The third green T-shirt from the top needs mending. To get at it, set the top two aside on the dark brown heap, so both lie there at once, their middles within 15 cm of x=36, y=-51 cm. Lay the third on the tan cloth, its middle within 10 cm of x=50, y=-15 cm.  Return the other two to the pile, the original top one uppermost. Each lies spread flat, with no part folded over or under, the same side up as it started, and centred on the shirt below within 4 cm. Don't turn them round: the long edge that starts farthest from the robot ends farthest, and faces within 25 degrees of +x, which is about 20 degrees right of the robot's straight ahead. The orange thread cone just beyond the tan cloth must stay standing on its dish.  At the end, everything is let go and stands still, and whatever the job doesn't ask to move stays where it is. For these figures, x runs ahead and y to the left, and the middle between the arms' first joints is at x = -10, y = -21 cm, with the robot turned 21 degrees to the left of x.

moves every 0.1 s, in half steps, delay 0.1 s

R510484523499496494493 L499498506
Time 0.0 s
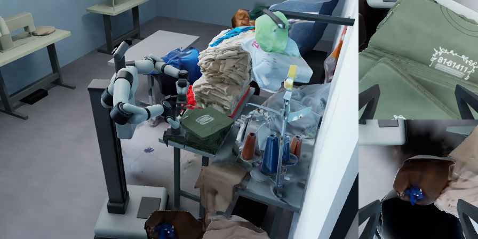C535 R496784587500600499599500489089e438696539 L503787678498600499507502600089e449727743

R518468546499492488493 L497494508
R524458562501488486486 L494490517e497444514
R522458564501488486490 L488488517e497428514
R520460558499490486495e538478524 L490486527
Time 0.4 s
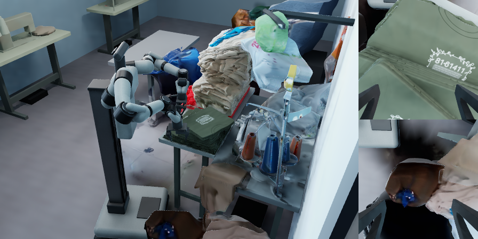C535 R500778595508600499600492495074e442696540 L502786681497600498506503600089e449721745

R520460562499488488490e539474528 L493482531
R528458562499486486490 L487482535
R532460557500488484495 L482486540
R530468561501484486491 L482482546
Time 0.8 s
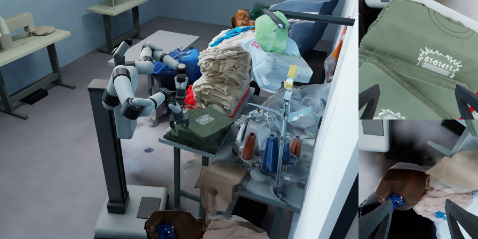C535 R504771608515599501599485504061e449693545 L501783687499600497507503600089e448704746

R534470563500480484491e537482531 L485478550
R530476561501478488500e533478531 L486476547
R526488566501472492495 L485472552
R525496574503466492495 L483468558e468430477
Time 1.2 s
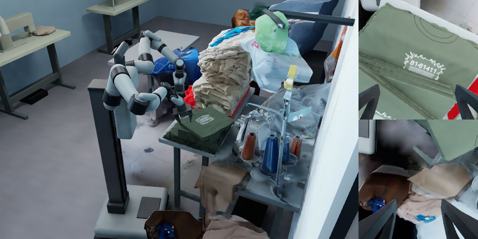C535 R511765619525597504595475516051e455691550 L498779697498600498507502600089e446683742

R515500551502474496500 L490474543e475462488
R512504547502474498495 L496474539
R521508556502466496495 L488472543
R522510564504464496493e527498528 L487476549
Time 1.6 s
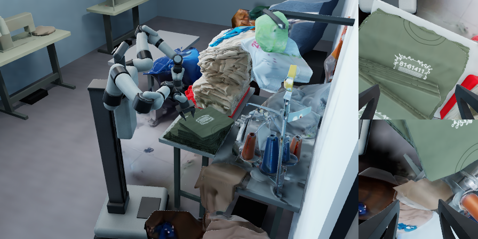C535 R516765629528595510589470533044e460691554 L495775706498600498507503600089e441673739

R515510555502468498500e522496524 L493480537
R514506545502474498500 L492486523
R507504529502484498500 L493492513e484506505
R504504524502488500495 L497494506e487512509
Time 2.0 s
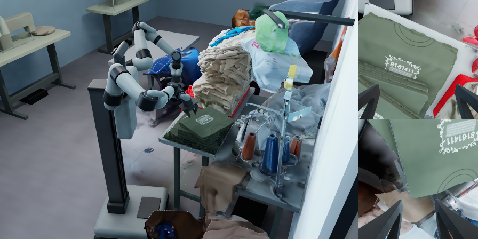C535 R520766638528595517581467548038e464692557 L493772713498600499507502600089e438668737

R504504524502486500495 L504494496
R504504526502486500500 L502494498
R504502524502488500500 L498496502
R502502520500488500500 L496498502
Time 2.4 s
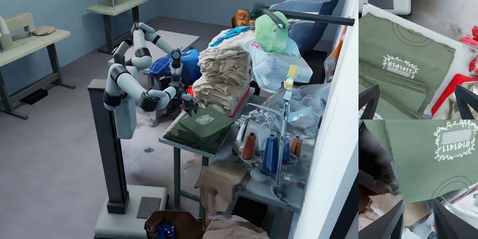C535 R521767642528594519577466554033e466693559 L494771714499600499507501600089e436669737

R500502516500490500500
R502502516502490500500 L496498498e493512509
R502502516502490500500 L496498500e491514509
R502502516500492500500 L506496497
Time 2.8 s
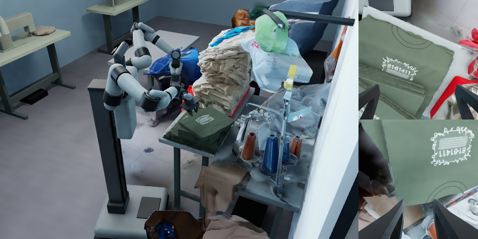C535 R522767644527594521574466557033e467693560 L492771715498600498507502600089e435670738

R499500514500494500500
R499500512
R499500508
R497500506
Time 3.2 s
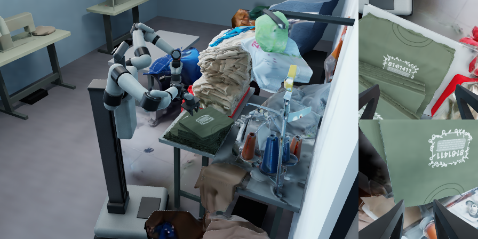C535 R523767645527594521573466558033e467693560 L493771715499600498507502600089e435670738

R495500507
R497500506
R496500504
hold
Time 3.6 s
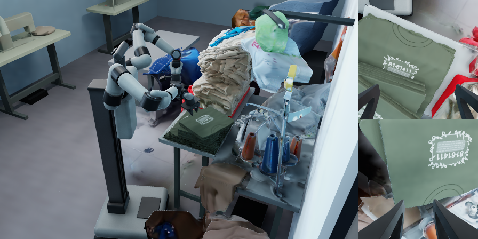C535 R523767646527594522573466559033e468694561 L493771715498600498507502600089e435671738

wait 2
R494530499495498509500
R488560497487498515500
R490548497491498511500
R484552498489498513500
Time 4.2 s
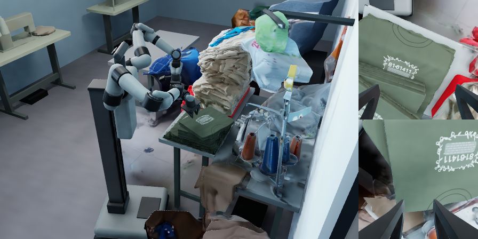C535 R522773645521596518574472561033e470696563 L493771715498600498507502600089e435671738

R487562493486498517500
R483576494484498520500
R482552498489498513500
R486548501493498509500
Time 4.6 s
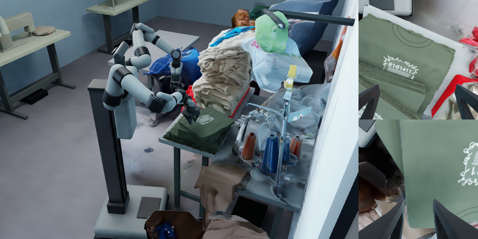C535 R520784644511599509576486564033e473700567 L493771715498600498507502600089e435671738

R492558499491500509500
R489560495493500509500
R488548499
R496522500500500500466
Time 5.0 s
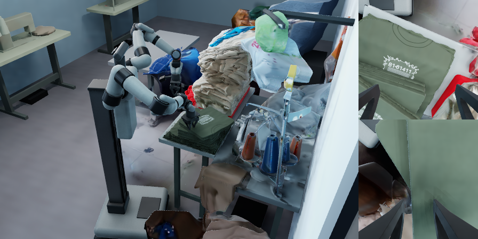C535 R518794644505600505576493564033e476705571 L493771715498600498507502600089e435671738

R500510498500500498466
R496508496500500500482
R496508496500500500492
R496508496500500500492
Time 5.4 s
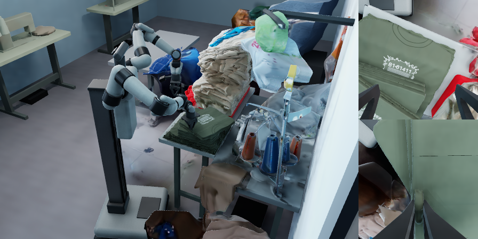C535 R518795645506600505576493565009e476706571 L493771715498600498507502600089e435671738

R498508496500500500492
R500484498504500496492
R502460502507500491492
R505426506513502487492
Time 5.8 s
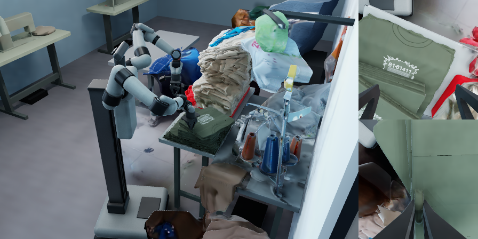C535 R518794645507600506575490565009e475705570 L493771715498600498507502600089e435671738

R511404505516502482492
R516432500511504487492
R515472493501506494492
R507496493498506500492
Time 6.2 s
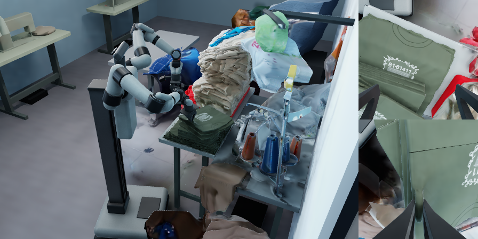C535 R518781647515598515572479566009e472699565 L493771715498600498507502600089e435671738

R506496495
R507496491500506500492
R507496493500506500492
R504496496
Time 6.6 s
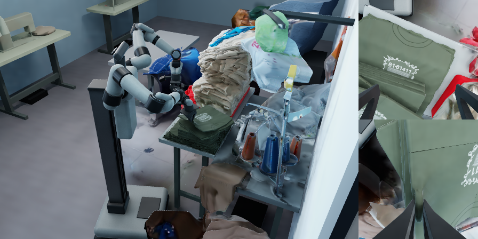C535 R518781646515598515573479565009e472699565 L493771715498600498507502600089e435671738

R506496497
R504496498
R504498500
hold
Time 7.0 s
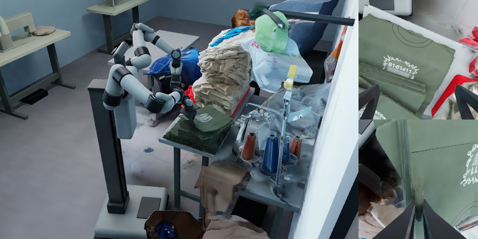C535 R519781646515598514574479564009e472699565 L493771715498600498507502600089e435671738

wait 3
R500466500502500498492
R500434500502500496492
R502398498503500492492
R498388498505500493492
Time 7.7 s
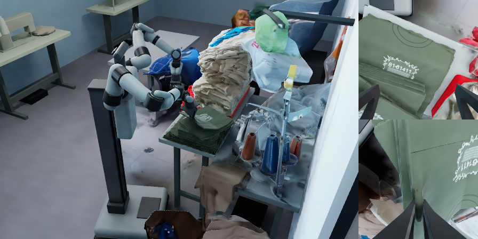C535 R520772646517597516574476563009e470695564 L493771715498600498507502600089e435671738

R493384493505502493492
R491384491505502491492
R483386486507504489492
R478388482509506487492
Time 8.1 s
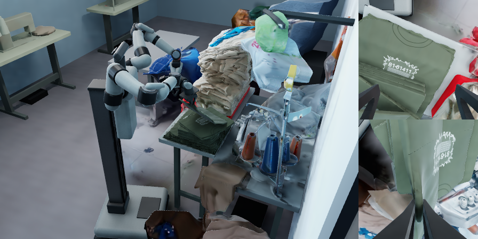C535 R519748646524595521573469560009e463684559 L493771715498600498507502600089e435671738

R476390476509508487492
R478388476509510485492
R483404447507512487492
R487422423505512489492
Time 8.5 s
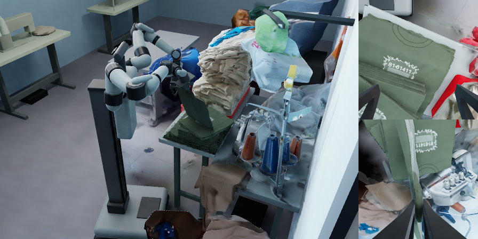C535 R515725641534591525574458553009e451674553 L493771715498600498507502600089e435671738

R496466412502512498492e401466473
R499496424500506500492e418474488
R500508434498502500492
R502504456
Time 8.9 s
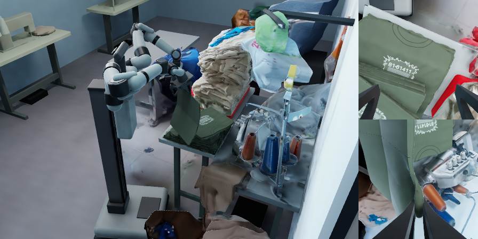C535 R515719625538590523578456545009e434669548 L493771715498600498507502600089e435671738

R503508451498502502492
R501516442498502504492
R503518425498504504492e452494499
R501518448e462490504
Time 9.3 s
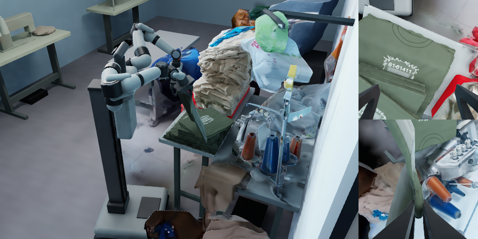C535 R516720613538590521580457542009e427669546 L493771715498600498507502600089e435671738

R502506454498502500492
R503500451498500498492
R500514434498502502492
R501514448
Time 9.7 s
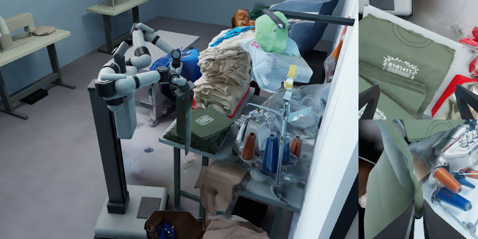C535 R517721602538591518582458539009e421668546 L493771715498600498507502600089e435671738

R497522452498502504492
R497524446496502504492
R499526430496504504492
R497520448
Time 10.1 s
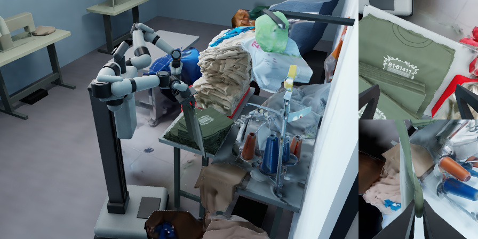C535 R519724590537591515585459535009e417669545 L493771715498600498507502600089e435671738

R496524454499502506492
R495530448499504506492
R498536432499506506492
R495528452
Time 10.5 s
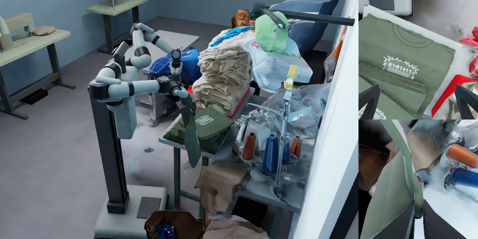C535 R519728578536592512588462530009e415670545 L493771715498600498507502600089e435671738

R496528458498502504492
R495534452498504504492
R498540438498508504492
R496534456498504504492
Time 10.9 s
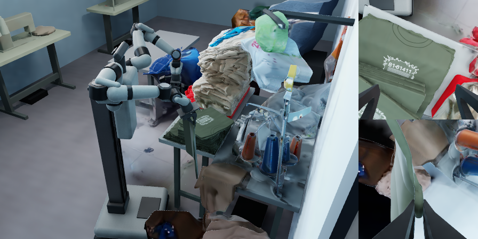C535 R520733567534594509590465524009e414671544 L493771715498600498507502600089e435671738

R497534464498502504492
R498538458500504504492
R499546444498510504492
R497538464
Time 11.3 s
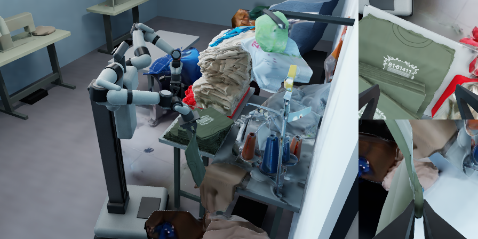C535 R520739556532594506593467517009e415672543 L493771715498600498507502600089e435671738

R495538468500504504492
R498544456500508504492
R497554448499510506492
R497542468500506504492
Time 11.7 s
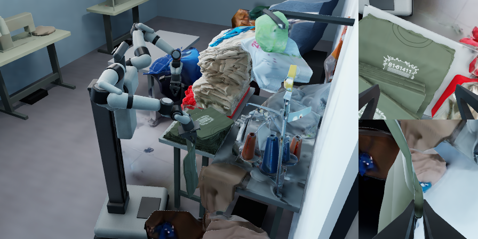C535 R520746546530595503595470508009e417674543 L493771715498600498507502600089e435671738

R498542474500506504492
R499548464500510504492
R499558448499514506492
R497544464498508504492
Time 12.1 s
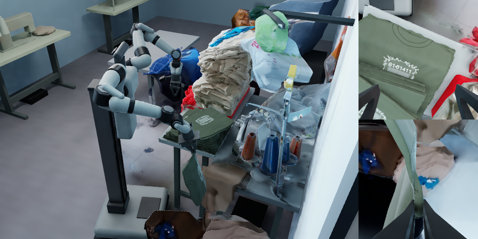C535 R519754537528596501596472501009e420676542 L493771715498600498507502600089e435671738

R499544472500508504492
R505548463500510504492
R505558451501514506492
R501544470500508504492
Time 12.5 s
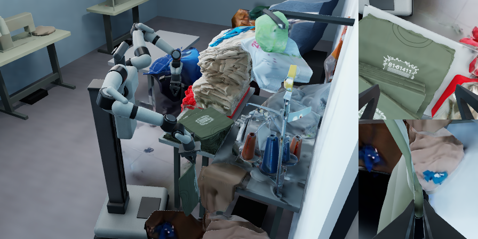C535 R519764528524597498597476493009e424679540 L493771715498600498507502600089e435671738

R508546481500506502492
R516554480502508504492
R515568472503512506492
R506554483503508506492
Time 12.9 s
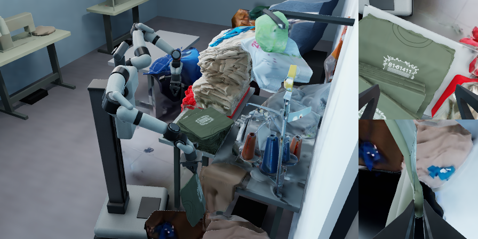C535 R521773521521598496597479485009e430684539 L493771715498600498507502600089e435671738

R513552493502504504492
R524556494502504504492
R523570490501506506492
R512560499501502506492
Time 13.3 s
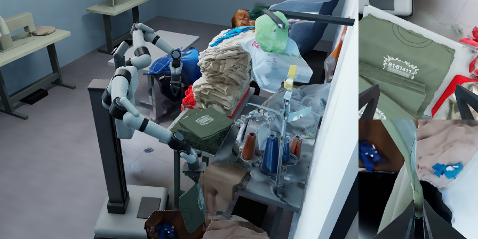C535 R524783517518598496596482479009e437691539 L493771715498600498507502600089e435671738

R510560501501502506492
R516562497500504504492
R514574495503504506492
R504558504503502506492
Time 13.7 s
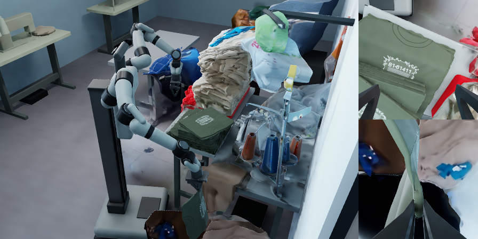C535 R526795514514599496595485474009e444699540 L493771715498600498507502600089e435671738

R473544517
R454532524
R436536520
R452524503
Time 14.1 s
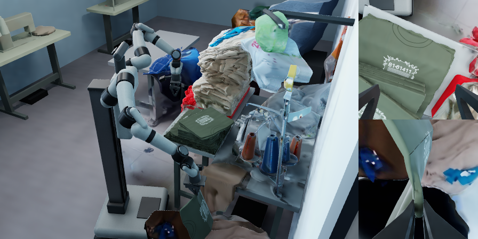C535 R522804518513599497596487474009e444702540 L493771715498600498507502600089e435671738

R450520505
R441522518
R428528523
R449520513
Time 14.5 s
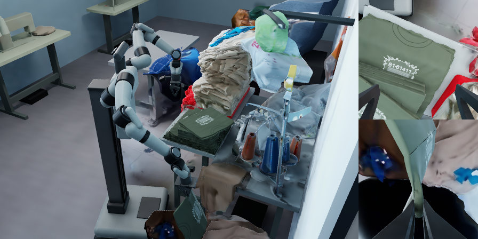C535 R511808520513599497596487474009e439700538 L493771715498600498507502600089e435671738

R451518513
R439526518
R424532521500500500492
R447522513
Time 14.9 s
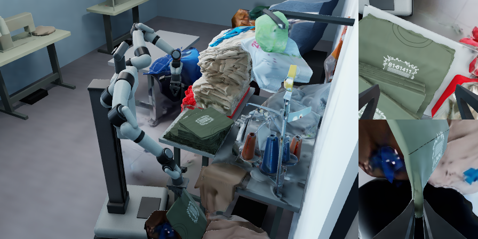C535 R501812522513599496596486474009e434698537 L493771715498600498507502600089e435671738

R449526513
R443532515
R428540523
R441532518
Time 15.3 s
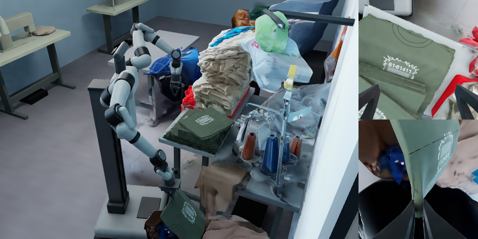C535 R492817525515599496595485473009e431698537 L493771715498600498507502600089e435671738

R449532515500500500492
R449538517
R434550520
R442542520
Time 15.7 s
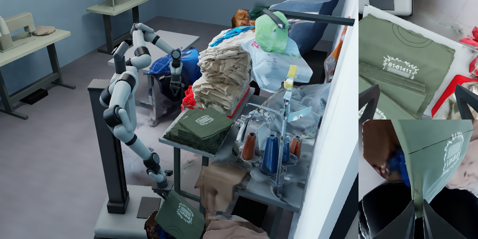C535 R483824527516599495595483473009e430699537 L493771715498600498507502600089e435671738

R451538517500498500492
R453542516
R442554522
R448544519
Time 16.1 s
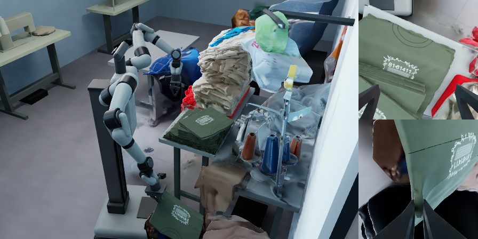C535 R474831529517598495594482472009e429703536 L493771715498600498507502600089e435671738

R454544518
R455548516500498498492
R444560523
R454542520
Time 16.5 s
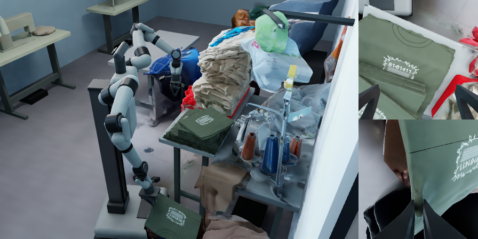C535 R465840531517598494594482472009e430709536 L493771715498600498507502600089e435671738

R456540520502496500492
R456546520
R450548525
R449550531506498501492
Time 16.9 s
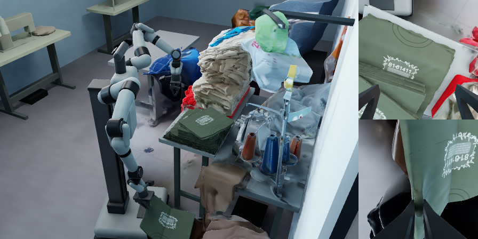C535 R457848532518598493594481473009e430716537 L493771715498600498507502600089e435671738

R448552527
R456544528506496497492
R473554531506496497492
R492568525506498497492e491568513
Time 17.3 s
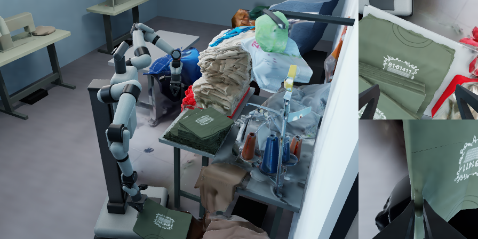C535 R448857534517598492594481473009e430724538 L493771715498600498507502600089e435671738

R500554526508498497492e489554511
R502550526508496499492
R518558518508496499492
R538558517508498497492
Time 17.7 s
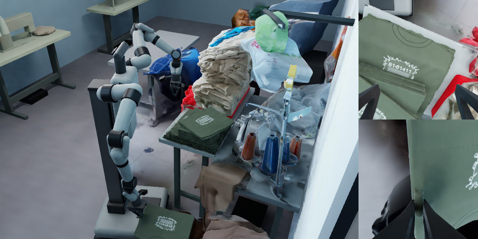C535 R449868533519598491594479473009e429735541 L493771715498600498507502600089e435671738

R540548520510496497492
R521528526510496499526
R507512527508496499526
R498506526508496501520
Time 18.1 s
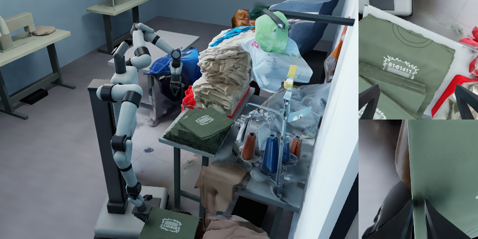C535 R455875531520598491594478473022e431743545 L493771715498600498507502600089e435671738

R496504522506496501500
R498504524508496499500
R498504522506498499500
R498504520
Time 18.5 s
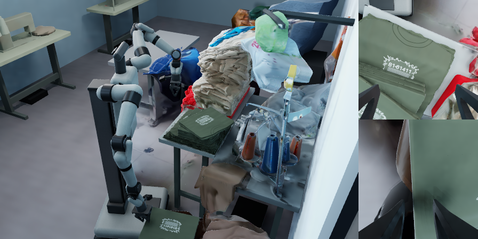C535 R455875532520598492594479473033e431742544 L493771715498600498507502600089e435671738

R499462512501498494500
R499422506499498488500
R504390480490502483500
R515376448484506477500e472398458
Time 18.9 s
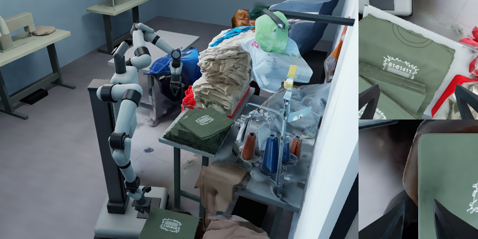C535 R455867541526597499593475475033e429736541 L493771715498600498507502600089e435671738

R510420455487504485500e477436474
R497474472492502497500
R492500483494502503500
R495500486
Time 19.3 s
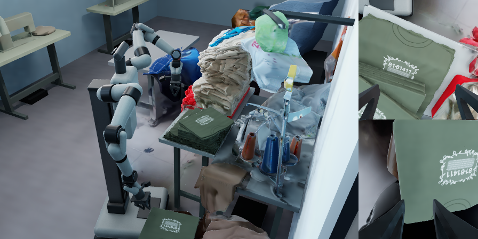C535 R457854536533594494590466474033e426724537 L493771715498600498507502600089e435671738

R497500486
R497500486494500501500
R497500488
R497500492
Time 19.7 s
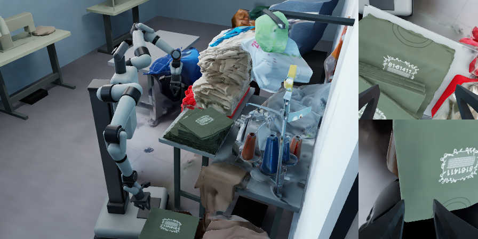C535 R457854535533594492591466475033e426724537 L493771715498600498507502600089e435671738

R499500494
hold
hold
hold
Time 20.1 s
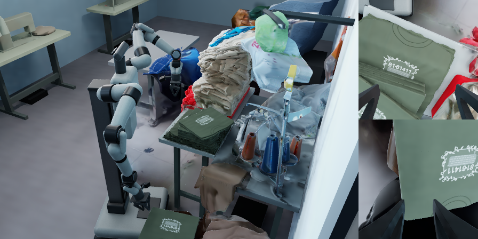C535 R456854535533594492591466475033e426724537 L493771715498600498507502600089e435671738

hold
R515472507500496500500
R527448513500490500500
R545418526502484500500
R548404522500482502500
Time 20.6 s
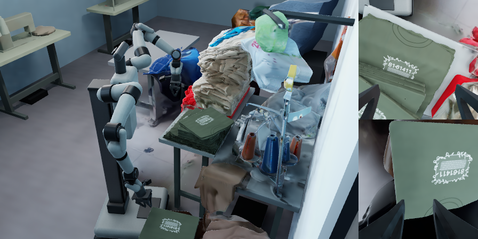C535 R460848537534594494592466479033e426718536 L493771715498600498507502600089e435671738

R550396521498482502500
R552396521498482502500
R551398525500482502500
R549398528500482502500
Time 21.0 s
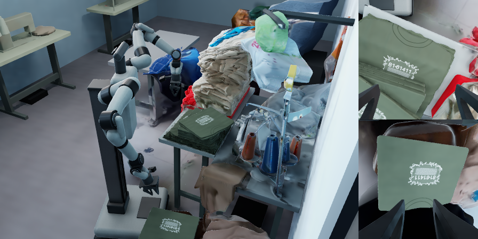C535 R471828543533594498594467492033e424702535 L493771715498600498507502600089e435671738

R548402538500482502500
R545406550502482500500
R544412564502482500500
R541418570502482502500
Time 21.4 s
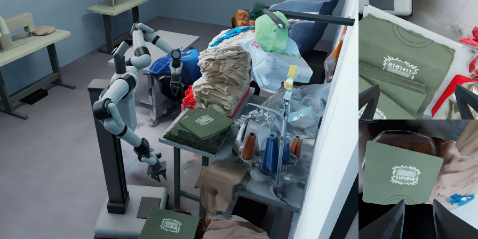C535 R481809550533595501594467504033e419689537 L493771715498600498507502600089e435671738

R541424576502482502500
R541428576500484500500
R535444573500488500500
R530454567500488498500
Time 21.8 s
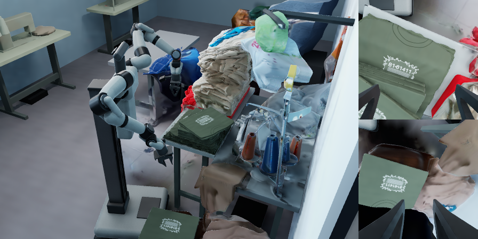C535 R488795565531595505594469514033e416684539 L493771715498600498507502600089e435671738

R526464566502488500500
R516476547502492500500
R517478549502494500500
R516476559500494500500
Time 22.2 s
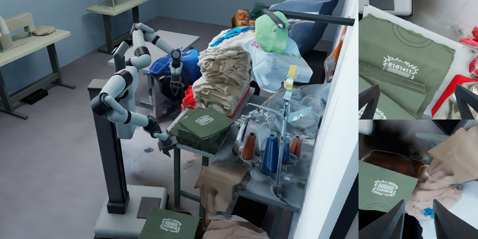C535 R493789574532595506593468519033e418685539 L493771715498600498507502600089e435671738

R522468580502488500500
R515478555502492500500
R515480549502492500500e531494509
R516478561500492500500e541492512
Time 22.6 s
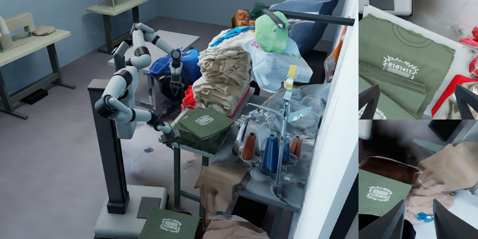C535 R496784585531595508592468523033e423687538 L493771715498600498507502600089e435671738

R527466576500490498500
R519474554502492498500
R507482556504492502500
R510480559502494502500
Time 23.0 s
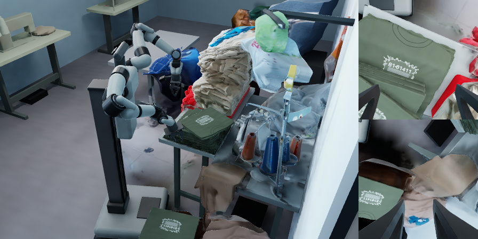C535 R501780595533594509590466527033e431687540 L493771715498600498507502600089e435671738

R517470579502490500500e558494521
R505480558502490502500e542484520
R513484551500490500500
R517486555500492502500
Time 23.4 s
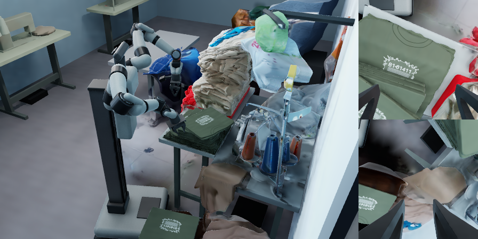C535 R504775607533594511588465532033e439686543 L493771715498600498507502600089e435671738

R515482577502488504500
R507488554502492502500
R508498545500492502500e541494526
R517500557500488504500e551494533
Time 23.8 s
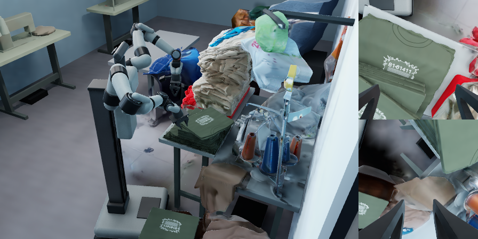C535 R508773617532594514586465536033e448688547 L493771715498600498507502600089e435671738

R525492576500482500500
R509494555502486502500
R509502551500486504500
R518508559500484504500
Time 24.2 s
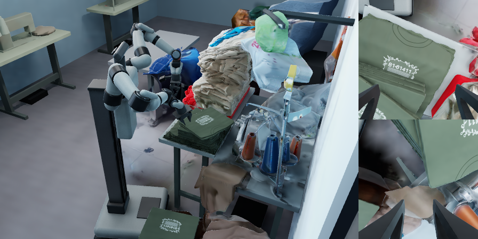C535 R513772627532594516583465542033e457689552 L493771715498600498507502600089e435671738

R521506574502478502500
R504506560502480504500
R502508546500484504500
R506508546500484504500
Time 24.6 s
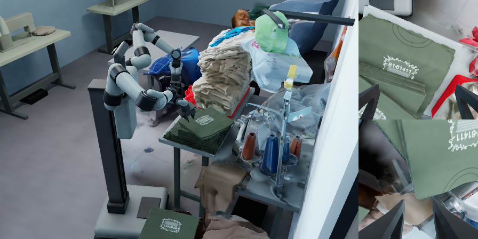C535 R518773636530594517580465549033e463691558 L493771715498600498507502600089e435671738

R504506546502484502500
R498506540502486504500
R497506532502488504500
R498504526500488502500
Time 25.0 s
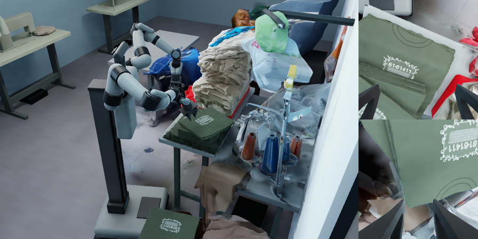C535 R521774642529594519577465553033e467693561 L493771715498600498507502600089e435671738

R494504525500490504500
R494504523500490504500
R494502523502490504500
R494504521500490504500
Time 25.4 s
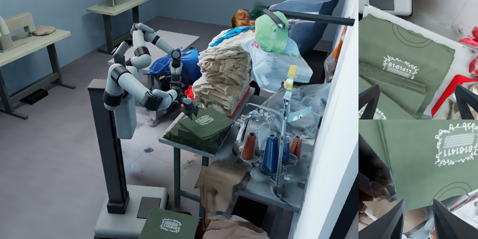C535 R522774645529594520576465555033e469694563 L493771715498600498507502600089e435671738

R494504521500490502500
R492502519502492502500
R489502515502492504500
R489500511500494504500
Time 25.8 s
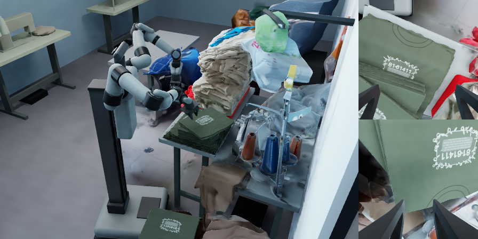C535 R523775647529594521575465557033e470695564 L493771715498600498507502600089e435671738

R491500509500494502500
R489500509500494502500
R489502509500494502500
R491502509
R492500505
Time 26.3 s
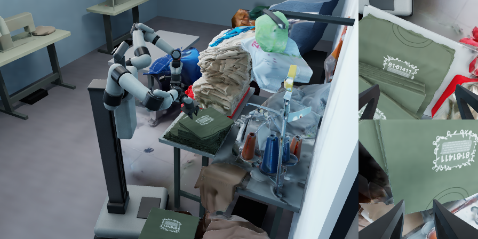C535 R522775647528594521574465558033e470695564 L493771715498600498507502600089e435671738

R496500502
hold
hold
hold
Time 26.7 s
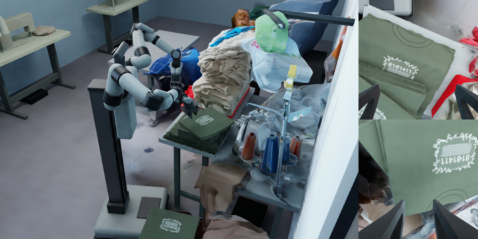C535 R522775648527594522573465558033e470695565 L493771715498600498507502600089e435671738

R494526497493500509500
R487550493486498519500
R481570494482496524500
R477576494480498526500
R480556498486498519500
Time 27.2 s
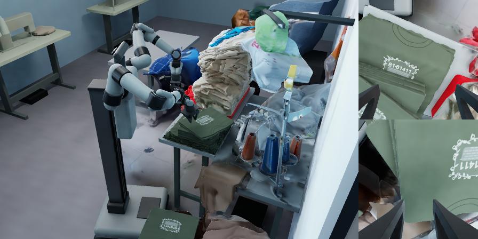C535 R520784646516598512576480562033e473697568 L493771715498600498507502600089e435671738

R486548503493498513500
R488554501493498511500
R490554497495500509500
R490544501
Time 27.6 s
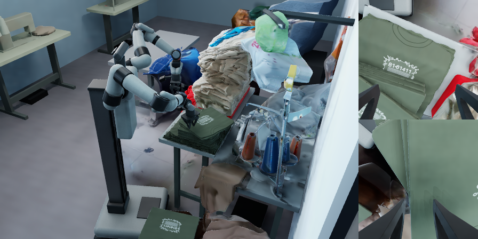C535 R518794646507600505577492564033e476702573 L493771715498600498507502600089e435671738

R498522502500500500467
R500510500500500500467
R496510496500500502481
R496508496500500500492
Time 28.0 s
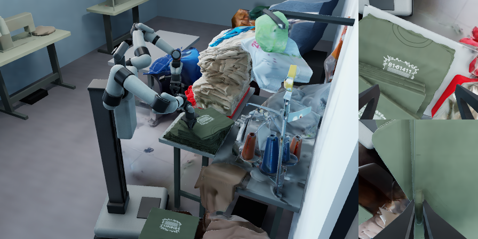C535 R517797646505600504576493564009e477704574 L493771715498600498507502600089e435671738

R496504500502500500492
R498504498502500500492
R500482502506500495492
R502458504509500491492
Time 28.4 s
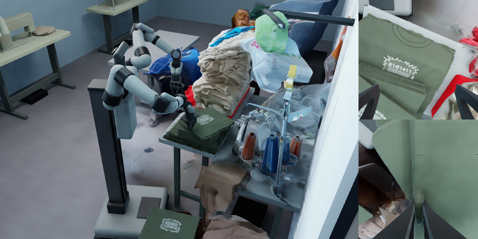C535 R517797646506600505576492564009e476704573 L493771715498600498507502600089e435671738

R507428505513502485492
R513406507516504480492
R514436503511504487492
R514478495503506494492
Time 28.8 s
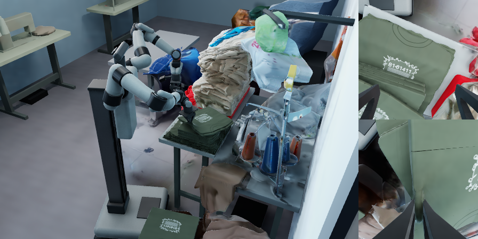C535 R517783648514598513573481566009e473698569 L493771715498600498507502600089e435671738

R505502491500506500492
R505502493500506500492
R505504493500506500492
R505504493500506500492
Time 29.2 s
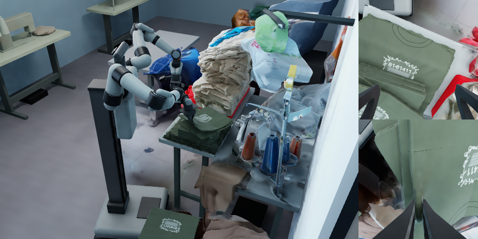C535 R518781648515598514573479565009e473697568 L493771715498600498507502600089e435671738

R505502493
R504500496
R504500496
R502500498
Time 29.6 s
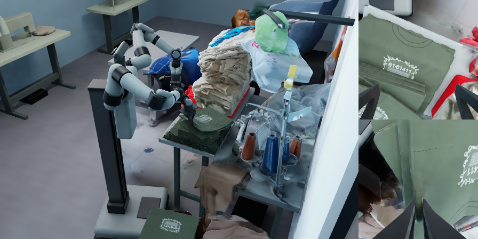C535 R518782648516598514574479564009e473697568 L493771715498600498507502600089e435671738

hold
hold
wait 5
R500468500502500498492
R502436500
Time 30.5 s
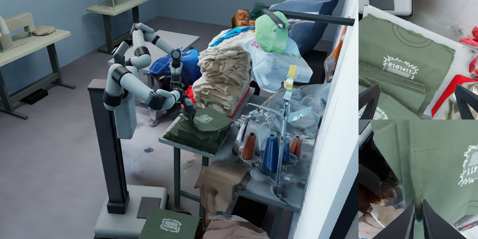C535 R518781647516598514574479563009e472696567 L493771715498600498507502600089e435671738

R504396502505500493492
R504378504505498491492
R494378497505500491492
R491380495505502491492
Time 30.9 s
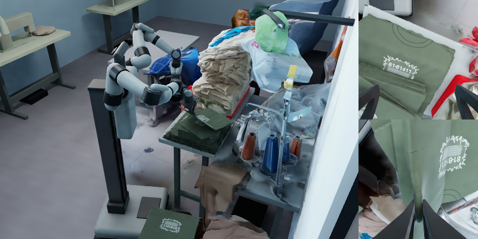C535 R519762647520596518574473561009e467687564 L493771715498600498507502600089e435671738

R483380490507504489492
R483382486509506487492
R478384480509506485492
R480382478509508485492
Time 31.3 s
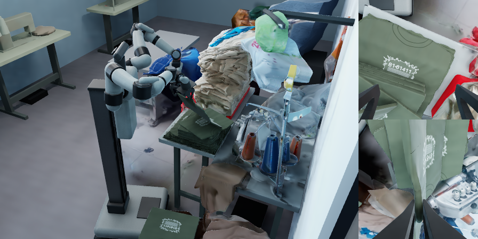C535 R516738645528593523574463556009e457677558 L493771715498600498507502600089e435671738

R483398451507510487492
R489416425505512489492
R496460414502512496492e405470473
R497488428498504498492e422478487
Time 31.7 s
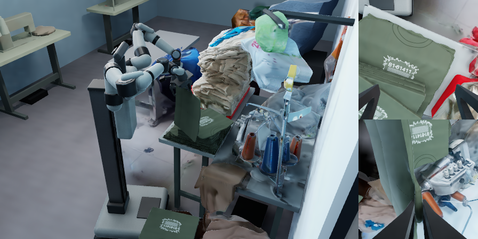C535 R514720633538589524577455546009e441670551 L493771715498600498507502600089e435671738

R498502436498502500492
R502498458
R504500455498500500492
R503508445496500502492
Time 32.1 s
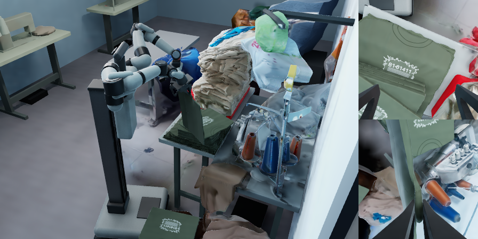C535 R515719621539589522579455542009e429667548 L493771715498600498507502600089e435671738

R503514429496504504492e456494498
R503510449e466492503
R502500458498500500492
R504494453498498498492
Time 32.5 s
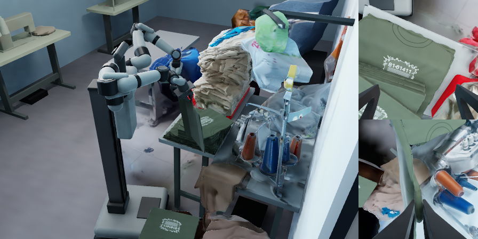C535 R516723608537591519583459538009e423667547 L493771715498600498507502600089e435671738

R502506436498500502492
R503508447
R499514452496500504492
R499516448496500504492
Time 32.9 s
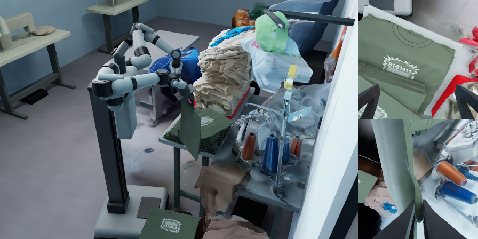C535 R517723597538591517584458535009e418668546 L493771715498600498507502600089e435671738

R504516431496504504492
R499514450
R498516456496500504492
R497522450496502504492
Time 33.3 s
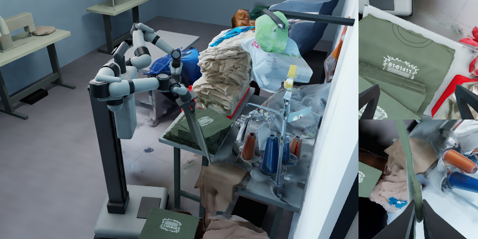C535 R518725585537592514586460531009e415669546 L493771715498600498507502600089e435671738

R502524434496506504492
R499520452
R498520460498500504492
R498526454499502506492
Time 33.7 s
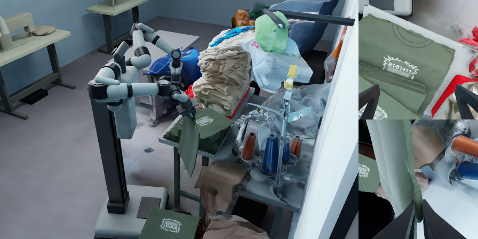C535 R519729573535593511589463526009e414670545 L493771715498600498507502600089e435671738

R500532436497506506492
R498526456496504504492
R497528464498502504492
R500532456498504504492
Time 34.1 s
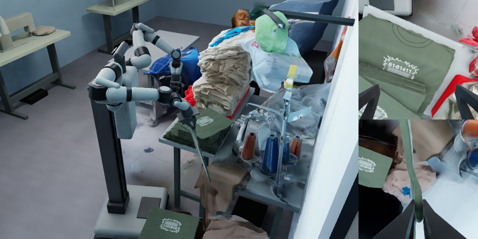C535 R519735562533594508592466520009e414671544 L493771715498600498507502600089e435671738

R503538442498508504492
R500528462
R499530468498502502492
R500538462498506504492
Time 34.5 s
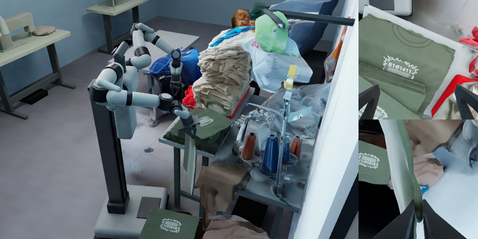C535 R519741552531595505594469512009e415672544 L493771715498600498507502600089e435671738

R501544448498510504492
R501534466498506504492
R501534472498504504492
R505540463498508504492
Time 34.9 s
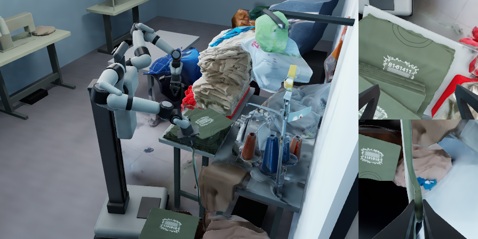C535 R518749542529596502596471505009e417674543 L493771715498600498507502600089e435671738

R503548449498512504492
R503536466498508504492
R505536469498508504492
R509542463500508504492
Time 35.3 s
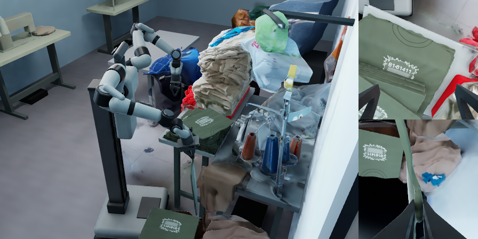C535 R518757533525597500597475496009e421677542 L493771715498600498507502600089e435671738

R507550451500512504492
R505536471500508504492
R515538485500504502492
R520546478500506502492
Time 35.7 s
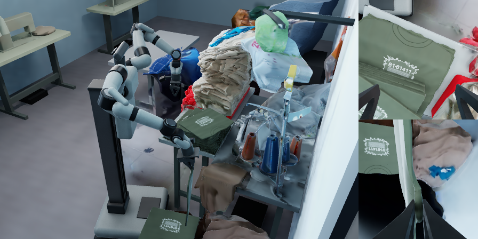C535 R518766524522598497597478488009e425680540 L493771715498600498507502600089e435671738

R517560468501510506492
R508548481501506506492
R515544493502504504492
R523550490502504502492
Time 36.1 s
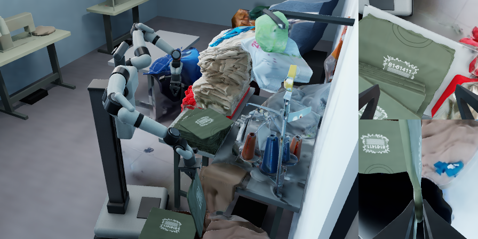C535 R519776517518598496596482481009e432686540 L493771715498600498507502600089e435671738

R525566484502506504492
R512554495503502506492
R512552501503500506492
R518554496500500504492
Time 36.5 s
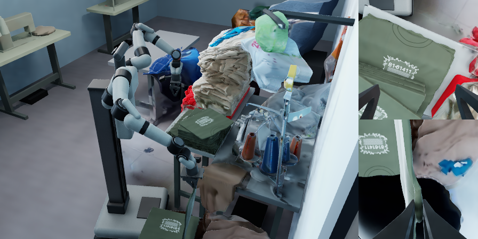C535 R521787513515599496596485475009e439693539 L493771715498600498507502600089e435671738

R516568495502502504492
R507554505
R482538520
R462526526502494500492
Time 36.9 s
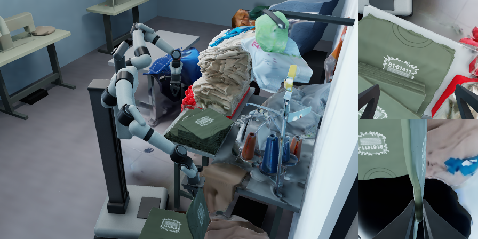C535 R521798511512599496595487471009e443699540 L493771715498600498507502600089e435671738

R442530528
R459518510
R459514508
R450518519
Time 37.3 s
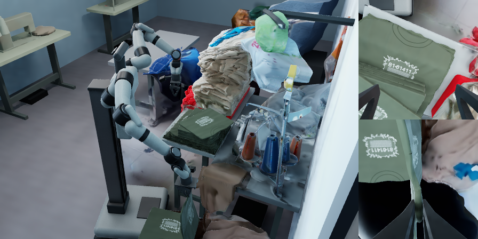C535 R512803515512599497596488473009e439698539 L493771715498600498507502600089e435671738

R432526525
R455518516
R457516516
R448520521500500498492
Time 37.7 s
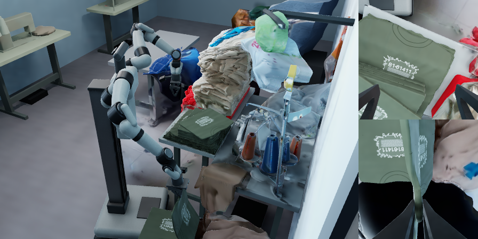C535 R502807517512599497596488473009e434696538 L493771715498600498507502600089e435671738

R432528525
R457518514
R459520514500500498492
R452528519
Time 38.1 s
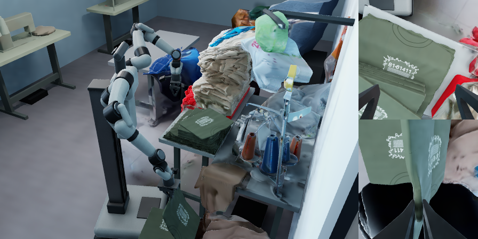C535 R491812520513599496595487473009e430694537 L493771715498600498507502600089e435671738

R436536524
R451528517
R459528516
R457536516500496496492
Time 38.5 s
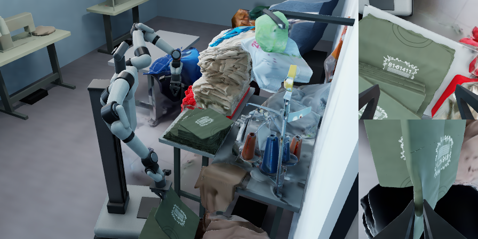C535 R481818523513599496595486472009e427695537 L493771715498600498507502600089e435671738

R444546523
R450538523
R462534520
R467540517
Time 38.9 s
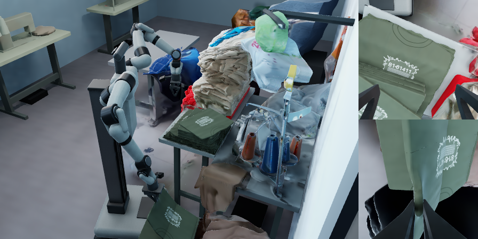C535 R472825525514599496595485472009e427698537 L493771715498600498507502600089e435671738

R452552523502498498492
R458542520
R460542522
R466548519500496498492
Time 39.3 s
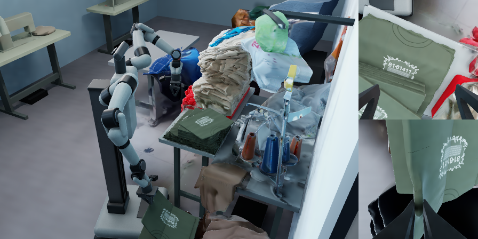C535 R463832527515599495595484472009e427702536 L493771715498600498507502600089e435671738

R454558526
R466540523
R466538521502496500492
R463546518
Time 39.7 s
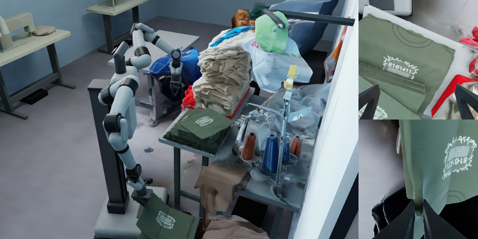C535 R456841529517598495595483472009e428709536 L493771715498600498507502600089e435671738

R458548522
R457550530504498500492
R460552528
R466544527
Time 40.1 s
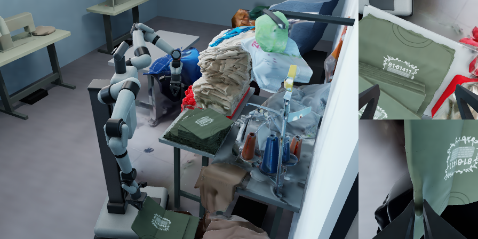C535 R448849531518598493594481473009e429716537 L493771715498600498507502600089e435671738

R482552522506498497492e492552505
R504566518506498495492e493568511
R502556522506498497492
R509554529508496499492
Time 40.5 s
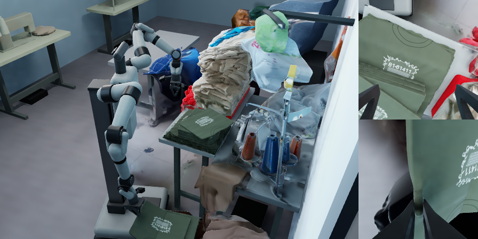C535 R445859529519598490594479473009e428727538 L493771715498600498507502600089e435671738

R532558519508496497492
R548556516508498495492
R548550522510498497492
R529530527510496499526
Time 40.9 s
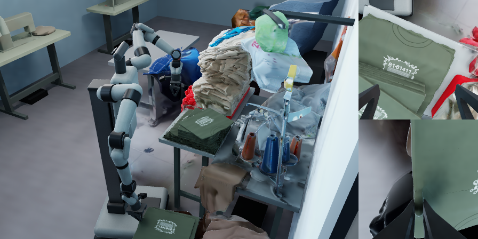C535 R449869528520598490594478473009e430736542 L493771715498600498507502600089e435671738

R511514529510496499526
R505506530508496499520
R504504526508496499500
R504504522506496499500
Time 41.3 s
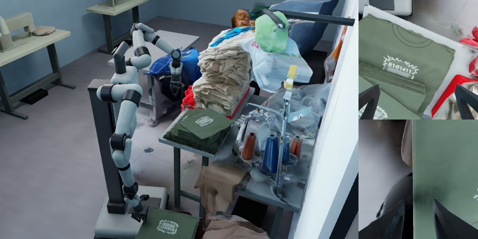C535 R451872528520598491594478473033e431739543 L493771715498600498507502600089e435671738

R504504522506498499500
R504504518506498499500
R503464516503498494500
R499422510499498488500
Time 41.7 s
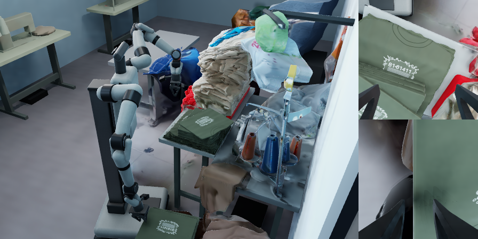C535 R451871532521598494594478474033e430738542 L493771715498600498507502600089e435671738

R507390485492502483500e472402458
R515378450484504479500e468396463
R508422453485504485500
R497472470490502497500
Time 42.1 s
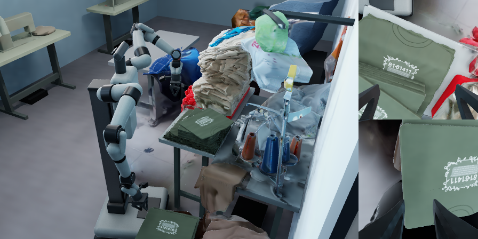C535 R454852534533594495591467474033e426723537 L493771715498600498507502600089e435671738

R493498485
R495500486
R495500486
R495500488
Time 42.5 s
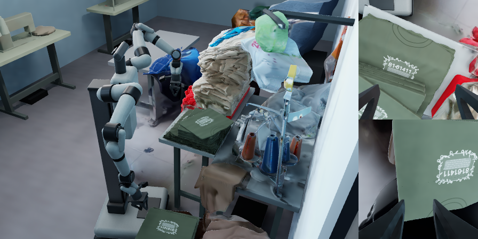C535 R454850532534594493590466474033e426721536 L493771715498600498507502600089e435671738

R495500490
R497500494
hold
hold
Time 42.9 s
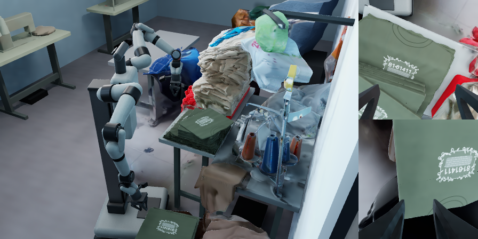C535 R454851532533594491591466475033e425720536 L493771715498600498507502600089e435671738

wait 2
R513476507500496500500
R528450517500490500500
R553422527502484500500
R566406520498482498500
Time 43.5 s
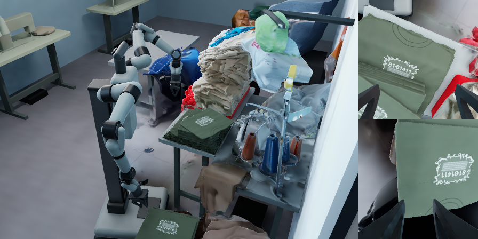C535 R456845535532595494592467478033e425715536 L493771715498600498507502600089e435671738

R566400520498480498500
R561402524498480500500
R559402527498482500500
R561402528498482498500
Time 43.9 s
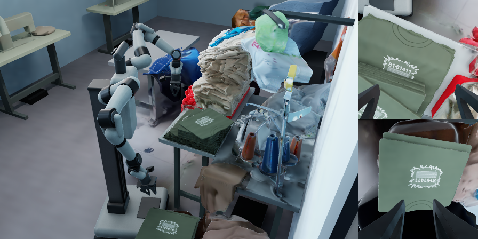C535 R468826542532595498594468491033e422699536 L493771715498600498507502600089e435671738

R558406535498482498500
R554410541498482500500
R553416553500482500500
R554418559500482498500
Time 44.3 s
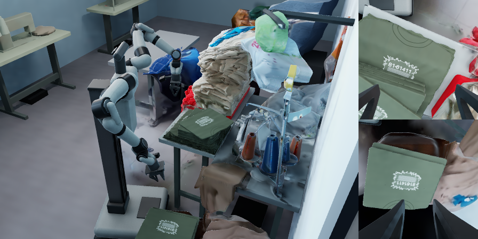C535 R478809550531595502595469503033e417688538 L493771715498600498507502600089e435671738

R551424570498482498500
R549428576498482498500
R543442570500484496500
R536454561500488496500
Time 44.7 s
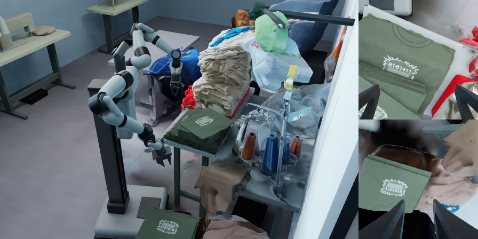C535 R486795565530595505594469514033e415684539 L493771715498600498507502600089e435671738

R530462561500488498500
R524474544500490496500
R524476544500492496500
R523474554498492498500
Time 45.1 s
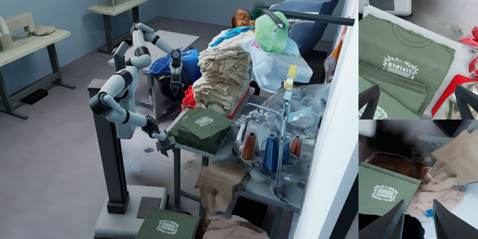C535 R490789574531595507593469519033e417684539 L493771715498600498507502600089e435671738

R527466574500488496500
R521476550502490496500
R520478544500492498500e529494507
R523474556500492498500e541494510
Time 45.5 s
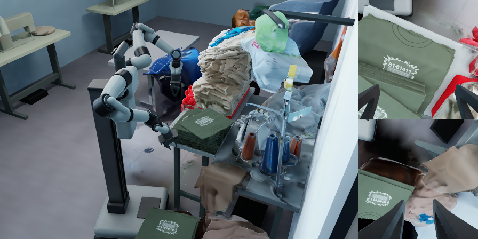C535 R493785585531595509592468523033e421686539 L493771715498600498507502600089e435671738

R531464575500488496500
R523474550500492496500
R513480551502492498500
R517478557502492500500
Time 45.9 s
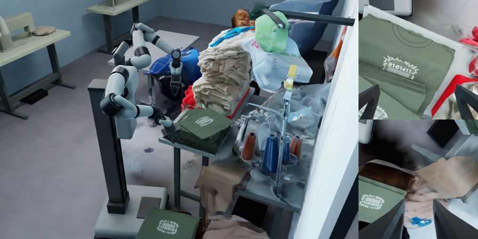C535 R497781595531594509590467528033e428686540 L493771715498600498507502600089e435671738

R523468578502490498500e560496518
R515478555502492498500e544486520
R519480550500490496500
R525482552500492498500
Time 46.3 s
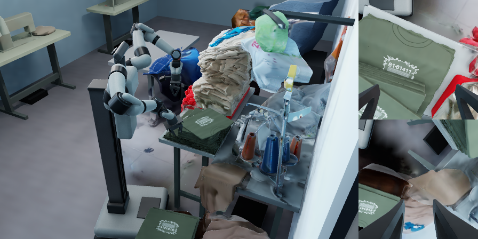C535 R500777606531594512589466532033e437686543 L493771715498600498507502600089e435671738

R523480576502486500500
R517484551502490498500
R516494547500490500500e543494526
R525494556500490500500e555494533
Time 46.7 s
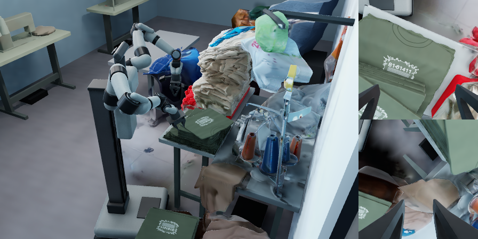C535 R503774617531594514586466537033e446687546 L493771715498600498507502600089e435671738

R533488577502484496500
R519490552502488498500
R522498546500488500500
R527506554500486500500
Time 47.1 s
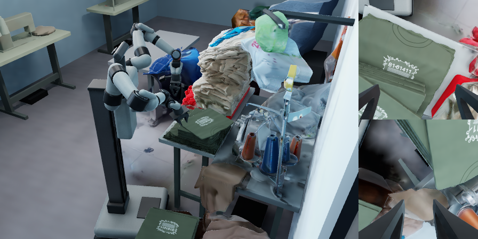C535 R508774627530594516583466544033e455688552 L493771715498600498507502600089e435671738

R531502573502480498500
R513502557502482500500
R512502547502484502500
R512502547502484502500
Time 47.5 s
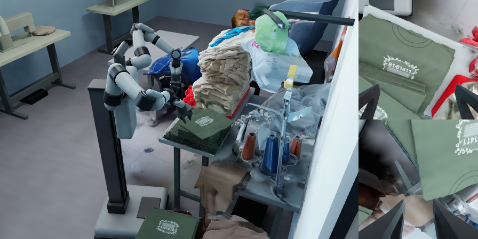C535 R513775636529594517580466550033e462691557 L493771715498600498507502600089e435671738

R514500545504486500500
R506500542504486500500
R507500533502488500500
R507498529502490502500
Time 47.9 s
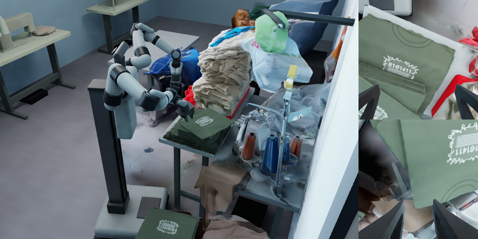C535 R516776641528594519577466554033e466693560 L493771715498600498507502600089e435671738

R505498528502490502500
R502498524502490500500
R502498524502490500500
R502498524502490500500
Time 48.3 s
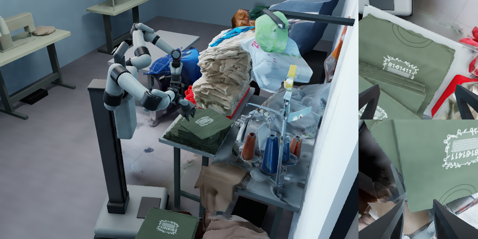C535 R517776644528594520575466556033e468693562 L493771715498600498507502600089e435671738

R502498524502492500500
R500498518502492502500
R499496514502494502500
R499496510
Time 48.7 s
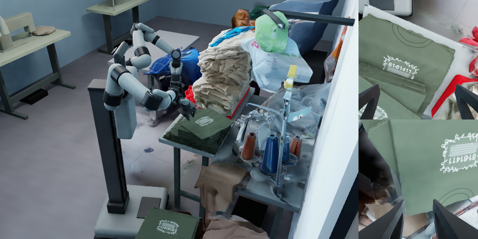C535 R518776646527594520574466558033e469694563 L493771715498600498507502600089e435671738

R497496512
R497496510
R497496510
R497498510
R499498506
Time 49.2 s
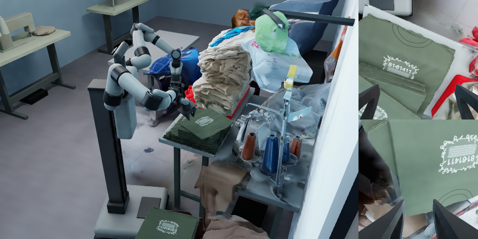C535 R518776647527594521574466558033e469694563 L493771715498600498507502600089e435671738

hold
hold
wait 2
R500526498493498509500
R499552494486498517500
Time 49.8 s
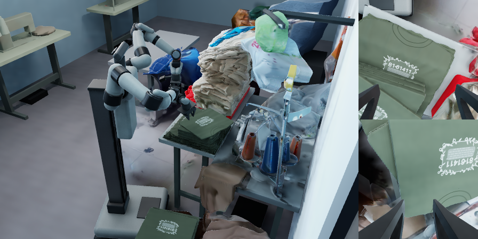C535 R518777647525594521574467559033e470695564 L493771715498600498507502600089e435671738

R498570496482498522500
R492574499480496526500
R490552501486496517500
R492546503491496511500
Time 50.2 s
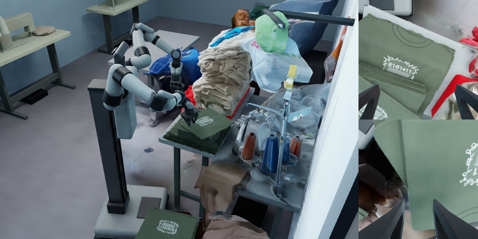C535 R519789645511599509577485563033e474699570 L493771715498600498507502600089e435671738

R492552501493496511500
R494552499495500507500
R490544497
R494522501500500500467
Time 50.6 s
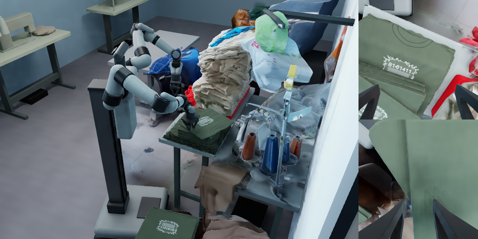C535 R518797646506600505576492564033e477704574 L493771715498600498507502600089e435671738

R500510498500500500467
R500506496498500500482
R500506496498500500492
R500504496500502500492
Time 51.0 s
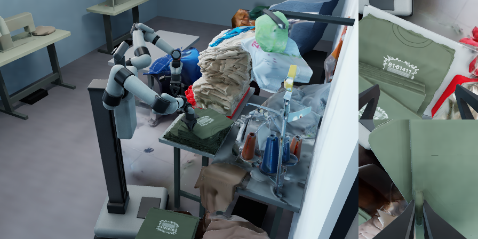C535 R518799646506600505576492565009e477705574 L493771715498600498507502600089e435671738

R500504496500502500492
R500482498504500496492
R502458502507500491492
R507424505513502485492
R511404507516502482492
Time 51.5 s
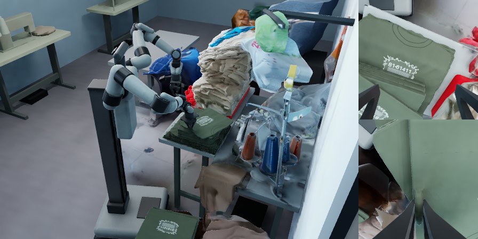C535 R517795647509599508574488566009e476703572 L493771715498600498507502600089e435671738

R516432502511504487492
R514472495501506494492
R505496493
R504496496
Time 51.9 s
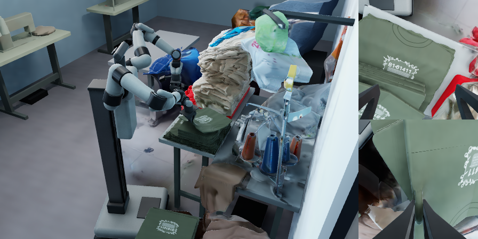C535 R518784648515598515573479566009e473697569 L493771715498600498507502600089e435671738

R503498494
R503498494
R502498498
hold
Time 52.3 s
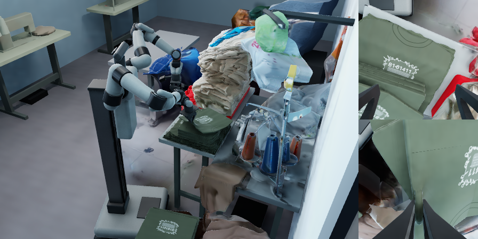C535 R518784648515598514574479564009e473697569 L493771715498600498507502600089e435671738

hold
hold
hold
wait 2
R502468500502500498492
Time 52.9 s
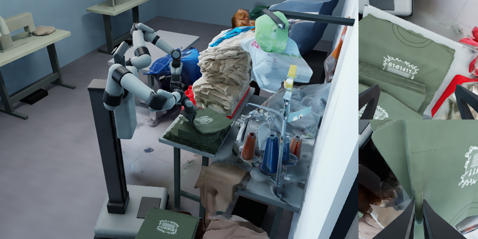C535 R519784647515598514574479564009e473697568 L493771715498600498507502600089e435671738

R502436500504500496492
R504400500505500493492
R504386500505500493492
R499382494503502494492
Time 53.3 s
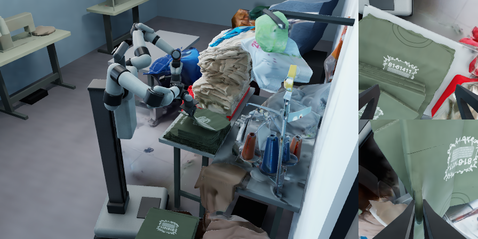C535 R519770648518597517574475563009e470690566 L493771715498600498507502600089e435671738

R495384490503502494492
R489384485503504494492
R486384481503506494492
R484386479505508491492
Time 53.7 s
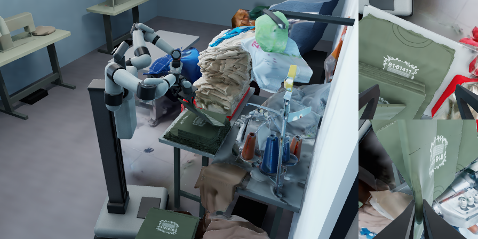C535 R517747646523595520574470560009e462679561 L493771715498600498507502600089e435671738

R482386478505510491492
R494398456502508496492
R512404441500504496492
R528444433500498498492
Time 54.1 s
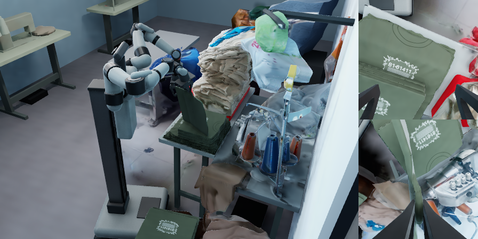C535 R515725640528594521577465554009e451671556 L493771715498600498507502600089e435671738

R536478436498494502492
R538498438496492504492
R526496459498494500492
R526496459496492500492
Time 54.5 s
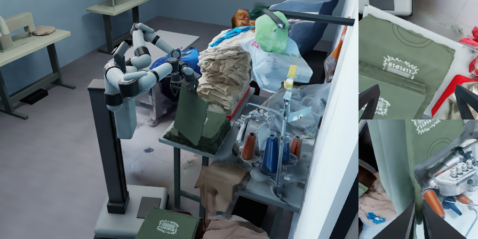C535 R522720628527594521577466554009e446670552 L493771715498600498507502600089e435671738

R534500453496488502492
R547500439496492502492
R528506455496494502492
R524504462496492502492
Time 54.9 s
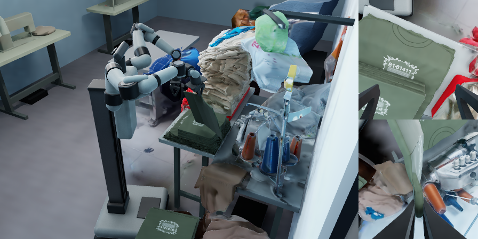C535 R529720618524595520576469557009e446673550 L493771715498600498507502600089e435671738

R530500453494488503492
R544500438494492503492
R526504459496494502492
R525510467496494502492
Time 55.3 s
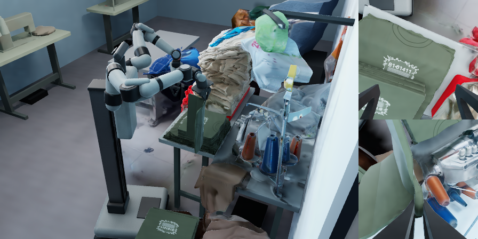C535 R536721607522596518576472558009e447675550 L493771715498600498507502600089e435671738

R533512463494492503492
R545514446494496503492
R527516465496496504492
R526524477496502504492
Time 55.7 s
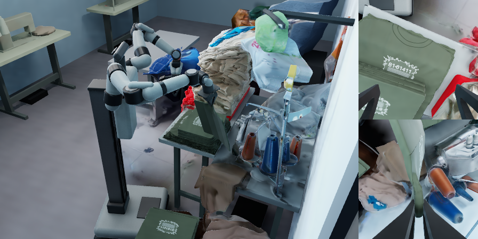C535 R543723598520597516577475558009e451678550 L493771715498600498507502600089e435671738

R534532475494506505492
R543538464494510505492
R527530471496506502492
R527534485496510502492e519506514
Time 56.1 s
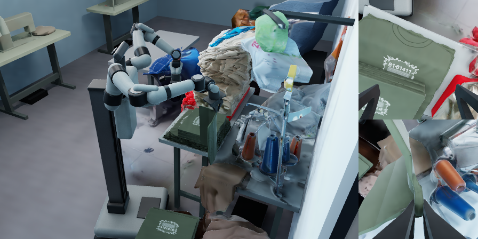C535 R550730591517598513582478553009e456682552 L493771715498600498507502600089e435671738

R537540486496516502492e528508521
R544548480496522502492
R543554488496518504492
R546560498496516504492
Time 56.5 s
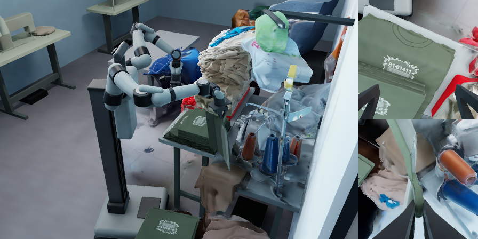C535 R557737587517598509588481543009e461684555 L493771715498600498507502600089e435671738

R535548507498510504492
R536538515500504502492
R544534514498506500492
R540548516498506502492
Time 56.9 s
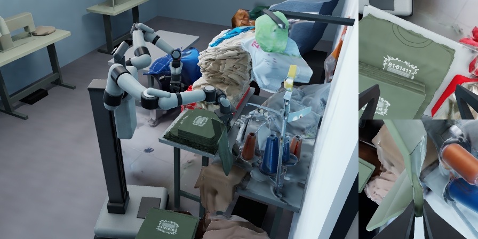C535 R564747587514599506592484535009e468690560 L493771715498600498507502600089e435671738

R530562523500504504492
R491556507
R455540490
R439528476
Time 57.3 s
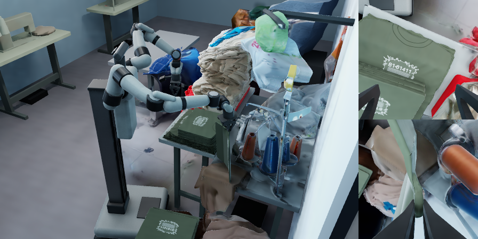C535 R566758590513599506593486533009e472695563 L493771715498600498507502600089e435671738

R440526461
R436528460
R432530464498502498492
R457522474
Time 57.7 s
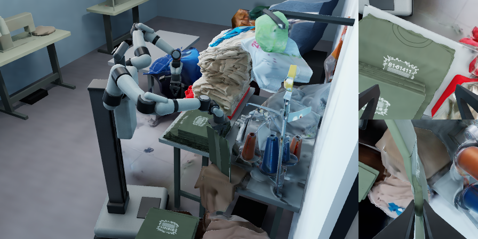C535 R554762585515599506593484533009e462692554 L493771715498600498507502600089e435671738

R453530472
R441538471
R424548465
R445540475
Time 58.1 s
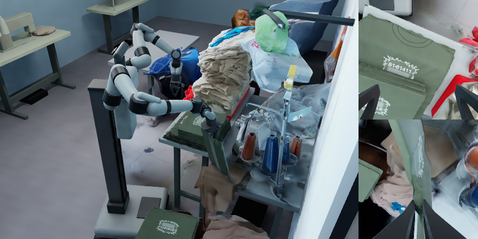C535 R546764582517598506592482534009e455689549 L493771715498600498507502600089e435671738

R446548477
R439556474500502502492
R423570469
R440560478499500508492
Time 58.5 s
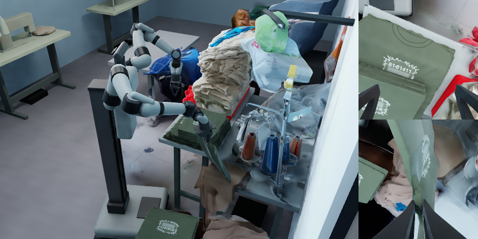C535 R537768578519598506592480533009e447687545 L493771715498600498507502600089e435671738

R446564479499500506492
R440572480
R423588475501500506492
R442574481501502508492
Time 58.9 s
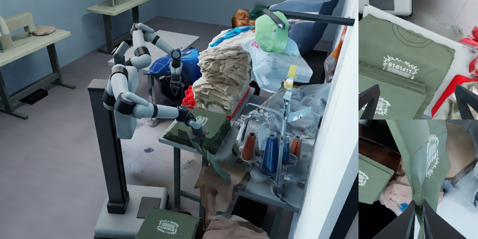C535 R528774574520598506592479533009e441687543 L493771715498600498507502600089e435671738

R450572485500500504492
R453562488
R450552485
R467532487
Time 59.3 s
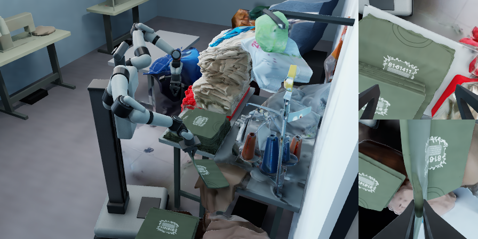C535 R518788571518598506593481532009e438689541 L493771715498600498507502600089e435671738

R467536489500498498492
R459546488
R448554483
R442560479500500500492
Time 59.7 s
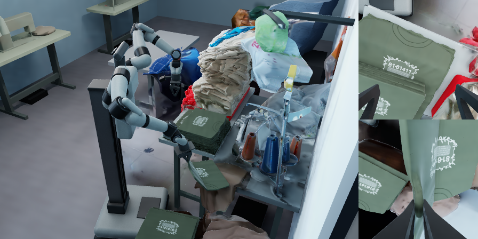C535 R511796568519598507592479533009e436690540 L493771715498600498507502600089e435671738

R450554483
R458542486
R458544486502500500492
R454550484
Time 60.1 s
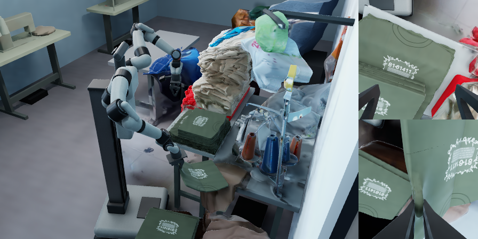C535 R502805566521598508592478532009e433693539 L493771715498600498507502600089e435671738

R456544484
R489550495500498502492
R529554509
R530538515
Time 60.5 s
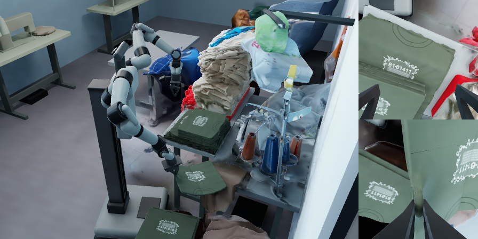C535 R497815563520598507593479531009e434697539 L493771715498600498507502600089e435671738

R537528527502496496492
R555530527
R555524527
R545522530
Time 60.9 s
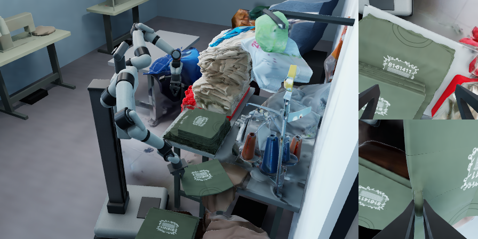C535 R505821565522597507592477531009e441705540 L493771715498600498507502600089e435671738

R546526524
R551524527
R549518530
R547518530
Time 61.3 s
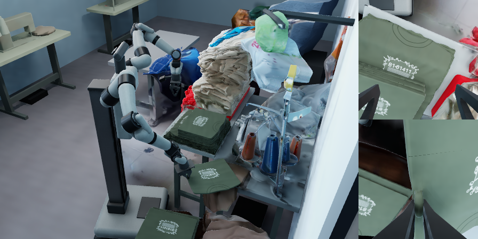C535 R515825569523597507592476531009e448711543 L493771715498600498507502600089e435671738

R547518530
R543520530
R545520532
R525512528504494500526
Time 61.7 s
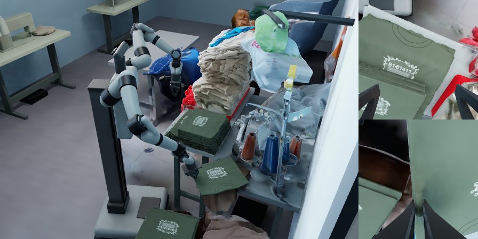C535 R525828571523597506593476530009e453717546 L493771715498600498507502600089e435671738

R506504526504494500526
R496502518504494502520
R498502516504494502500
R496502516504494502500
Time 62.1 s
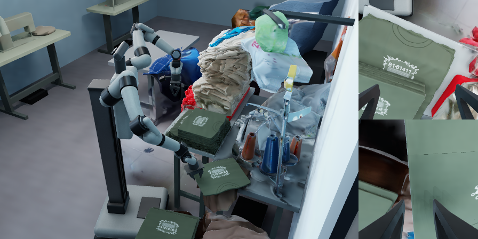C535 R527829572523597505593476529033e455719548 L493771715498600498507502600089e435671738

R496502516504494502500
R497502510
R499462508504496496500
R500420504503498490500
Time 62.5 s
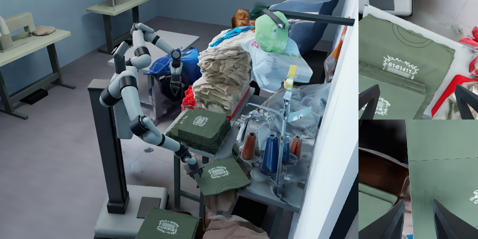C535 R527829574523597508592476531033e454717547 L493771715498600498507502600089e435671738

R510386495503500486500
R518380476502506484500
R514428475499508488500
R502478478498506496500
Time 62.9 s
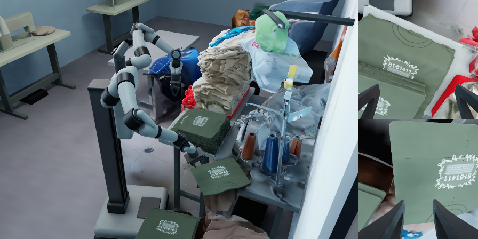C535 R529808577531594514588466533033e450707543 L493771715498600498507502600089e435671738

R493508485498506502500
R493508489
R495506488
R495506488
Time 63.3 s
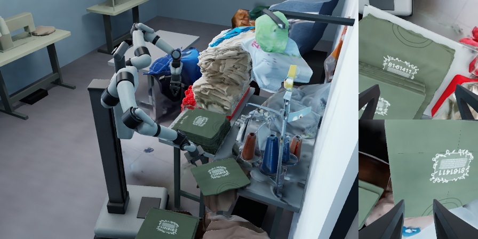C535 R529807577532594513588465532033e448705543 L493771715498600498507502600089e435671738

R497504490
R499502492
R499502494
R500502496
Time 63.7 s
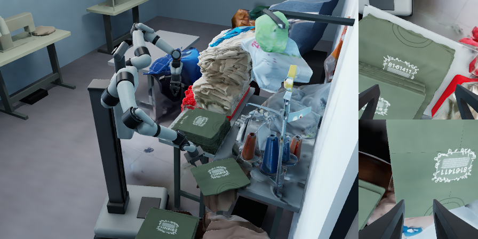C535 R529807576532594513588465531033e448705543 L493771715498600498507502600089e435671738

hold
hold
hold
R474502482498506500500
R449502467498510502500
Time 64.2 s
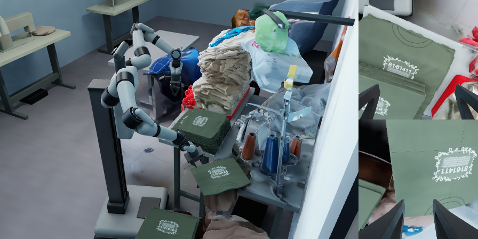C535 R528808575533594512589465530033e448704542 L493771715498600498507502600089e435671738

R455502472500508502500
R465496471500508500500
R455496470500510500500
R439500468500512502500
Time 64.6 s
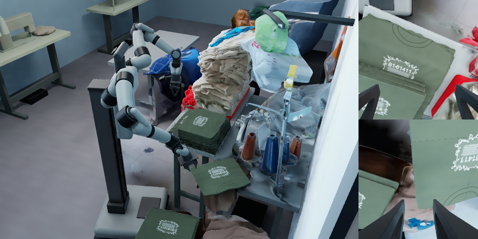C535 R519809568532594509591467525033e442702540 L493771715498600498507502600089e435671738

R459498468498510502500
R463496471500508500500
R451500472500510500500
R437504466500512502500
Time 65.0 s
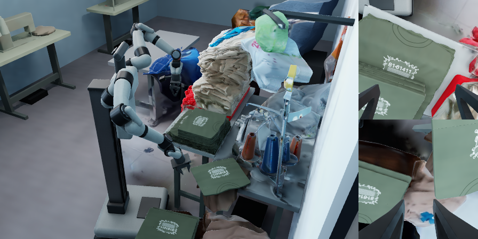C535 R509809562531595506593468518033e436698539 L493771715498600498507502600089e435671738

R459502470498510502500
R461504474500510500500
R451512474502510500500
R435520470502512502500
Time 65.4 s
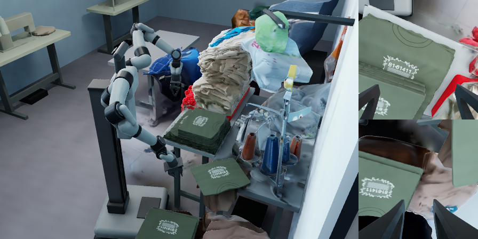C535 R499811555531595503594468511033e431695538 L493771715498600498507502600089e435671738

R454514476500508502500
R462516479500508500500
R460524476502510500500
R441536469502512502500
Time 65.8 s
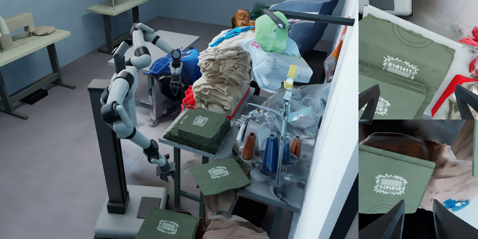C535 R490814550532595501595468504033e427695537 L493771715498600498507502600089e435671738

R453526474500508502500
R460528484502508500500
R464536483504510498500
R452548476502510500500
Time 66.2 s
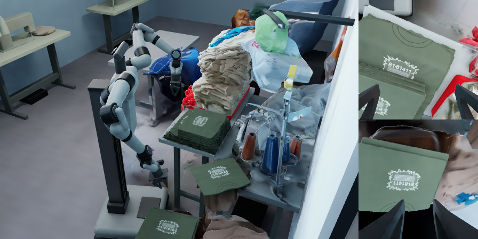C535 R480820543532595498595468496033e426696537 L493771715498600498507502600089e435671738

R467534491502506500500
R472534497506506499500
R469544493506508497500
R455554488506508499500
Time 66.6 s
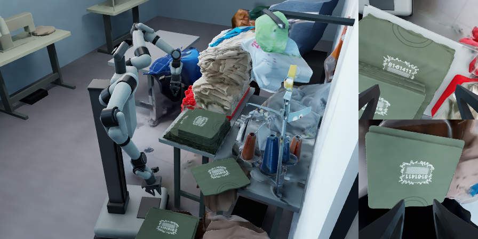C535 R471828537531595494594468489033e426701536 L493771715498600498507502600089e435671738

R474538504506504499500
R482536504506504495500
R479542494505508493500
R463550489506508497500
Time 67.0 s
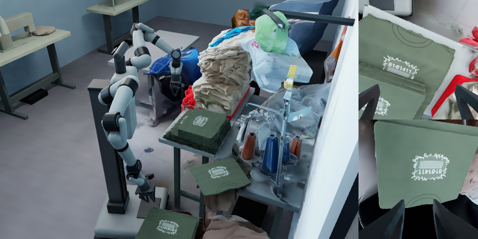C535 R464837532532594491593467484033e427707536 L493771715498600498507502600089e435671738

R470540503508506499500
R487532507508504497500
R497526506508504495500
R494526505506504495500e490526497
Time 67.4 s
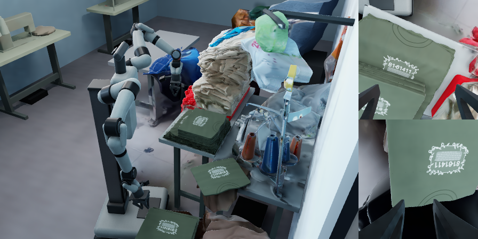C535 R456844528531594490592467479033e427714536 L493771715498600498507502600089e435671738

R489524509508504497500e486524497
R485520513508500499500
R484512505506500499500
R496510504
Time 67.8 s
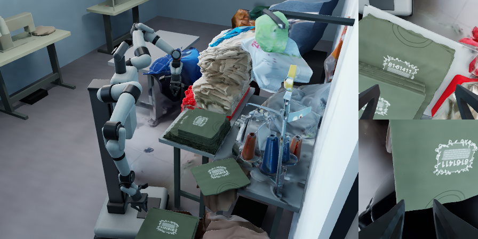C535 R453849528531594490591467476033e426718536 L493771715498600498507502600089e435671738

R507508507506500495500
R507508509506500495500
R507510513506500495500
R507510513506502497500
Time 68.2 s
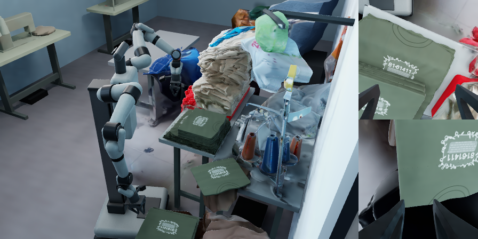C535 R451850525531594488591467475033e426720536 L493771715498600498507502600089e435671738

R509506513508500497500
R511502515506500497500e490504497
R513502515506498497500e490504497
R502502516
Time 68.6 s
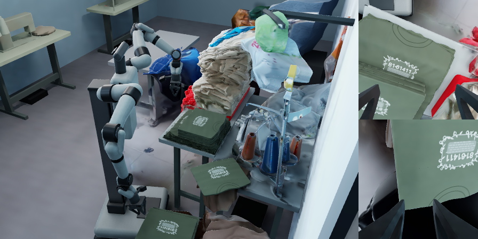C535 R453851526533594489590465474033e425721536 L493771715498600498507502600089e435671738

R493502507
R500500504
R504500504
R504500504
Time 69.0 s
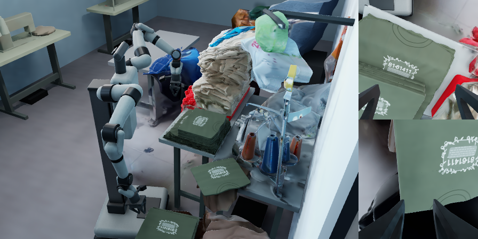C535 R452851527532594490590466474033e424721536 L493771715498600498507502600089e435671738

R504500504
R504498504
R504498504
hold
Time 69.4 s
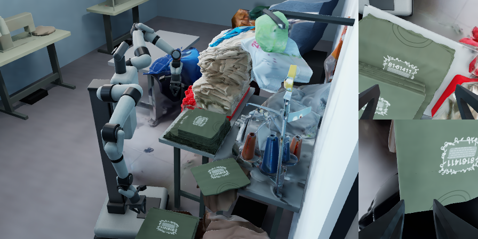C535 R452851527532594491591466474033e424721536 L493771715498600498507502600089e435671738

hold
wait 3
R500526502503500510500
R498552502506500520500
R499570506508500523500
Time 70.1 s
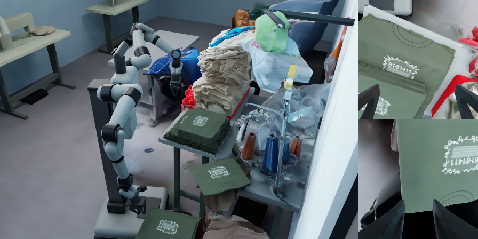C535 R452854526528596491592471474033e425723536 L493771715498600498507502600089e435671738

R494578519511500527500
R492560517508500519500
R497550514505500512500
R493552511503500510500
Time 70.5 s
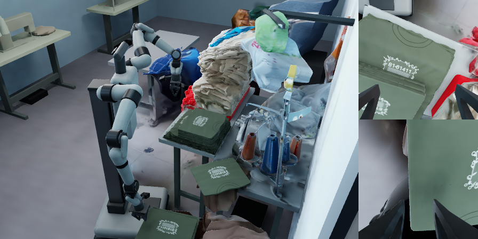C535 R451866526513599496595486473033e428733539 L493771715498600498507502600089e435671738

R495546509503500506500
R496540518
R495524513502500502466
R497510508500502500466
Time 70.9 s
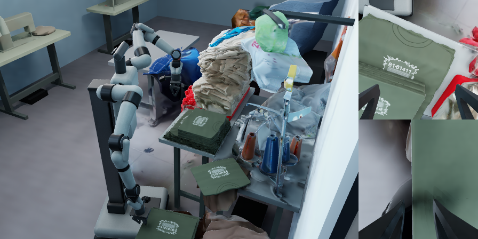C535 R451873527510599497596489473026e429740542 L493771715498600498507502600089e435671738

R498504504500500500481
R498504504500500500492
R498504504500500500492
R498502504500500500492
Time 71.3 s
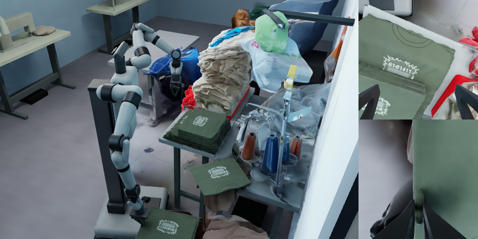C535 R451874527510599497596490473009e429741542 L493771715498600498507502600089e435671738

R500480502499500494492
R504456502497500488492
R506426495494502482492
R514404475488504479492
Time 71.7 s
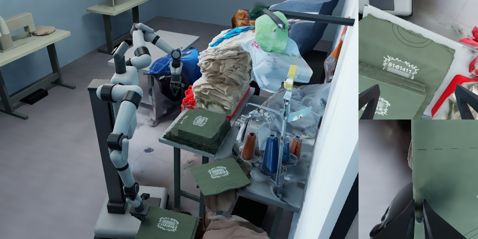C535 R451869531516599499595485473009e428737541 L493771715498600498507502600089e435671738

R511434469489502487492
R503474472491502495492
R498496480494504501492
R497498484494504501492
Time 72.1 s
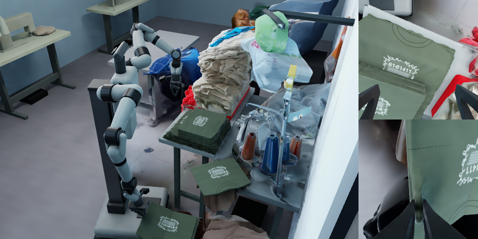C535 R453859529524597496594476474009e426727537 L493771715498600498507502600089e435671738

R495498486494502501492
R497498484494502501492
R499498492
R499498494
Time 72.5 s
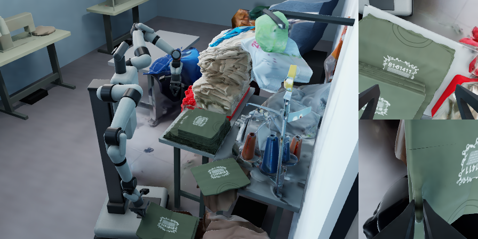C535 R453859528524597495593476473009e426727537 L493771715498600498507502600089e435671738

R500498496
hold
hold
R510470497
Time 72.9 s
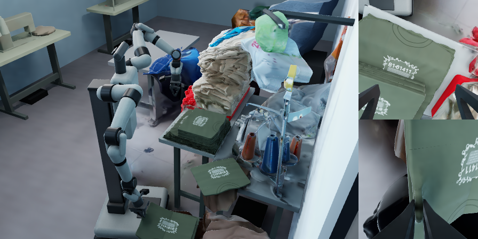C535 R453859528524597494593476473009e426726537 L493771715498600498507502600089e435671738

R520440494
R537404484
R544386476498500496492
R544380476
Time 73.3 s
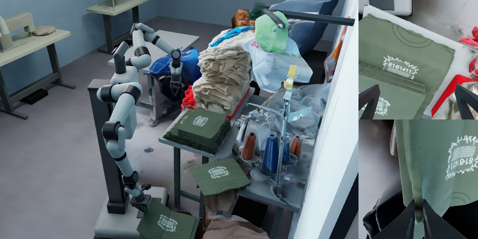C535 R457846527524597494593475473009e425716535 L493771715498600498507502600089e435671738

R540382476
R540382480498500498492
R542380480
R537382490498498496492
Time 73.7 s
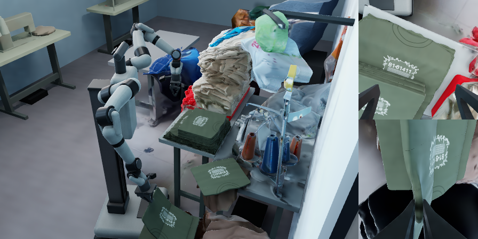C535 R466823525526596494593474474009e420696536 L493771715498600498507502600089e435671738

R538380498497494494492
R535382511497490494492
R536382519497486492492
R537384529497482490492
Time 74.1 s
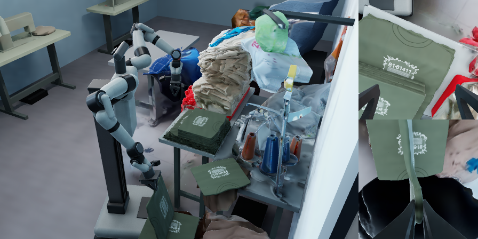C535 R473800525529595492593470477009e412680540 L493771715498600498507502600089e435671738

R538384539499478490492
R539386547501476488492
R543382546499474486492
R539386553499472486492
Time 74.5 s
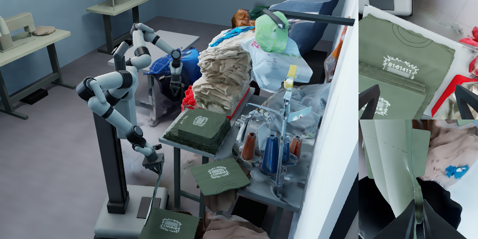C535 R479779532536593496593464488009e401670547 L493771715498600498507502600089e435671738

R538390561499470486492
R535398571501468486492
R535402575501466486492
R534408583501462486492e457506516
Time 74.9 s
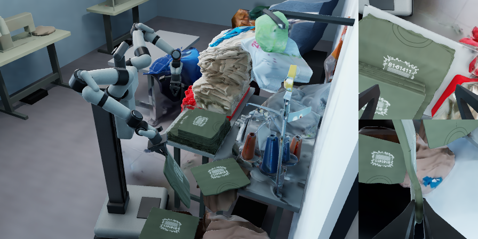C535 R487759544545589503589455504009e392665554 L493771715498600498507502600089e435671738

R533412589501460486492e463514508
R533420597502458484492
R534428605505454485492
R532430607505454485492
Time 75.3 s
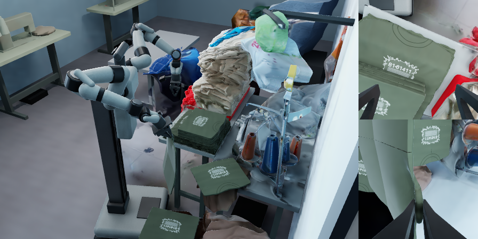C535 R493743560552584515581446523009e387666556 L493771715498600498507502600089e435671738

R528434608505456485492
R523448596505462489492e518520476
R520458584505468491492e522520474
R519462575503470494492
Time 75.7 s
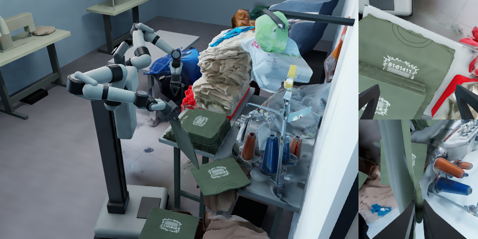C535 R500731579553578531568438539009e389668552 L493771715498600498507502600089e435671738

R511472553502478496492
R511476553502480496492
R516476563502478496492
R521470578503476494492
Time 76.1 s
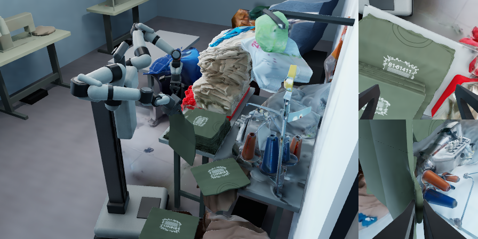C535 R504726589552576540561435545009e394669549 L493771715498600498507502600089e435671738

R513480557502482496492
R517484551502486496492
R526482560502486496492
R527482572502484496492
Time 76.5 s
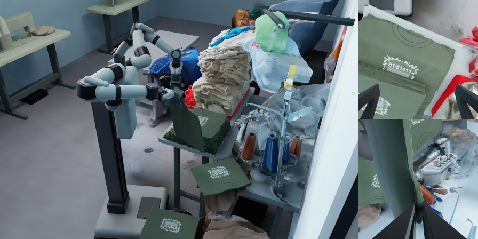C535 R507723601549573547554432550009e402670546 L493771715498600498507502600089e435671738

R519490550500488498492
R519494548500492498492
R527494556500492498492e555496505
R529492572502488498492e565494510
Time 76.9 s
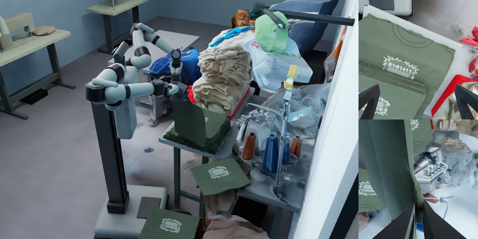C535 R512721612547572552550430552009e412671544 L493771715498600498507502600089e435671738

R521482556499490494492
R524478558501492492492
R528492562502494496492
R531494575502490496492
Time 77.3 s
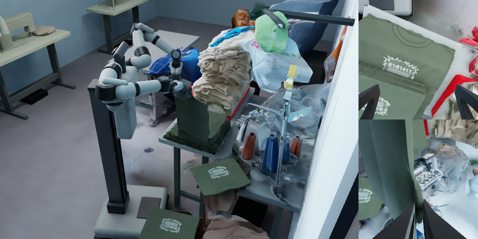C535 R517721623545571554547430554009e423671545 L493771715498600498507502600089e435671738

R521496554502492498492
R523496550502494498492
R530494559502496496492
R535494571502494496492
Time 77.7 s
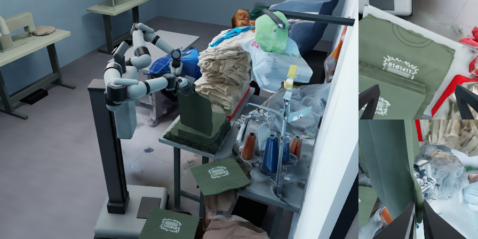C535 R522721634544570557544428554009e435673547 L493771715498600498507502600089e435671738

R517496557500492498492
R523496552500494498492
R530498557500494496492
R535498571500492496492
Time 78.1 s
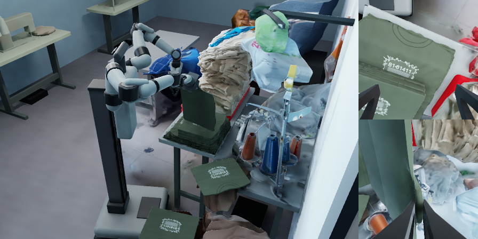C535 R527721646542569559542427554009e446675550 L493771715498600498507502600089e435671738

R517498555500492498492
R521496552500494496492
R530496557
R537494571500494496492
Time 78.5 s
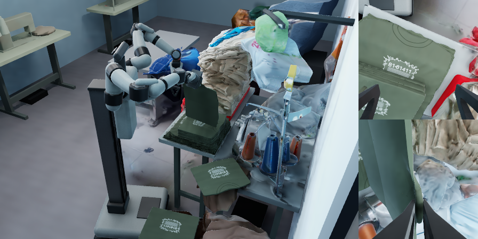C535 R532722657541568561540427555009e457678556 L493771715498600498507502600089e435671738

R517496557502492498492
R519496552502494498492
R528496558500494496492
R535494571500494496492
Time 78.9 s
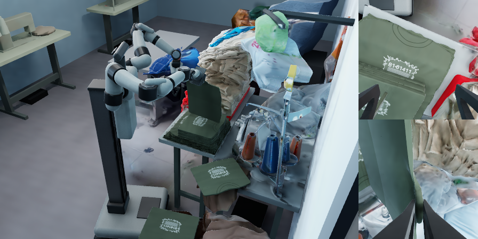C535 R537722668539567563538426556009e466681563 L493771715498600498507502600089e435671738

R517494557502494496492
R517494555502492496492
R528496560500494498492
R533494571502492498492
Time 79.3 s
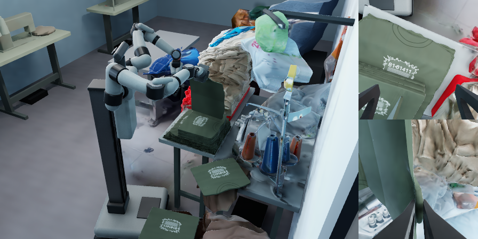C535 R543723678539567564536425556009e473685572 L493771715498600498507502600089e435671738

R508494562502490498492
R506494562502488498492
R516494567500488496492
R525494576502490496492
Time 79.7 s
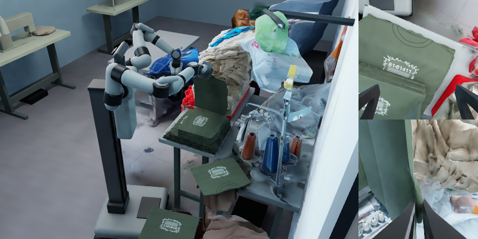C535 R549723689538566565535425556009e479688582 L493771715498600498507502600089e435671738

R504496562500488498492
R501502558500486498492
R510510559500486498492
R495518515500490500492
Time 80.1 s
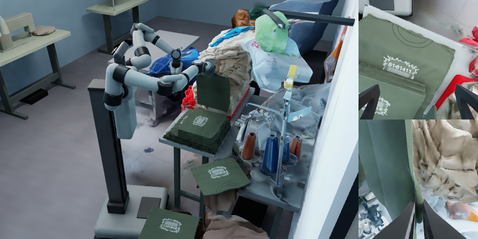C535 R553724700536565567532424557009e482691592 L493771715498600498507502600089e435671738

R463522473498490500492
R460520441496494500492
R487512449
R489508449498500498492
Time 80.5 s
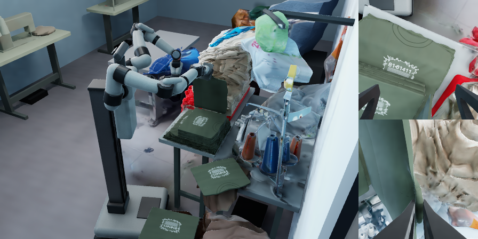C535 R548730696532567567531426560009e482692588 L493771715498600498507502600089e435671738

R479512446496500500492
R468520439
R487512451496502500492e484502457
R487512451496502500492e484502459
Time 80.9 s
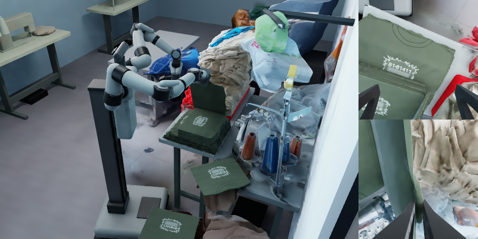C535 R543734686531569566531427561009e478691579 L493771715498600498507502600089e435671738

R481518446494500501492
R474528436492500501492
R487520451494500501492
R486516457494498499492
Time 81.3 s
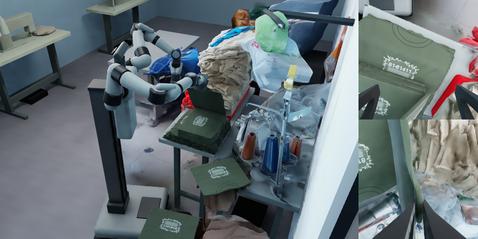C535 R539739676530572563534431564009e474691571 L493771715498600498507502600089e435671738

R478522454494498499492
R469536445492496501492
R482526460494498501492
R482524463494496501492
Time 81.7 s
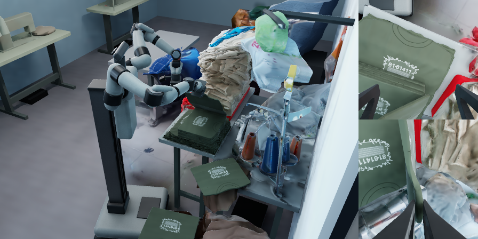C535 R535746666529575559536434566009e470690565 L493771715498600498507502600089e435671738

R474532460492494501492
R467546449488494503492
R477530466492494503492
R479528472494494503492
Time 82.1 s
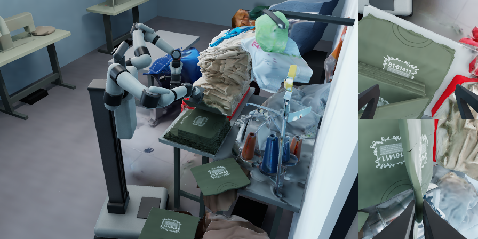C535 R531753657528579554538439570009e467689561 L493771715498600498507502600089e435671738

R475540466492494503492
R470554455488494505492
R477536468492494503492
R479532472492494503492
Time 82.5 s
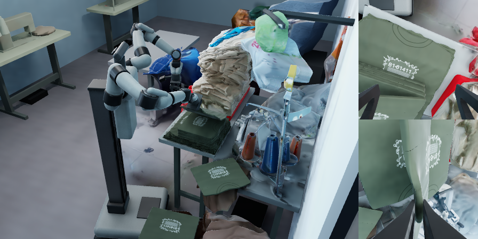C535 R528762650526583549539444573009e464690558 L493771715498600498507502600089e435671738

R473542468490492505492
R471548465490492505492
R470554463489494507492
R472554460489494507492
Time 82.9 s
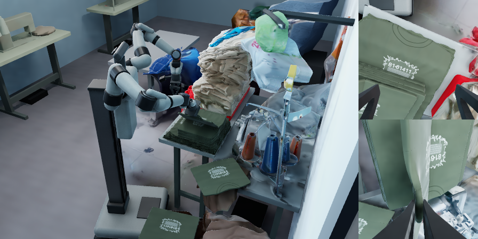C535 R524770643523586545540450577009e463691557 L493771715498600498507502600089e435671738

R477542468490494505492e493516489
R482552478488496505492e504526496
R484568483487496507492
R491552491490496505492
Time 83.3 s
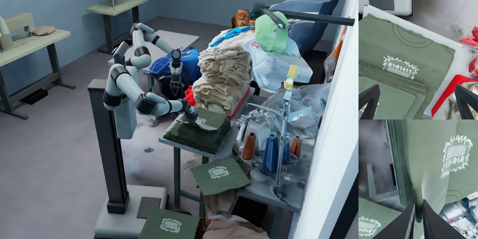C535 R521780637520590539541457580009e462694556 L493771715498600498507502600089e435671738

R499554508490496505492
R508558523490496503492
R506542526494498503492
R504534524496498502492
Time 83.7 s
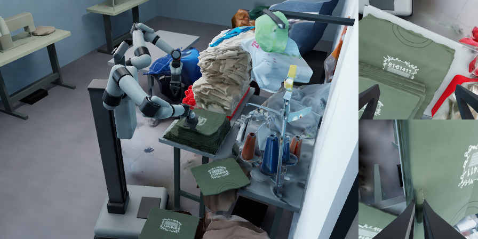C535 R522791639516593534542462583009e467700559 L493771715498600498507502600089e435671738

R512538523494498501492
R510528519494498501526
R501510510498498500526
R502498502498498500520
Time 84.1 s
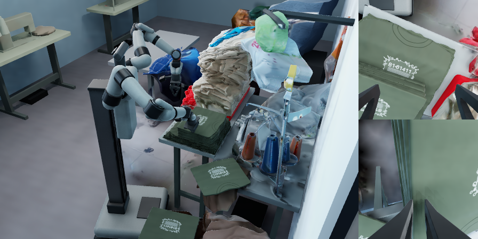C535 R522798642515594532543465583022e470705563 L493771715498600498507502600089e435671738

hold
hold
hold
hold
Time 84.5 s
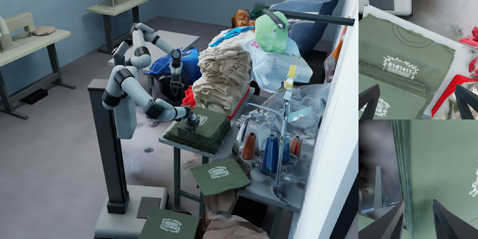C535 R522797642514594531543466584033e470705563 L493771715498600498507502600089e435671738

R500460502
R500420500
R505384508
R509380505
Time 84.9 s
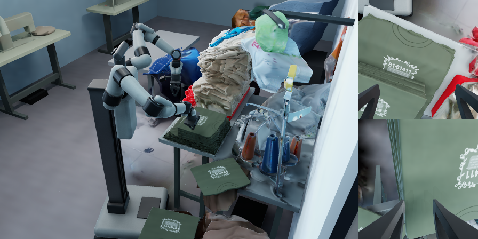C535 R523787643515594531542466584033e469701562 L493771715498600498507502600089e435671738

R500432502
R494478501
R486508497
R486510497
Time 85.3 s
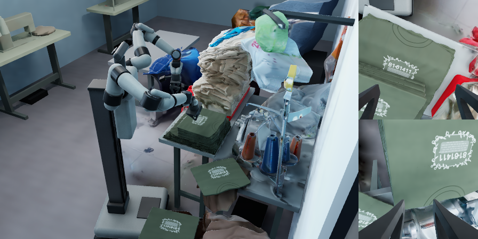C535 R526774644518594531542465584033e468693561 L493771715498600498507502600089e435671738

R486508497
R486508497
R490506497
R494502501
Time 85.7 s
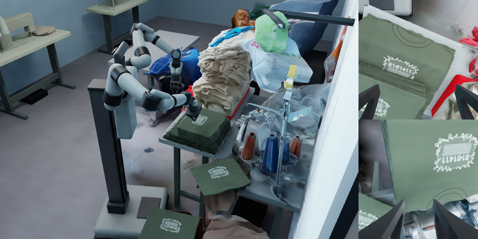C535 R525775644516594531542465584033e467693561 L493771715498600498507502600089e435671738

R496500500
hold
hold
hold
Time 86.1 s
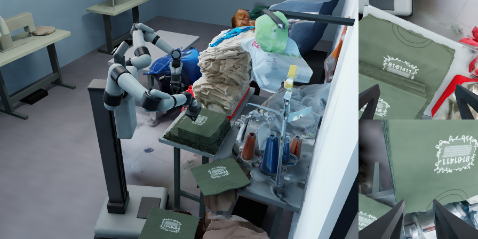C535 R524775644515594531542465584033e467693560 L493771715498600498507502600089e435671738

R487498473500508500500
R475498446498518500500
R487498449498518498500
R503488447499522494500
R494488440500526496500
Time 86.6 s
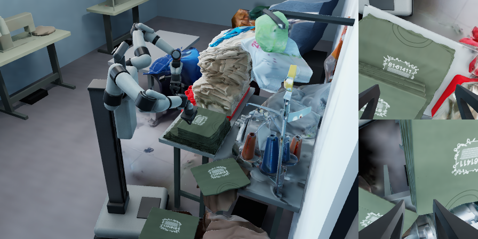C535 R518776636515595529548468582033e461690556 L493771715498600498507502600089e435671738

R481490429498528498500
R497492444498522496500
R497492446497522494500
R492496438497526494500
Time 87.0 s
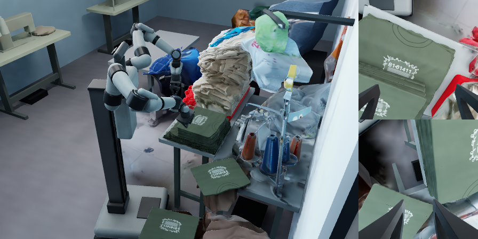C535 R513775625517595526558469575033e452686550 L493771715498600498507502600089e435671738

R483500425498528498500
R499496444498522496500
R499498446497522494500
R490506441499524494500
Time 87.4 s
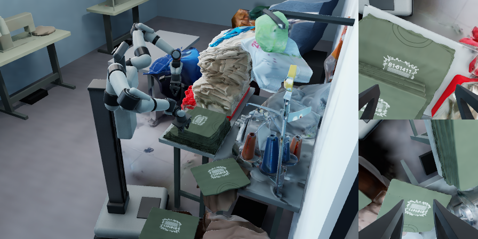C535 R508776614520595522568470567033e444683547 L493771715498600498507502600089e435671738

R485514423498528496500
R498506440498522496500
R499506448497520494500
R494514440497524494500
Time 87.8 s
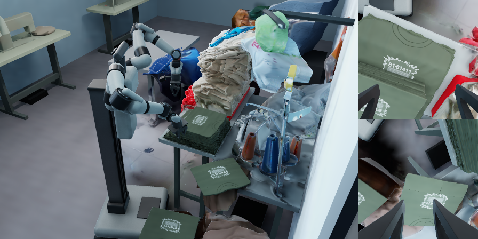C535 R503779604522596520577471557033e436681544 L493771715498600498507502600089e435671738

R485524425496528496500
R499514442495520494500
R497516446496520496500
R494520436495524494500
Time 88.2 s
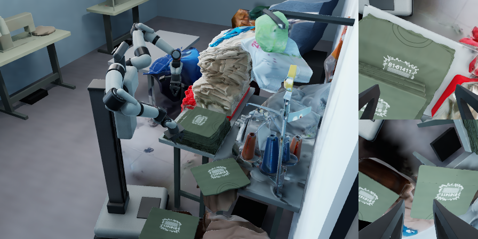C535 R499783594524596516583471547033e430681543 L493771715498600498507502600089e435671738

R485530421496528496500
R490520441496520496500
R496518440496520496500
R491522430496524496500
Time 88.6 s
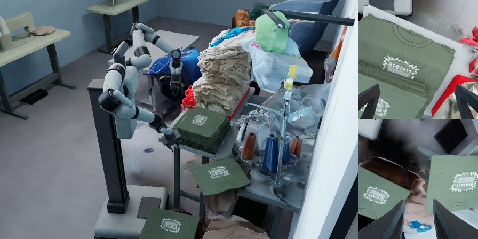C535 R495787585526596513589471537033e425681542 L493771715498600498507502600089e435671738

R482534415496528498500
R488524437496520498500
R491522443496520498500
R486528437496522496500
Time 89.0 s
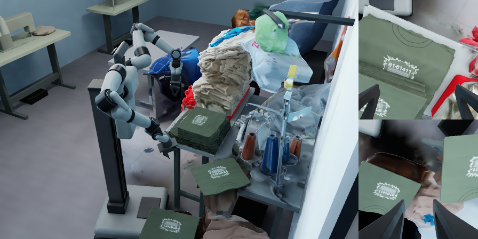C535 R491792574527596510593472525033e422682541 L493771715498600498507502600089e435671738

R477540422494526499500
R482528439494520499500
R485528447494518499500
R482536439496520496500
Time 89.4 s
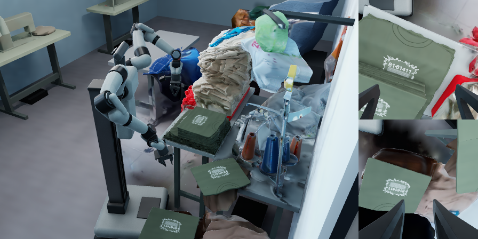C535 R487798565527596507595472514033e421683541 L493771715498600498507502600089e435671738

R475546428494522499500
R483532445494516499500
R484532455496514496500
R479542448496516496500
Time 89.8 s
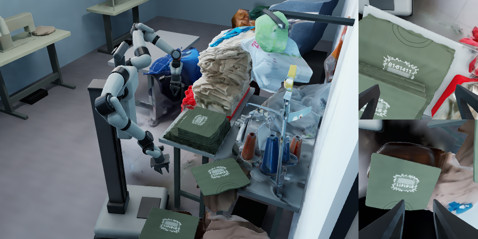C535 R482806557528596504596472504033e422686540 L493771715498600498507502600089e435671738

R470554441494518499500
R484536463496510498500
R489536471498508496500
R490544463495510494500
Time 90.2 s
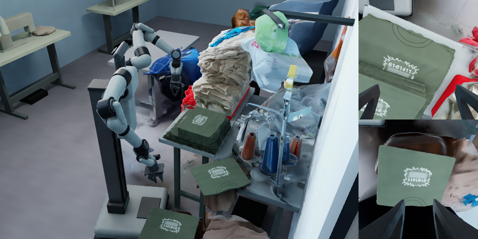C535 R475815549528596500596472495033e423690539 L493771715498600498507502600089e435671738

R474558460498512496500
R482540480500506498500
R488540483500506496500
R492548477499506494500
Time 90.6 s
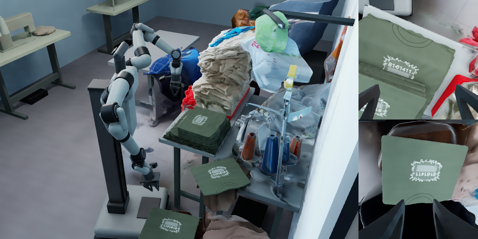C535 R470824542529596497595471488033e426697538 L493771715498600498507502600089e435671738

R475562472498508496500
R478544484500506498500
R487542487500504496500
R492550479499506492500
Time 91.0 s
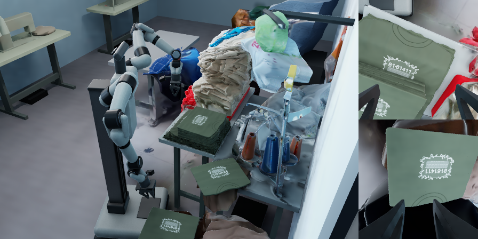C535 R464834538529596495594470484033e429705537 L493771715498600498507502600089e435671738

R480558476497508494500e502558496
R477546488e494544497
R479536488500502498500
R486532483498504498500
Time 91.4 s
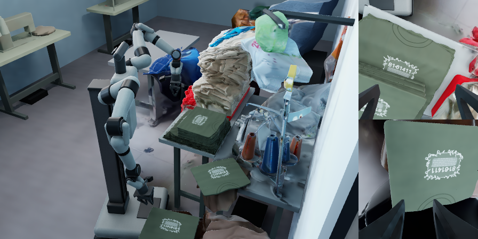C535 R461843535531595494592468479033e430714537 L493771715498600498507502600089e435671738

R492530479496504496500
R502526496
R502520496502502496500
R503514492
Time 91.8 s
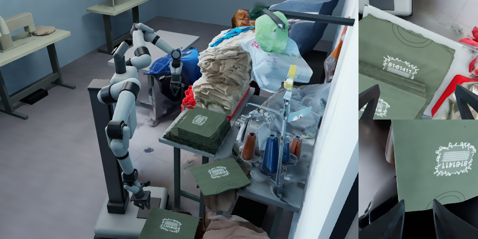C535 R457849532531595493592468477033e430718537 L493771715498600498507502600089e435671738

R505512491e488516497
R507510493498502496500e488516497
R494510497
R485512487
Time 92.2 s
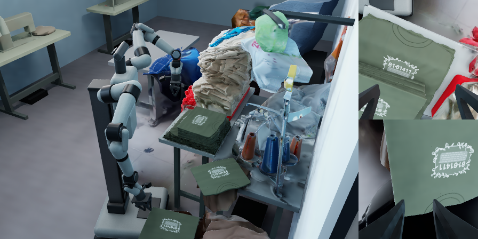C535 R458851532534594493591466475033e429721537 L493771715498600498507502600089e435671738

R495510486
R503506486
R509502493
R512500497
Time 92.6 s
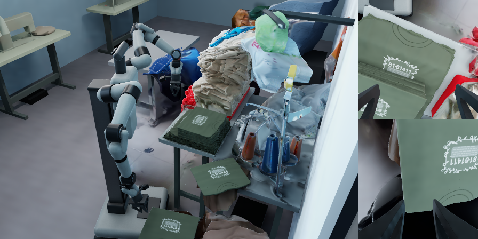C535 R455853530531595492591468475033e428722537 L493771715498600498507502600089e435671738

R512500499
R512500499
R512500497
R510500497
R504498498
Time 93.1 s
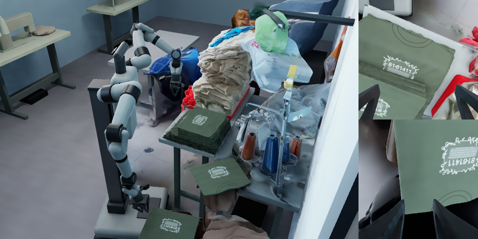C535 R456853530532594492591467476033e428723537 L493771715498600498507502600089e435671738

R502500500
hold
hold
hold
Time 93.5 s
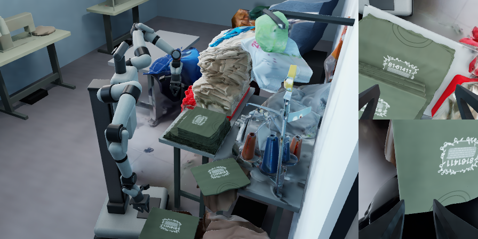C535 R456853530532594492591467476033e428723537 L493771715498600498507502600089e435671738

hold
R498526498503502508500
R496550500506502518500
R495568511509500527500
R494576521513500529500
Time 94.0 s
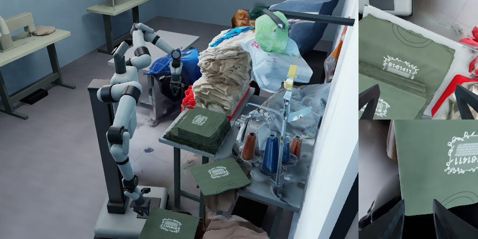C535 R456859528525597491593474475033e430727539 L493771715498600498507502600089e435671738

R498558520510500521500
R494548517507500513500
R493550513505500512500
R495546509505500508500
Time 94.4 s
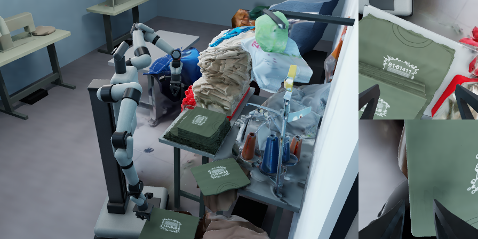C535 R455870529512599495596487474033e433737543 L493771715498600498507502600089e435671738

R496536516506498503500
R495520515504498502467
R493508509502500502467
R497502506502500502481
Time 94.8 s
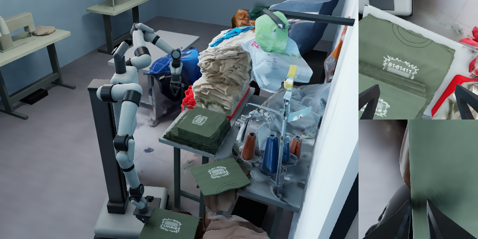C535 R455876530511599496596489474014e434743546 L493771715498600498507502600089e435671738

R498502504502500502492
R498502504502500502492
R498500504502500500492
R502478504499500494492
R504454502499500488492
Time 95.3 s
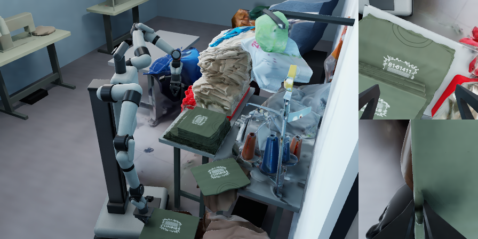C535 R455876531511599497596489474009e434742545 L493771715498600498507502600089e435671738

R508426497494500482492
R514404477488502479492
R511434471491504487492
R505474471491504495492e487478489
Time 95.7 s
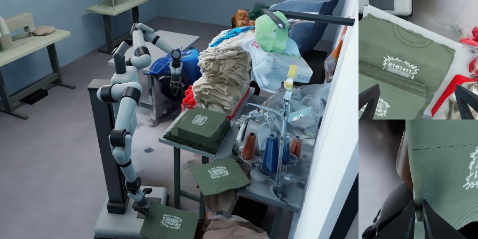C535 R457863534522597498594478475009e431732540 L493771715498600498507502600089e435671738

R496496480494504501492
R491498485
R493498485
R495498484
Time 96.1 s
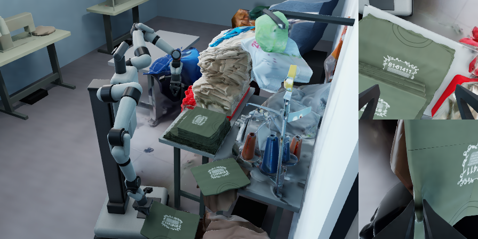C535 R458861533524597496593476474009e430730539 L493771715498600498507502600089e435671738

R495498486
R495498490
R497498494
hold
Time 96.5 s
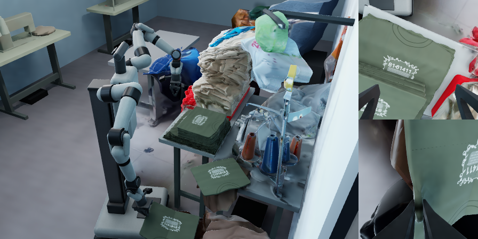C535 R457861531523597494594476474009e430729539 L493771715498600498507502600089e435671738

hold
hold
hold
R512470497
R522438494500500498492
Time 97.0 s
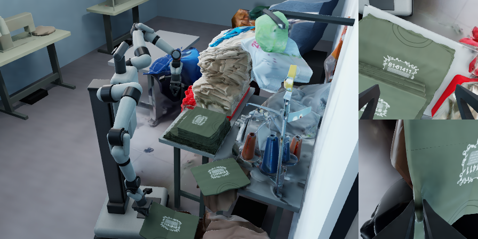C535 R457860531523597494594477474009e430727538 L493771715498600498507502600089e435671738

R539404486
R544390482
R546384482498500496492
R544382482
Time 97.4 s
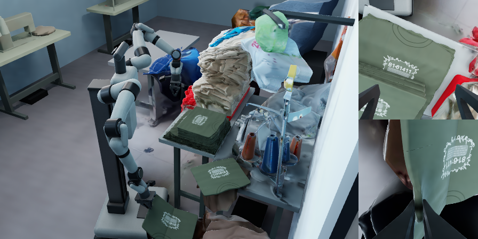C535 R464842530524597495594476475009e427712536 L493771715498600498507502600089e435671738

R541384484498500496492
R541382484
R539382490497498494492
R538382496497496492492
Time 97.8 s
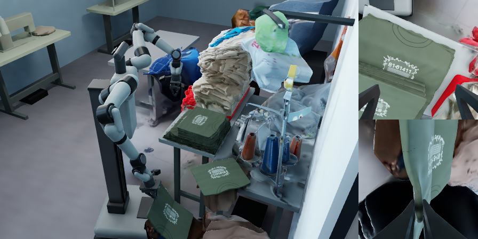C535 R472819528525597494593474475009e421694536 L493771715498600498507502600089e435671738

R533382507497492492492
R531382513499488490492
R530382523499486488492
R529382533501482488492
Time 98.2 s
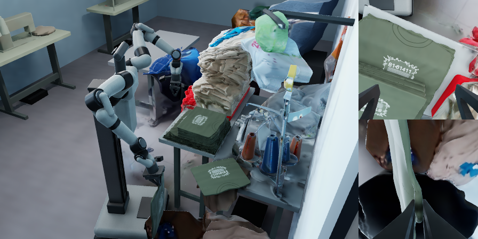C535 R477796528530595492593469481009e410679541 L493771715498600498507502600089e435671738

R532382543503478486492
R530382543503478486492
R535380547500476484492
R535384555500472484492
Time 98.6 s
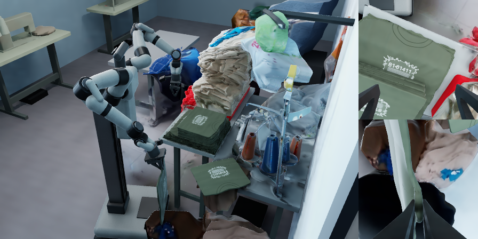C535 R482774535537593496593463492009e397670549 L493771715498600498507502600089e435671738

R532392567502468484492
R531398571502468484492
R532406583502464484492
R533410591504462484492
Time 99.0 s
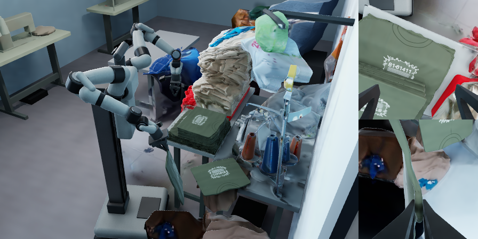C535 R488753547546589504588454509009e388667555 L493771715498600498507502600089e435671738

R531418599506460483492
R532422603506458483492e489518493
R530430608509456485492e500522484
R533430613510454483492
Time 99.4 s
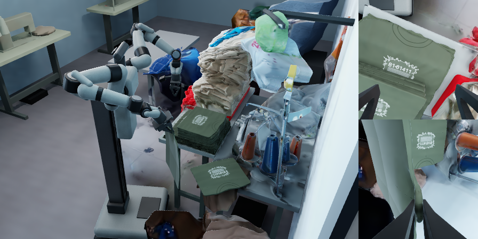C535 R494738565552584518579445529009e384668556 L493771715498600498507502600089e435671738

R527444596507462487492
R524454582507470489492
R520462581507472491492
R510472563506476495492
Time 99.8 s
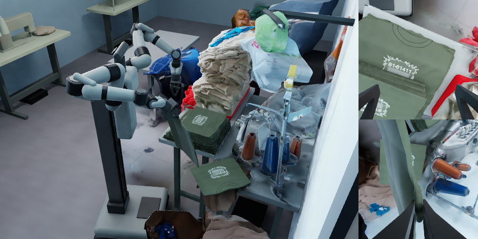C535 R500729580553579531567439541009e388669552 L493771715498600498507502600089e435671738

R512472567505478493492
R517472577507478493492
R522468586507474493492
R516474565507482493492
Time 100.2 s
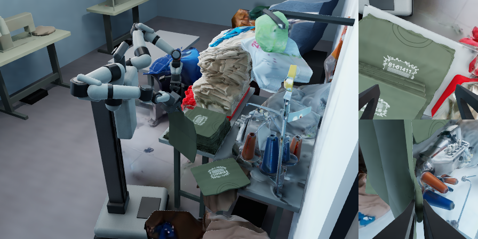C535 R503724591550577540560436548009e394669549 L493771715498600498507502600089e435671738

R520478558506486495492
R524478566506486495492
R530476582507482493492
R520488558506488497492
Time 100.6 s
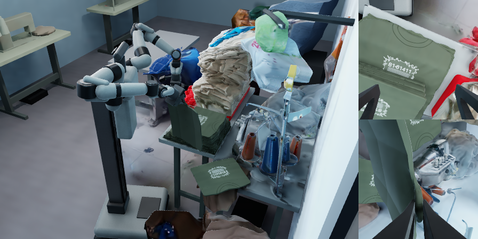C535 R507720603549574547553433552009e402670546 L493771715498600498507502600089e435671738

R520490558506490497492e545494504
R526488566506490497492e555492507
R534476581503486492492
R523472568505488491492
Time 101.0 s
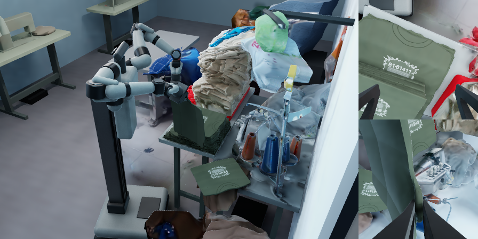C535 R512720614546573551550431553009e412670546 L493771715498600498507502600089e435671738

R520492560504492498492
R528494564504494498492
R532494581506492497492
R520496560506492499492
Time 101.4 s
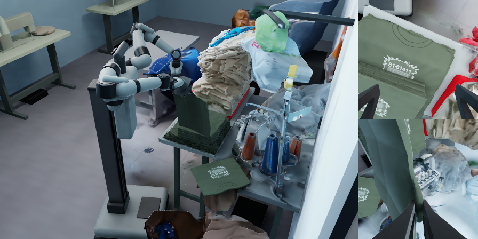C535 R517719626545571554545430555009e424670546 L493771715498600498507502600089e435671738

R524496558506494497492
R530494563504494498492
R532494579504492498492
R518498561504492498492
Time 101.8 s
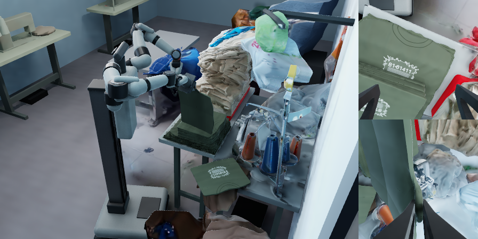C535 R522719637544570556543429556009e435671548 L493771715498600498507502600089e435671738

R520500558504494500492
R530498563504496498492
R533494577504494498492
R516496561504492498492
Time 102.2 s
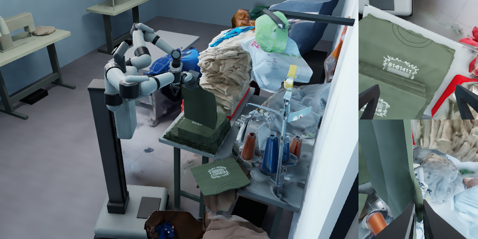C535 R527719648543569558541428555009e447673552 L493771715498600498507502600089e435671738

R519496556504494498492
R530498561502494498492
R535496575502492498492
R516498563502492498492
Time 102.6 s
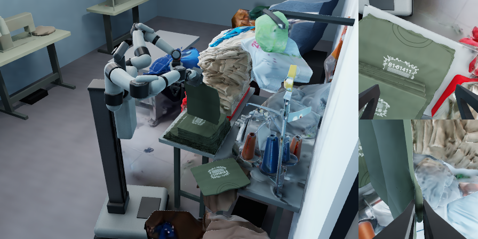C535 R532719659541568560539427556009e457675558 L493771715498600498507502600089e435671738

R518498561504494498492
R526496566504494498492
R533496573504494498492
R514496561502492498492
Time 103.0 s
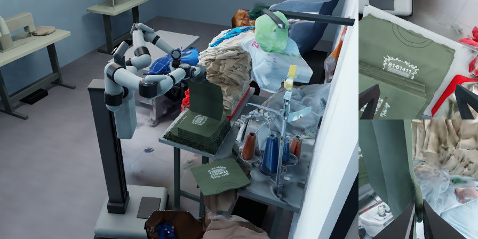C535 R538720670540567562537426556009e466679566 L493771715498600498507502600089e435671738

R516496563502494498492
R525496568504494498492
R529496578504492498492
R512498563504492500492
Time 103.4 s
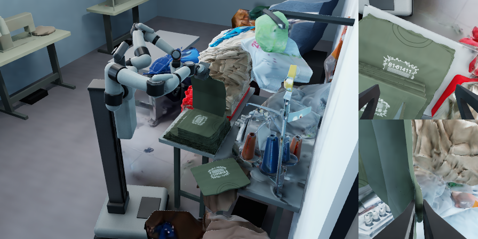C535 R543720681539567563535425557009e473682575 L493771715498600498507502600089e435671738

R508496566504490500492
R515494573504488498492
R520494582504488498492
R500496568504488500492
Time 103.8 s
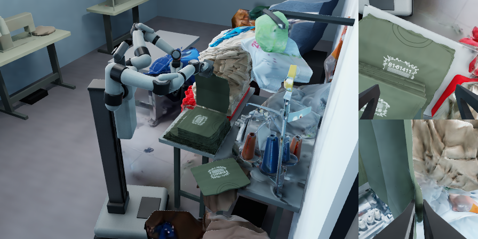C535 R550721691539566564534425556009e479686585 L493771715498600498507502600089e435671738

R498504566502486500492
R507512570502484498492
R490520525502488500492
R458522480500490502492
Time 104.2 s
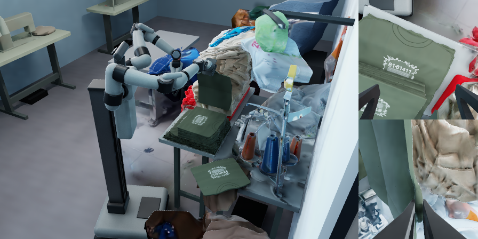C535 R553723701536566566532425558009e482689594 L493771715498600498507502600089e435671738

R457518448498494502492
R484508455
R486508457e488502455
R474512454500498500492e483502449
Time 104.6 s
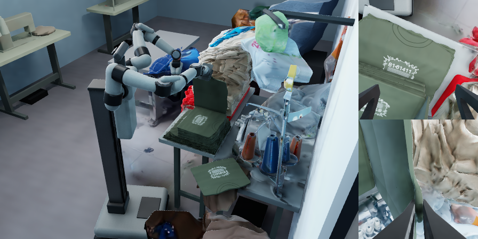C535 R547728692533568565531427560009e480689585 L493771715498600498507502600089e435671738

R465522447498496502492
R484520455
R484518455498500502492
R470520455498498502492
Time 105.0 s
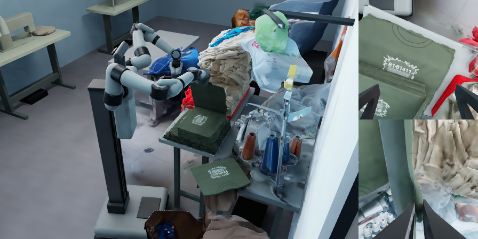C535 R542733682532570563532429562009e476688576 L493771715498600498507502600089e435671738

R461524449496496502492
R478516462
R483516465498498502492
R470524463498496502492
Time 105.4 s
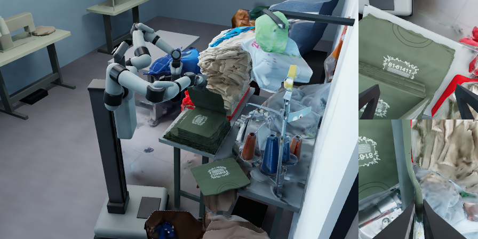C535 R538738672532573560534432565009e472687569 L493771715498600498507502600089e435671738

R463536453494496505492
R473526468496496502492
R475524474496494500492
R471532469494492503492
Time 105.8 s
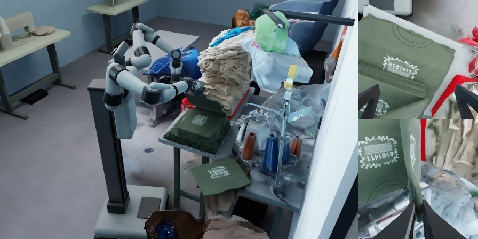C535 R533745664530576557537436567009e468686564 L493771715498600498507502600089e435671738

R466546457492494505492
R473530472496494502492
R474528476496494502492
R471538473494492505492
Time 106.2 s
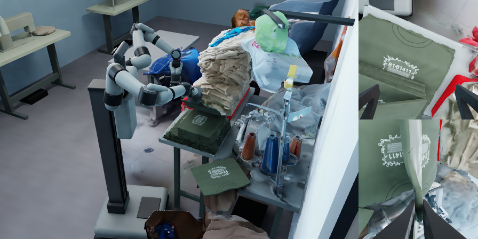C535 R529752655528580552538440571009e465686560 L493771715498600498507502600089e435671738

R466554461493494507492e486514481
R476534476496494504492e491512485
R474538478495494507492
R469548473491494507492
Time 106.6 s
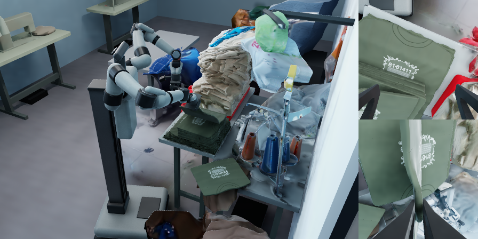C535 R526760648527583549539445573009e462688557 L493771715498600498507502600089e435671738

R467552467491494507492
R469554465491494507492
R469554467491494507492
R472544477493494507492
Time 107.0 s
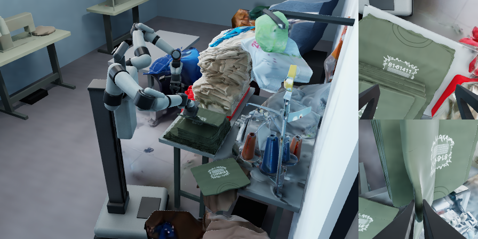C535 R522770641524588542541452578009e461689556 L493771715498600498507502600089e435671738

R479552486491494509492
R483564492489494509492
R484558496493494507492
R490554519495494507492
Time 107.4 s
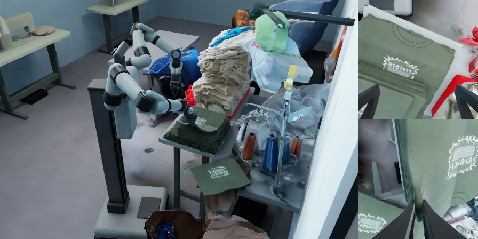C535 R520781635520591535543460581009e462692556 L493771715498600498507502600089e435671738

R503558534494494505492
R501542534496496504492
R501534532
R511538531496498502492
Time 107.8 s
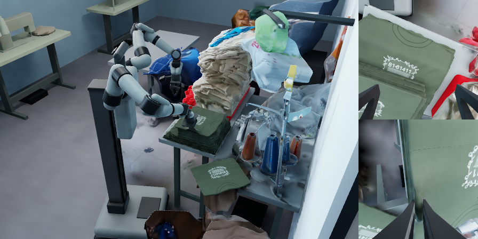C535 R520791639516593532542464583009e467698560 L493771715498600498507502600089e435671738

R506530526498498502526
R500510518500498500526
R501496510502498498520
R501496508
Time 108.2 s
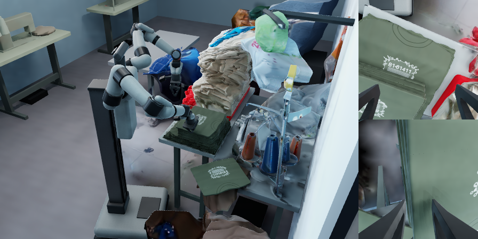C535 R521796641515594530543467584032e470702563 L493771715498600498507502600089e435671738

R499496508
R501496508
R501498506
R501458506
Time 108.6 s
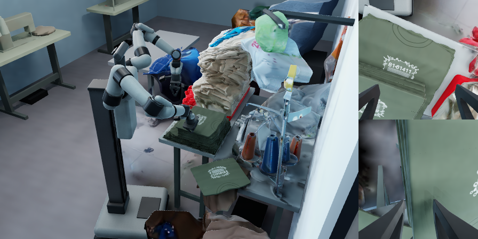C535 R521796641515594530543466584033e470701563 L493771715498600498507502600089e435671738

R501418506
R505386508
R510384501
R498434500e485474489
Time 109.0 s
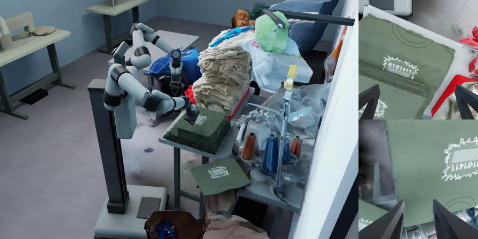C535 R522779643517594531543465583033e468694562 L493771715498600498507502600089e435671738

R492480501e493498493
R483514494499498506500
R485514493499496506500
R490508497
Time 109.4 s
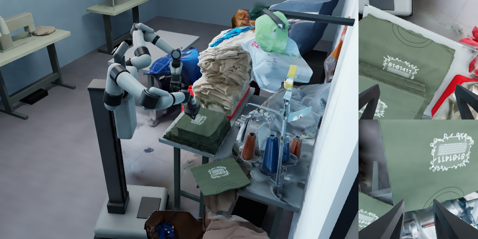C535 R523772644518593531542464583033e466690561 L493771715498600498507502600089e435671738

R490508497
R494504497
R496504496
R498502498
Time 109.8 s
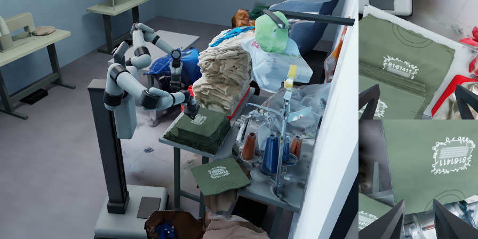C535 R522773644516594531542465584033e466691560 L493771715498600498507502600089e435671738

hold
hold
hold
hold
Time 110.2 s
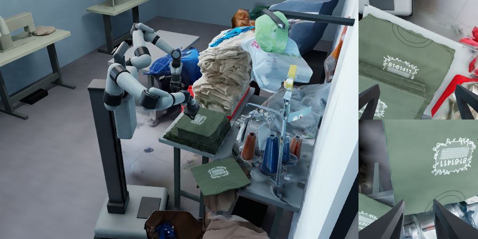C535 R522773644515594531541465584033e466691560 L493771715498600498507502600089e435671738

hold
hold
hold
hold
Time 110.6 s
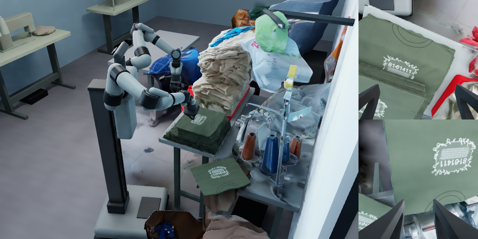C535 R522773644515594531541465584033e466691560 L493771715498600498507502600089e435671738

hold
hold
hold
hold
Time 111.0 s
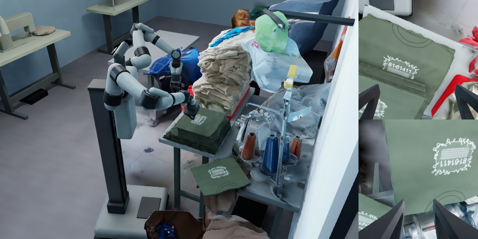C535 R522773644515594531541465584033e466691560 L493771715498600498507502600089e435671738

hold
hold
hold
hold
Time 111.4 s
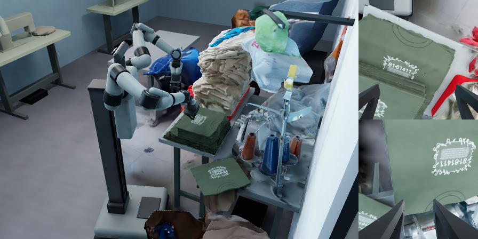C535 R522773644515594531541465584033e466691560 L493771715498600498507502600089e435671738

done
